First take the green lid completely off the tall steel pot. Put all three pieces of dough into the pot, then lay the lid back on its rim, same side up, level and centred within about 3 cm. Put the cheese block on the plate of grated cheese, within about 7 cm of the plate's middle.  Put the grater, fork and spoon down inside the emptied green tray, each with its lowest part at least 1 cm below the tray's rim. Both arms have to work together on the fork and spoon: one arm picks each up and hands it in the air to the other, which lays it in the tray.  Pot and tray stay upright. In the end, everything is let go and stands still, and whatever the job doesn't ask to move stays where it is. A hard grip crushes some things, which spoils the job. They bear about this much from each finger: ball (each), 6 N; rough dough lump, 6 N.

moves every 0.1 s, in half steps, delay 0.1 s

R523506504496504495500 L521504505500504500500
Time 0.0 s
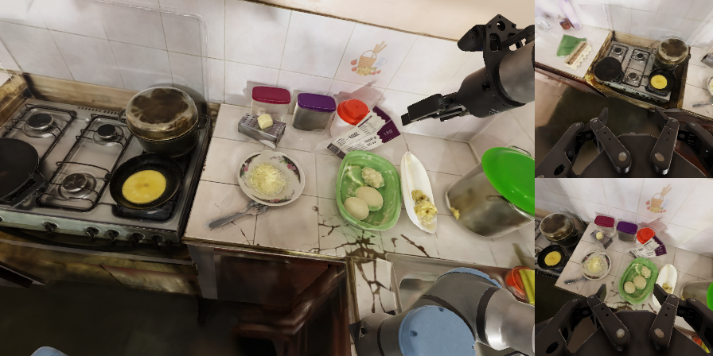C554 R591585350489588547597499525087 L373581289483586548596503528088

R544514509494508489500 L545508511500508500500
R588526518488518479500 L588516523500518500500
R613534524483522472500 L614520530499524498500
R636540528479526467500 L637524534499528498500
R636542528479526465500 L641524535499528498500
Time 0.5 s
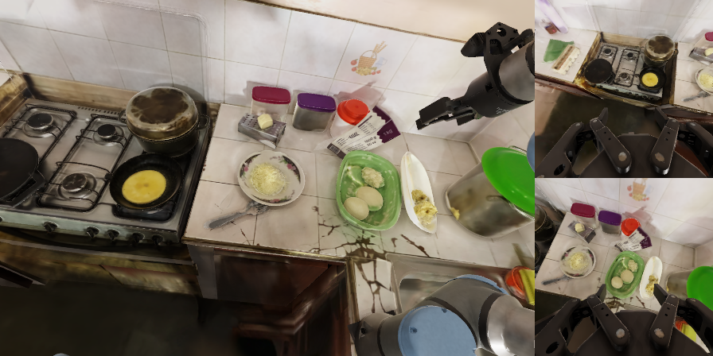C554 R610590354509592538598485514087 L392584294490586550599502515088

R638542527479526465500 L643524534500528500500
R638540527479526465500 L643524534499528498500
R641540529479526465500 L644526536499528498500
R638540527480528465500 L642526537497530499500
R638542527479528465500 L642528537497530499500
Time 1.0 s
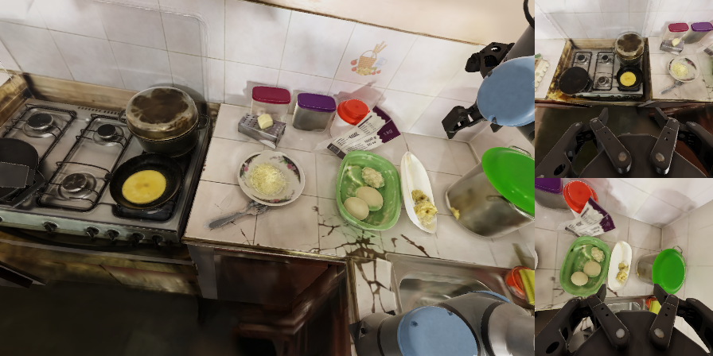C554 R641600360541590518591459498087 L424589302502586551600502492088

R638540527479528467500 L642526537497528499500
R636540528479526467500 L644524536499528498500
R634538527481526466500 L644524536499528498500
R604530521484520474500 L639524534499528498500
R580522515489516481500 L637522534500528500500
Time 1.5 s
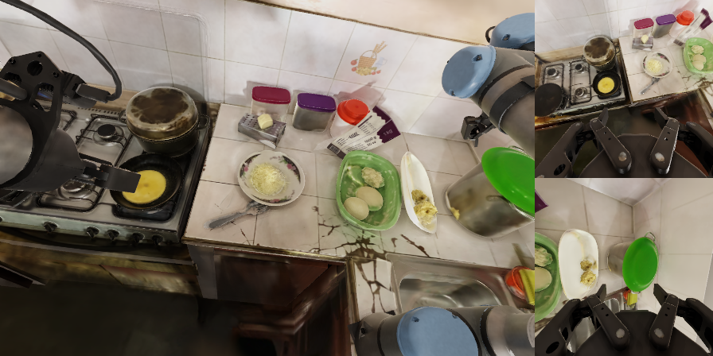C554 R671609366563577494576436489087 L456595310515587548596500470088

R539512507495508491500 L606516527500522500500
R518506504499504496500 L580512521500516500500
L538506509499506498500
L518502504
L500500500
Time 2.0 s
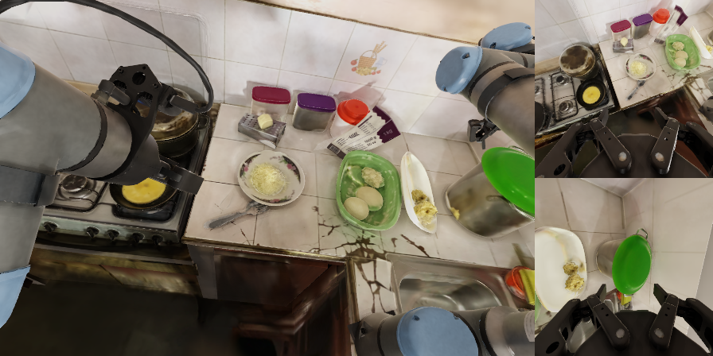C554 R676610367566575490574433488087 L473598314520587546592500460088

hold
hold
R501518491496502484460
R502534482493502469460
R502554471489504453460
R503556469490504450467
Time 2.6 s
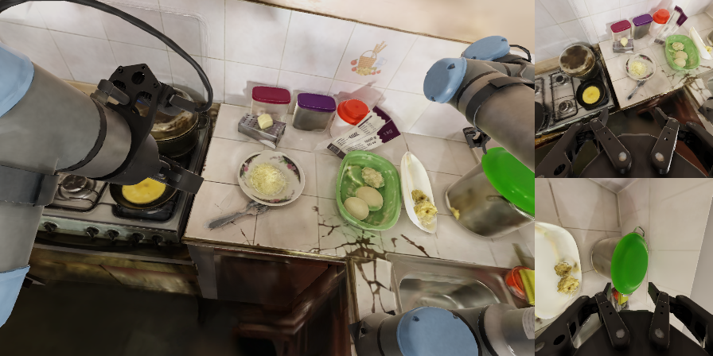C554 R677615365577563487562422490056 L473598314520587545592500460088

R503562467491506448482
R503560467490504446493
R502556471490504450500
R501550474490504455500
R501530485495502474500
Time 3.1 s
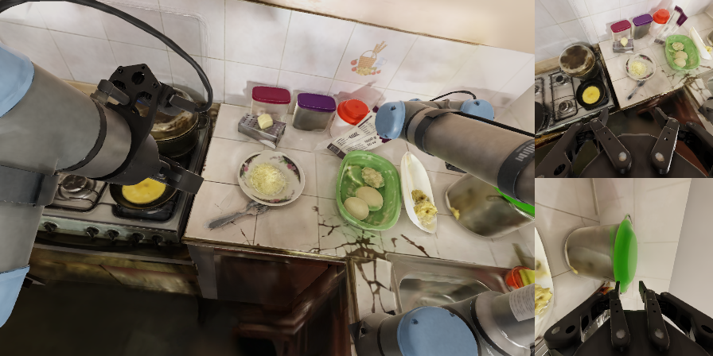C554 R677627358594527480527404494038 L473598314520587545592500460088

R500514494498500488500
hold
hold
hold
R500510504497500486500
R501520508494500472500
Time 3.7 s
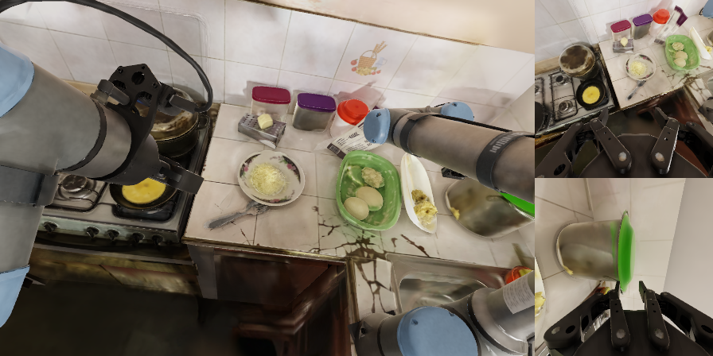C554 R677630357596521479520402496038 L473598314520587545592500460088

R505530513492500462500
R509530514492500462500
R522520507495500474500
R532510499497500486500
R537502490
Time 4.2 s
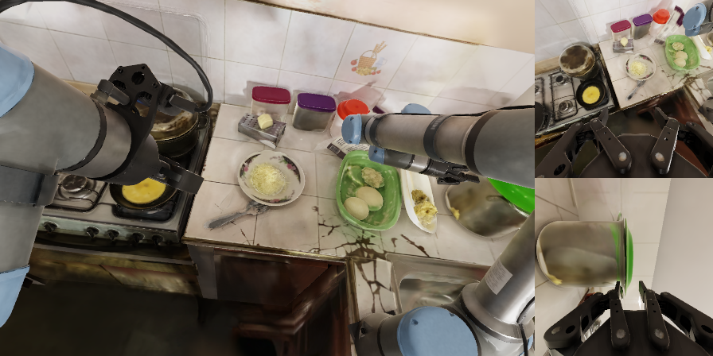C554 R681635359598497479497400501038 L473598314520587545592500460088

R533502492
R521500494500500500462
R509498497500500500462
R502496499500500500464
R500496500500500500479
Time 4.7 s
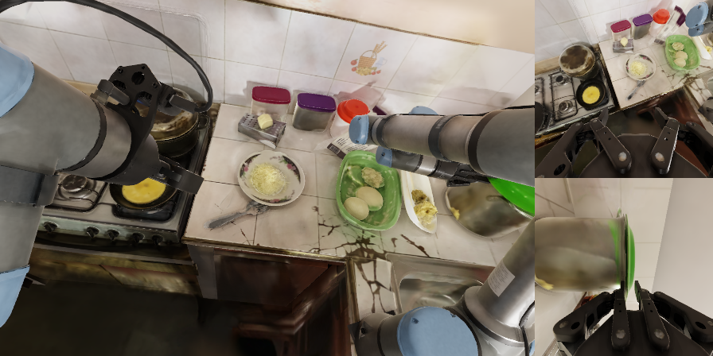C554 R685635358598496479497400501007 L473598314520587545592500460088

R500496500500500500493
R500496500500500500493
R500496500500500500493
hold
hold
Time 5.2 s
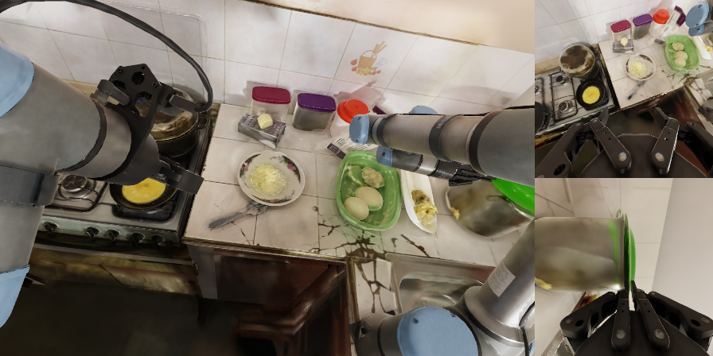C554 R685634358598496479497400501007 L473598314520587545592500460088

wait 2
R491500505
R483500511
R475500518
R475502518
R475504518
R475504518
R483502513
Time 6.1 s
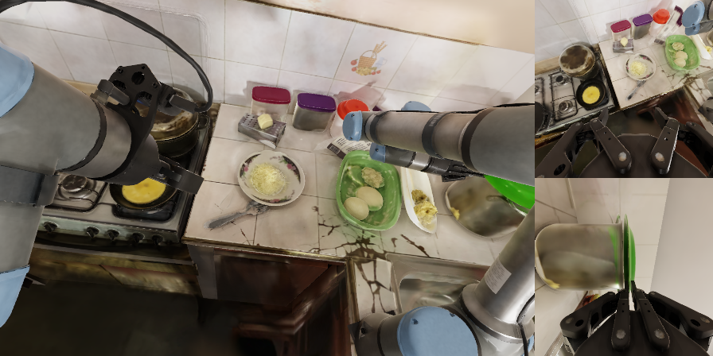C554 R679634362598496479497400501007 L473598314520587545592500460088

R493502505
hold
hold
R500504500500500500536
R499504498500500500536
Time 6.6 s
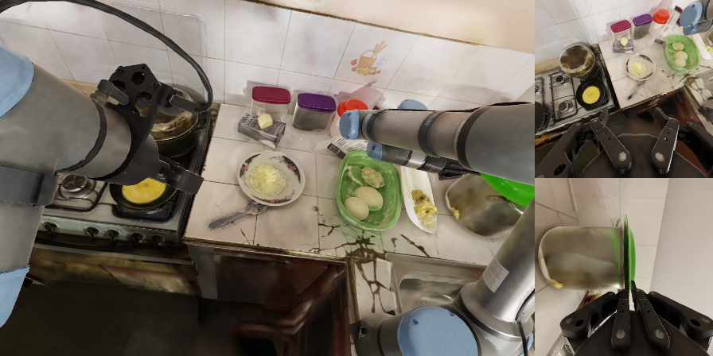C554 R678634363598497479497400501007 L473598314520587545592500460088

R500504500500500500535
R499504498500500500523
R507502506499500498512
R513502512
R520498520498500494500
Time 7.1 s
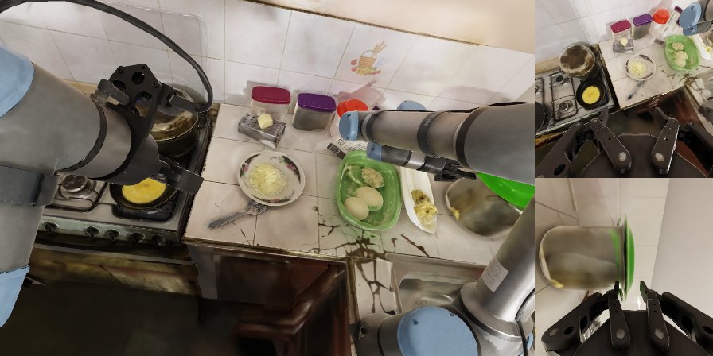C554 R679635363598496479496400501042 L473598314520587545592500460088

R521498522
R522498524500500494500
R524498523500502494500
R521498522500502494460
R520498520498500494460
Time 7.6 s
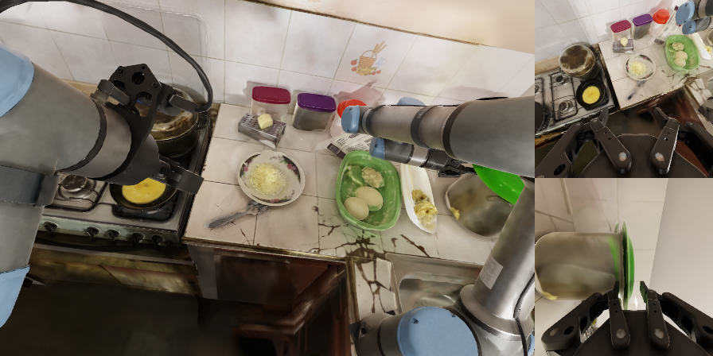C554 R684634368597491478491400502040 L473598314520587545592500460088

R511498513499500498460
R507498506499500498475
R500496500502500499484
R500494500502500499484
R500496500500500500484
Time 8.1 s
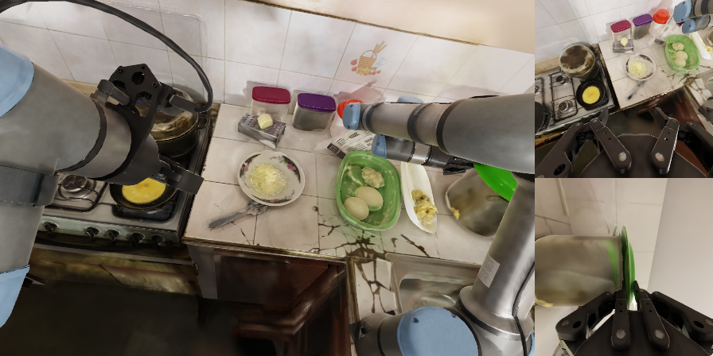C554 R685634370597489478490401502016 L473598314520587545592500460088

hold
hold
hold
hold
hold
R498474501501500504490 L525500504504500499475
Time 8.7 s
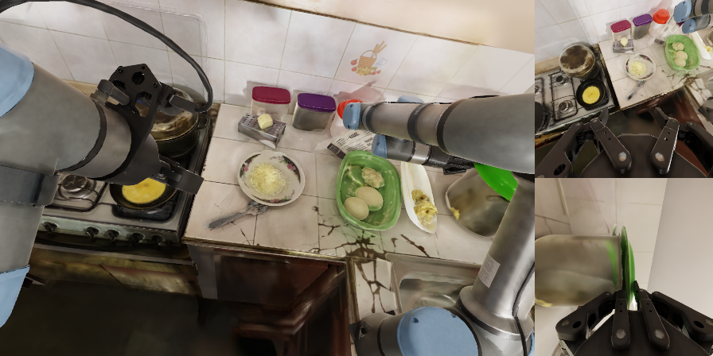C554 R685633370597489478490401503016 L473598314520587545592500460088

R496452501503500507490 L550498509507500497475
R491412503505500513490 L583500512511500496476
R488394502504500518490 L595500514511500496492
R472380506505500526490 L604498515512500493500
R459384509507498531490 L604496517512500493500
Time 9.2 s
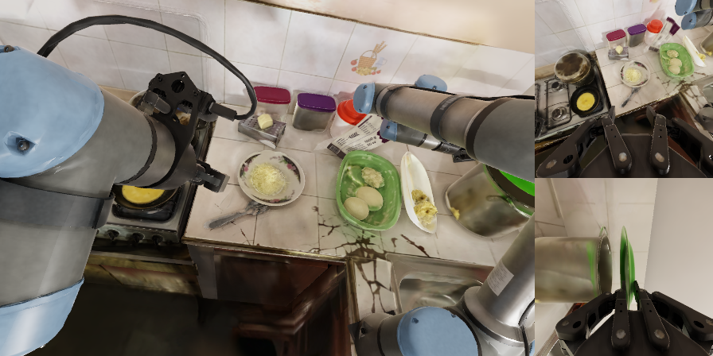C554 R683615370598501478501400500016 L489597316523582552592500460063

R433398514509498541490 L604496517514500493500
R419412517510500545490 L604496517512500493500
R405426520510500550490 L604498517512498493500
R403430521510500550490 L604498517512498493500
R400436518511498552490 L604498515515498494500
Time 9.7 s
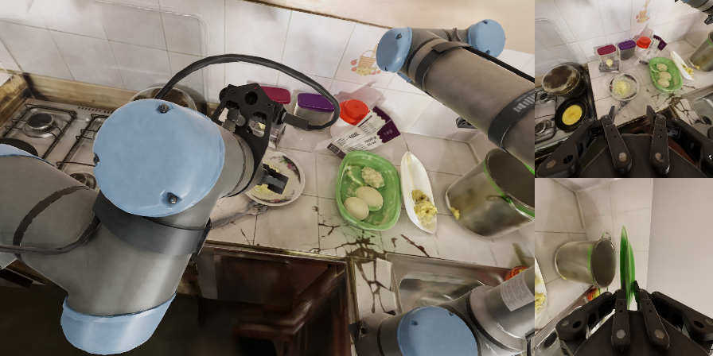C554 R665595374591536480535407492016 L512597320527575560592499461063

R399440516513500551490 L604496515514500493500
R395454509513502551490 L606496514512500493500
R390464503513502551490 L606498516512500493500
R382482493513502551490 L604498517513500495500
R379492485514504550490 L604498515514498493500
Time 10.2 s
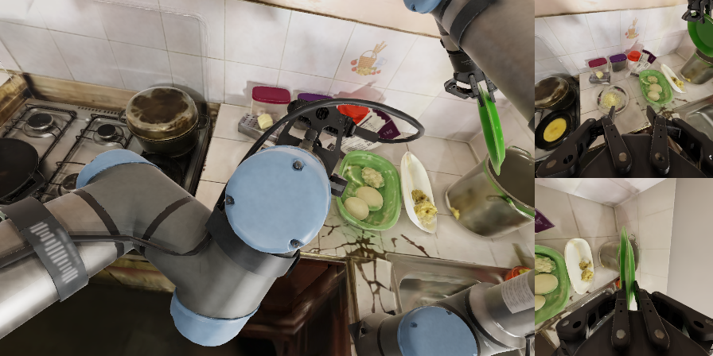C554 R641585376569571484569429483016 L536596324530567568592498461063

R376508476514506548490 L604498515512498493500
R376518470514506548490 L606498514512498493500
R374526466513506546490 L604498517513500495500
R374526466511506547490 L606498514514500493500
R376526465510506545490 L604500515512500493500
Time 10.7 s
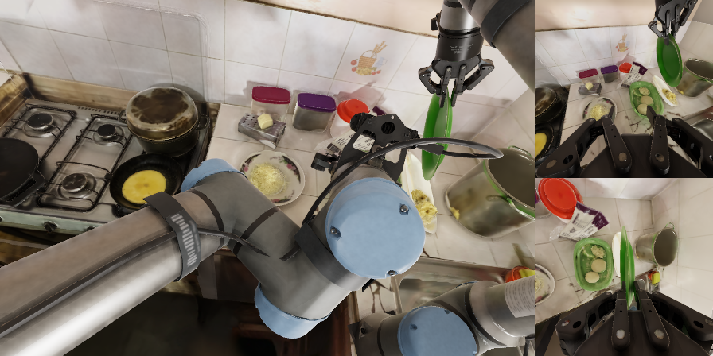C554 R612588369537593491589462473016 L559596327532558575592498462063

R377526467512506544490 L606498514512500493500
R398522472511506536490 L592498513511500494500
R420518479509504529490 L581500510511500494500
R459510488504502516490 L544500505506500498500
R483506496500500506490 L522500501
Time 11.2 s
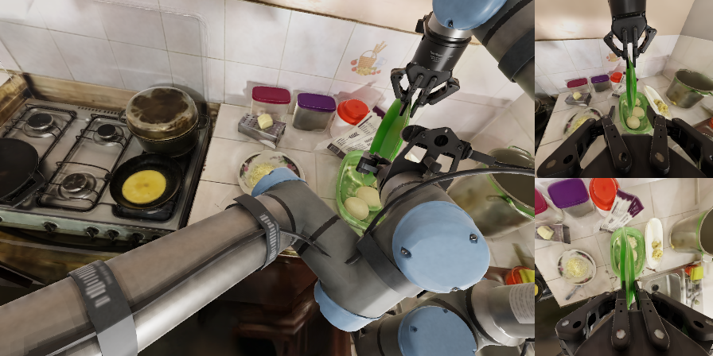C554 R591592363510599497594490468016 L578595330535550579592496462063

hold
L504498499
hold
hold
hold
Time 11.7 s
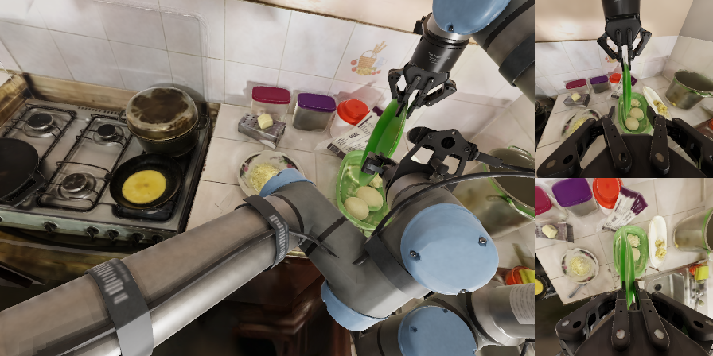C554 R591593363510599497594490468016 L578595330535550579592497462063

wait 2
L506512517
L515522535
L523532556
L525536561
L526538563
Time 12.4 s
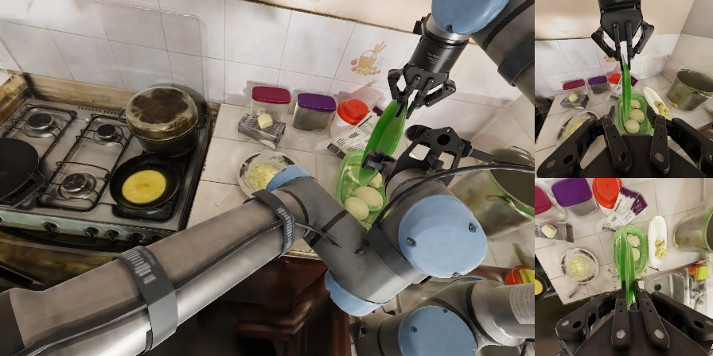C554 R591593363510599497594489468016 L582600338535550579592497462063

L526538563
L517526545501498497460
L510514526501498497460
L501504508499500498460
L502502506500500500460
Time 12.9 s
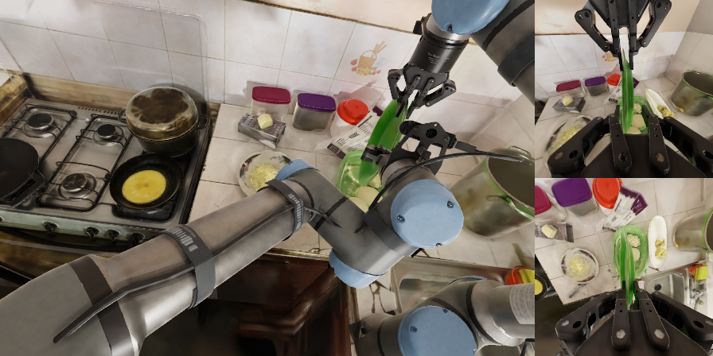C554 R591593363510599497594489468016 L586606346535549580593496462029

L500502504500500500471
L501500502500500500480
L501500502500500500480
L501500502500500500480
hold
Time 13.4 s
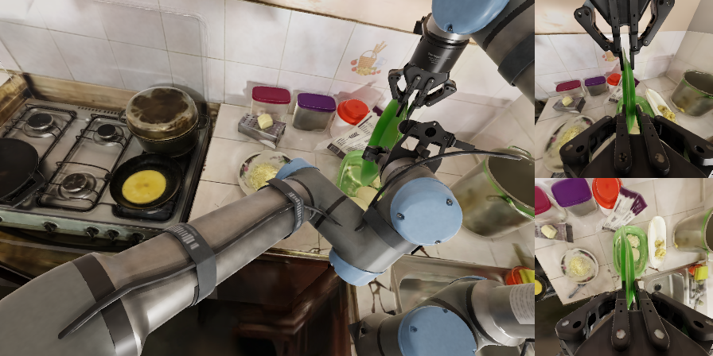C554 R591593364510599497594489468016 L586606347534550580593497462020

hold
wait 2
R499496498500500500540
R499490498500500500540
R499486498500500500540
R500486500500500500540
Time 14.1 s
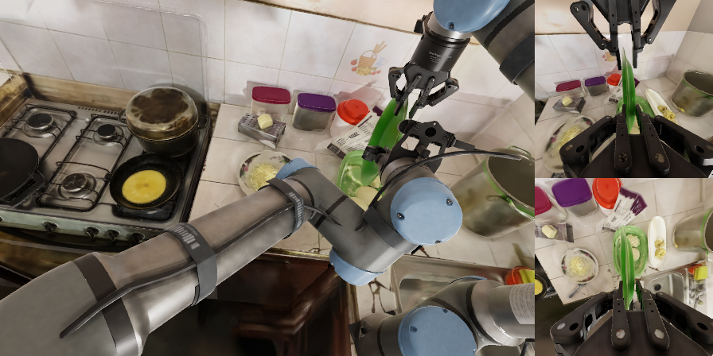C554 R591591363510599497594489468038 L586606347534550580593497462020

R498488501500500500540 L493498477498500501490
R498488501500500500538 L486498456494500502490
R500486500500500500526 L469496418491500503490
R502488499500502500515 L460492400488500502490
R509516501 L440492392484500504490
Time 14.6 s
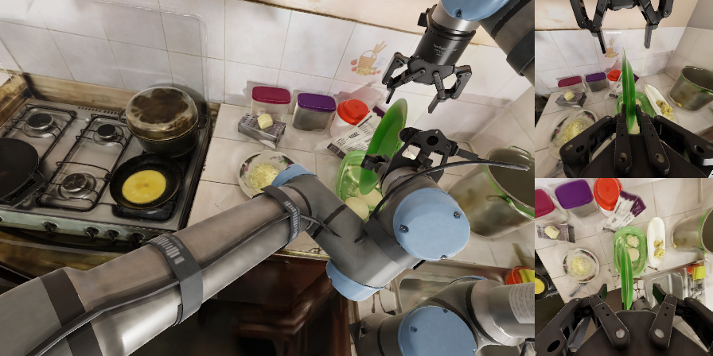C554 R591588363510599497594489468087 L582606335534554577593496462020

R515544501499502498500 L424492400481500505490
R526584501498500494500 L402496426476500509490
R530600501498500494500 L389498448474500510490
R535614502498500494500 L375498474472500510490
R533612503498500494500 L373500481471500509490
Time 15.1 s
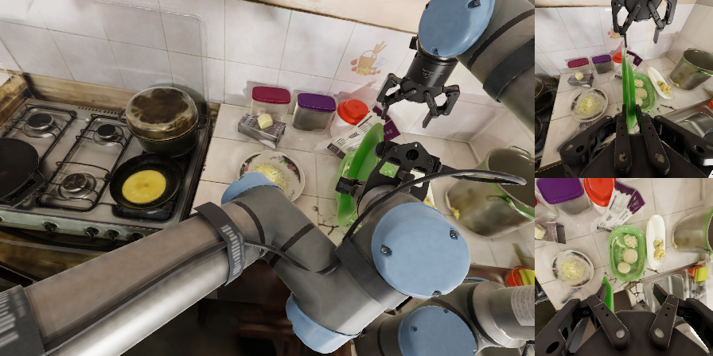C554 R596605364513599496594486467087 L560606319530569566593495463020

R533612503498500494500 L371498491467500510490
R534614504498500494500 L373498492464500511490
R533616503498502494500 L373494496458500514490
R533616503497502493500 L376494495454500515490
R533614503497502493500 L383488501452500516490
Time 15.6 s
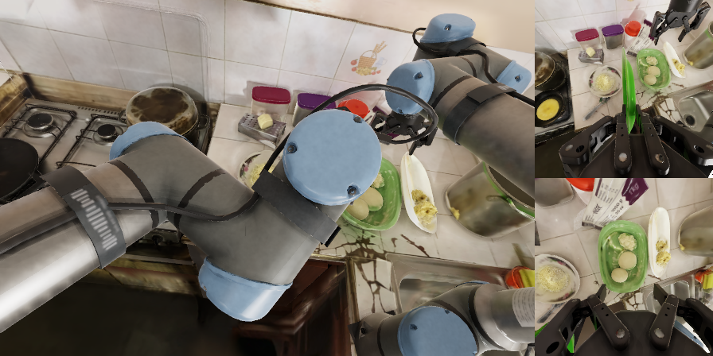C554 R604631365517598494593482467087 L532606318522588541593494465020

R535614502498500494500 L389486501452500516490
R535614502498500494500 L394486503452500516490
R535616502498500494500 L394490503452500516490
R529598502498500494500 L410492504459500515490
R523580500 L424492503466500513490
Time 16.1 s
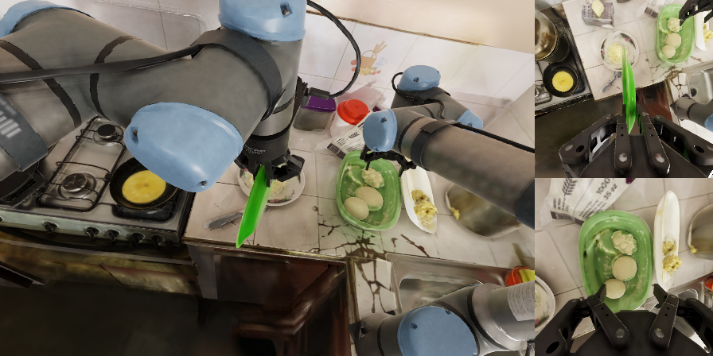C554 R611656366522597493592477467087 L508603318510599506594493467020

R513542500 L460496502481500507490
R506520500 L483498500492500501490
hold
hold
hold
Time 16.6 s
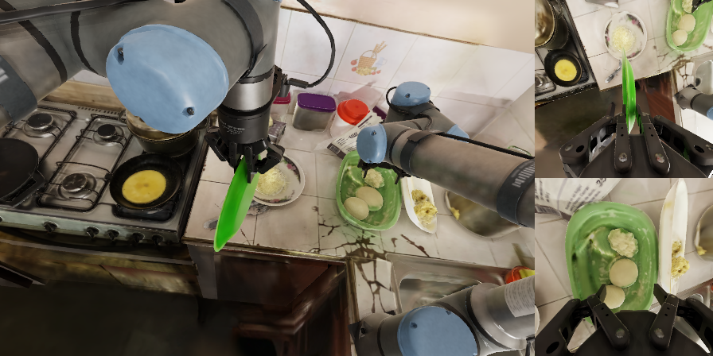C554 R612661366522597492592477467087 L503603318507600498594493467020

hold
R501522497496502489500
R500546494492502478500
R499570492487502466500
R499576492485500465500
R500566494488502473500
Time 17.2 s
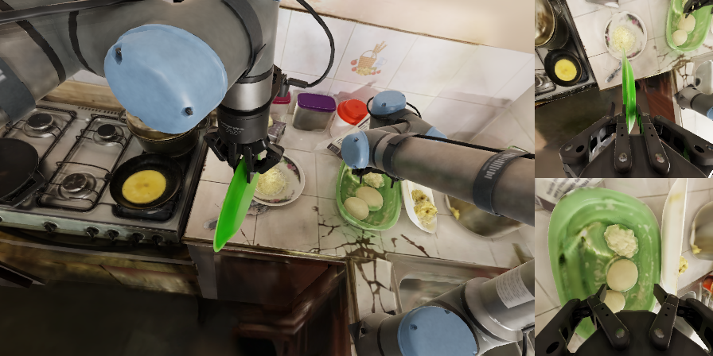C554 R613672365538591486586459468087 L503603318507600498594493467020

R498550494492500479500
R499534498497500491500
R499528498
R502524499
R501524497
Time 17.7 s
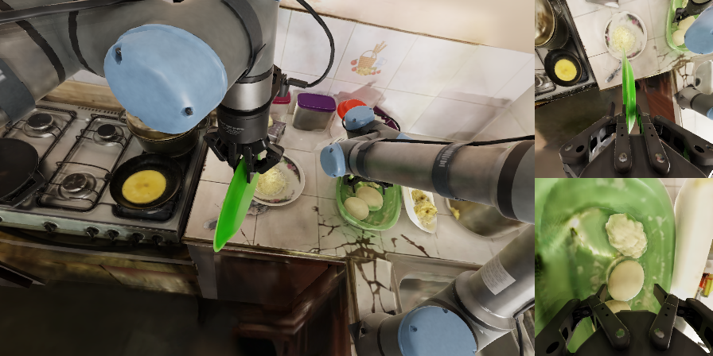C554 R612680365546587483582451470087 L503603318507600498594493467020

R501516497
R501508497
hold
hold
R499502498
hold
R500504500
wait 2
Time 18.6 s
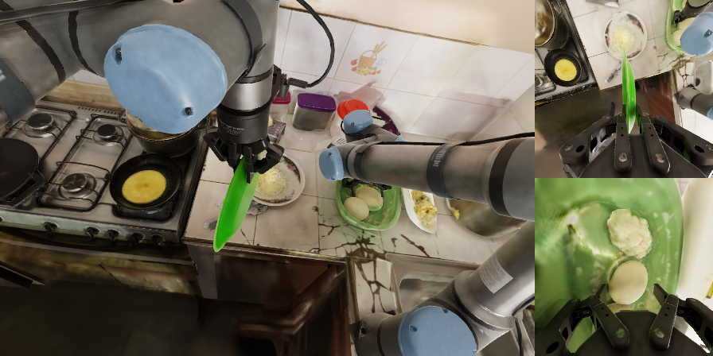C554 R613683365546587483582451470087 L503603318507600498594493467020

R500502500
hold
R500504500
hold
hold
R500502500
hold
R500504500
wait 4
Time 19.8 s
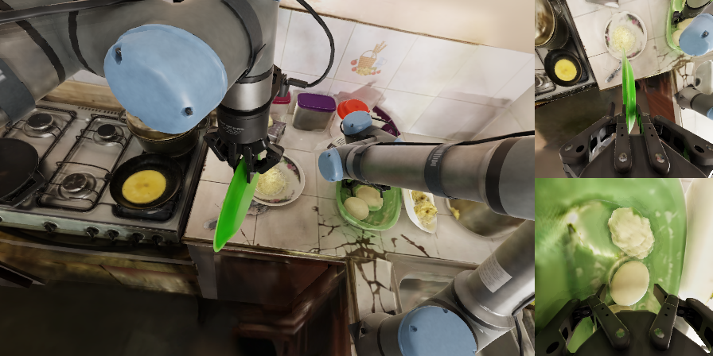C554 R613683364546587482582451470087 L503603318507600498594493467020

R500498500
R499496498
R499494498
R500496500
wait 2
R504496500497500493500
R510494498496500484500
R514492497495500481500
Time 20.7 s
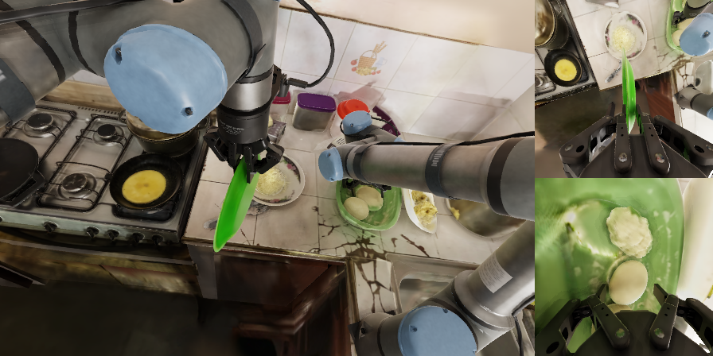C554 R614682364550585481580447471087 L503603318507600498594493467020

R513492495495500481500
R512492498494500483500
R510492498494500485500
R508490499497500491500
R506488498497500493500
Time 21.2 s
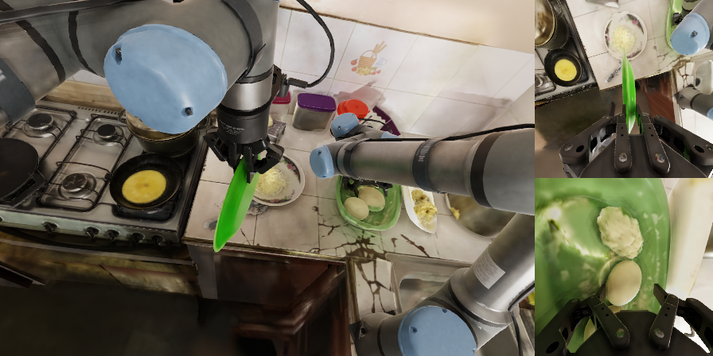C554 R616681363560577478572436473087 L503603318507600498594493467020

R506482498497500493500
R504474500498500494500
R508466499
R508462499
R514462497
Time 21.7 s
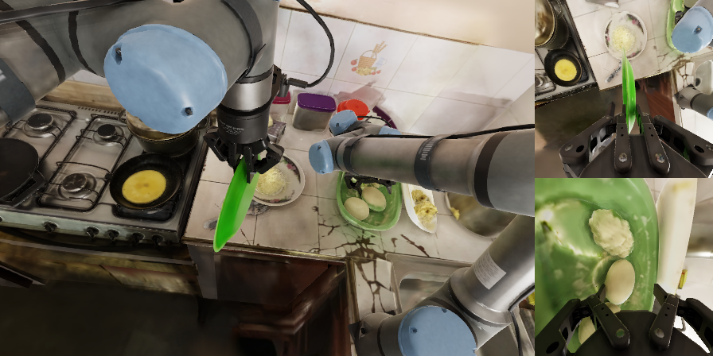C554 R618675362562575477570433474087 L503603318507600498594493467020

R516464496501500504500
R521466494503500509500
R522468492505500513500
R526472488506500515500
R526474490506500515500
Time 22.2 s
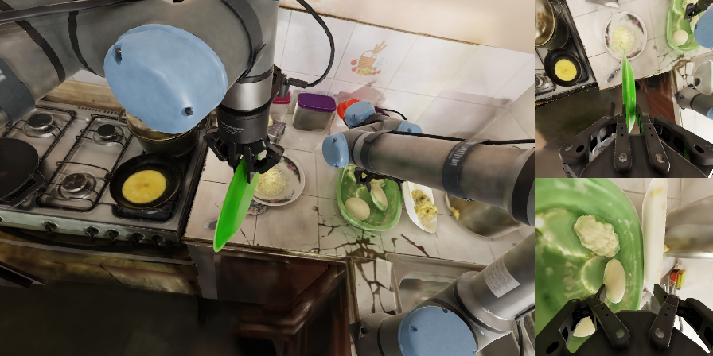C554 R622668361557579479574439473087 L503603318507600498594493467020

R530476489505500513500
R532480488504500511500
R533484486503500509500
R534488487503500509500
R532490488503500507500
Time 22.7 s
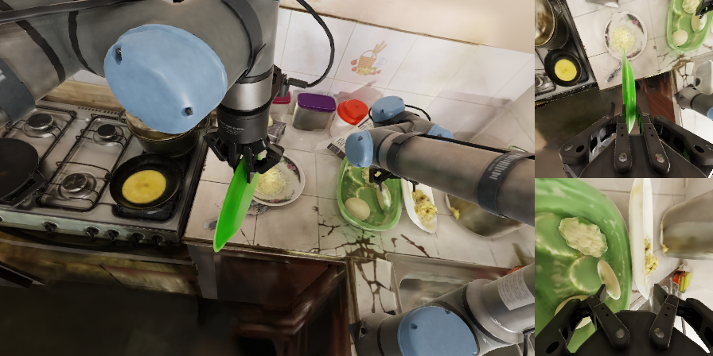C554 R629663358550585482580447471087 L503603318507600498594493467020

R530494489502500506500
R528496490
R528498490501500504500
R528500490
R527502488
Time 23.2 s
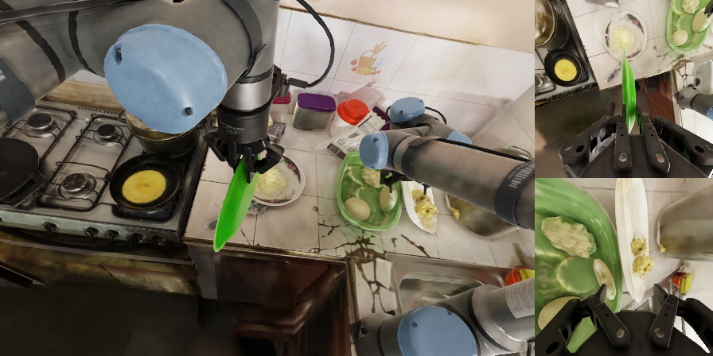C554 R636662356547587483581450470087 L503603318507600498594493467020

R516502492
R507500497
R484498508
R469498514501500502500
R451498518
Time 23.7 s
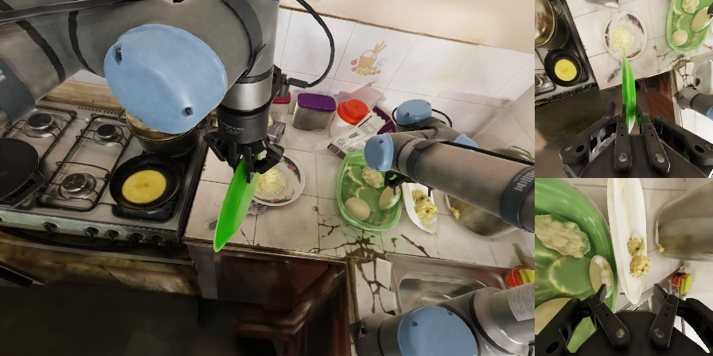C554 R635663356546587483582451470087 L503603318507600498594493467020

R449500519501500504500
R453500517501500504460
R461500515502500506460
R476502509504500511460
R488506507506500517468
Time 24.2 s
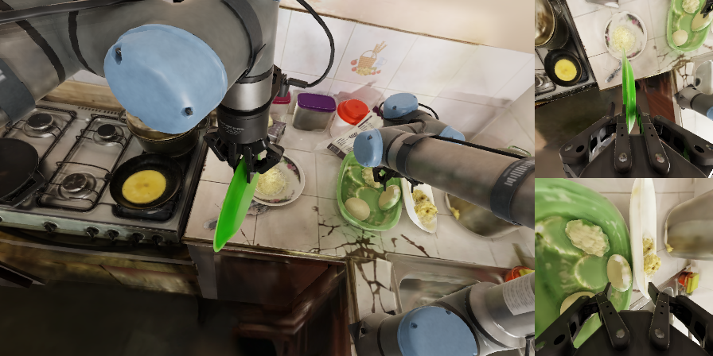C554 R626663359543589484584454469056 L503603318507600498594493467020

R499508503508500521482
R500508500508500521493
R499508498507500519500
R498508501507500519500
R498504501504500511500
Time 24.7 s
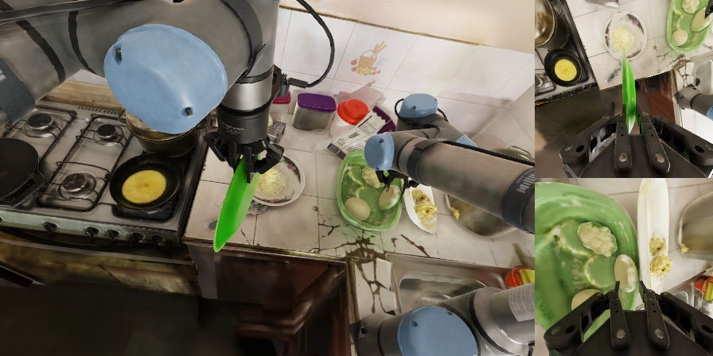C554 R625665360528595489589470467038 L503603318507600498594493467020

R500502500502500506500
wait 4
R505502502
R509504507
R512508508
R512508510502502499500
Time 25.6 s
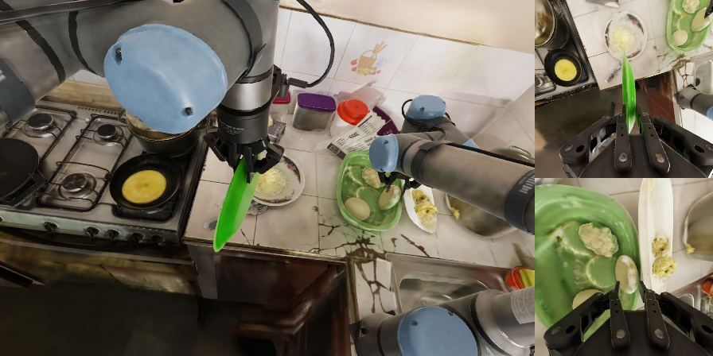C554 R627666361526596490590472467038 L503603318507600498594493467020

R510512509
R510516509
R502524506
R497528503
R487530505499500498500
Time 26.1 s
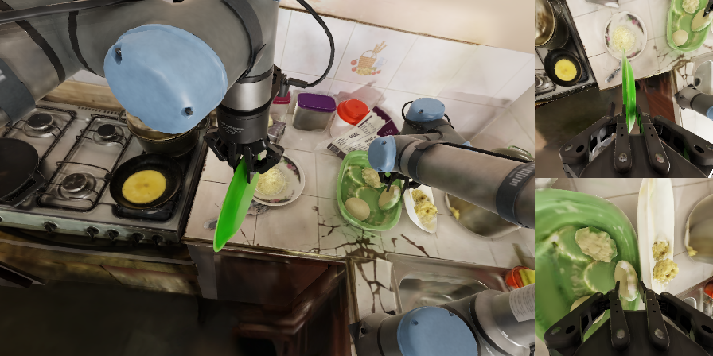C554 R628669362526596491590472466038 L503603318507600498594493467020

R483530506499500496500
R485534506
R490540502497500497500
R493544503
R493544503499500496500
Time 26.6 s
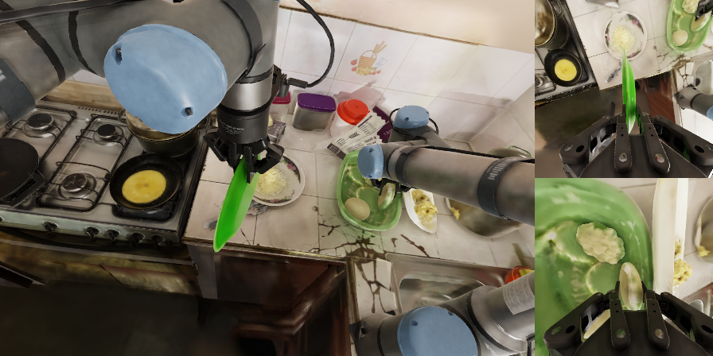C554 R625677363528595490589470466038 L503603318507600498594493467020

R496528501
R497512499
R500500500498500501485
R500500500498500501485
R500498500500500500486
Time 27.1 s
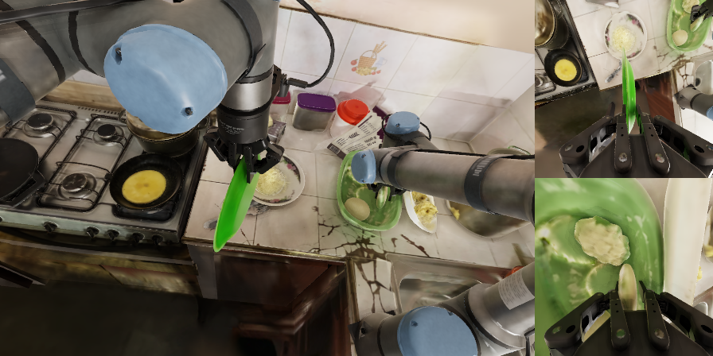C554 R625680363529595489589469466024 L503603318507600498594493467020

hold
hold
R500498500
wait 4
R493478505
R488458507
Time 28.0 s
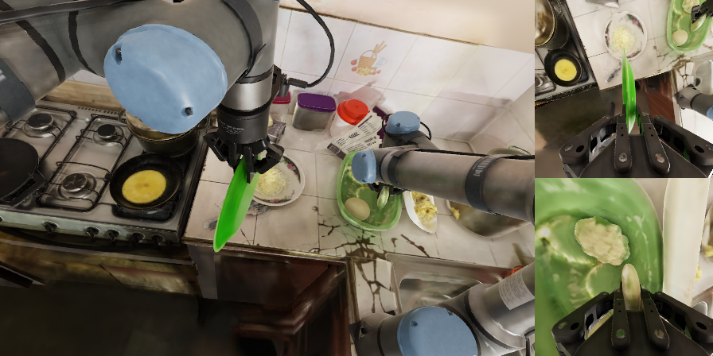C554 R625680363529595489589469466023 L503603318507600498594493467020

R479432508
R478424508
R476426509
R479436508
R486464503
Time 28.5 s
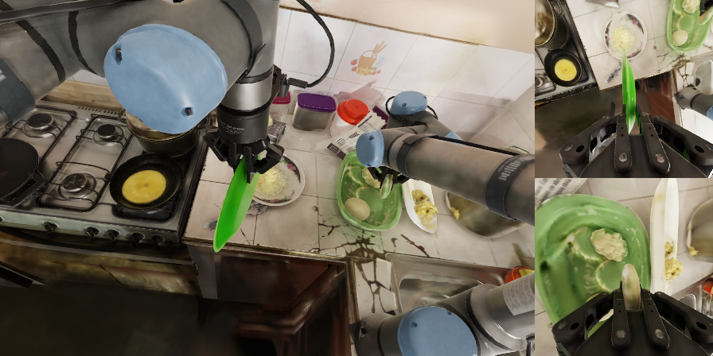C554 R620664365529595489589469466023 L503603318507600498594493467020

R494484502
hold
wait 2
R513480500500494504500
R525460497501490508500
R547420495502478516500
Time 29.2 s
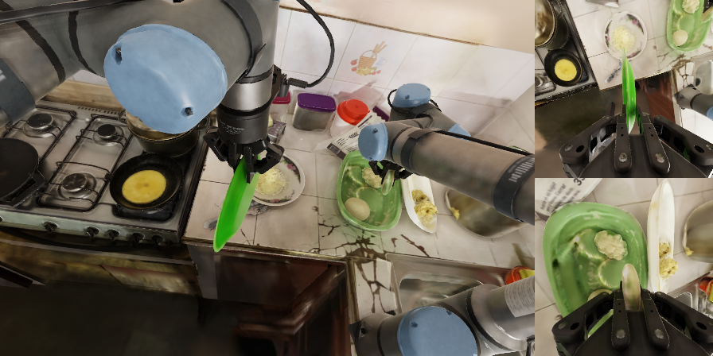C554 R621659365527596490591471469023 L503603318507600498594493467020

R560396495503474520500
R573378494503468525500
R574378494505468524500
R586386491504464522500
R595392490503464520500
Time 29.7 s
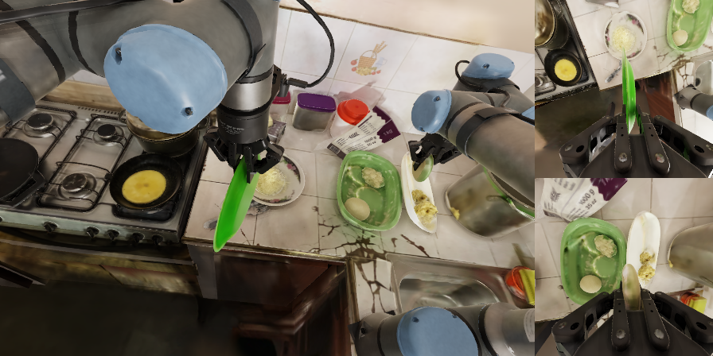C554 R637634364511599498599488491023 L503603318507600498594493467020

R609414489500464517500
R619426488502464516500
R631452485500464511500
R637466485501466508500
R640488486500468504500
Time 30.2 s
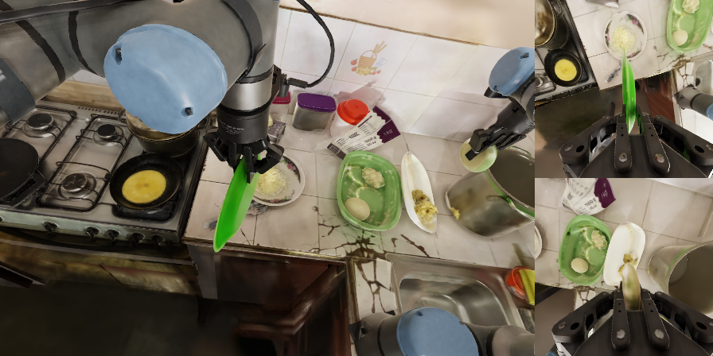C554 R664619361501600500598499519023 L503603318507600498594493467020

R644498485501468502500
R641504484500468500500
R644504485500468500500
R644506485498468501500
R644506485498468501500
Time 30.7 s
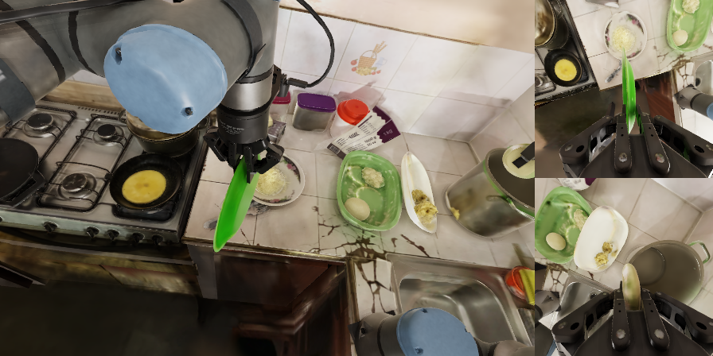C554 R696619358500600500590500543023 L503603318507600498594493467020

R642506485500470500500
R639506484500470500500
R613506488500476500500
R586504489500482500500
R543504495500492500500
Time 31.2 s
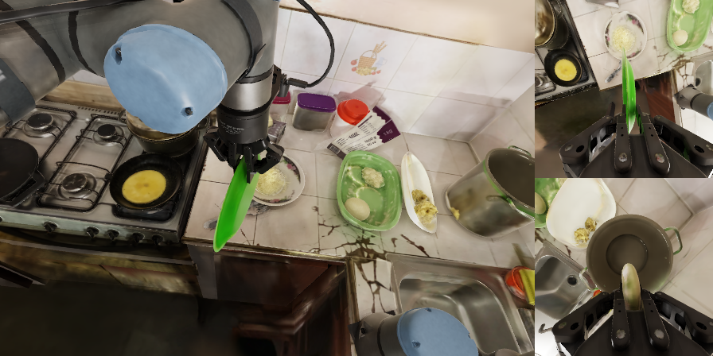C554 R724620355500600500579500561023 L503603318507600498594493467020

R518502497
hold
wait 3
R500524500501500497500
R503548501504500494500
R503586501507500491500
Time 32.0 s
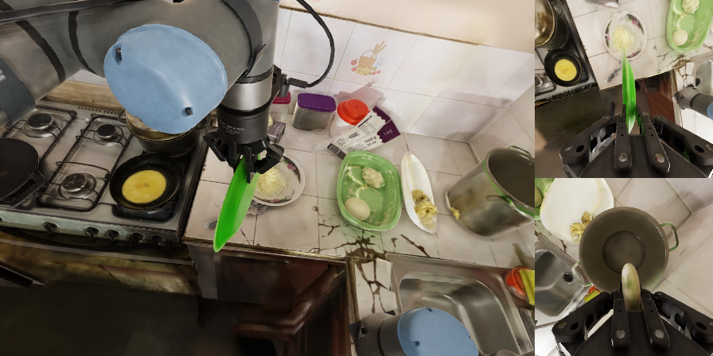C554 R727624355501600501578498562023 L503603318507600498594493467020

R505602502510500488500
R505616502511500485500
R505616502511500485500
R505616502511500485500
R504618500510500488500
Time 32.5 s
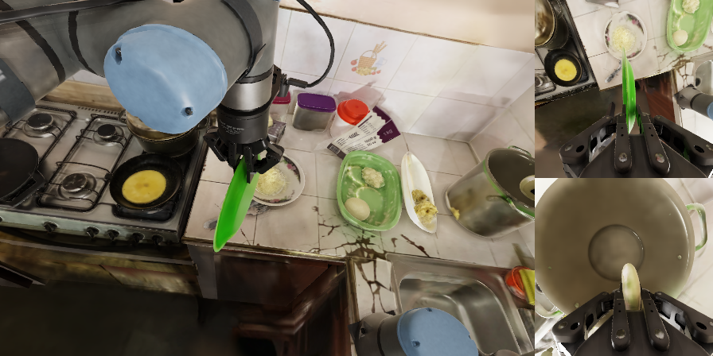C554 R728648356512599510577484561023 L503603318507600498594493467020

R504620500510500488500
R504618500510500488500
R503592501508498488500
R503568501505500492500
R500540500
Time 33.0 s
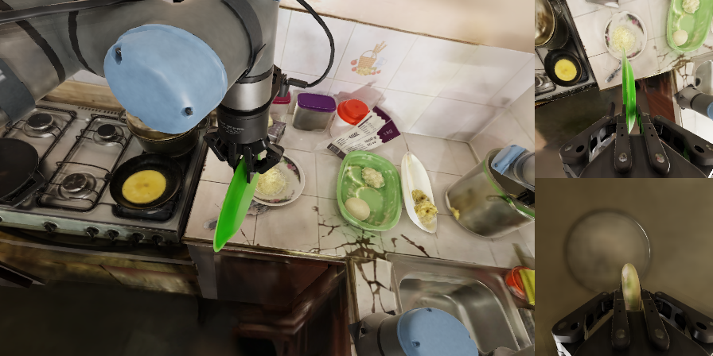C554 R729671357521596517575473560023 L503603318507600498594493467020

R499534498
R499524498
R499526498
R499516498
R499510498
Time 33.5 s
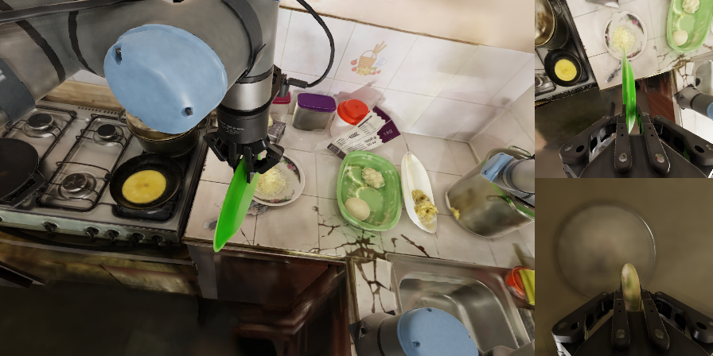C554 R729677357522596517575472560023 L503603318507600498594493467020

R499500498500500500527
R499500498500500500527
R500498500500500500525
R500498500500500500513
hold
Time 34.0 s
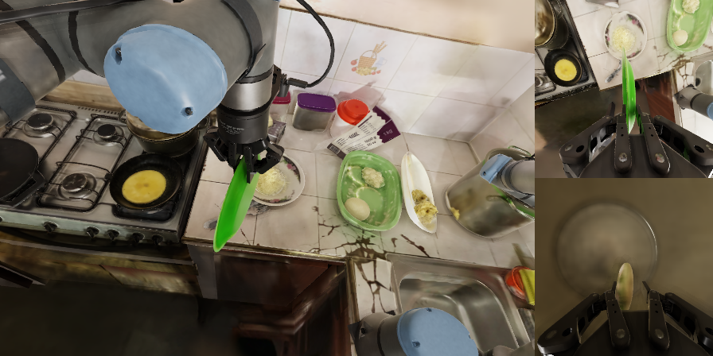C554 R729677356522596517575473560050 L503603318507600498594493467020

hold
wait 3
R497476499497498503500
R497452497496498506500
R493406494492500512500
R490382491490500514500
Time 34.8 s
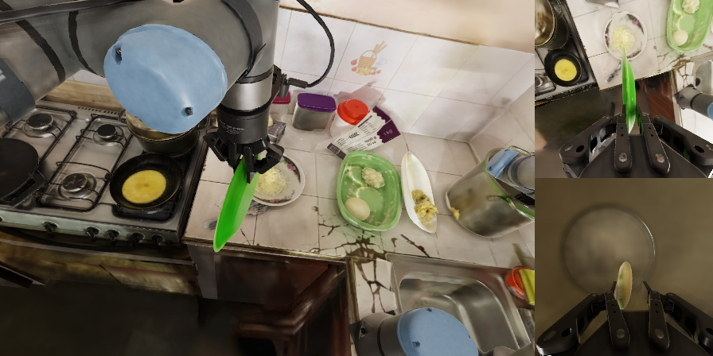C554 R729670356518597515576477561050 L503603318507600498594493467020

R488356492487500516500
R488356490487500516500
R488352492485500518500
R486354490487500518500
R455380506489502515524
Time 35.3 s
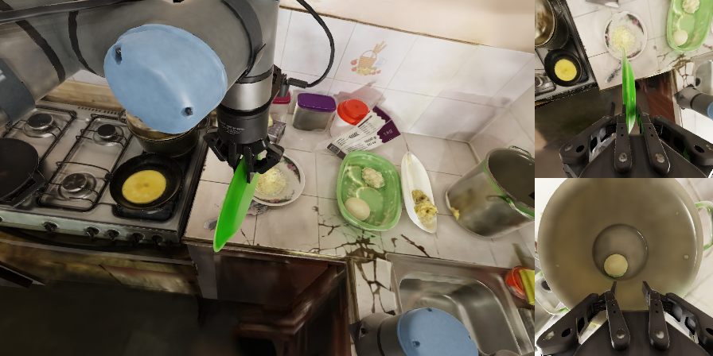C554 R726637354505600504578494563050 L503603318507600498594493467020

R423406518492504512524
R386458538496504506523
R371488544499504503511
R361512550500504500500
R363512549500506500500
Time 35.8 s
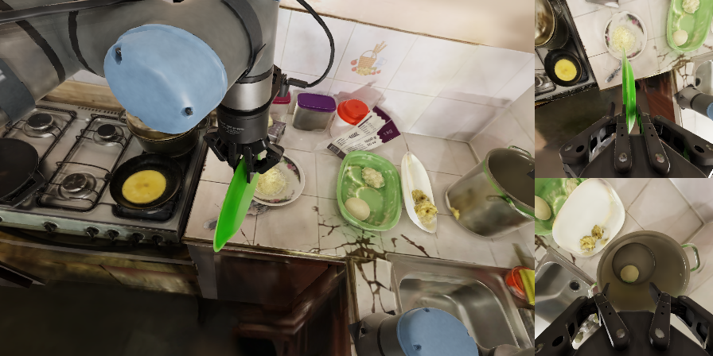C554 R702626361500600500580500560074 L503603318507600498594493467020

R361512550
R361514550500506500500
R363520549500506500500
R366526546500508500500
R367542543
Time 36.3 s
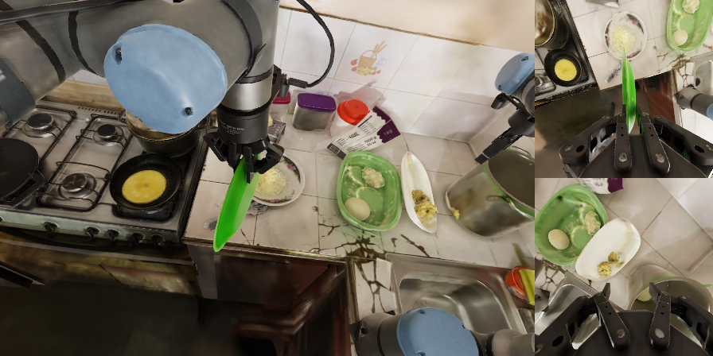C554 R671630372500600500583500556074 L503603318507600498594493467020

R370552542500506500500
R375568538
R381576536500506500500
R390592530498506501500
R395602527498506501500
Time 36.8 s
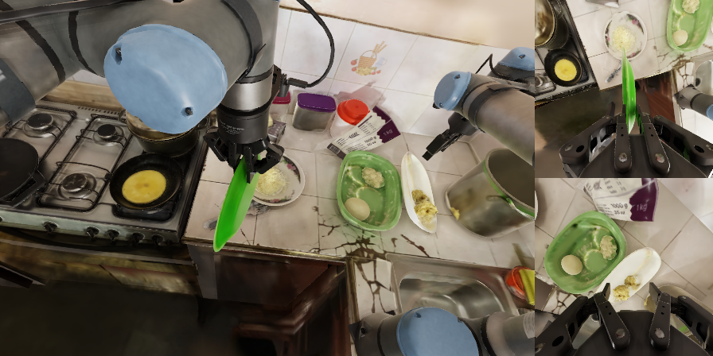C554 R643644381500600501585500553074 L503603318507600498594493467020

R401608522498506501500
R404608523
R425588517500504500500
R443568513
R474534503
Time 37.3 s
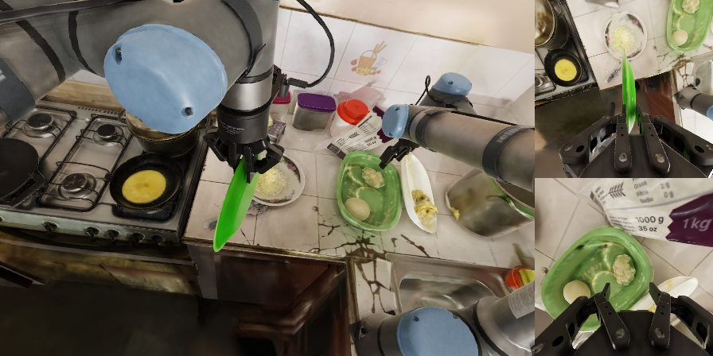C554 R624664386500600501587500550074 L503603318507600498594493467020

R488518502
R499504498
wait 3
R502522499506498487500
R503540501512494476500
R501552502515490473500
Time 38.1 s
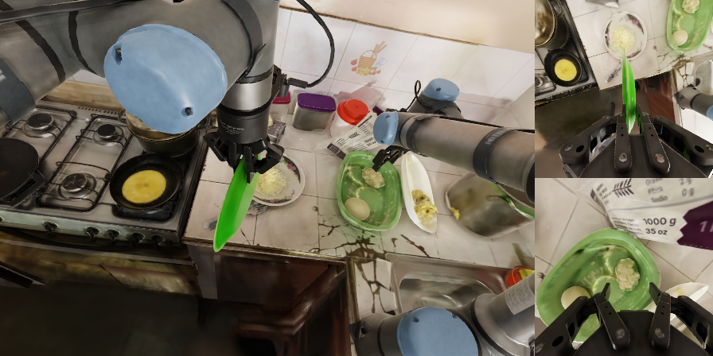C554 R623670386506600504586493551074 L503603318507600498594493467020

R501546502513490478500
R500542500508494486500
R500538500504498494500
R500536500
R499534498
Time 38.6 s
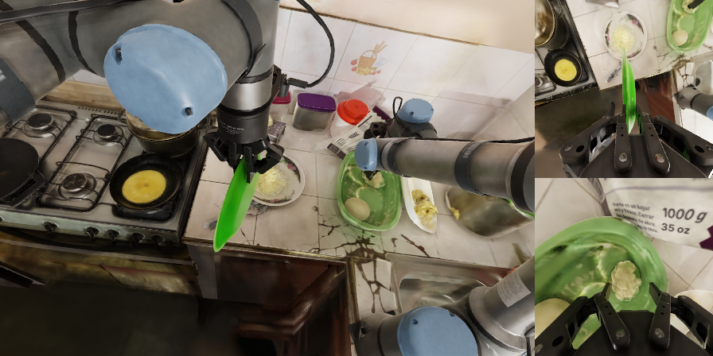C554 R623679386516598511582481554074 L503603318507600498594493467020

R499530496
R497526497
R494520496497500503500
R492514495494500507500
R488504492485500518500
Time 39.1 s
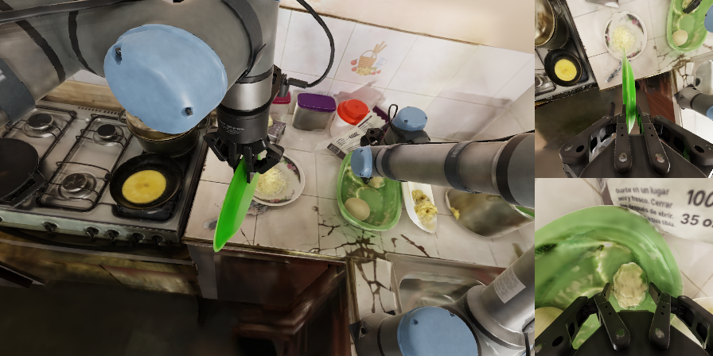C554 R622684385514599509582483554074 L503603318507600498594493467020

R486496490481500529500
R492498495484500525500
R497508499490500514500
R501510502
R501504502
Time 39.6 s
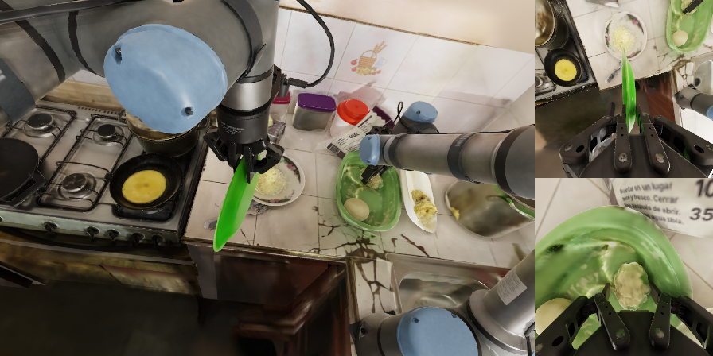C554 R620685385500600499584500555074 L503603318507600498594493467020

R500500500
hold
hold
hold
R500500500500500500486
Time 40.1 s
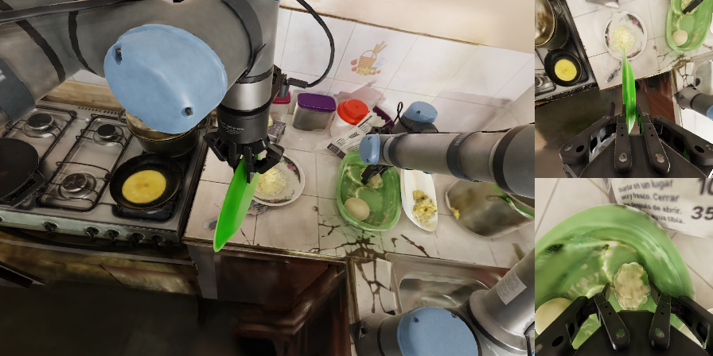C554 R620685385500600499584500555074 L503603318507600498594493467020

R500498500500500500486
R500498500500500500487
hold
R500496500
R500496500
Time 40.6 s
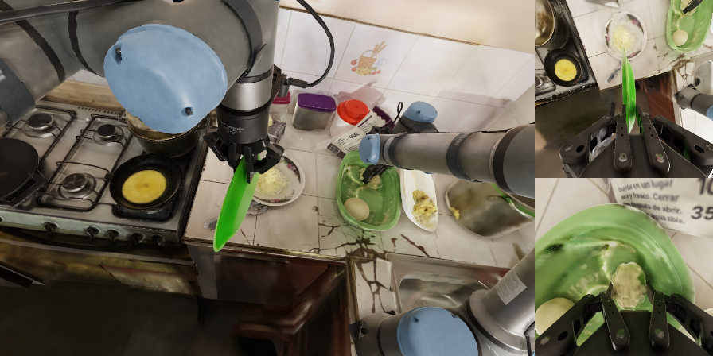C554 R620685384500600499584500555060 L503603318507600498594493467020

hold
hold
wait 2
R500476500
R500456500
R500430500
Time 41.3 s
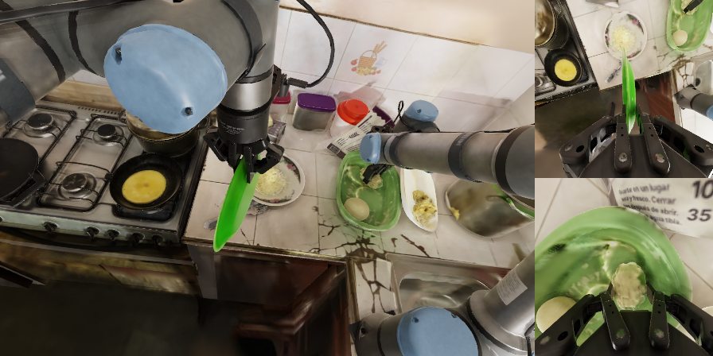C554 R620681384500600499584500555060 L503603318507600498594493467020

R500422500
R500422500
R500432500
R500462500
R500484500
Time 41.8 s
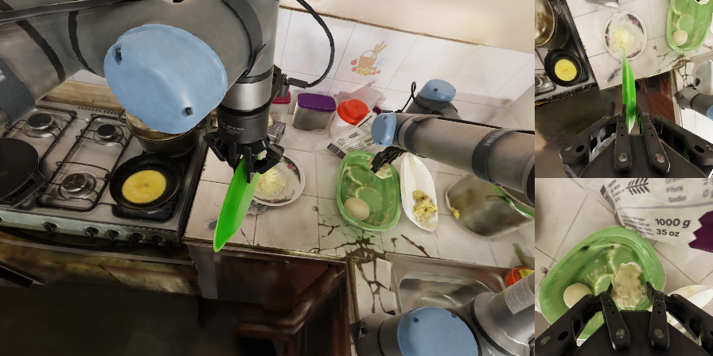C554 R620665385500600500584500555060 L503603318507600498594493467020

hold
hold
R511482496500502500500
R522462492500506500500
R546422485501508502500
R557398481503510501500
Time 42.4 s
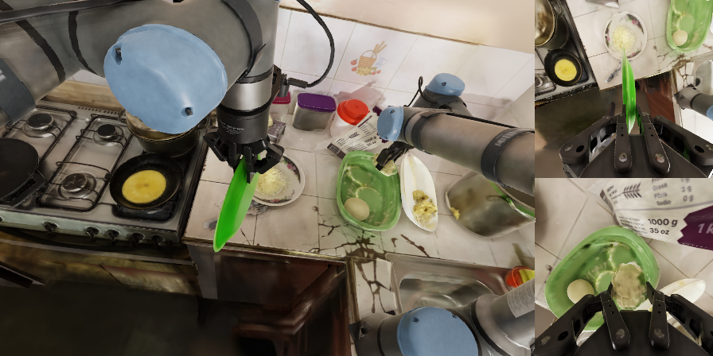C554 R624660383500600499585500552060 L503603318507600498594493467020

R568382477503512501500
R570382476500514500500
R581390472500514500500
R589396469500512500500
R602414464502514499500
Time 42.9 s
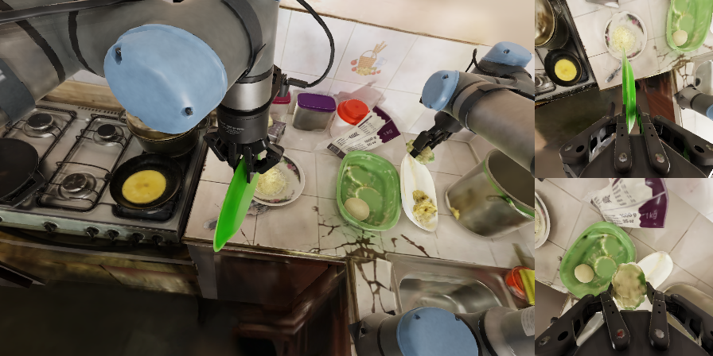C554 R641634377500600500590500544060 L503603318507600498594493467020

R612426462500514500500
R622450456500514500500
R626464455500512500500
R630486454500512500500
R631496455500512500500
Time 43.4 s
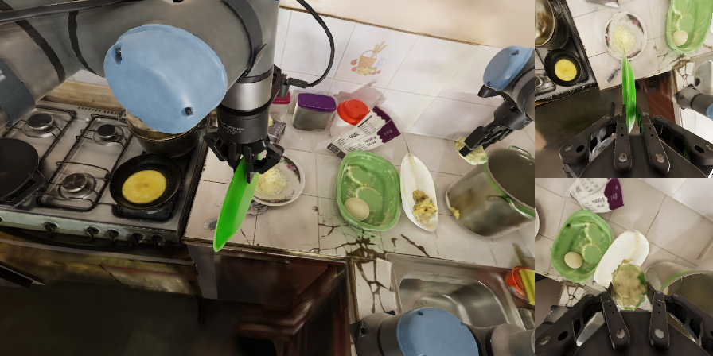C554 R668623368500600501594500534060 L503603318507600498594493467020

R633504455500512500500
R633506455500512500500
R633506455500512500500
R633506455500512500500
R628506454500512500500
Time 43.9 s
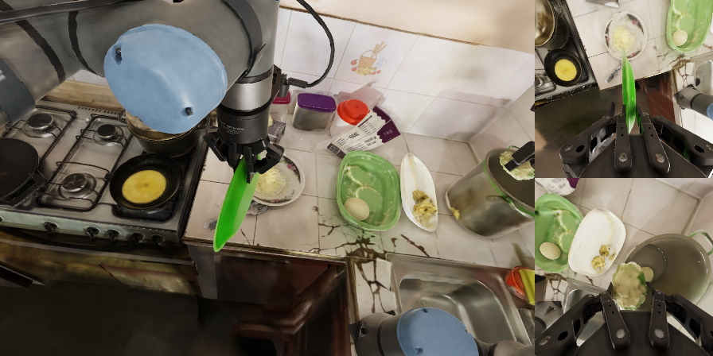C554 R698624358500600501597500525060 L503603318507600498594493467020

R628506454498512501500
R602504464498510501500
R579504473500508500500
R537502486
R517502494
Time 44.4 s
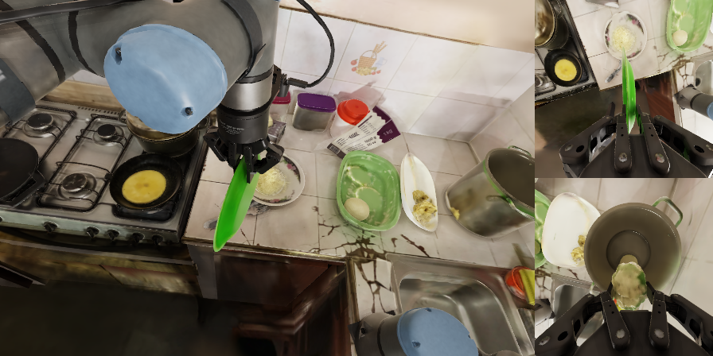C554 R719625350500600501598500518060 L503603318507600498594493467020

hold
hold
R501522502
R501544502
R500580500
R499598498
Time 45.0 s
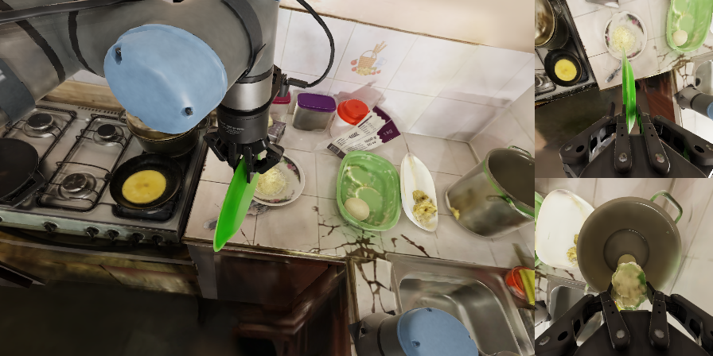C554 R720631350500600501598500518060 L503603318507600498594493467020

R499612498
R499614498
R499614498
R499614498
R499610498
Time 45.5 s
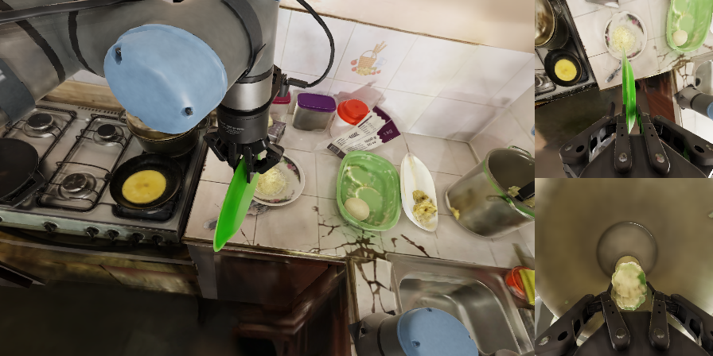C554 R720656350500600501598500518060 L503603318507600498594493467020

R499608498
R499580498
R499558498
R499534498
R499530498
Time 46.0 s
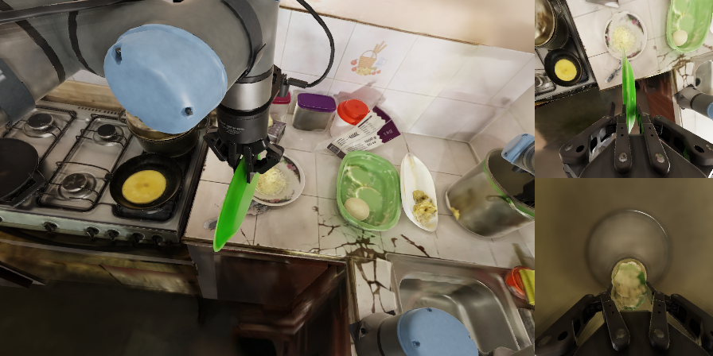C554 R720673350500600501598500518060 L503603318507600498594493467020

R499524498
R499524498
R497516499
R499508498
R499502498498500501512
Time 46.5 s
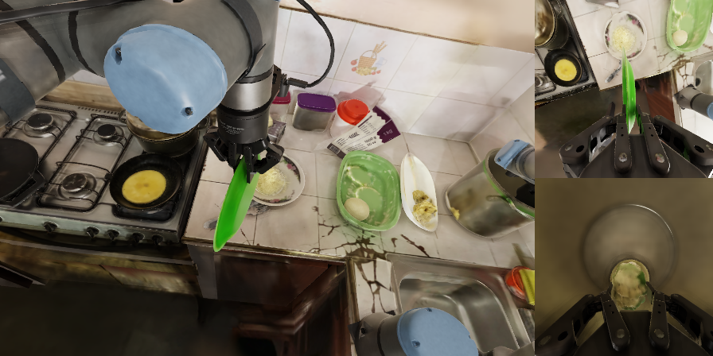C554 R719677350500600501598500518060 L503603318507600498594493467020

R499500498498500501512
R499500498498500501511
hold
hold
hold
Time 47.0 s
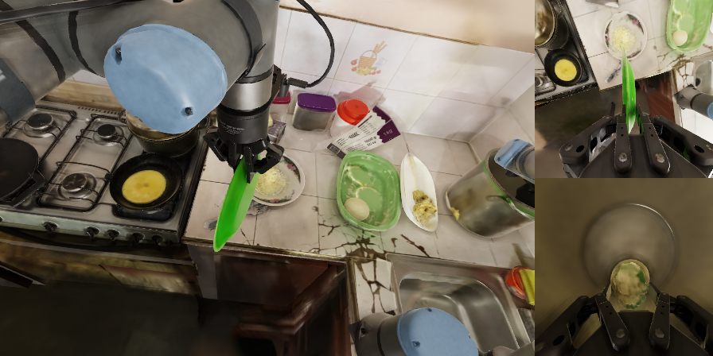C554 R719677350500600500598500518072 L503603318507600498594493467020

R500476500
R500454500
R500406500
R500380500
R501354502
R501354502
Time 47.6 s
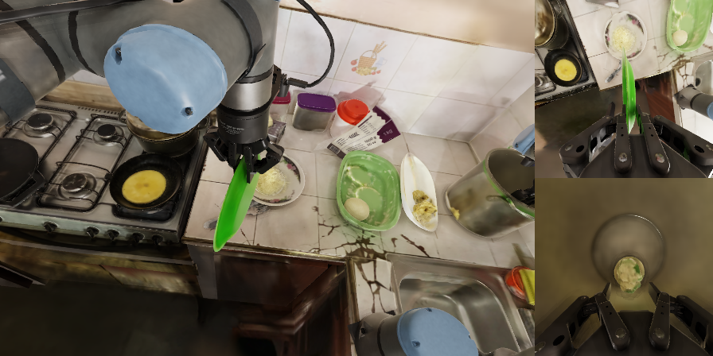C554 R719657350499600500598501518072 L503603318507600498594493467020

R501352502
R500352500
R465378503499516498509
R427402506499534498509
R383454507500556500508
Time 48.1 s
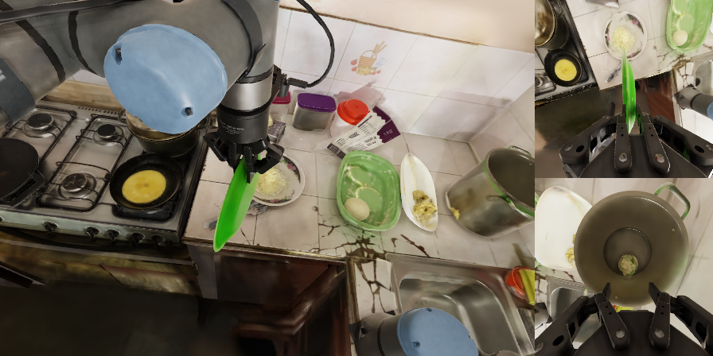C554 R714628351500600499600500509081 L503603318507600498594493467020

R366486507500564500500
R353510508500570500500
R356510509502570499500
R356510509502570499500
R354508510500570500500
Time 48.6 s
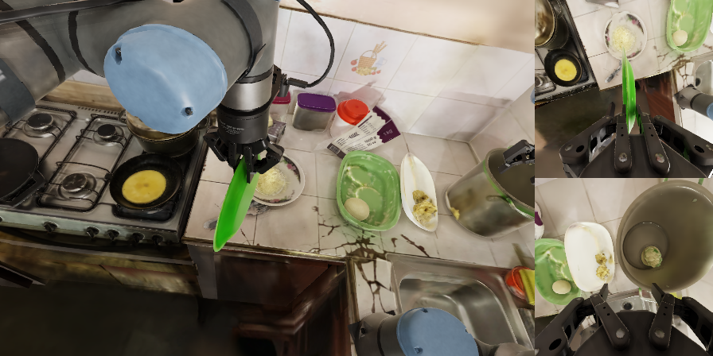C554 R683627352500600500590500457081 L503603318507600498594493467020

R354510510500570500500
R357514506500570500500
R359524506500570500500
R360532503500572500500
R363546500500572500500
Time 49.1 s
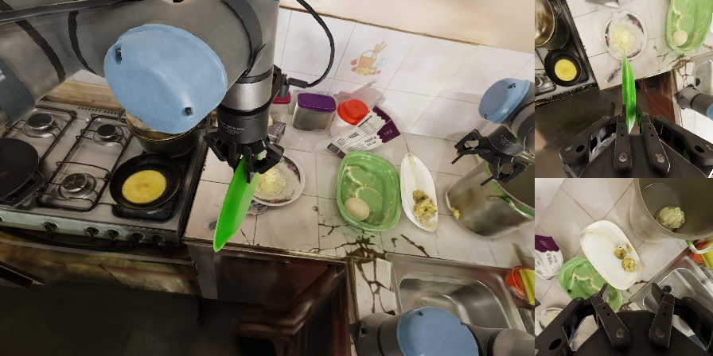C554 R650631354500600500554500416081 L503603318507600498594493467020

R367554498500572500500
R375568496500570500500
R378578494500570500500
R384588492500568500500
R388592491500568500500
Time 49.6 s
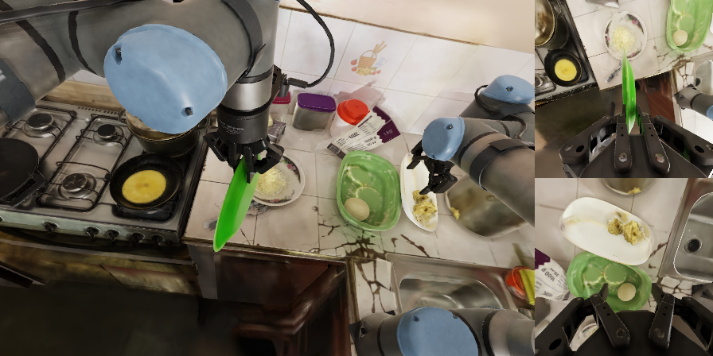C554 R621647354500600500500500400081 L503603318507600498594493467020

R393594489500566500500
R398594489500564500500
R420574491500550500500
R438558493499538498500
R471528496499520498500
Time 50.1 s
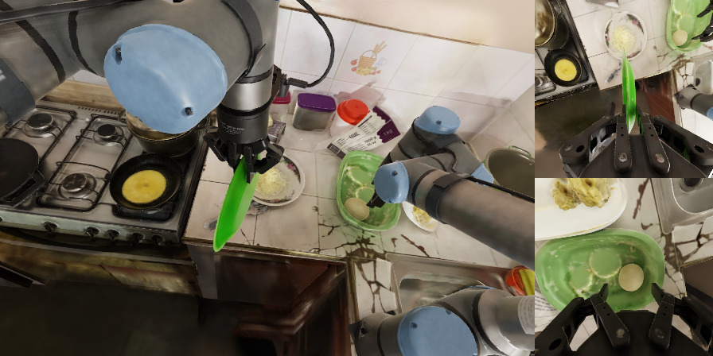C554 R601665352500600500457500410081 L503603318507600498594493467020

R486514497500508500500
hold
hold
hold
hold
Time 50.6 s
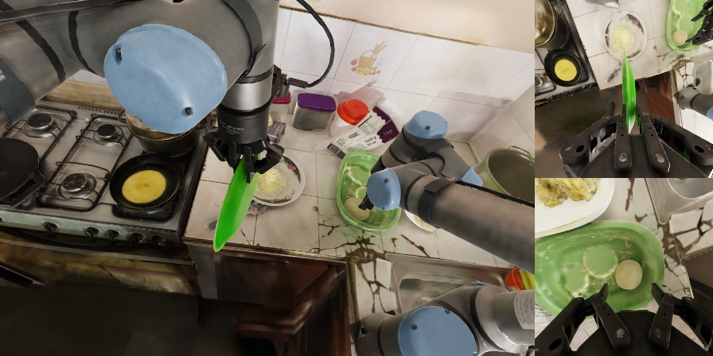C554 R599667351500600500454500411081 L503603318507600498594493467020

R501516497489508506500
R500534496479516512500
R500546496471522515500
R500546496475520514500
R499542498485512510500
R499538498493506505500
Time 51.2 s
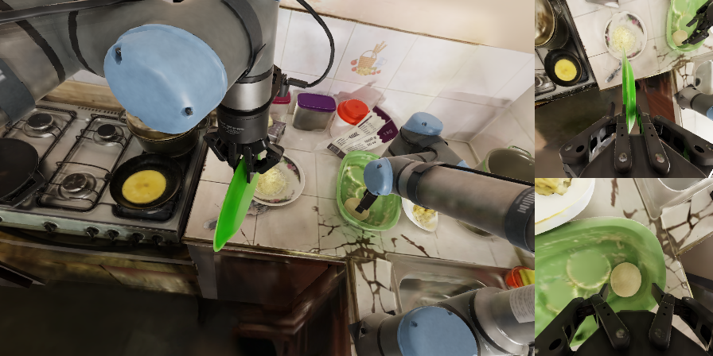C554 R599676350490598484444481419081 L503603318507600498594493467020

R498534501
R500534500
R500532500
R500528500
R500522500
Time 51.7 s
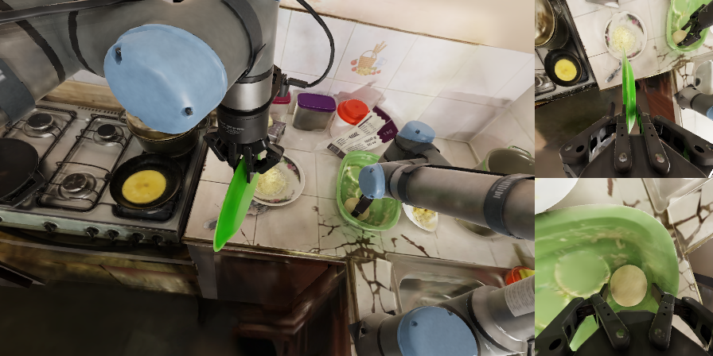C554 R599683350489598484444481420081 L503603318507600498594493467020

R500518500
R500512500500500500488
R502506499500500500488
R500500500500500500489
hold
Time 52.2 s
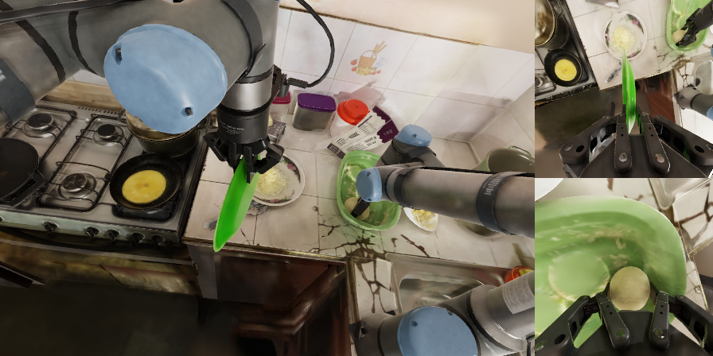C554 R599685351489598484444481420069 L503603318507600498594493467020

hold
hold
R500498500
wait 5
R500498500500500500506
R500500500500500500506
R500500500500500500496
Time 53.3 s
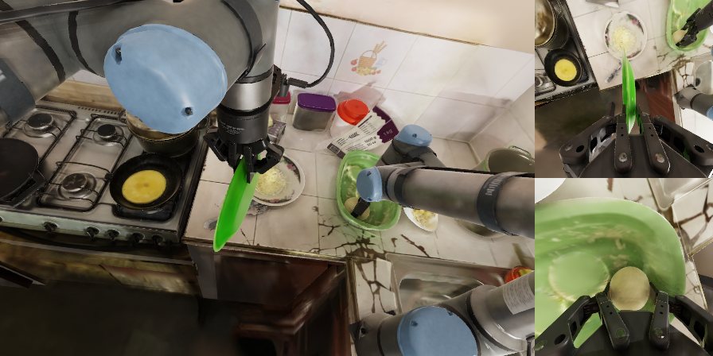C554 R599684350489598484444481420075 L503603318507600498594493467020

R500500500500500500492
R500500500500500500493
hold
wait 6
R503478503
R505456507
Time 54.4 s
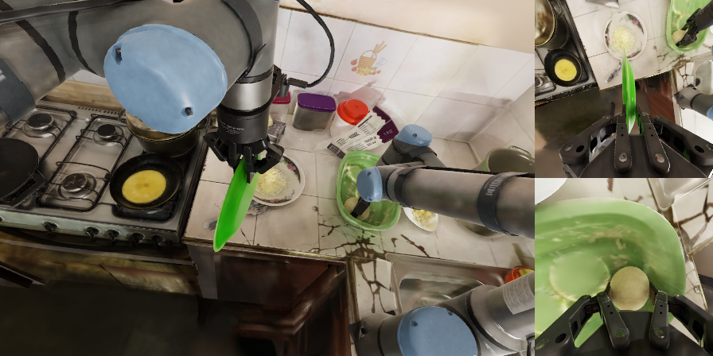C554 R599684350489598484444481420067 L503603318507600498594493467020

R509430512
R509422514
R509424514
R509432512
R505460507
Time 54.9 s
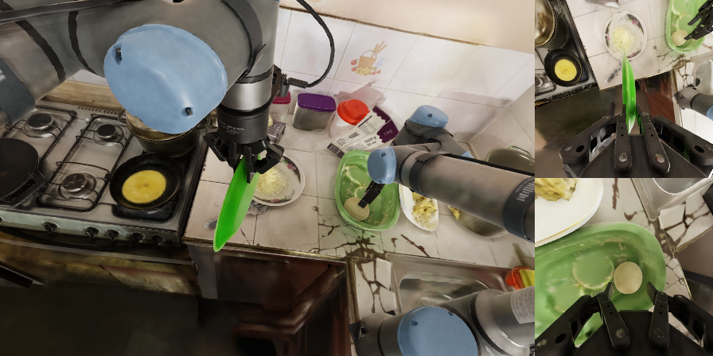C554 R601668353489598484444480420067 L503603318507600498594493467020

R503482503
hold
hold
R496522495500500500513
R492542490500500500513
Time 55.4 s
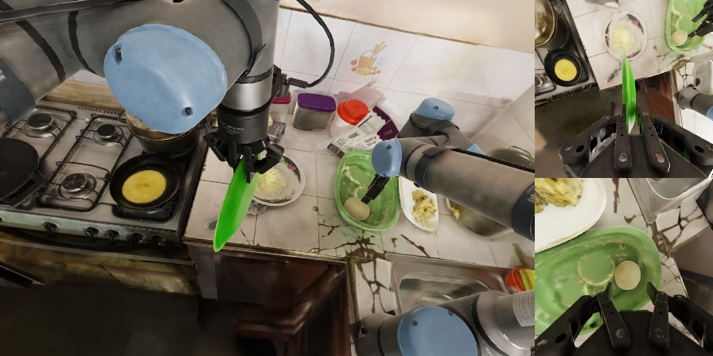C554 R601666353489598484444481420068 L503603318507600498594493467020

R491558486500500500512
R491556488
R495552491
R495548493
R498540494
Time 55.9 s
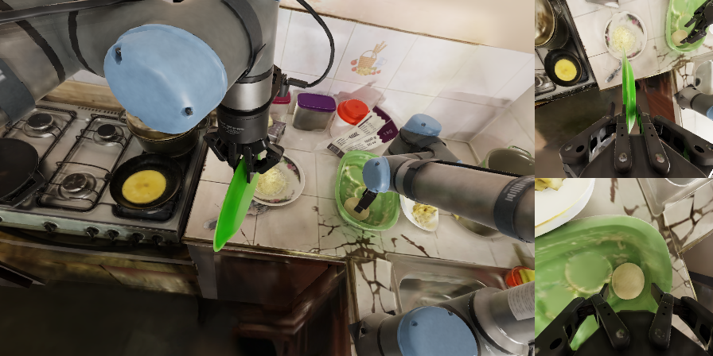C554 R599678351489598485444481420080 L503603318507600498594493467020

R498536494
R499528498501500497500
R500526500
R507512506515500488500
R510500509525502482500
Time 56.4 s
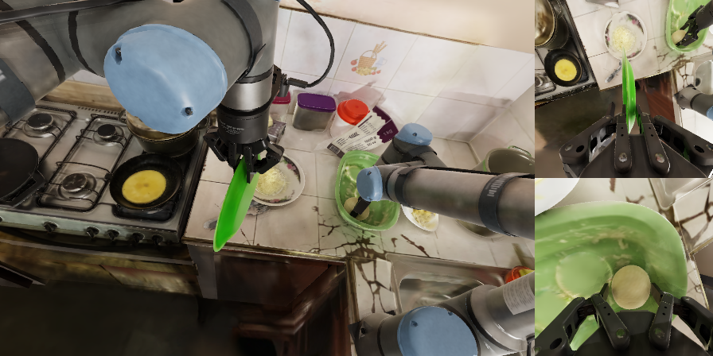C554 R599685352491599487443484419080 L503603318507600498594493467020

R508498510525502482500
R505504507517502487500
R504510505507500495500
R506510504
R506506504
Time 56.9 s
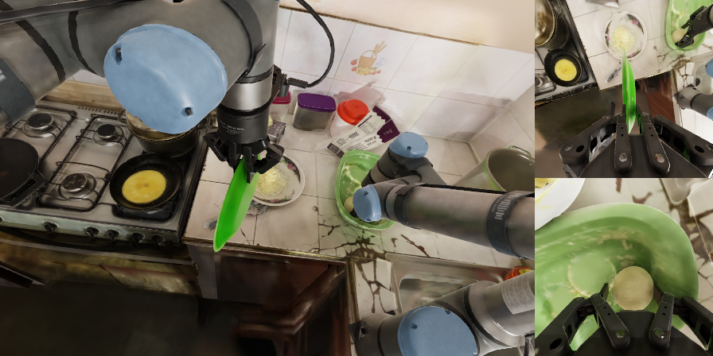C554 R601685353500600500442500419080 L503603318507600498594493467020

R503504501
hold
hold
hold
hold
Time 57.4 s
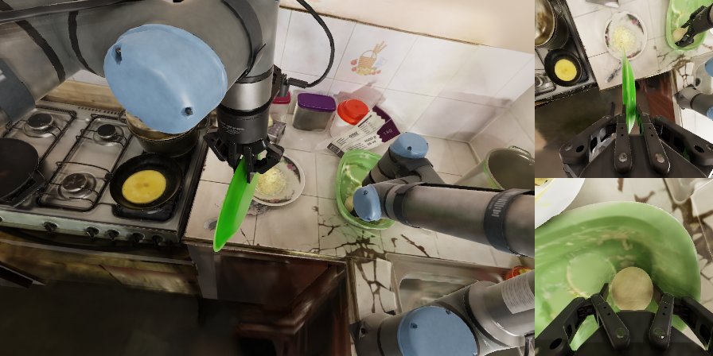C554 R601685354500600500442500419080 L503603318507600498594493467020

R500500500500500500489
R500500500500500500489
R500498500500500500490
hold
hold
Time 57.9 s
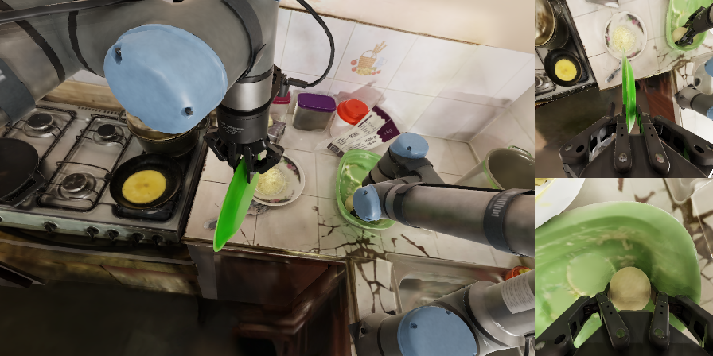C554 R601685354500600500442500419069 L503603318507600498594493467020

hold
R500494500
R500492500
R500486500
R500482500
R499486503
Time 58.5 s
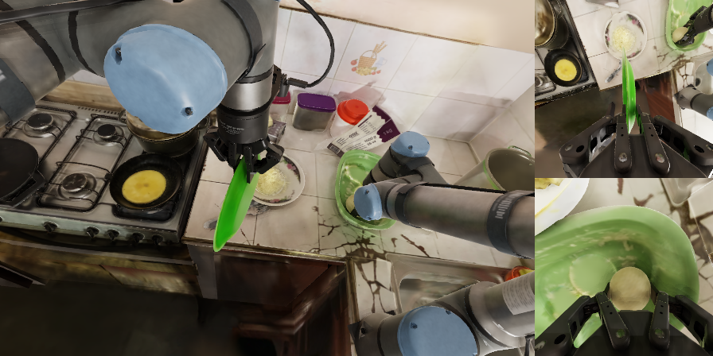C554 R601683353500600500442500419069 L503603318507600498594493467020

R499492503
hold
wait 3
R500476500
R500450500
R500418500
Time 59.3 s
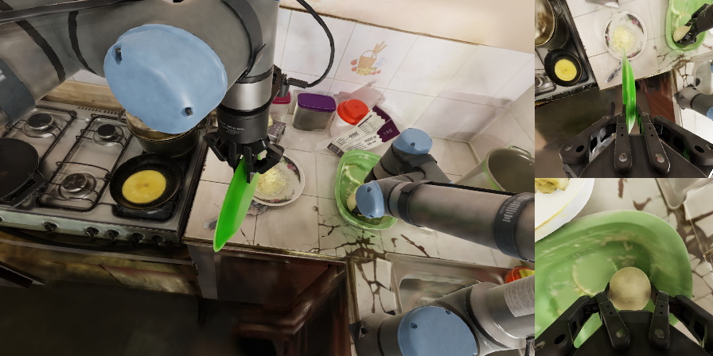C554 R601679354500600500442500419069 L503603318507600498594493467020

R500406500
R511396502500502500500
R523394504500506500500
R550388509500512500500
R569384513500518500500
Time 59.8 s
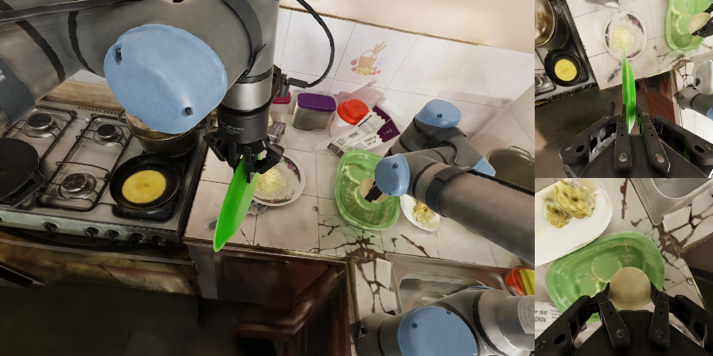C554 R605656354500600500439500421069 L503603318507600498594493467020

R585382515500520500500
R587384515500520500500
R596394517500520500500
R606404520500522500500
R621426521500522500500
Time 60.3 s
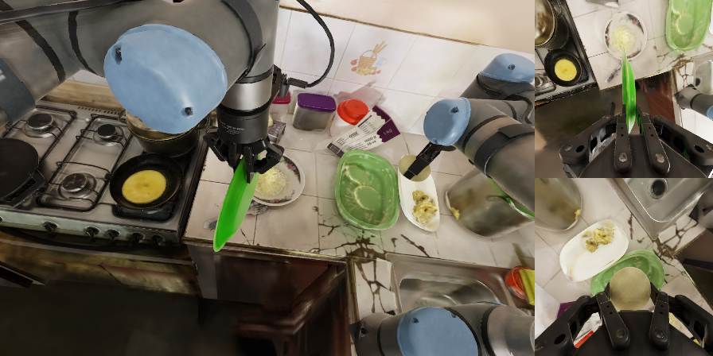C554 R626630358500600500427500432069 L503603318507600498594493467020

R630442522500520500500
R637468524500520500500
R640482527500518500500
R644498525500518500500
R644502525500518500500
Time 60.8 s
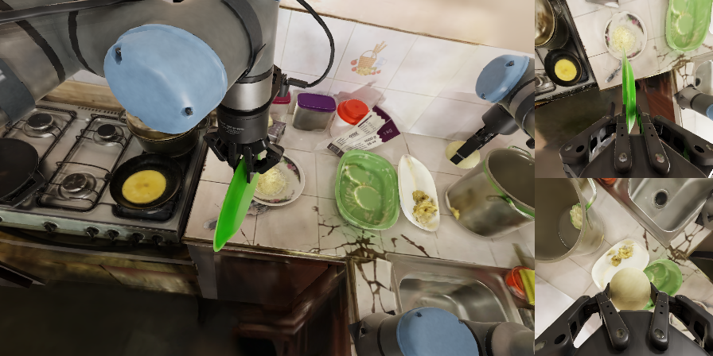C554 R656622364500600500417500443069 L503603318507600498594493467020

R644506525500518500500
R643506528500518500500
R645506527500516500500
R644508525500516500500
R641506524498516501500
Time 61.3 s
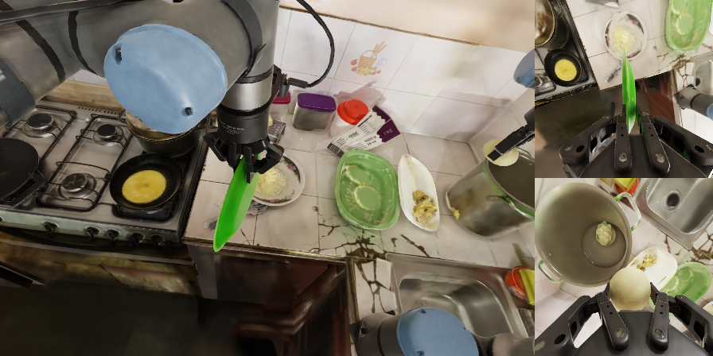C554 R689623370500600501411501455069 L503603318507600498594493467020

R639508525498518501500
R612506520500514500500
R588506514500510500500
R543504507
R520502503
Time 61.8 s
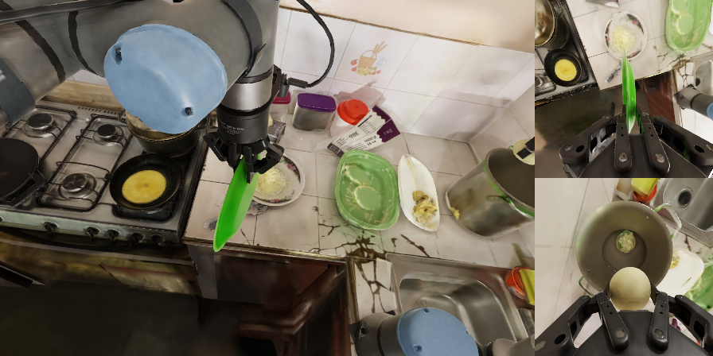C554 R713624374500600500407500464069 L503603318507600498594493467020

R500504500
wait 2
R500526500
R500552500
R500590500
R500608500
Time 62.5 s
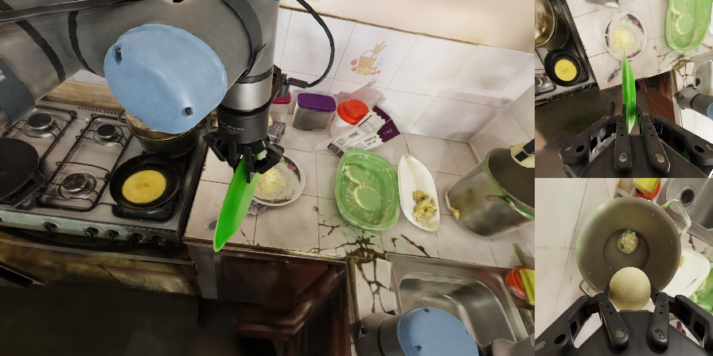C554 R713631374500600500407500464069 L503603318507600498594493467020

R500624500
R500624500
R502624499
R501622497
R501622497
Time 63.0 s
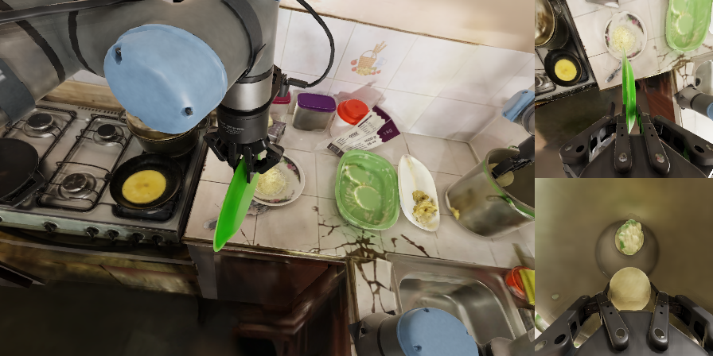C554 R713659374500600500407500464069 L503603318507600498594493467020

R499622498
R500598500
R500576500
R500546500
R499536498
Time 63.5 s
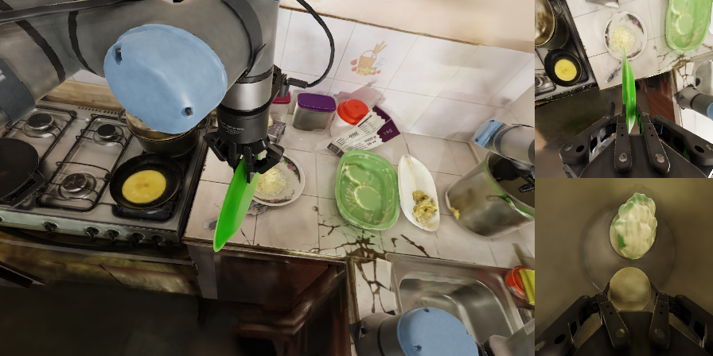C554 R713680374500600500407500464069 L503603318507600498594493467020

R499524498
R499526498
R500516500
R500510500
R500502500500502500519
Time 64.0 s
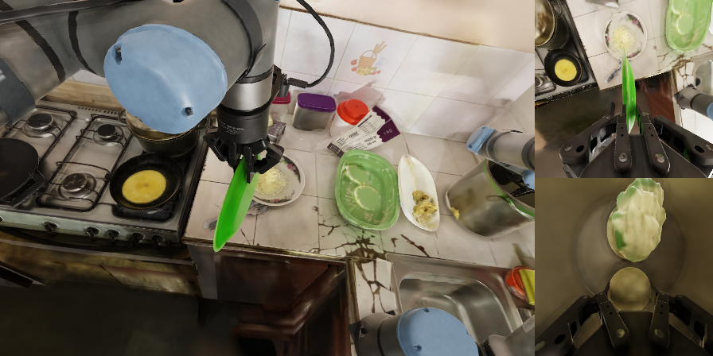C554 R713684374500600500407500464069 L503603318507600498594493467020

R500500500500502500519
R500500500500500500517
R499500498500500500505
hold
hold
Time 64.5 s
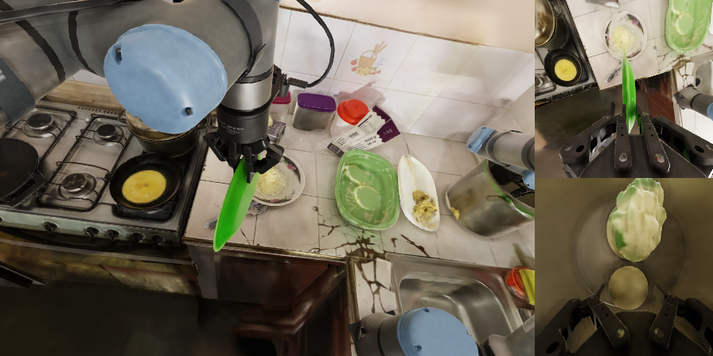C554 R713684374500600500406500465088 L503603318507600498594493467020

hold
hold
R500474500
R500452500
R501408502
R501380502
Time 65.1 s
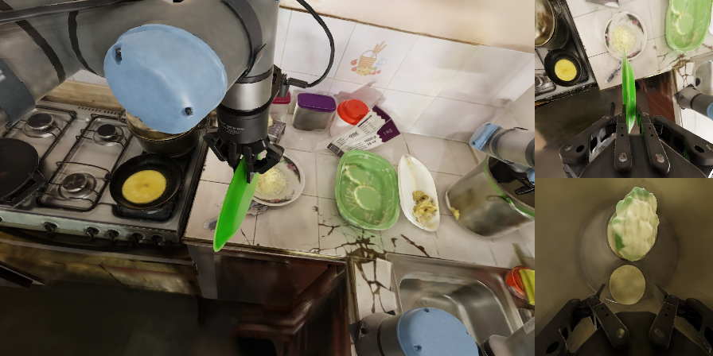C554 R713677374500600500406500465088 L503603318507600498594493467020

R501356502 L522502501512500498490
R501354502 L545504500521500494490
R501354502 L578508497536500489490
R501354502 L592508495543500484490
R496356500500496500500 L604510493549500484490
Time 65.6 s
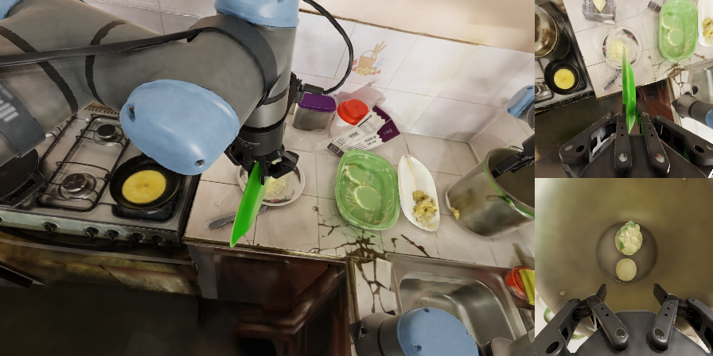C554 R713644374500600500406500465088 L514604318513598517594493466020

R489356500500492500500 L605508495549500484490
R451376495500470500472 L612506497548500484490
R417392490500452500472 L617504499547500483490
R386414485500434500474 L624504501543500484490
R379422483500430500489 L623506503540500487490
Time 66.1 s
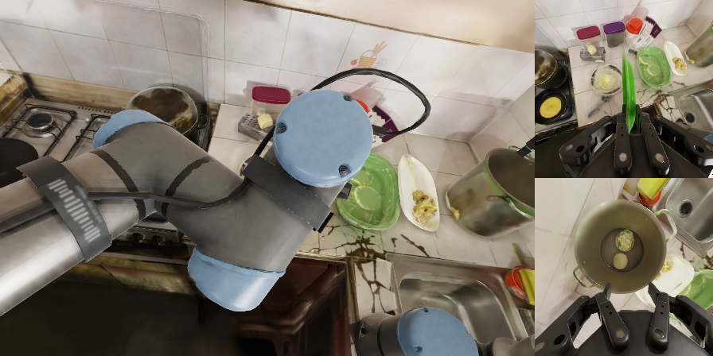C554 R701617372500600500418500442059 L540605318525582551593494464020

R374428483500426500500 L626504506534500489490
R374428483500426500500 L626502511531500491490
R376428482500428500500 L625498521528500490490
R375428480500428500500 L622500529528500490490
R375428480500428500500 L608500556526500490490
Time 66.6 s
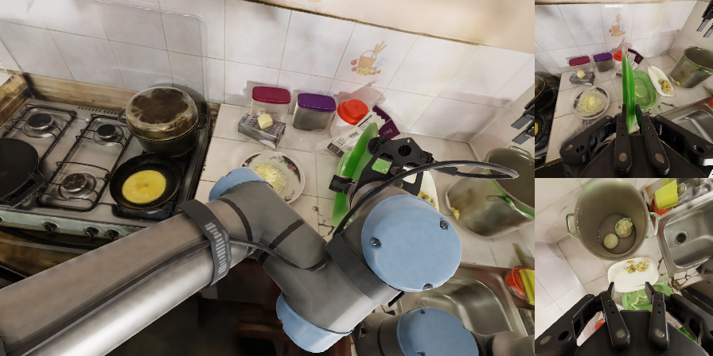C554 R672600368500600500463500407060 L568605322531564570593495463020

R376430482500428500500 L594502576525500493490
R374432483500428500500 L569504600519500495490
R372432484500426500500 L556506609515500494490
R369440487497424499500 L536504596509500497490
R366448490497422499500 L527504578507500497490
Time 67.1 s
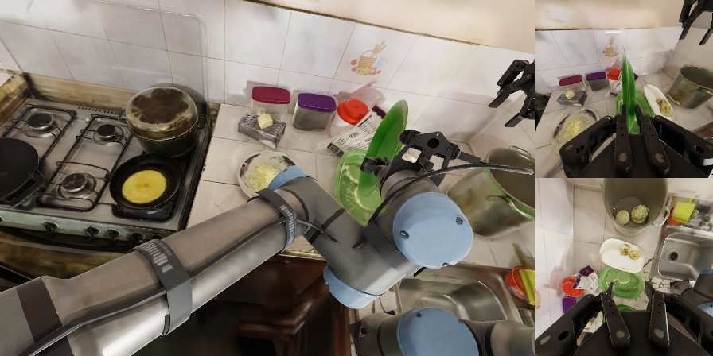C554 R643585364500600500520500402060 L584605342534552578592496462020

R367464492497424497500 L512504538
R368474494497424497500 L504502518
R368486496493426494500
R367494498493424494500
R368500500493426494500
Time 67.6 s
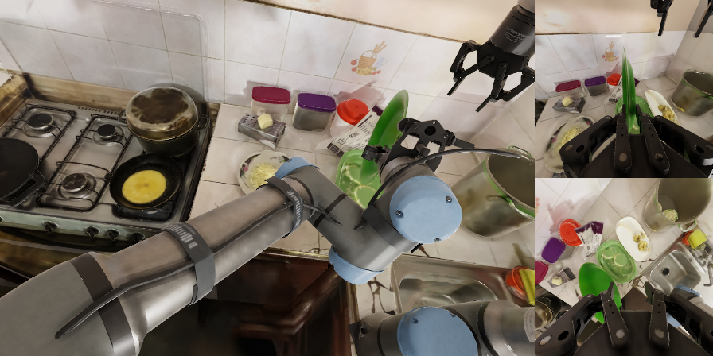C554 R613580363505600497572494431060 L585606347535550579592497462020

R370502501495426493500
R393504499495442493500
R419504500496454495500
R460502500497478497500
R484500502497490499500
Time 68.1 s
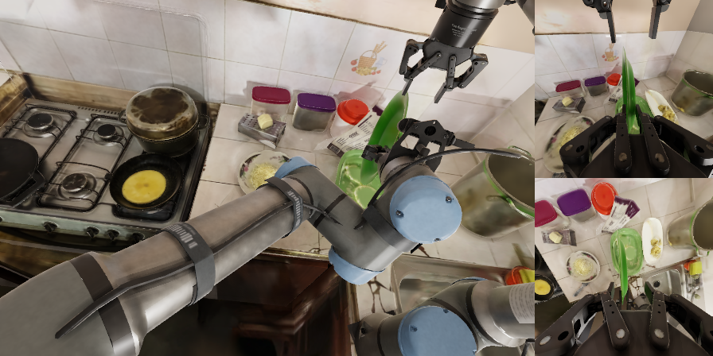C554 R591580363510599497594489468060 L585606347535550579592497462020

hold
hold
hold
hold
R498520501
R498540501
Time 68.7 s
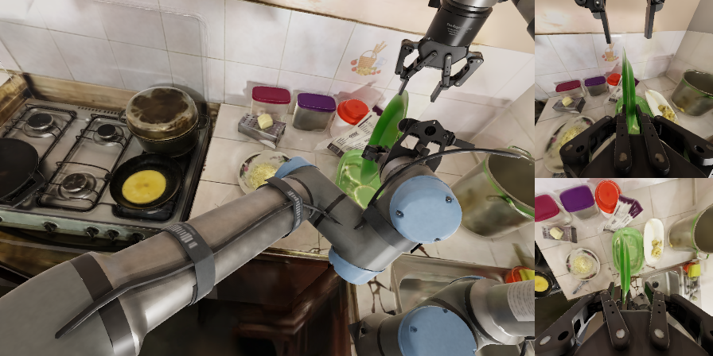C554 R591581363510599496594489468060 L585606347535550579592497462020

R500562500
R500564500
R499558498501500502460
R499546498501500502460
R499524498500500500460
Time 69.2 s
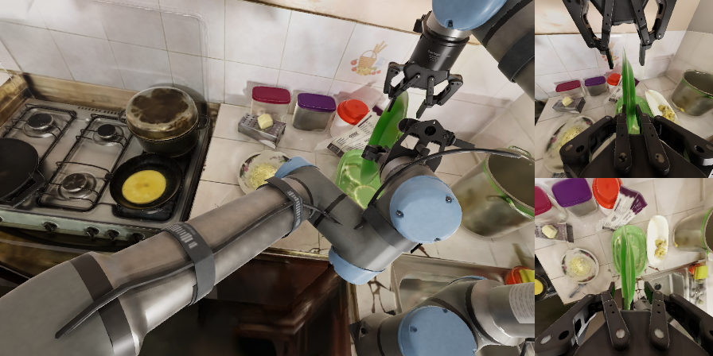C554 R591594363510599497594490468043 L585606347535550579592497462020

R502510499500500500460
R500502500500500500471
R498502501500500500481
R498502501500500500481
R498502501500500500481
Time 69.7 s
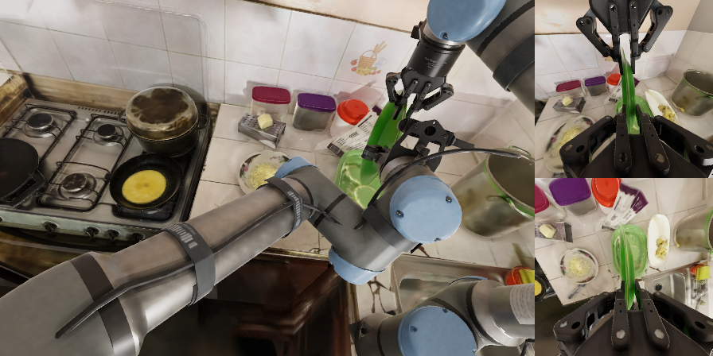C554 R591595363510599497594489468019 L585606347534550579592497462020

hold
R498504501
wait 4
L502498499502500499540
L501498497502500499540
L500496496502500499540
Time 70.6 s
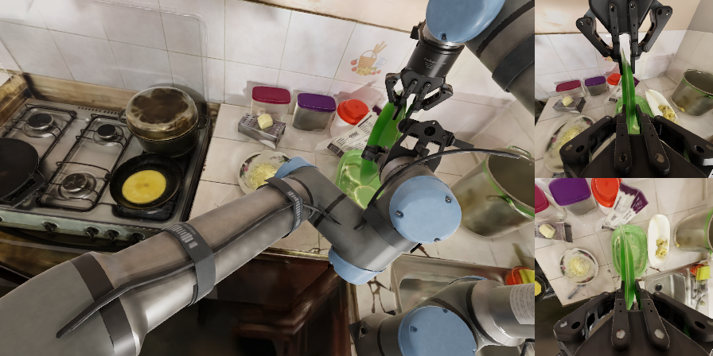C554 R591595364510599497594490468019 L586606347535550580592497462031

L496498495500500500540
L486480473500500500540
L477464451500500500532
L459448424498498501519
L444442412498496501506
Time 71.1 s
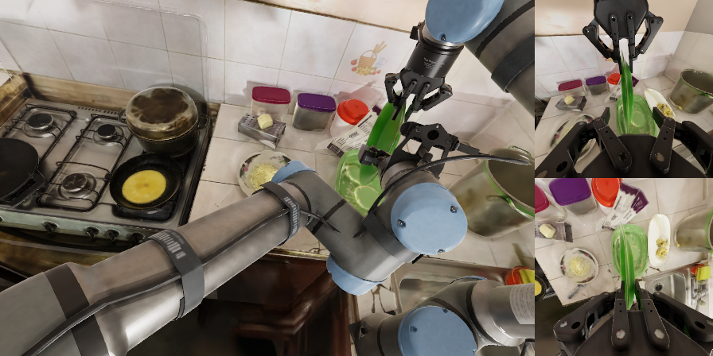C554 R591595364510599496594490468019 L582602340534550579592497462087

R525492504499498492490 L410462437491492503500
R550486509496498482490 L386484470485488506500
R592474519492496467490 L369510508479484508500
R615468523489494459490 L368516517479482508500
R631462526487492454490 L370526529479482508500
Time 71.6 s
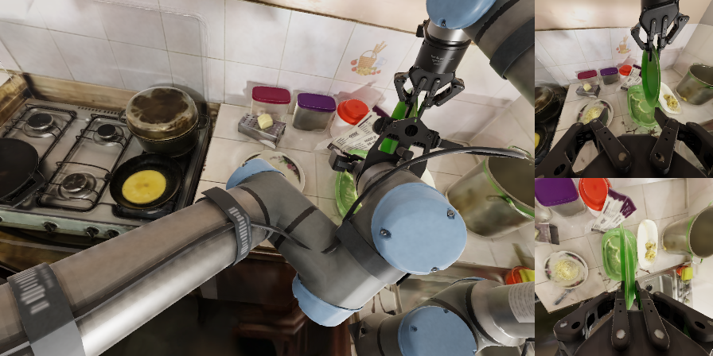C554 R604592366527596493592472471019 L558599333524561575596498471088

R633462525487492454490 L371526531479484508500
R631462526487494454490 L381534549481488507490
R633464525487494454490 L388538561481492507490
R632474521486494452490 L410548580485500506491
R635484518486494450490 L423552591489504504500
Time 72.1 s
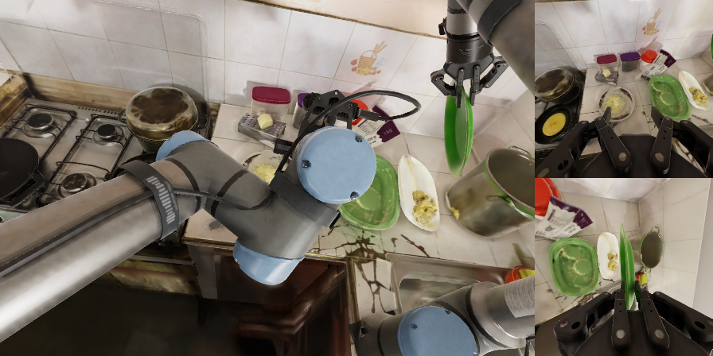C554 R634584372560579485576438480019 L532608344515573567598500479078

R629504507487496447490 L447558605493510503500
R624520501487496447490 L461560613497514503500
R615542489487498447490 L473560617498516501500
R610552487487498447490 L475560616498518501500
R606564480489500447490 L475558616498516501500
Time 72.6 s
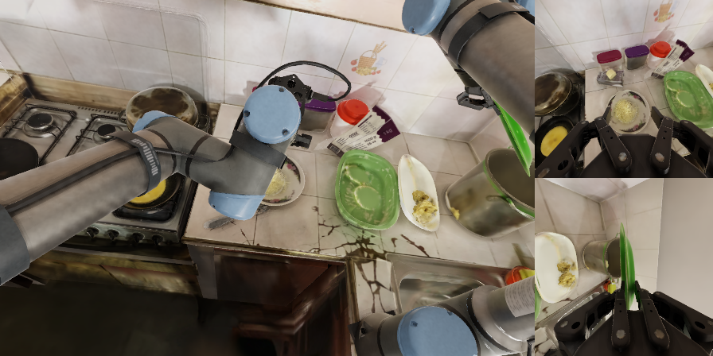C554 R662590371587546481545411490019 L523622368520576562595500469078

R603566479489500447490 L476560618499518503500
R602572477488500451490 L476562618498516501500
R599572478490500455490 L476560618498518501500
R587568480493500470490 L475560616498518501500
R575562485498500484490 L475562616498518501500
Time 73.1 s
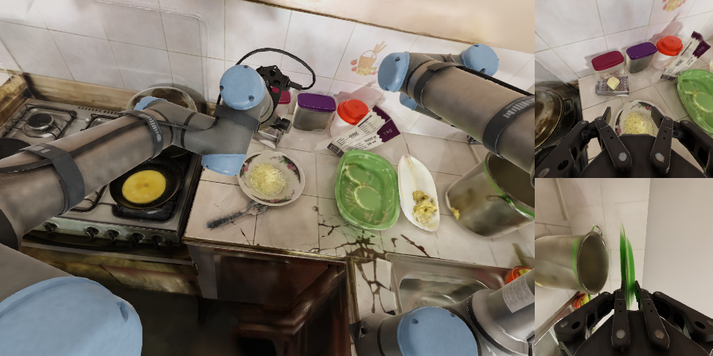C554 R684606367597509479509400498019 L518636394528577557590500455078

R559554487 L474562614496516501500
R553550489501500502490 L474562614496516501500
R530528493 L478550596498514501500
R514510497 L484540577500512500500
L491520540
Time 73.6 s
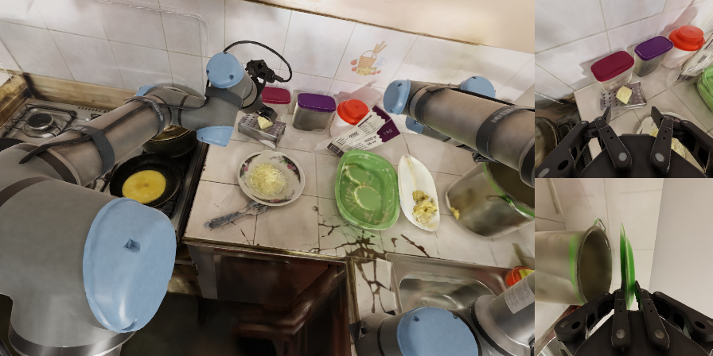C554 R694615365597509479509400498019 L514648417534579552584500445078

L494510519
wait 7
R501512497
R502524495
R504534492
R504536492
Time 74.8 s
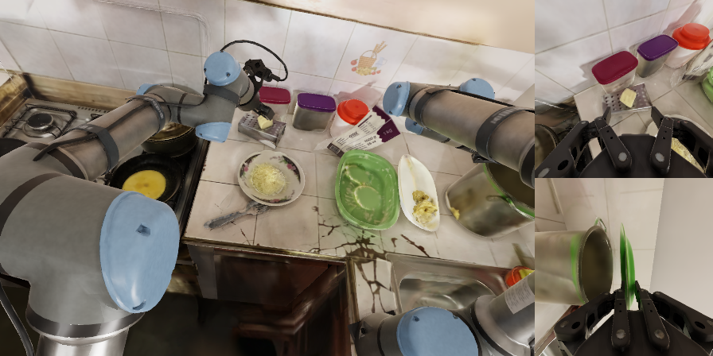C554 R694617364597509479509400497019 L513649419535579551583500444078

R504536494
R504536494
R503524497
R501512497
hold
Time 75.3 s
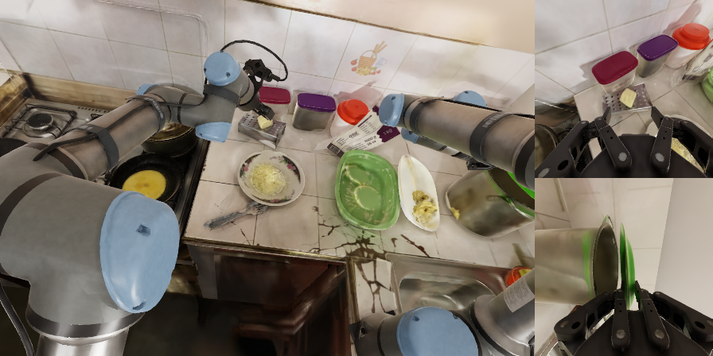C554 R695623363597509479509400497019 L513649419535579551583500444078

hold
R500502500498500501539
R500502500499500503539
R502506499502500516539
R503508497507500530528
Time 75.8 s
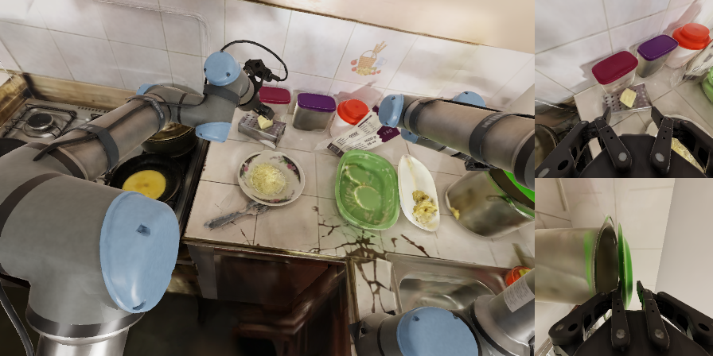C554 R695624363597512479511401498041 L513649419535579551583500444078

R503508497509500541517
R504510499510500543505
R500510500509500541500
R498510501508500538500
R484504504504500522500
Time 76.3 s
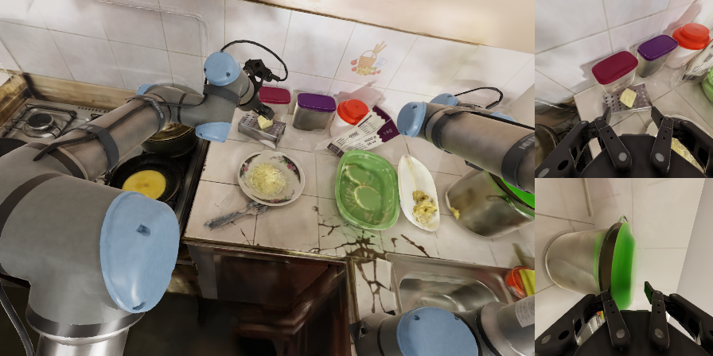C554 R695626363588543480542410491058 L513649419535579551583500444078

R475500507502500510500
R469500509
R471504509
R482514504
R491522503
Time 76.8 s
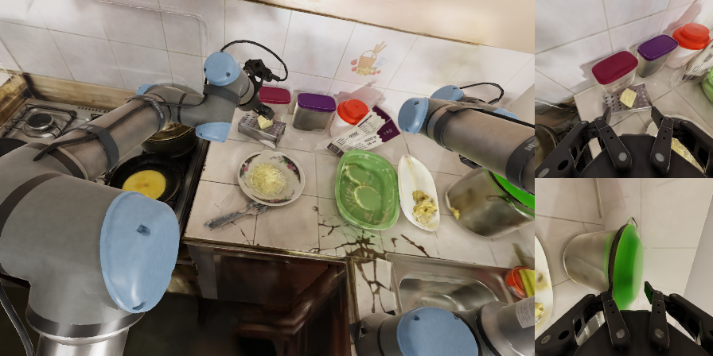C554 R690627364586547481546412490058 L513649419535579551583500444078

R498530501
R496530501
R484524504
R473518508
R455506510
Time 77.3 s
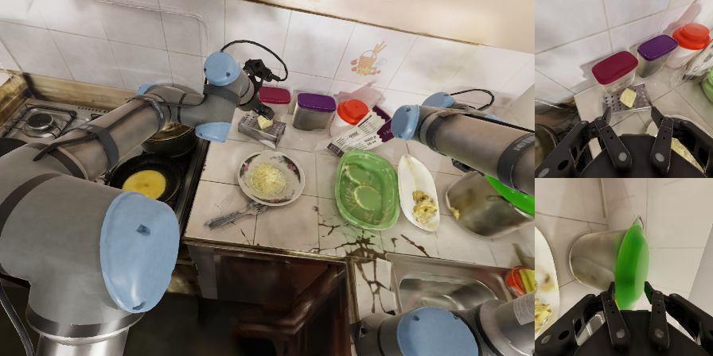C554 R687633364586547481546412490058 L513649419535579551583500444078

R445498512501500504500
R424476507507502519500
R412458499511504536500
R398438491515506552500
R393432489517506558500
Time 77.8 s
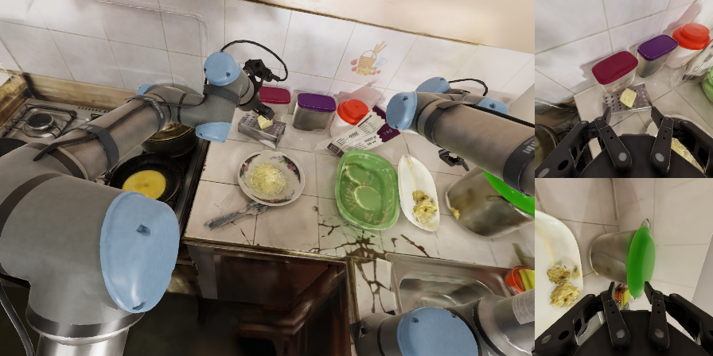C554 R671628365576563481561422485058 L513649419535579551583500444078

R388428486518508559500
R386428487519508561500
R386428487517508562500
R386428487519506561500
R408440489514506550500
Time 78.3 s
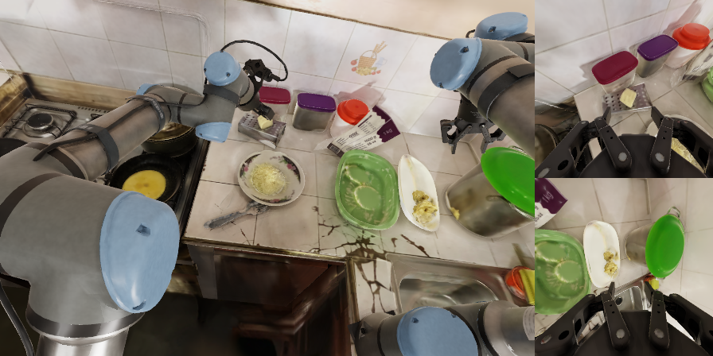C554 R645613361536592488588462472058 L513649419535579551583500444078

R426450491512504538500
R463472497505502519500
R482486498503500509500
hold
hold
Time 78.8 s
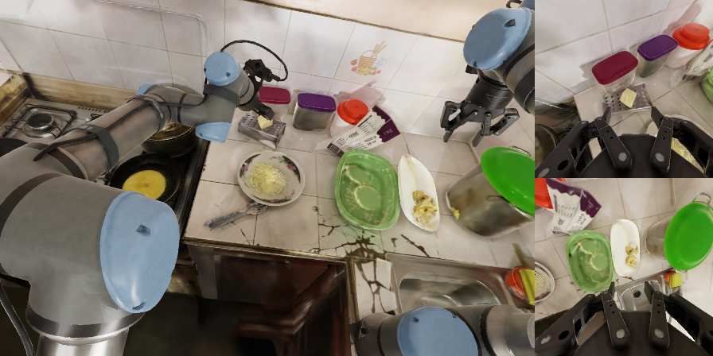C554 R636606360520598493593479468058 L513649419535579551583500444078

hold
hold
L502510506500514500500
L503522514500528500500
L507536523500546500500
L507542530498552501500
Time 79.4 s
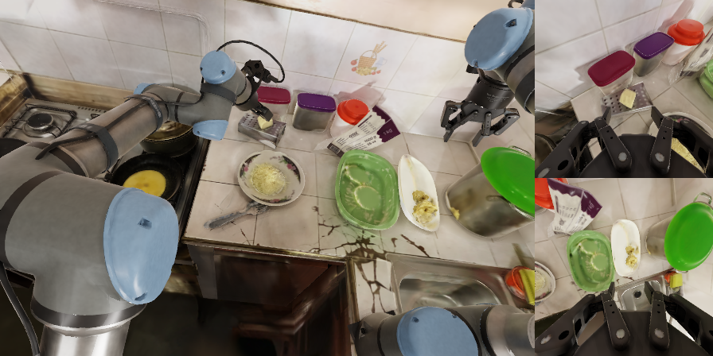C554 R636606360520598493593479469058 L513653422542579546574500433078

L507546531500556500500
L507544531500556500500
L513542523500542500500
L518538519500526500500
L522538513500510500500
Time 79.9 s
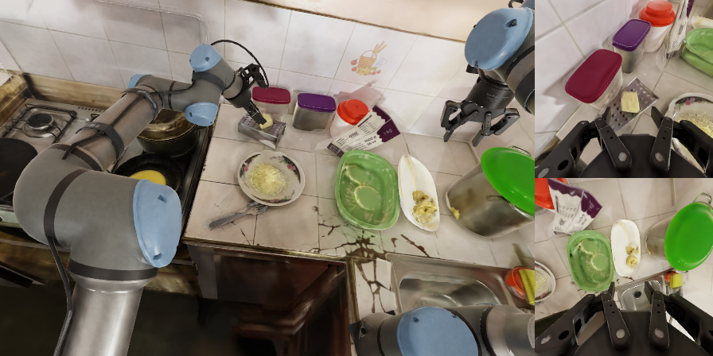C554 R636606360519598493593479469058 L515662428555579528545500411078

L526536512
L529534508
L526534507
L518522504
L509508501
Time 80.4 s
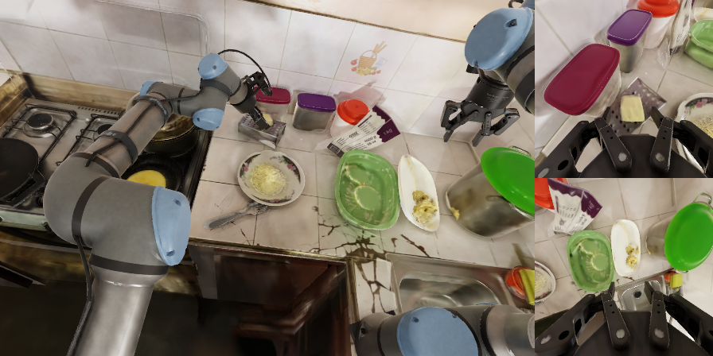C554 R636606360519598493593479469058 L520670430555579527543500410078

L504498499500500500460
L504498499500500500460
L504498499500500500460
L504498499500500500460
L502498499500500500460
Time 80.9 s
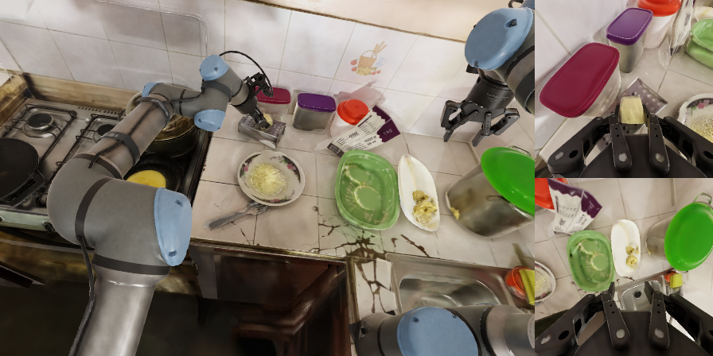C554 R636606360519598493593479469058 L520670430555579527543500410040

L502498499500500500460
L502498499500500500460
L500498500500500500461
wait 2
L499482492
L500464483
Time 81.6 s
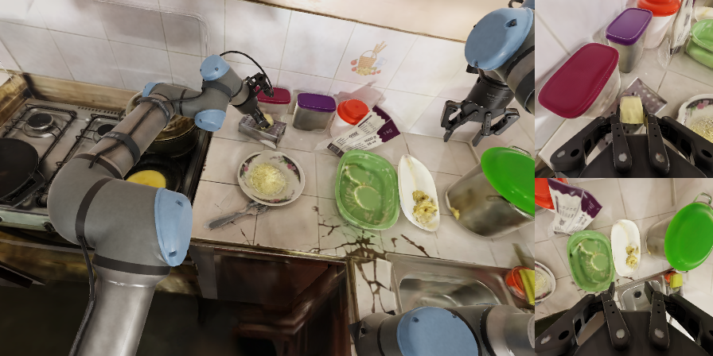C554 R636606360519598493593479469058 L521669430555579527543500410040

L502452465501500497490
L504454454
L507472421505500492490
L509486398508500486490
L508498378509500484490
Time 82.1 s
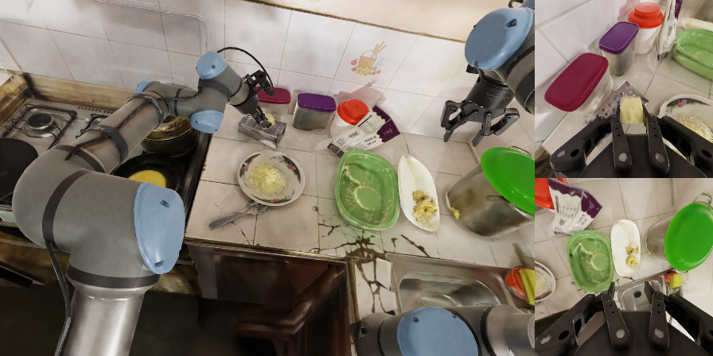C554 R636606360519598493593479469058 L521662416559576529544501410040

L508496379509500484490
L508498378510500486490
L510498379511500483490
L510498379509500484490
L508500379509500484490
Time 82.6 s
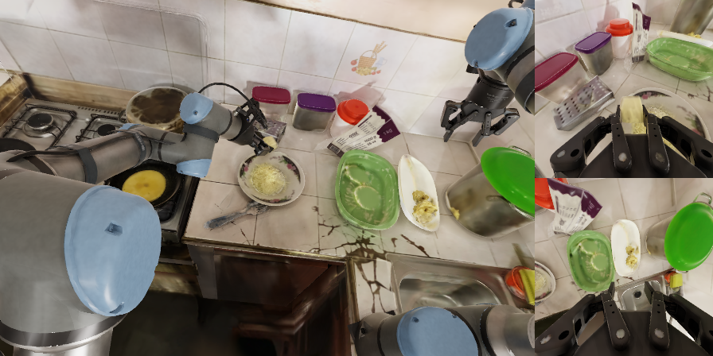C554 R636606360519598493593479469058 L523662389567565534544502410040

L508514397508500486490
L505528417507500489490
L505548456504502494490
L501560478
L501554497
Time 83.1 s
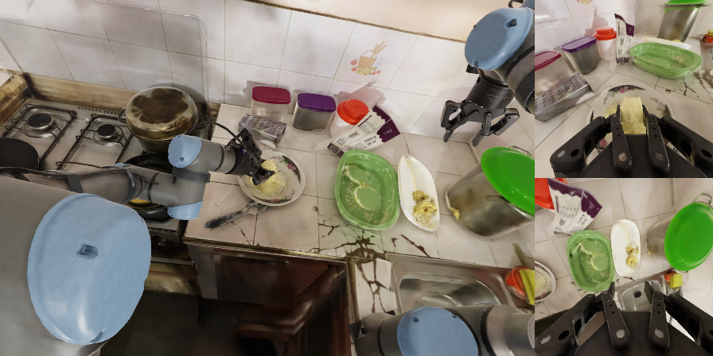C554 R636606360519598493593479469058 L524669373572559537543503410040

L499538498
L499528498
L499526498
L499518498
L500510500
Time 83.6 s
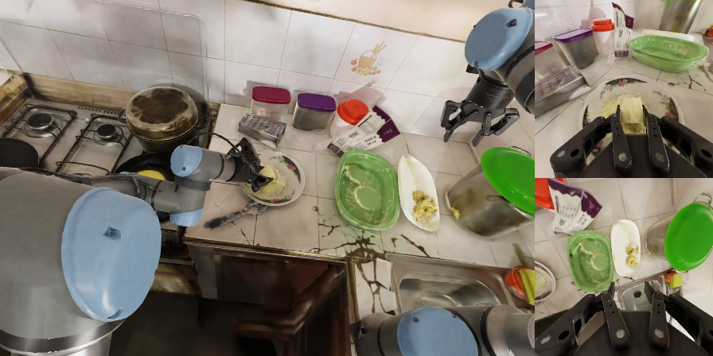C554 R636606360519598493593479469058 L524675373572559537543503410040

L500504500500500500522
L500502500500500500522
L499502498500500500522
L499502498500500500516
hold
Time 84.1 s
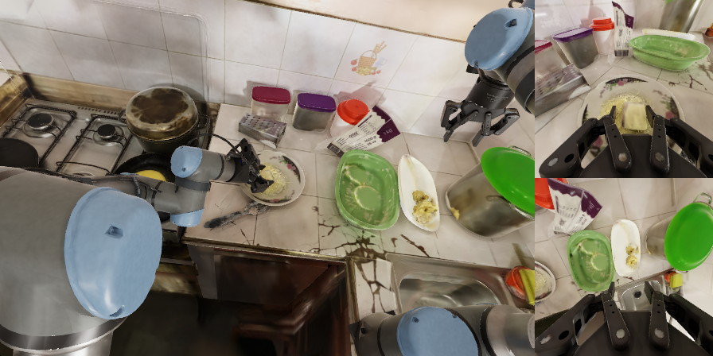C554 R636606360519598493593479469058 L524675373572559537543503410061

hold
hold
hold
R483512500501514502484 L492482495
R465524498500526506484 L482464492
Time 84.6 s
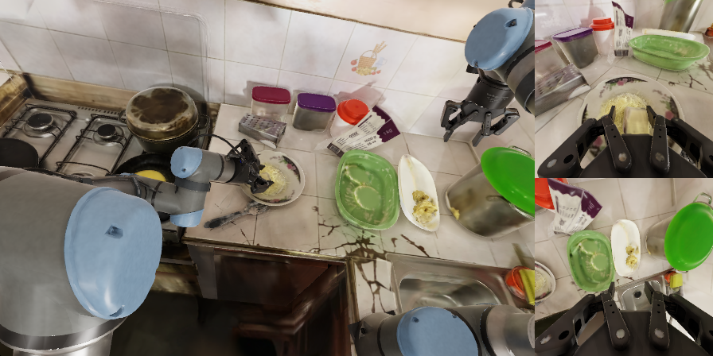C554 R636606360519598493592480467057 L524675373572559537543503410061

R433546497500550513485 L471442485498500501500
R416558497502562516500 L468434482497500503500
R401568497501574519500 L468434465488498524500
R401570497501574519500 L471438451479498542500
R401570497501576521500 L473452433468498563500
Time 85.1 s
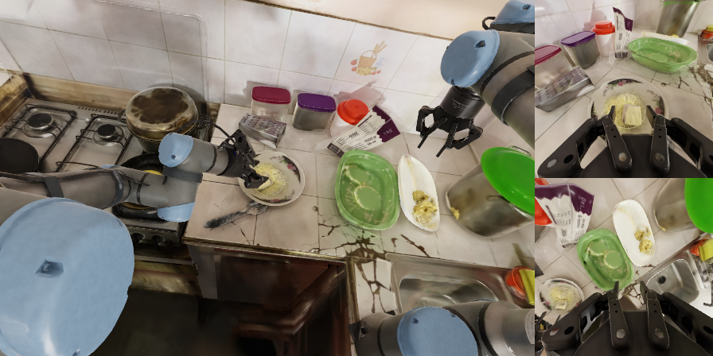C554 R617619360502599489568490428042 L517663366563570532544502410061

R401570497503576520500 L475466426465500571500
R401566497503576520500 L469500422463500578479
R401568497501574519500 L462528422463500578479
R401566497501574519500 L457558424461498574479
R402566496501574519500 L458572426463498572500
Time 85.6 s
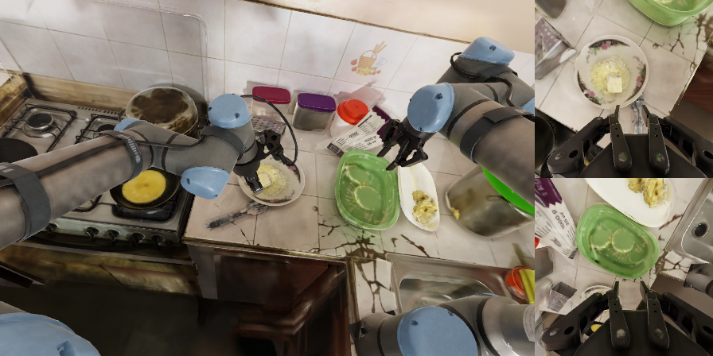C554 R594634359481598496516499401042 L509664349512599506544501410040

R420552498502560516500 L465564440470498558500
R439542497500546513500 L472548455478500544500
R470522499500522506500 L485524478489500521500
R487510499501510502500 L495510491495500508500
hold
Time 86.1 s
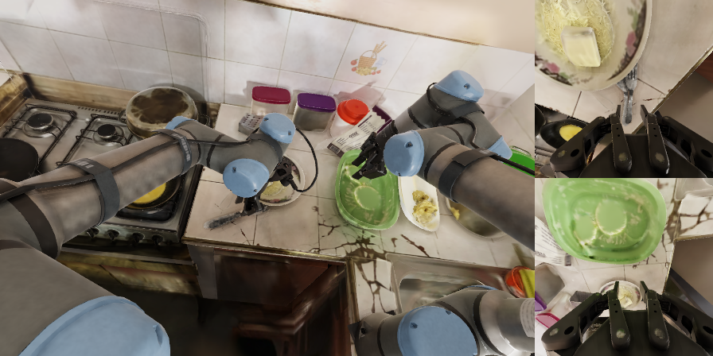C554 R582642359473596504485500401042 L504674340482598491544500410040

hold
hold
hold
L504510499502500495483
L505522496507502489483
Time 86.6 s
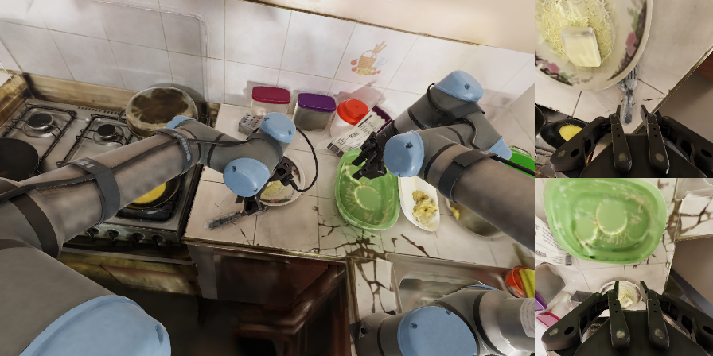C554 R582642359473596505484500401042 L504674340482598491544499410039

L504530494507502489484
L501522497505502492500
L500520500
L497522499
L500514500
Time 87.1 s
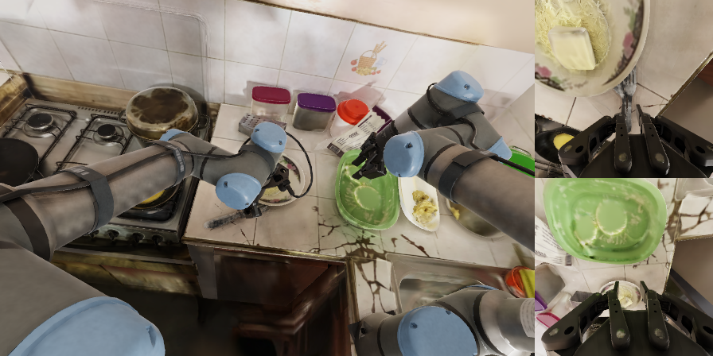C554 R582642359473596505484500401042 L505680339488599494543500410023

L499508498
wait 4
L500502500
L500504500
L500504500
L498504501
L498504501
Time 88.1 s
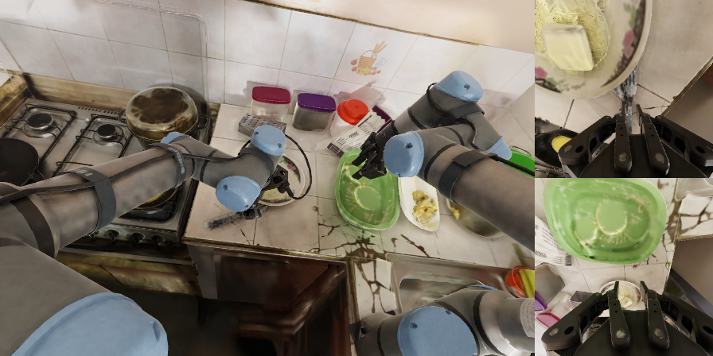C554 R582642359473596505484500401042 L505682339488599494543500410023

L498504501
L500504500
L500504500
L500504500
L499504498
L499504498
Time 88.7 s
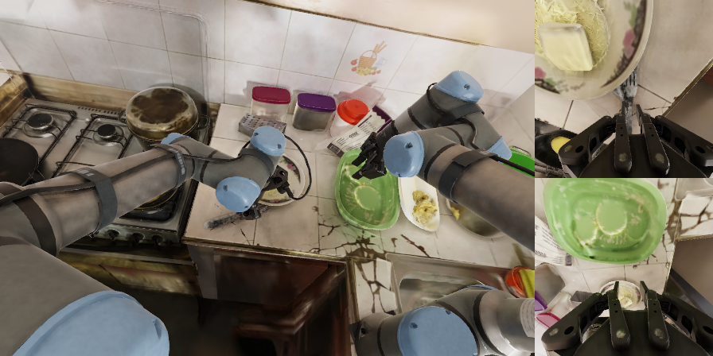C554 R582642359473596505484500401042 L505682339488599494543500410023

L499504498
L500504500
L500504500
L498504501
L500500500
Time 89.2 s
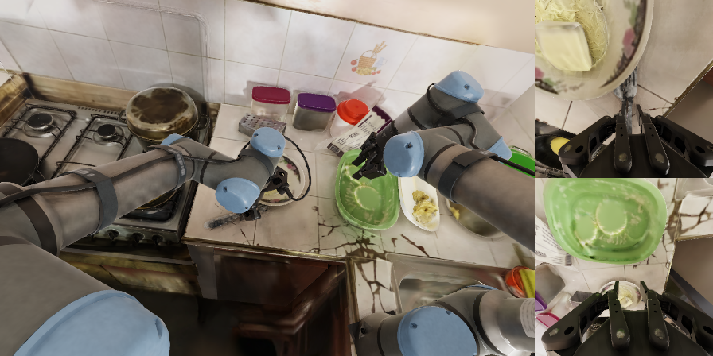C554 R582642359473596505484500401042 L505683339488599494543500410023

hold
L500498500
L501496502
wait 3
L500498500500500500477
L500498500500500500477
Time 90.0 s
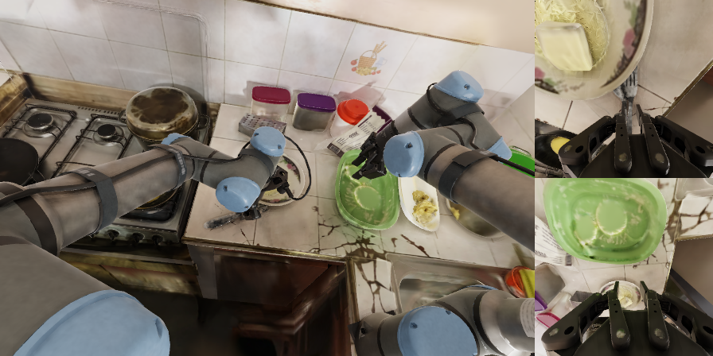C554 R582642359473596505484500401042 L505683339488599494543500410022

L500498500500500500478
L500498500500500500489
L500498500500500500489
L500500500500500500489
L500494487
L497490474
L494478455
L492472445
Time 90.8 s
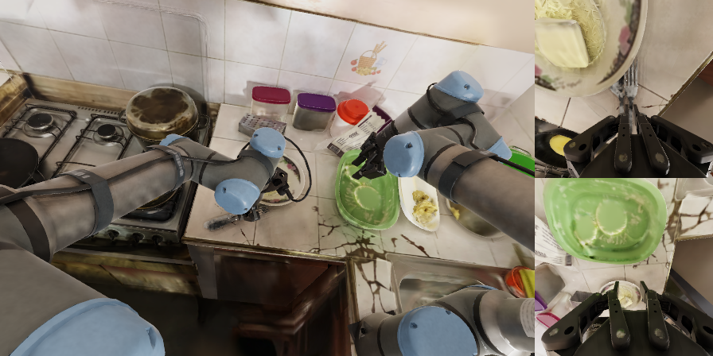C554 R582642359473596505484500401042 L504681336488599494543500410011

L496438461
L500412483500498500490
L518404515500474500490
L534418528502450499490
L555444544502422499490
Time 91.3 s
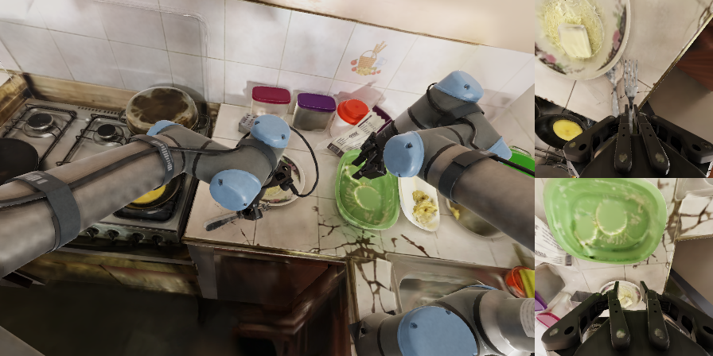C554 R582642359473596505484500401042 L506664333489599493556500417011

L561464548500410500490
L566476552498402501490
L566476552498402501490
L566478552498404501490
L566480550500402500490
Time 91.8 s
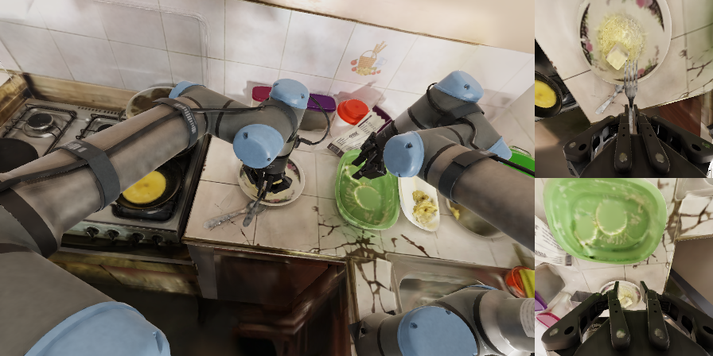C554 R582642359473596505484500401042 L520656345497599487597500476011

L566486546500402500490
L567488543500402500490
L566492539497404499490
L563494538499402498490
L564498534500402500490
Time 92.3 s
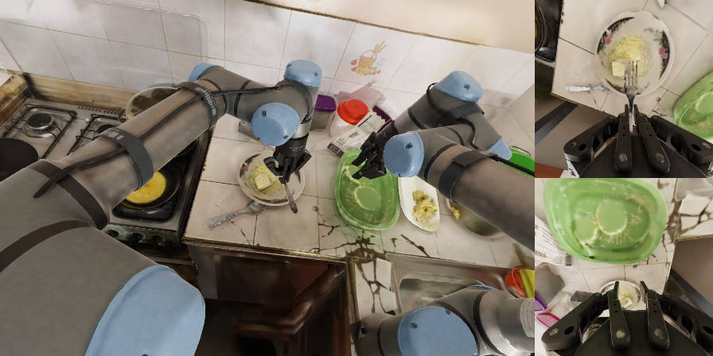C554 R582642359473596505484500401042 L535652355507599488586500551011

L564500534500402500490
R484506502 L563500532498404501490
R467512504 L561502531499406498490
R449522506 L552502525500424500490
R443526508 L539502519500440500490
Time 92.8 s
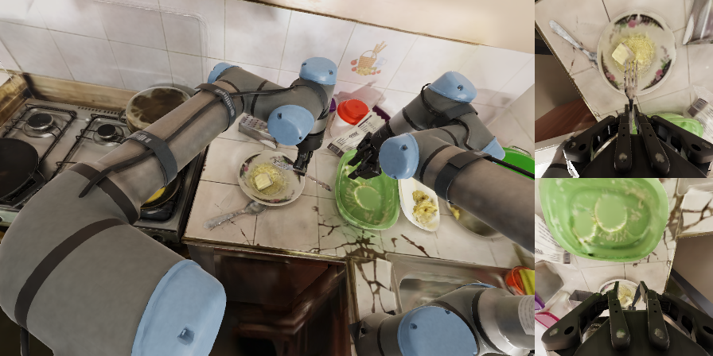C554 R577644359473596505484500401042 L549652362514599497528499596011

R448532509 L521502509498470501490
R456536508 L508504504498486501490
R470542505 L502506499
R475544503 L500504500
R484544502 L499504498
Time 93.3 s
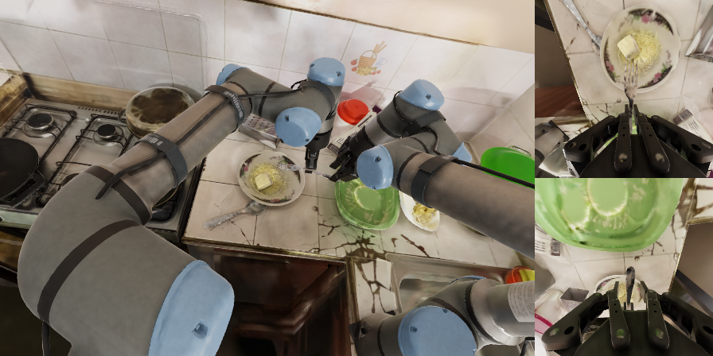C554 R568652361473596505484500401042 L551652364514599498515500599011

R485542501 L499504498
R494528500
R497512499
R500500500500500500460
R500498500500500500460
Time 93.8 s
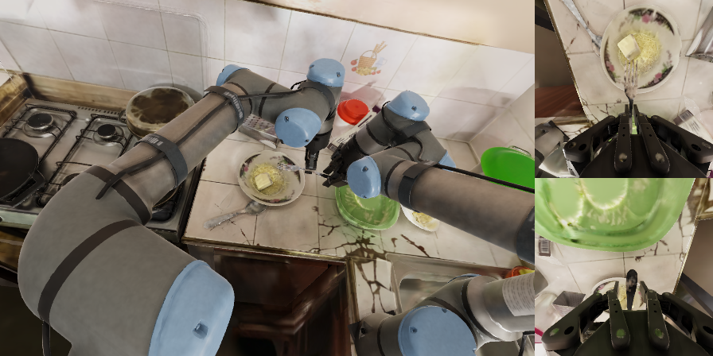C554 R566658361473596504484500401040 L551652364514599498515500599011

R500498500500500500460
R500498500500500500475
R501498502500500500482
R501498502500500500482
R501498502500500500482
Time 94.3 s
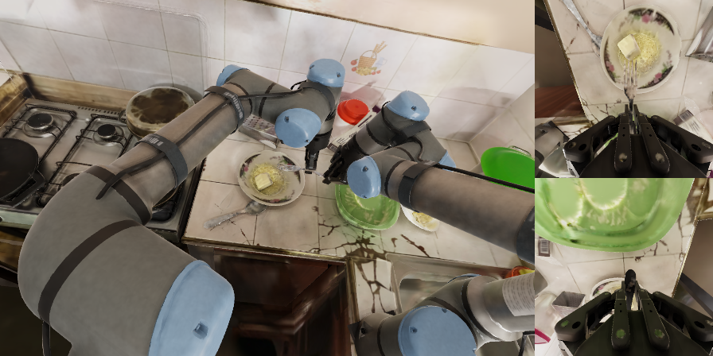C554 R566658361473596504484500401018 L551652364514599498515500599011

hold
hold
L500498500500500500529
L500496500500500500529
L496490500500500500529
L489482500502500499518
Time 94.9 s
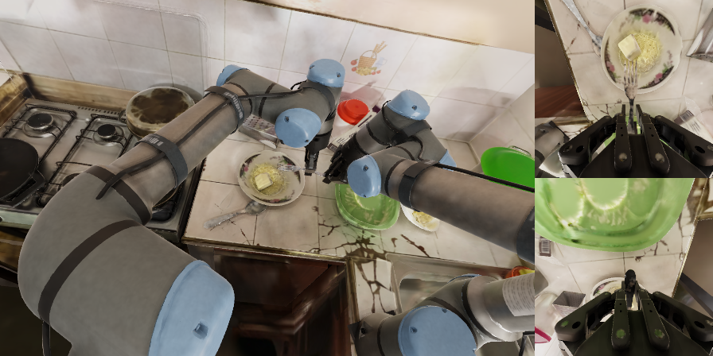C554 R566657361473596504484500401018 L551652363513599497515501599035

L469468497502508499505
L449460495502516499500
R516502509500484500490 L444474487499546498500
R533504520500468500490 L450494480499570498500
R556506537501444497490 L455510476499588496500
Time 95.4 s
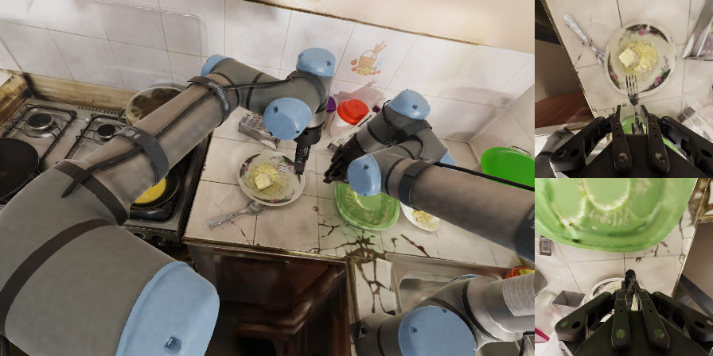C554 R569658363473596502493500400018 L542648361513599494539501592040

R565508544501434497490 L453510477499590498500
R575508551501426497490 L453512477499592498500
R576508549501428497490 L453514477499594498500
R576508549501426497490 L451518478497592499500
R576508549501426497490 L449522477497592499500
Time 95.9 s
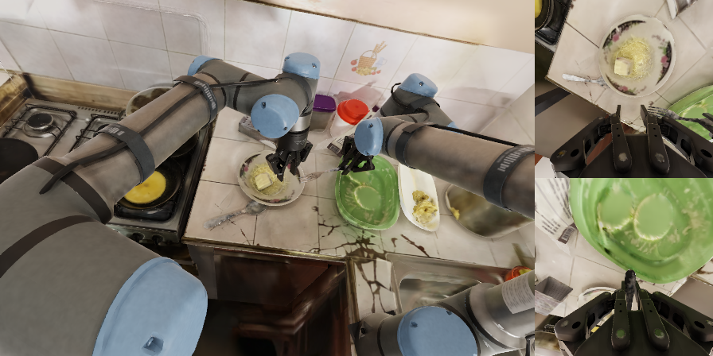C554 R585659373478597489546501411018 L532652355507599485591501542040

R576508550501426497490 L446528475497592499500
R576510550501428497490 L444534476499592498500
R565524542501434497490 L440540477500592500500
R554536535499440498490 L438544478500592500500
R533560520499452498490 L438548476498594501500
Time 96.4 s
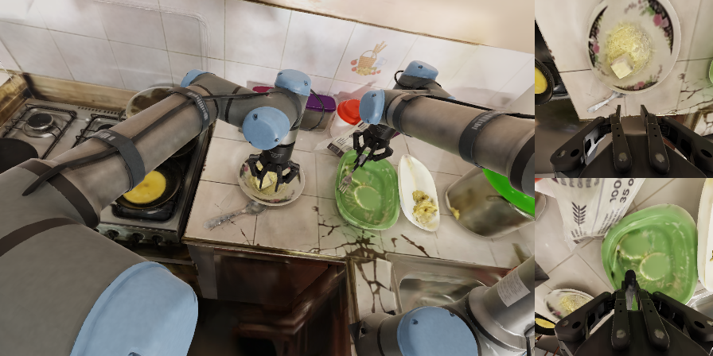C554 R600663384488597481586500449018 L519661348494598482596501471040

R521574511500460500490 L438550478498594501500
R507580502500472500490 L438552478498592501500
R502572499500480500490 L438550478498588501500
R499554498500490500490 L451540482500572500500
R499540498 L462530489501554502500
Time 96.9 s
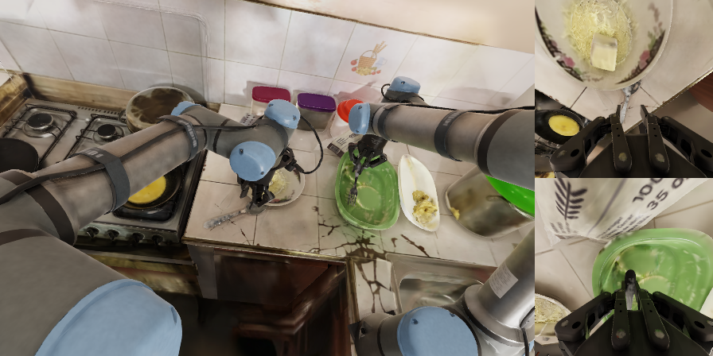C554 R603678386493597479595500469018 L505673343483598489554500416040

R499530498 L482512496502526499500
R499532498 L492504501500510500500
R499522496 L501496502
R499510496 L500496504
R499500498499498498514
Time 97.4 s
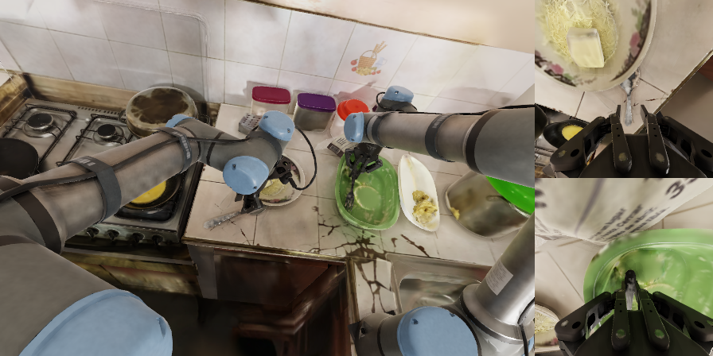C554 R603684386493597479595500469018 L503674342481598491543500410040

R499500498500498500510
R500500500500498500510
R500500500
hold
hold
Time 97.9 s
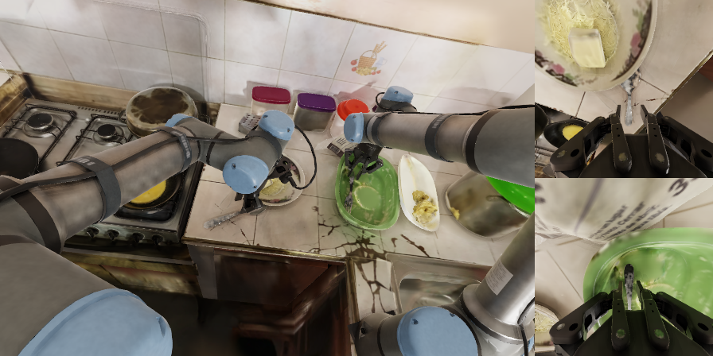C554 R603684385493597479595500470028 L503674342481598491544500410040

hold
R500476500
R500454500
R497414499500504500500
R497394497500506500500
R486388484500528500514 L495518498502500495500
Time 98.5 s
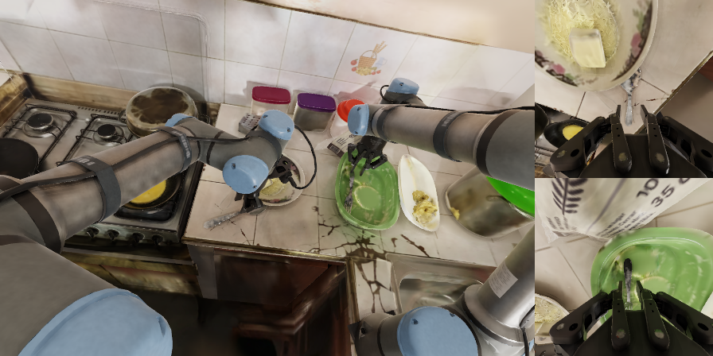C554 R603671385493597479595500468028 L503674342481598491544500410040

R476402470499544503514 L492534495507500489500
R462426456499568503513 L488540492507502489500
R459442447497578503500 L493528494504502492500
R455458442499586503500 L497522497
R455458442499586503500 L499522498
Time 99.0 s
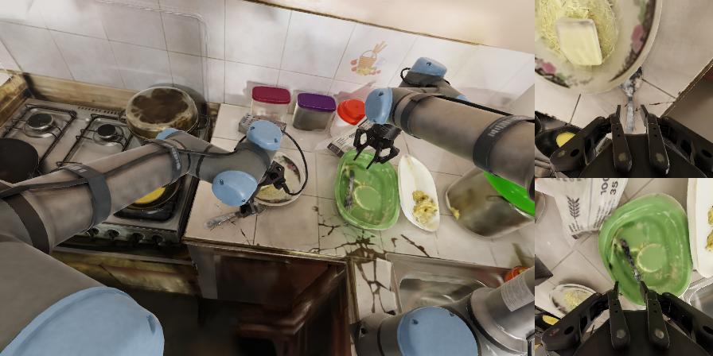C554 R596654376482597484568501426042 L502681342488599494543500410040

R456462444499584503500 L499526498
R456460444497584503500 L499526498
R456462446497584503500 L499518498
R456460444499584503500 L499508498
R464470456499568503500 L499500498500500500460
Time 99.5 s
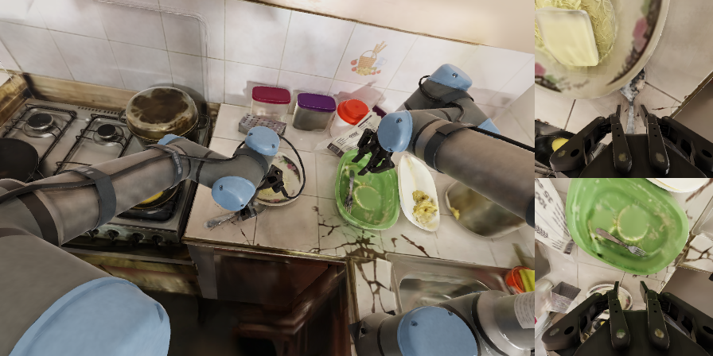C554 R586645363474596498507500400042 L502685342488599494543500410040

R474476465499552503500 L499498498500500500460
R487490483499526503500 L499498498500500500462
R495496491500510500500 L499496498500500500478
L499496498500500500486
L499496498500500500486
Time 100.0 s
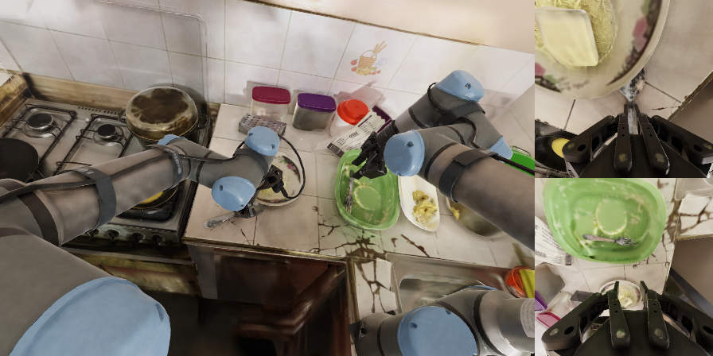C554 R582642359473596504485500401042 L502685342488599494543500410014

L499498498500500500486
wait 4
L498496488
L493492477
L490488455
L488488445
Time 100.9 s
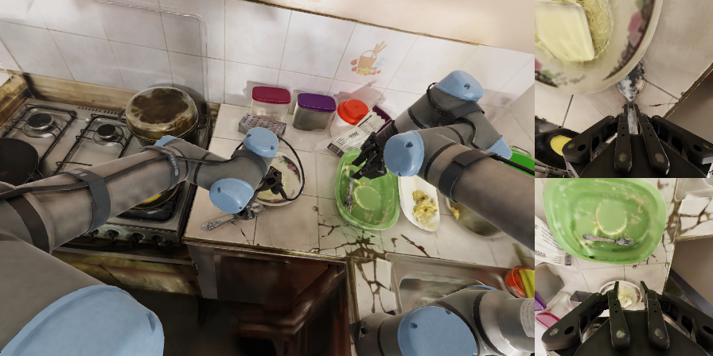C554 R582642359473596504485500401042 L500684338487599494543500410014

L491462452
L495436470
L506410493500492500490
L515404505500482500490
L538422528502452499490
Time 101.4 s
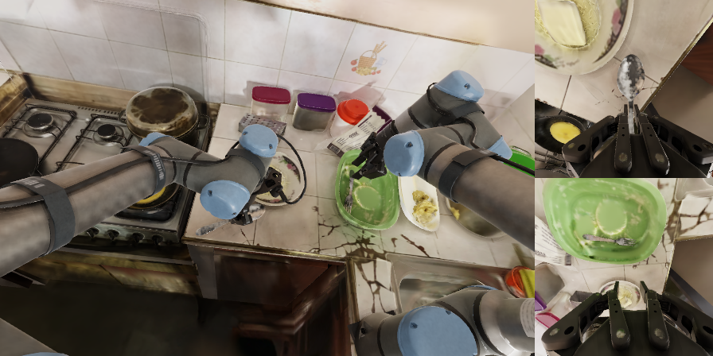C554 R582642359473596504485500401042 L499670332488599493547500412014

L556442541502430499490
L571464553500412500490
L573470552498410501490
L573474552500408500490
L573474554500408500490
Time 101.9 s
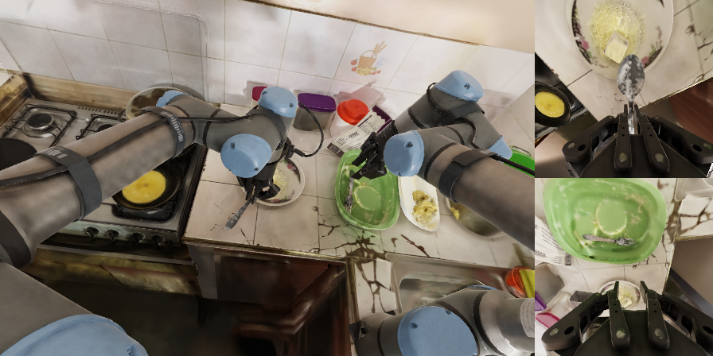C554 R582642359473596504485500401042 L513659342494599488591500458014

L572478550500408500490
L571480548500408500490
L569484542500408500490
L569486541500408500490
L568494534499408498490
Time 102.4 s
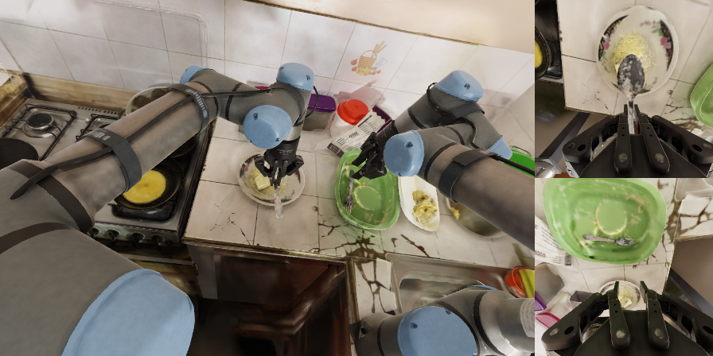C554 R582642359473596504485500401042 L529653353504599487596500529014

L568496532500408500490
L567500531500408500490
L567500531500408500490
L566502527499408498490
L564500527499410498490
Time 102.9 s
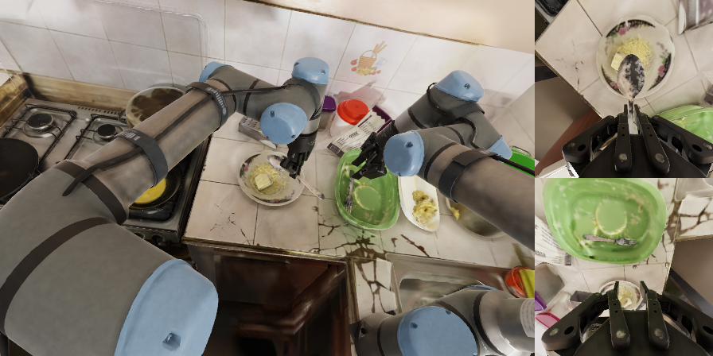C554 R582642359473596504485500401042 L543652360512599493551500586014

R478504504 L553502521500428500490
R456508508 L540502517500446500490
R436520511 L521504509500474500490
R433528510 L510504505500490500490
R445540508 L504504500
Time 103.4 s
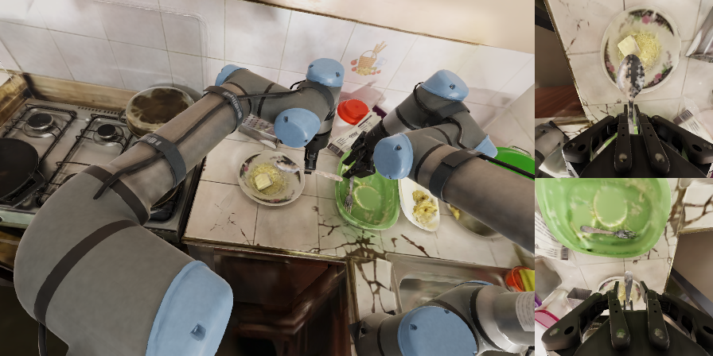C554 R573645360473596504485500401042 L551652364514599498515500599014

R458546507 L504504499
R474552505 L502504499
R481552505 L502504499
R492532501
R496514501
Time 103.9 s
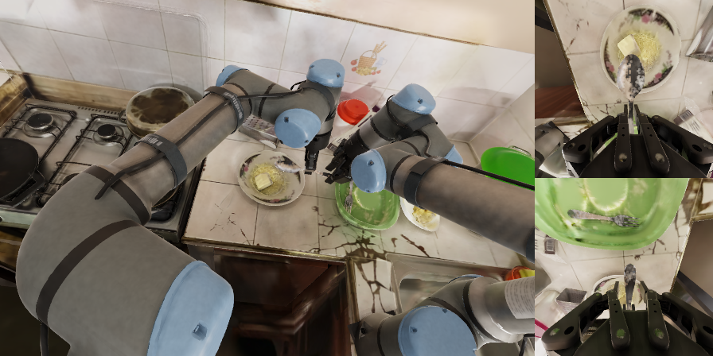C554 R566655361473596504485500401042 L551652364514599498515500599014

R500500500500500500460
R501500502500500500460
R501500502500500500460
R501500502500502500475
R501498502500502500481
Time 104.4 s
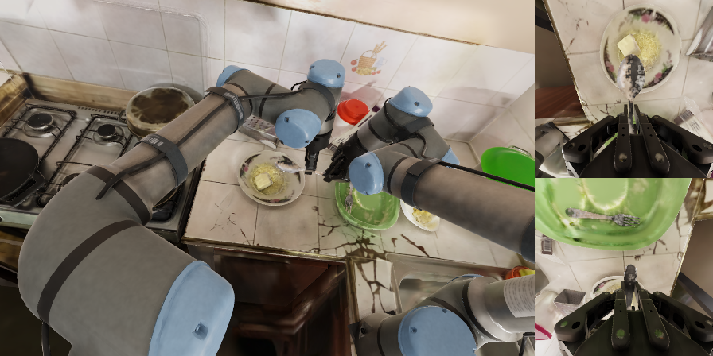C554 R566655361473596504485500401019 L551652364514599498516500599014

R501498502500500500481
R500498500500500500481
hold
hold
hold
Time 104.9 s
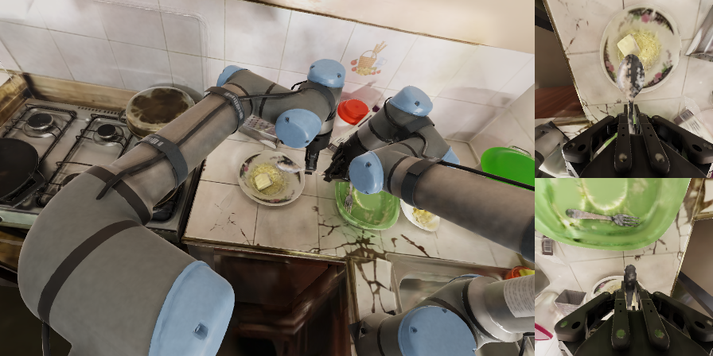C554 R566655361473596504484499401019 L551652364514599498516500599014

hold
L500500500500500500526
L500498500500500500526
L491490499500500500526
L485482499500500500516
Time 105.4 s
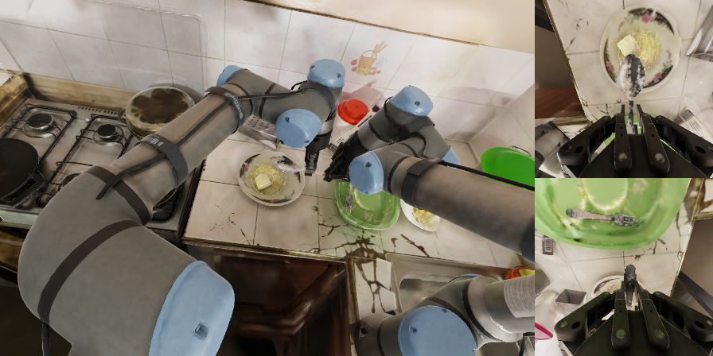C554 R566655361473596504484500401019 L551652364513599498516500599037

L460466491500502500540
L443456485500504500540
R517502511502484499490 L416458459503514501540
R534504522502468499490 L405466439503524503535
R557506538501444497490 L394474422504532505522
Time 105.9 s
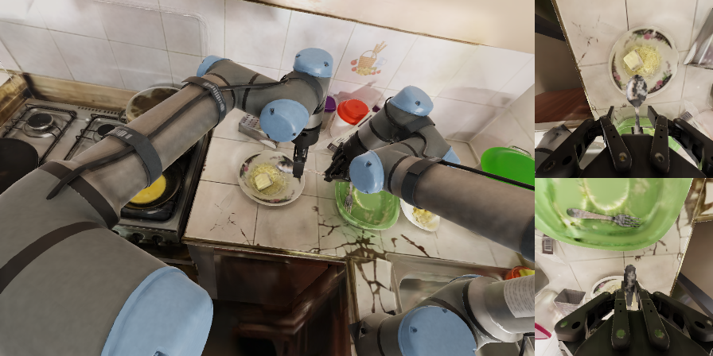C554 R569655363473596502493501400019 L537645357512599497523500597079

R568508545501434497490 L395472424504532505509
R577508552501426497490 L394474422503532503500
R576510550501428497490 L392476423503530503500
R576508550501428497490 L392476423503530503500
R576510550503426497490 L392476423504532505500
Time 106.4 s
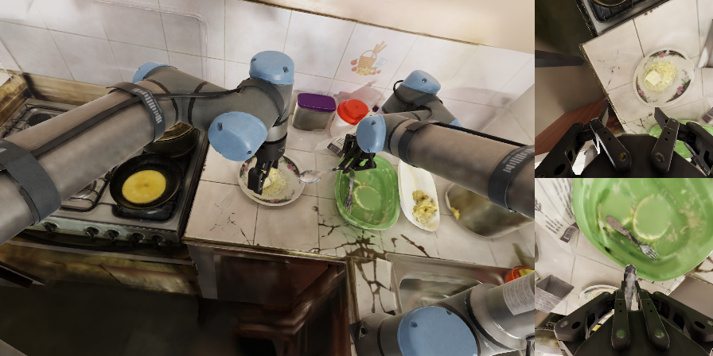C554 R585657373477597489546501411019 L513640339508600497547499588088

R579510552501426497490 L395476424504532505500
R577512552500426496490 L395476424504532505500
R567524543501434497490 L392476423503530503500
R556536537501440497490 L392476423503532503500
R536560521502454499490 L392476423503532503500
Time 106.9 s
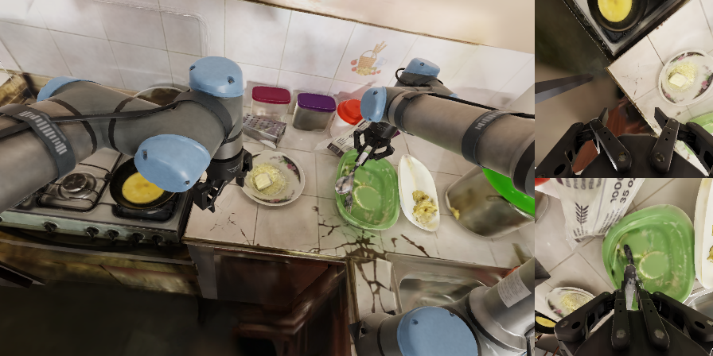C554 R601661383488597481586500448019 L489635321504600497567499574088

R521574516499462498490 L394476422504532505500
R506580504500474500490 L394476422504530505500
R503572501500478500490 L394478422504530505500
R501554497500488500490 L412482437503526503500
R502540499499494498490 L429486447503520503500
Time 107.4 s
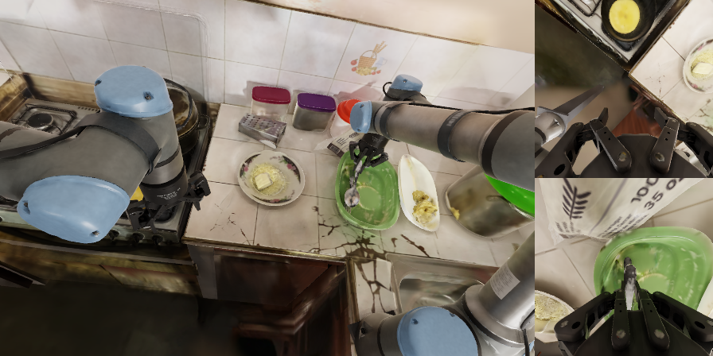C554 R603676385493598479595500469019 L466631304501600499583500556088

R500532500 L464492473503510501500
R500530500 L482496487
R500522500
R502510499
R502502499500500500514
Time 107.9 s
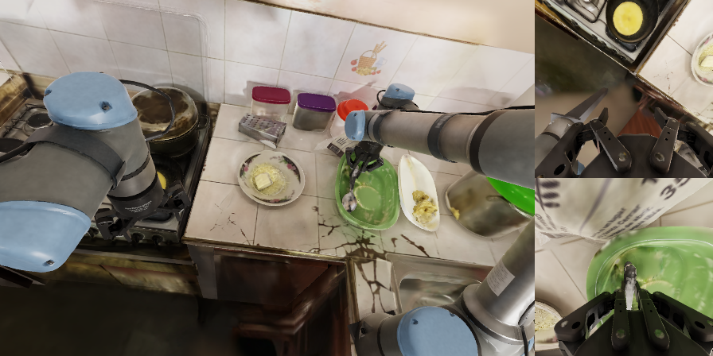C554 R603681385493598479595500469019 L461630301500600500585500552088

R502500499500500500510
R500500500500500500510
hold
hold
hold
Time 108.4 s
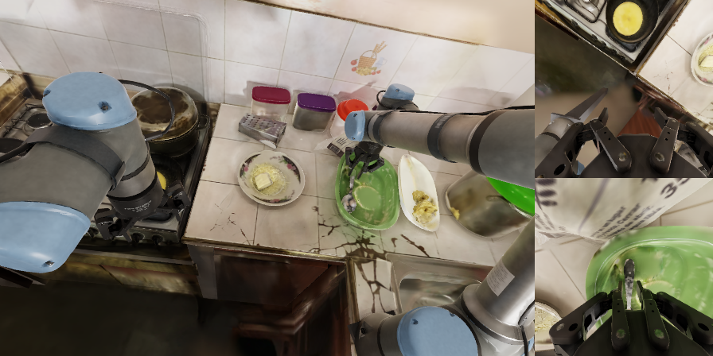C554 R603682385493598479595500469029 L461630301500600500585500552088

hold
R501474502
R501448502
R489408506502504499540
R478390508504508499540
R437402521511526494540
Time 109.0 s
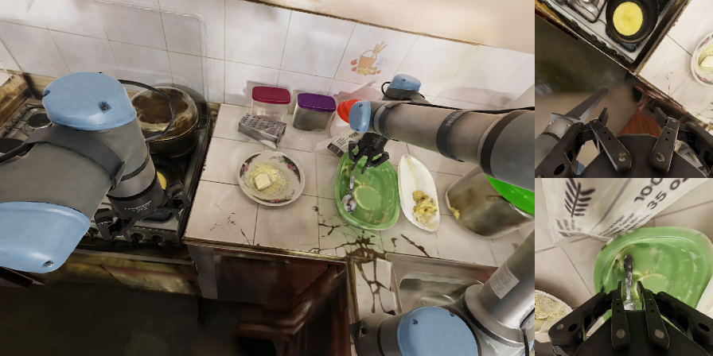C554 R602668386493598479594499467042 L461630301500600500585500552088

R404430529514540491540
R380456538517550487534
R380460538517550487522
R378468544519550487510
R376474546519552487500
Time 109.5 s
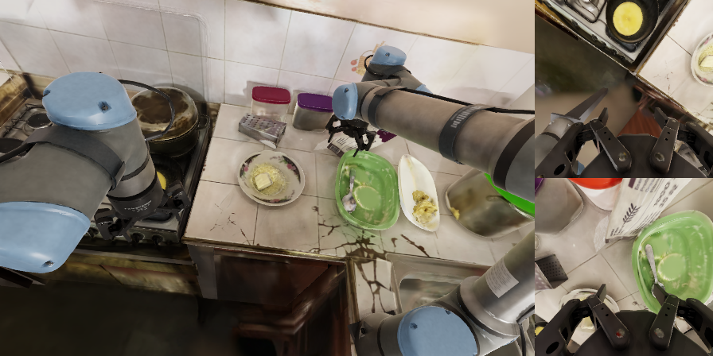C554 R577656393498600493577498436087 L461630301500600500585500552088

R377486552519552487500
R379496554518552485500
R381508557518550485500
R381516559519552487500
R384522560519552487500
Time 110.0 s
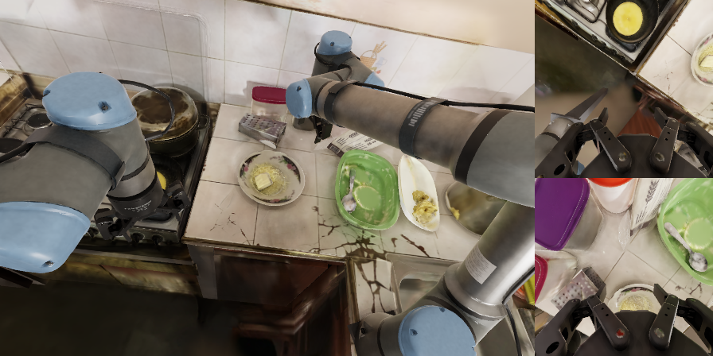C554 R550655405509599507545502411087 L461630301500600500585500552088

R385522562519552487500
R385524562518550485500
R385526562517550487500
R385526562517550487500
R386524562517548487500
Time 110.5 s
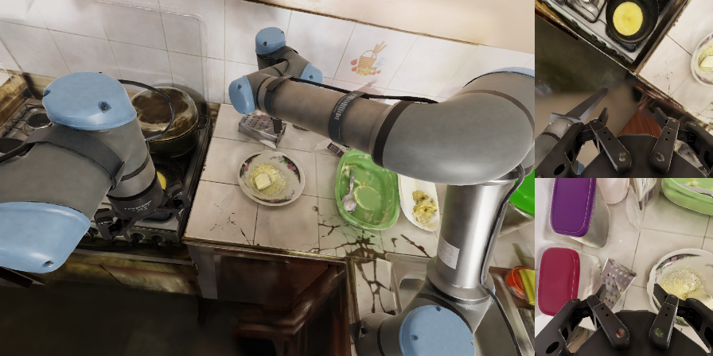C554 R524660420523596514507513401087 L461630301500600500585500552088

R388528565517546487500
R393534568515542488500
R414532560512534491500
R433526549508524493500
R467518525503512497500
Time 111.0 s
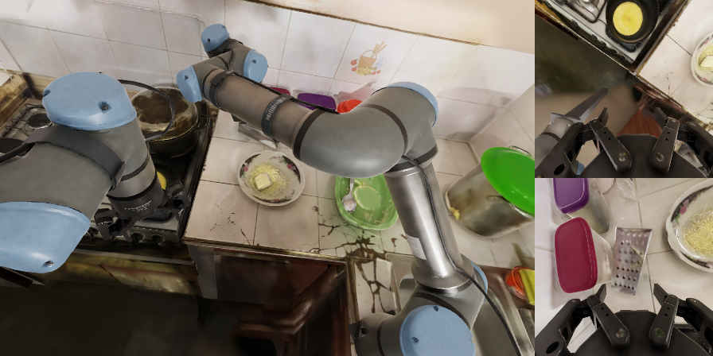C554 R503666433536592515478524405087 L461630301500600500585500552088

R485510512
R500504500
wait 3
R501518504
R503534509498504501500
R505546513
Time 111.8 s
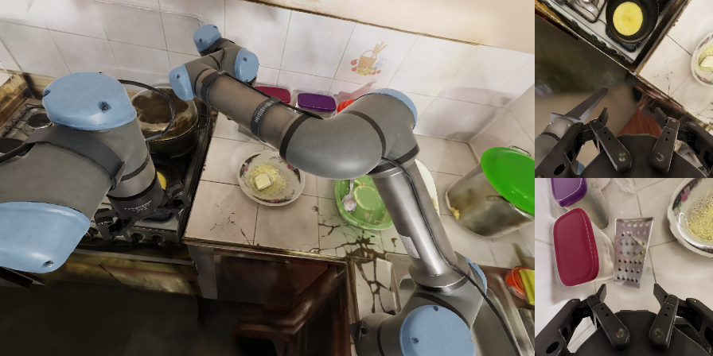C554 R501669435536592514476524406087 L461630301500600500585500552088

R506548515498506501500
R507540512
R506536511
R505528507
R506528504
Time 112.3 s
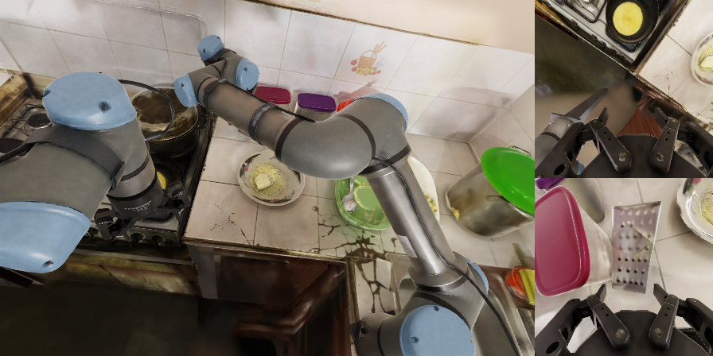C554 R502678438536592513474523406087 L461630301500600500585500552088

R505526502
R503524501
R500524500
R500522500
R499516492497498499500
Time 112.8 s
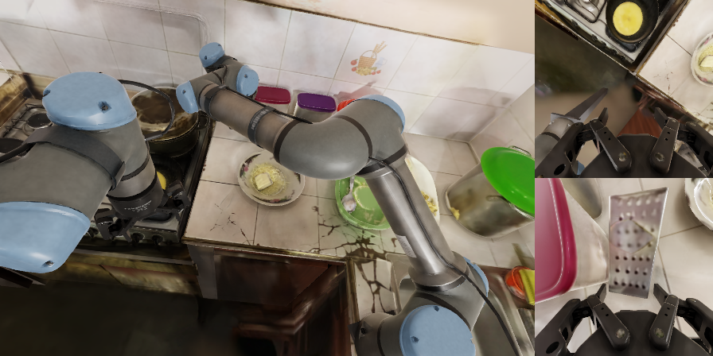C554 R503683438536592513474523406087 L461630301500600500585500552088

R496508484496494500500
R492502473495486504500
R488494468495480508500
R489492464492474512500
R489490464490472512500
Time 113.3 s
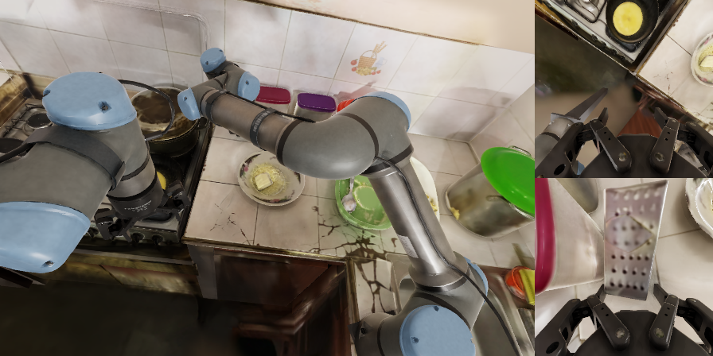C554 R501684433532594512484518403087 L461630301500600500585500552088

R490492463490470512500
R492492462490470512500
R494492462491470510500
R495492463491470510500
R496494478494482507500
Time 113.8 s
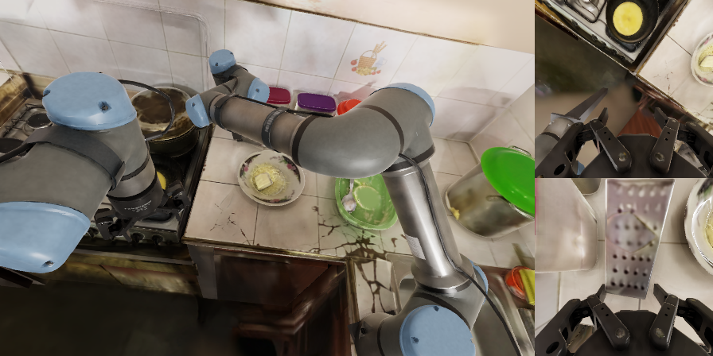C554 R500683425521597510506510401087 L461630301500600500585500552088

R497496491498492505500
hold
hold
R500496500
R500496500
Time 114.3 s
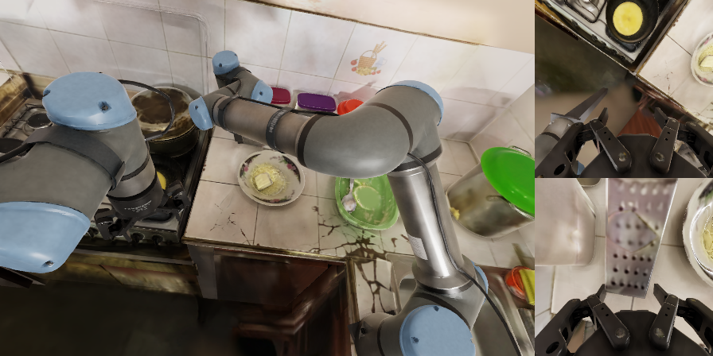C554 R500683423518598510509508401087 L461630301500600500585500552088

hold
hold
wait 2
R501498504495508504500
R502496506491518510500
R503494509489526515500
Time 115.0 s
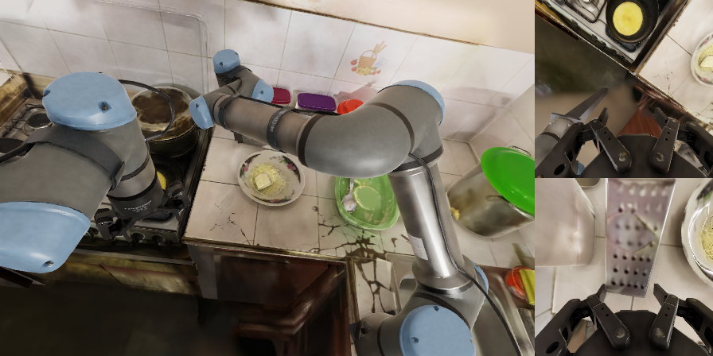C554 R500682424516598507504506400087 L461630301500600500585500552088

R505496509487526516500
R517498506491518510500
R529502502494510507500
R535504497
R533500498
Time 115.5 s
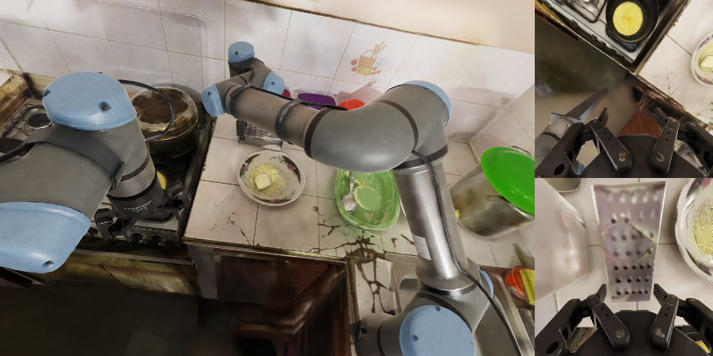C554 R504681425509600499491500400087 L461630301500600500585500552088

R521500499
R510500498
R500498500500500500460
R500496500500498500460
R500498500500498500460
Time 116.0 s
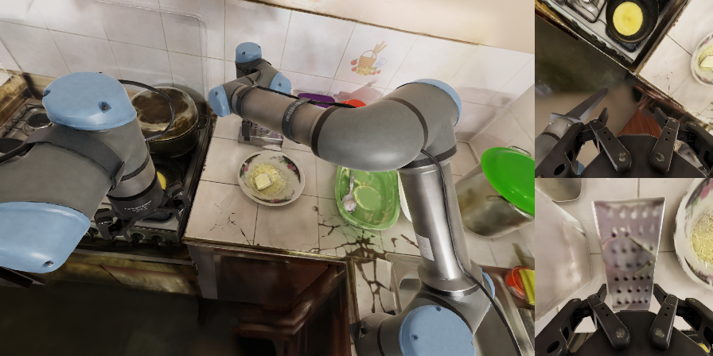C554 R507681425508600499491500400075 L461630301500600500585500552088

R500498500500500500460
R498498501500500500460
R500500500500500500460
hold
hold
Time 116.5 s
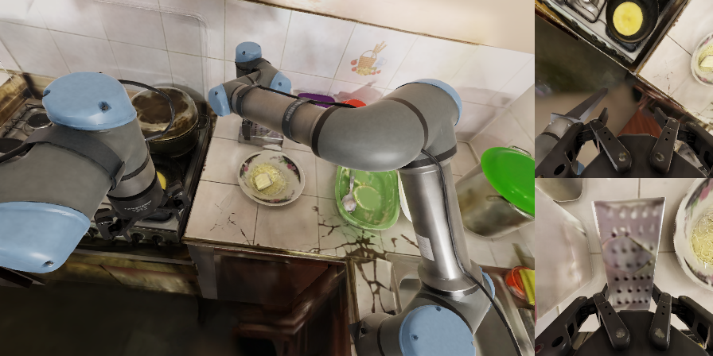C554 R507681425508600499492500400075 L461630301500600500585500552088

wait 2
R497482493
R495464487
R499440475
R506430470
R517414460
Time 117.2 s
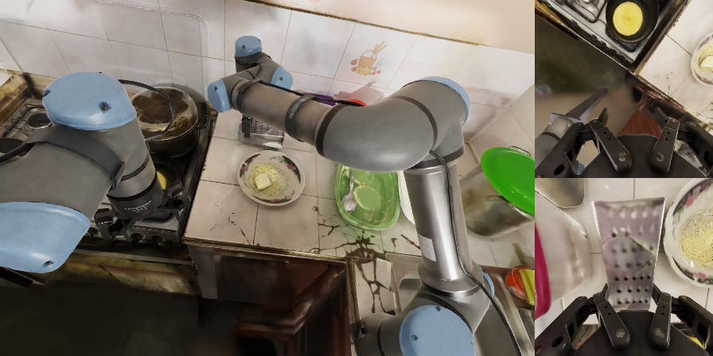C554 R507672421508600499492500400075 L461630301500600500585500552088

R524406455
R549416443500490500490
R568430436500480500490
R597464429500464500490
R611484431500456500490
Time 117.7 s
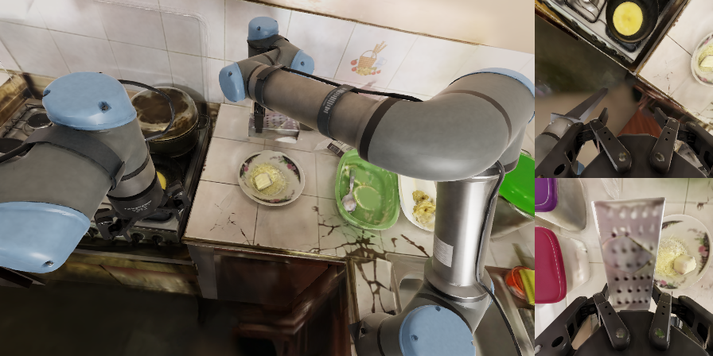C554 R519655408508600500502500400075 L461630301500600500585500552088

R622502431500450500490
R622502431502452499490
R622502431502452499490
R623502430500450500490
R622502431500450500490
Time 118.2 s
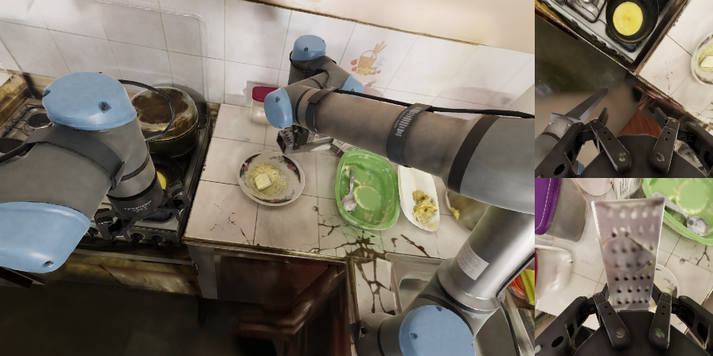C554 R547656392508600504540500408075 L461630301500600500585500552088

R621504429500450500490
R621504429500452500490
R622504431500452500490
R622504431500452500490
R621504429500450500490
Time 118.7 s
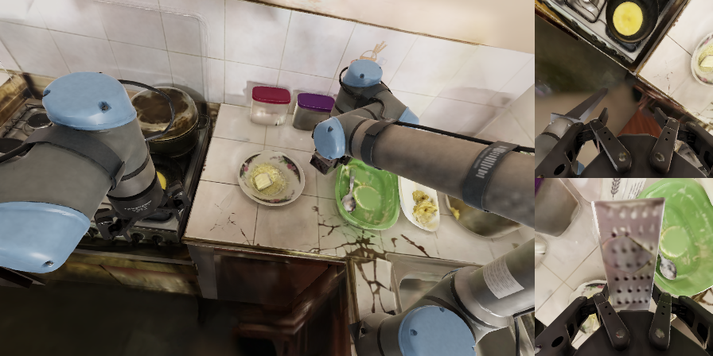C554 R574657377506600506572500430075 L461630301500600500585500552088

R621504429500450500490
R621504429500450500490
R620504432500452500490
R618504433500452500490
R595502445500462500490
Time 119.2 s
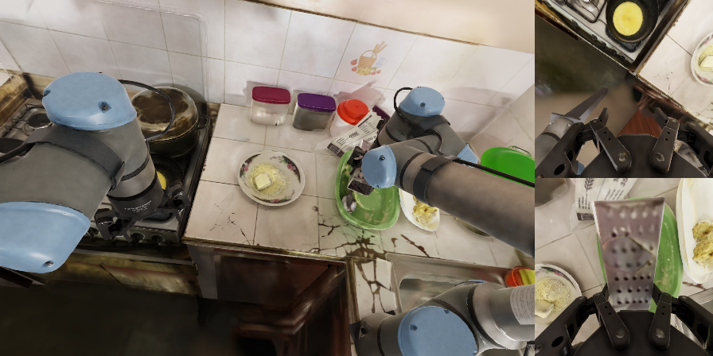C554 R602657361503600508593500463075 L461630301500600500585500552088

R572502458500470500490
R535502480500486500490
R515502490500494500490
hold
hold
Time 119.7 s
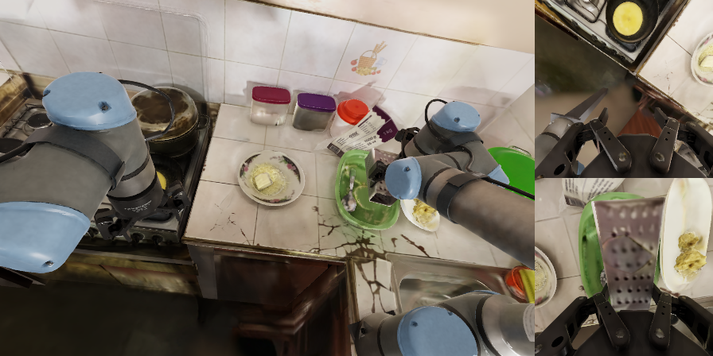C554 R611658355502600509597500475075 L461630301500600500585500552088

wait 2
R500520500
R500540500
R500564500
R500572500
R500566500
R500554500
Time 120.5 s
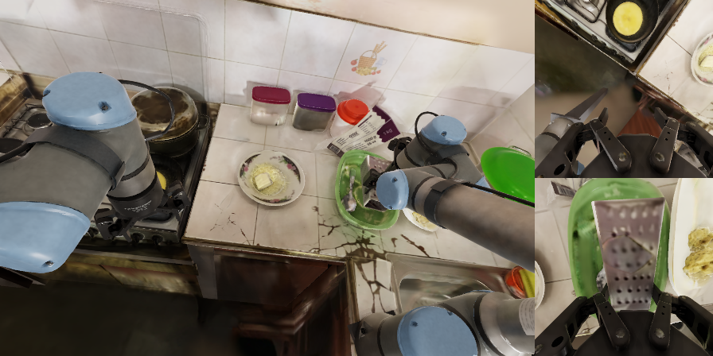C554 R611670355502600509597500475075 L461630301500600500585500552088

R500538500
R500530500
R500524500
R500524500
R502516499
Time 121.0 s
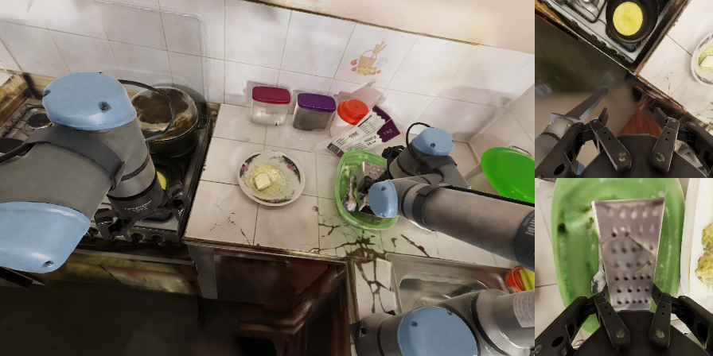C554 R611677355502600509597500475075 L461630301500600500585500552088

R500508500
hold
hold
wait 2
R502500499500500500514
R502498499500500500513
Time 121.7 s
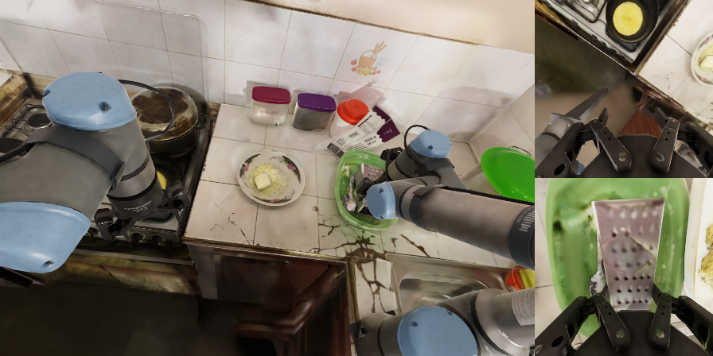C554 R611678355502600508597500475075 L461630301500600500585500552088

R500478500500500500513
R500458500500500500507
R498414501
R496388500
R491366499
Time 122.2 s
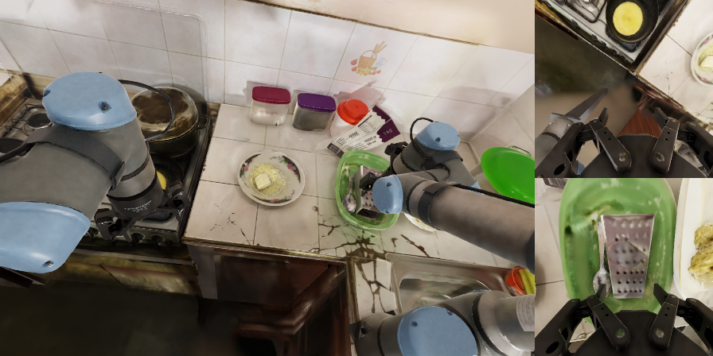C554 R611665355502600508597500475088 L461630301500600500585500552088

R488366496
R485366493
R484366491
R485388495
R490410495
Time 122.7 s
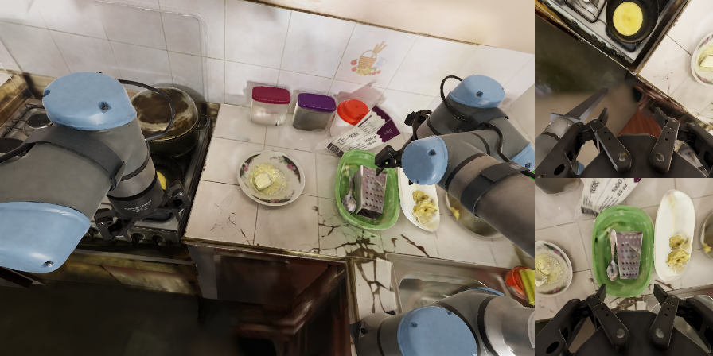C554 R607636353502600508597500475088 L461630301500600500585500552088

R495454498
R497480499
hold
hold
hold
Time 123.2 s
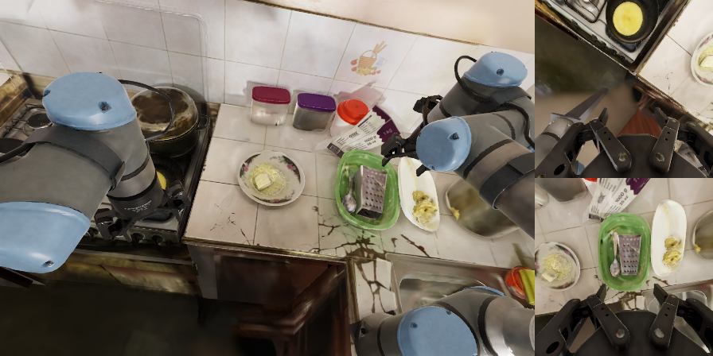C554 R607631353502600509597500475088 L461630301500600500585500552088

hold
hold
hold
hold
hold
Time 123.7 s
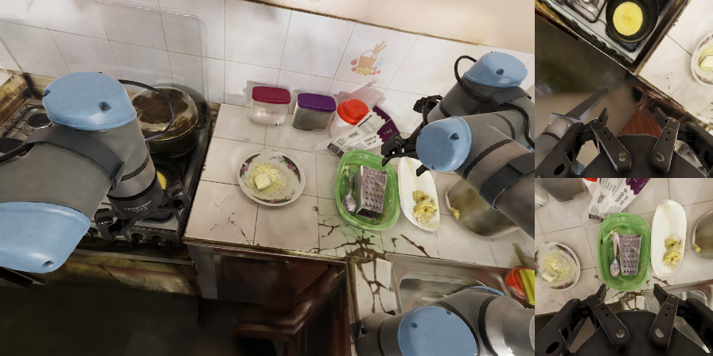C554 R607631353502600509597500475088 L461630301500600500585500552088

hold
hold
hold
hold
hold
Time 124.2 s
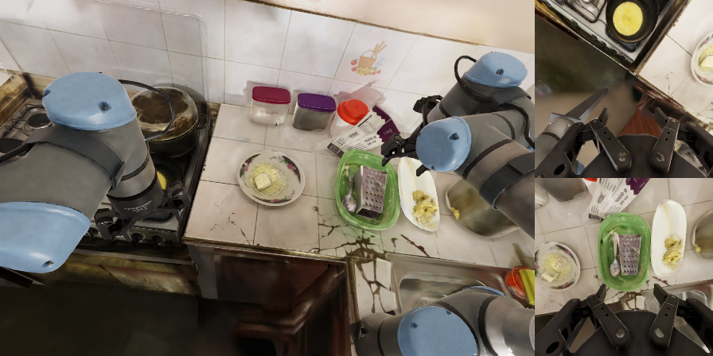C554 R607631353502600509597500475088 L461630301500600500585500552088

done
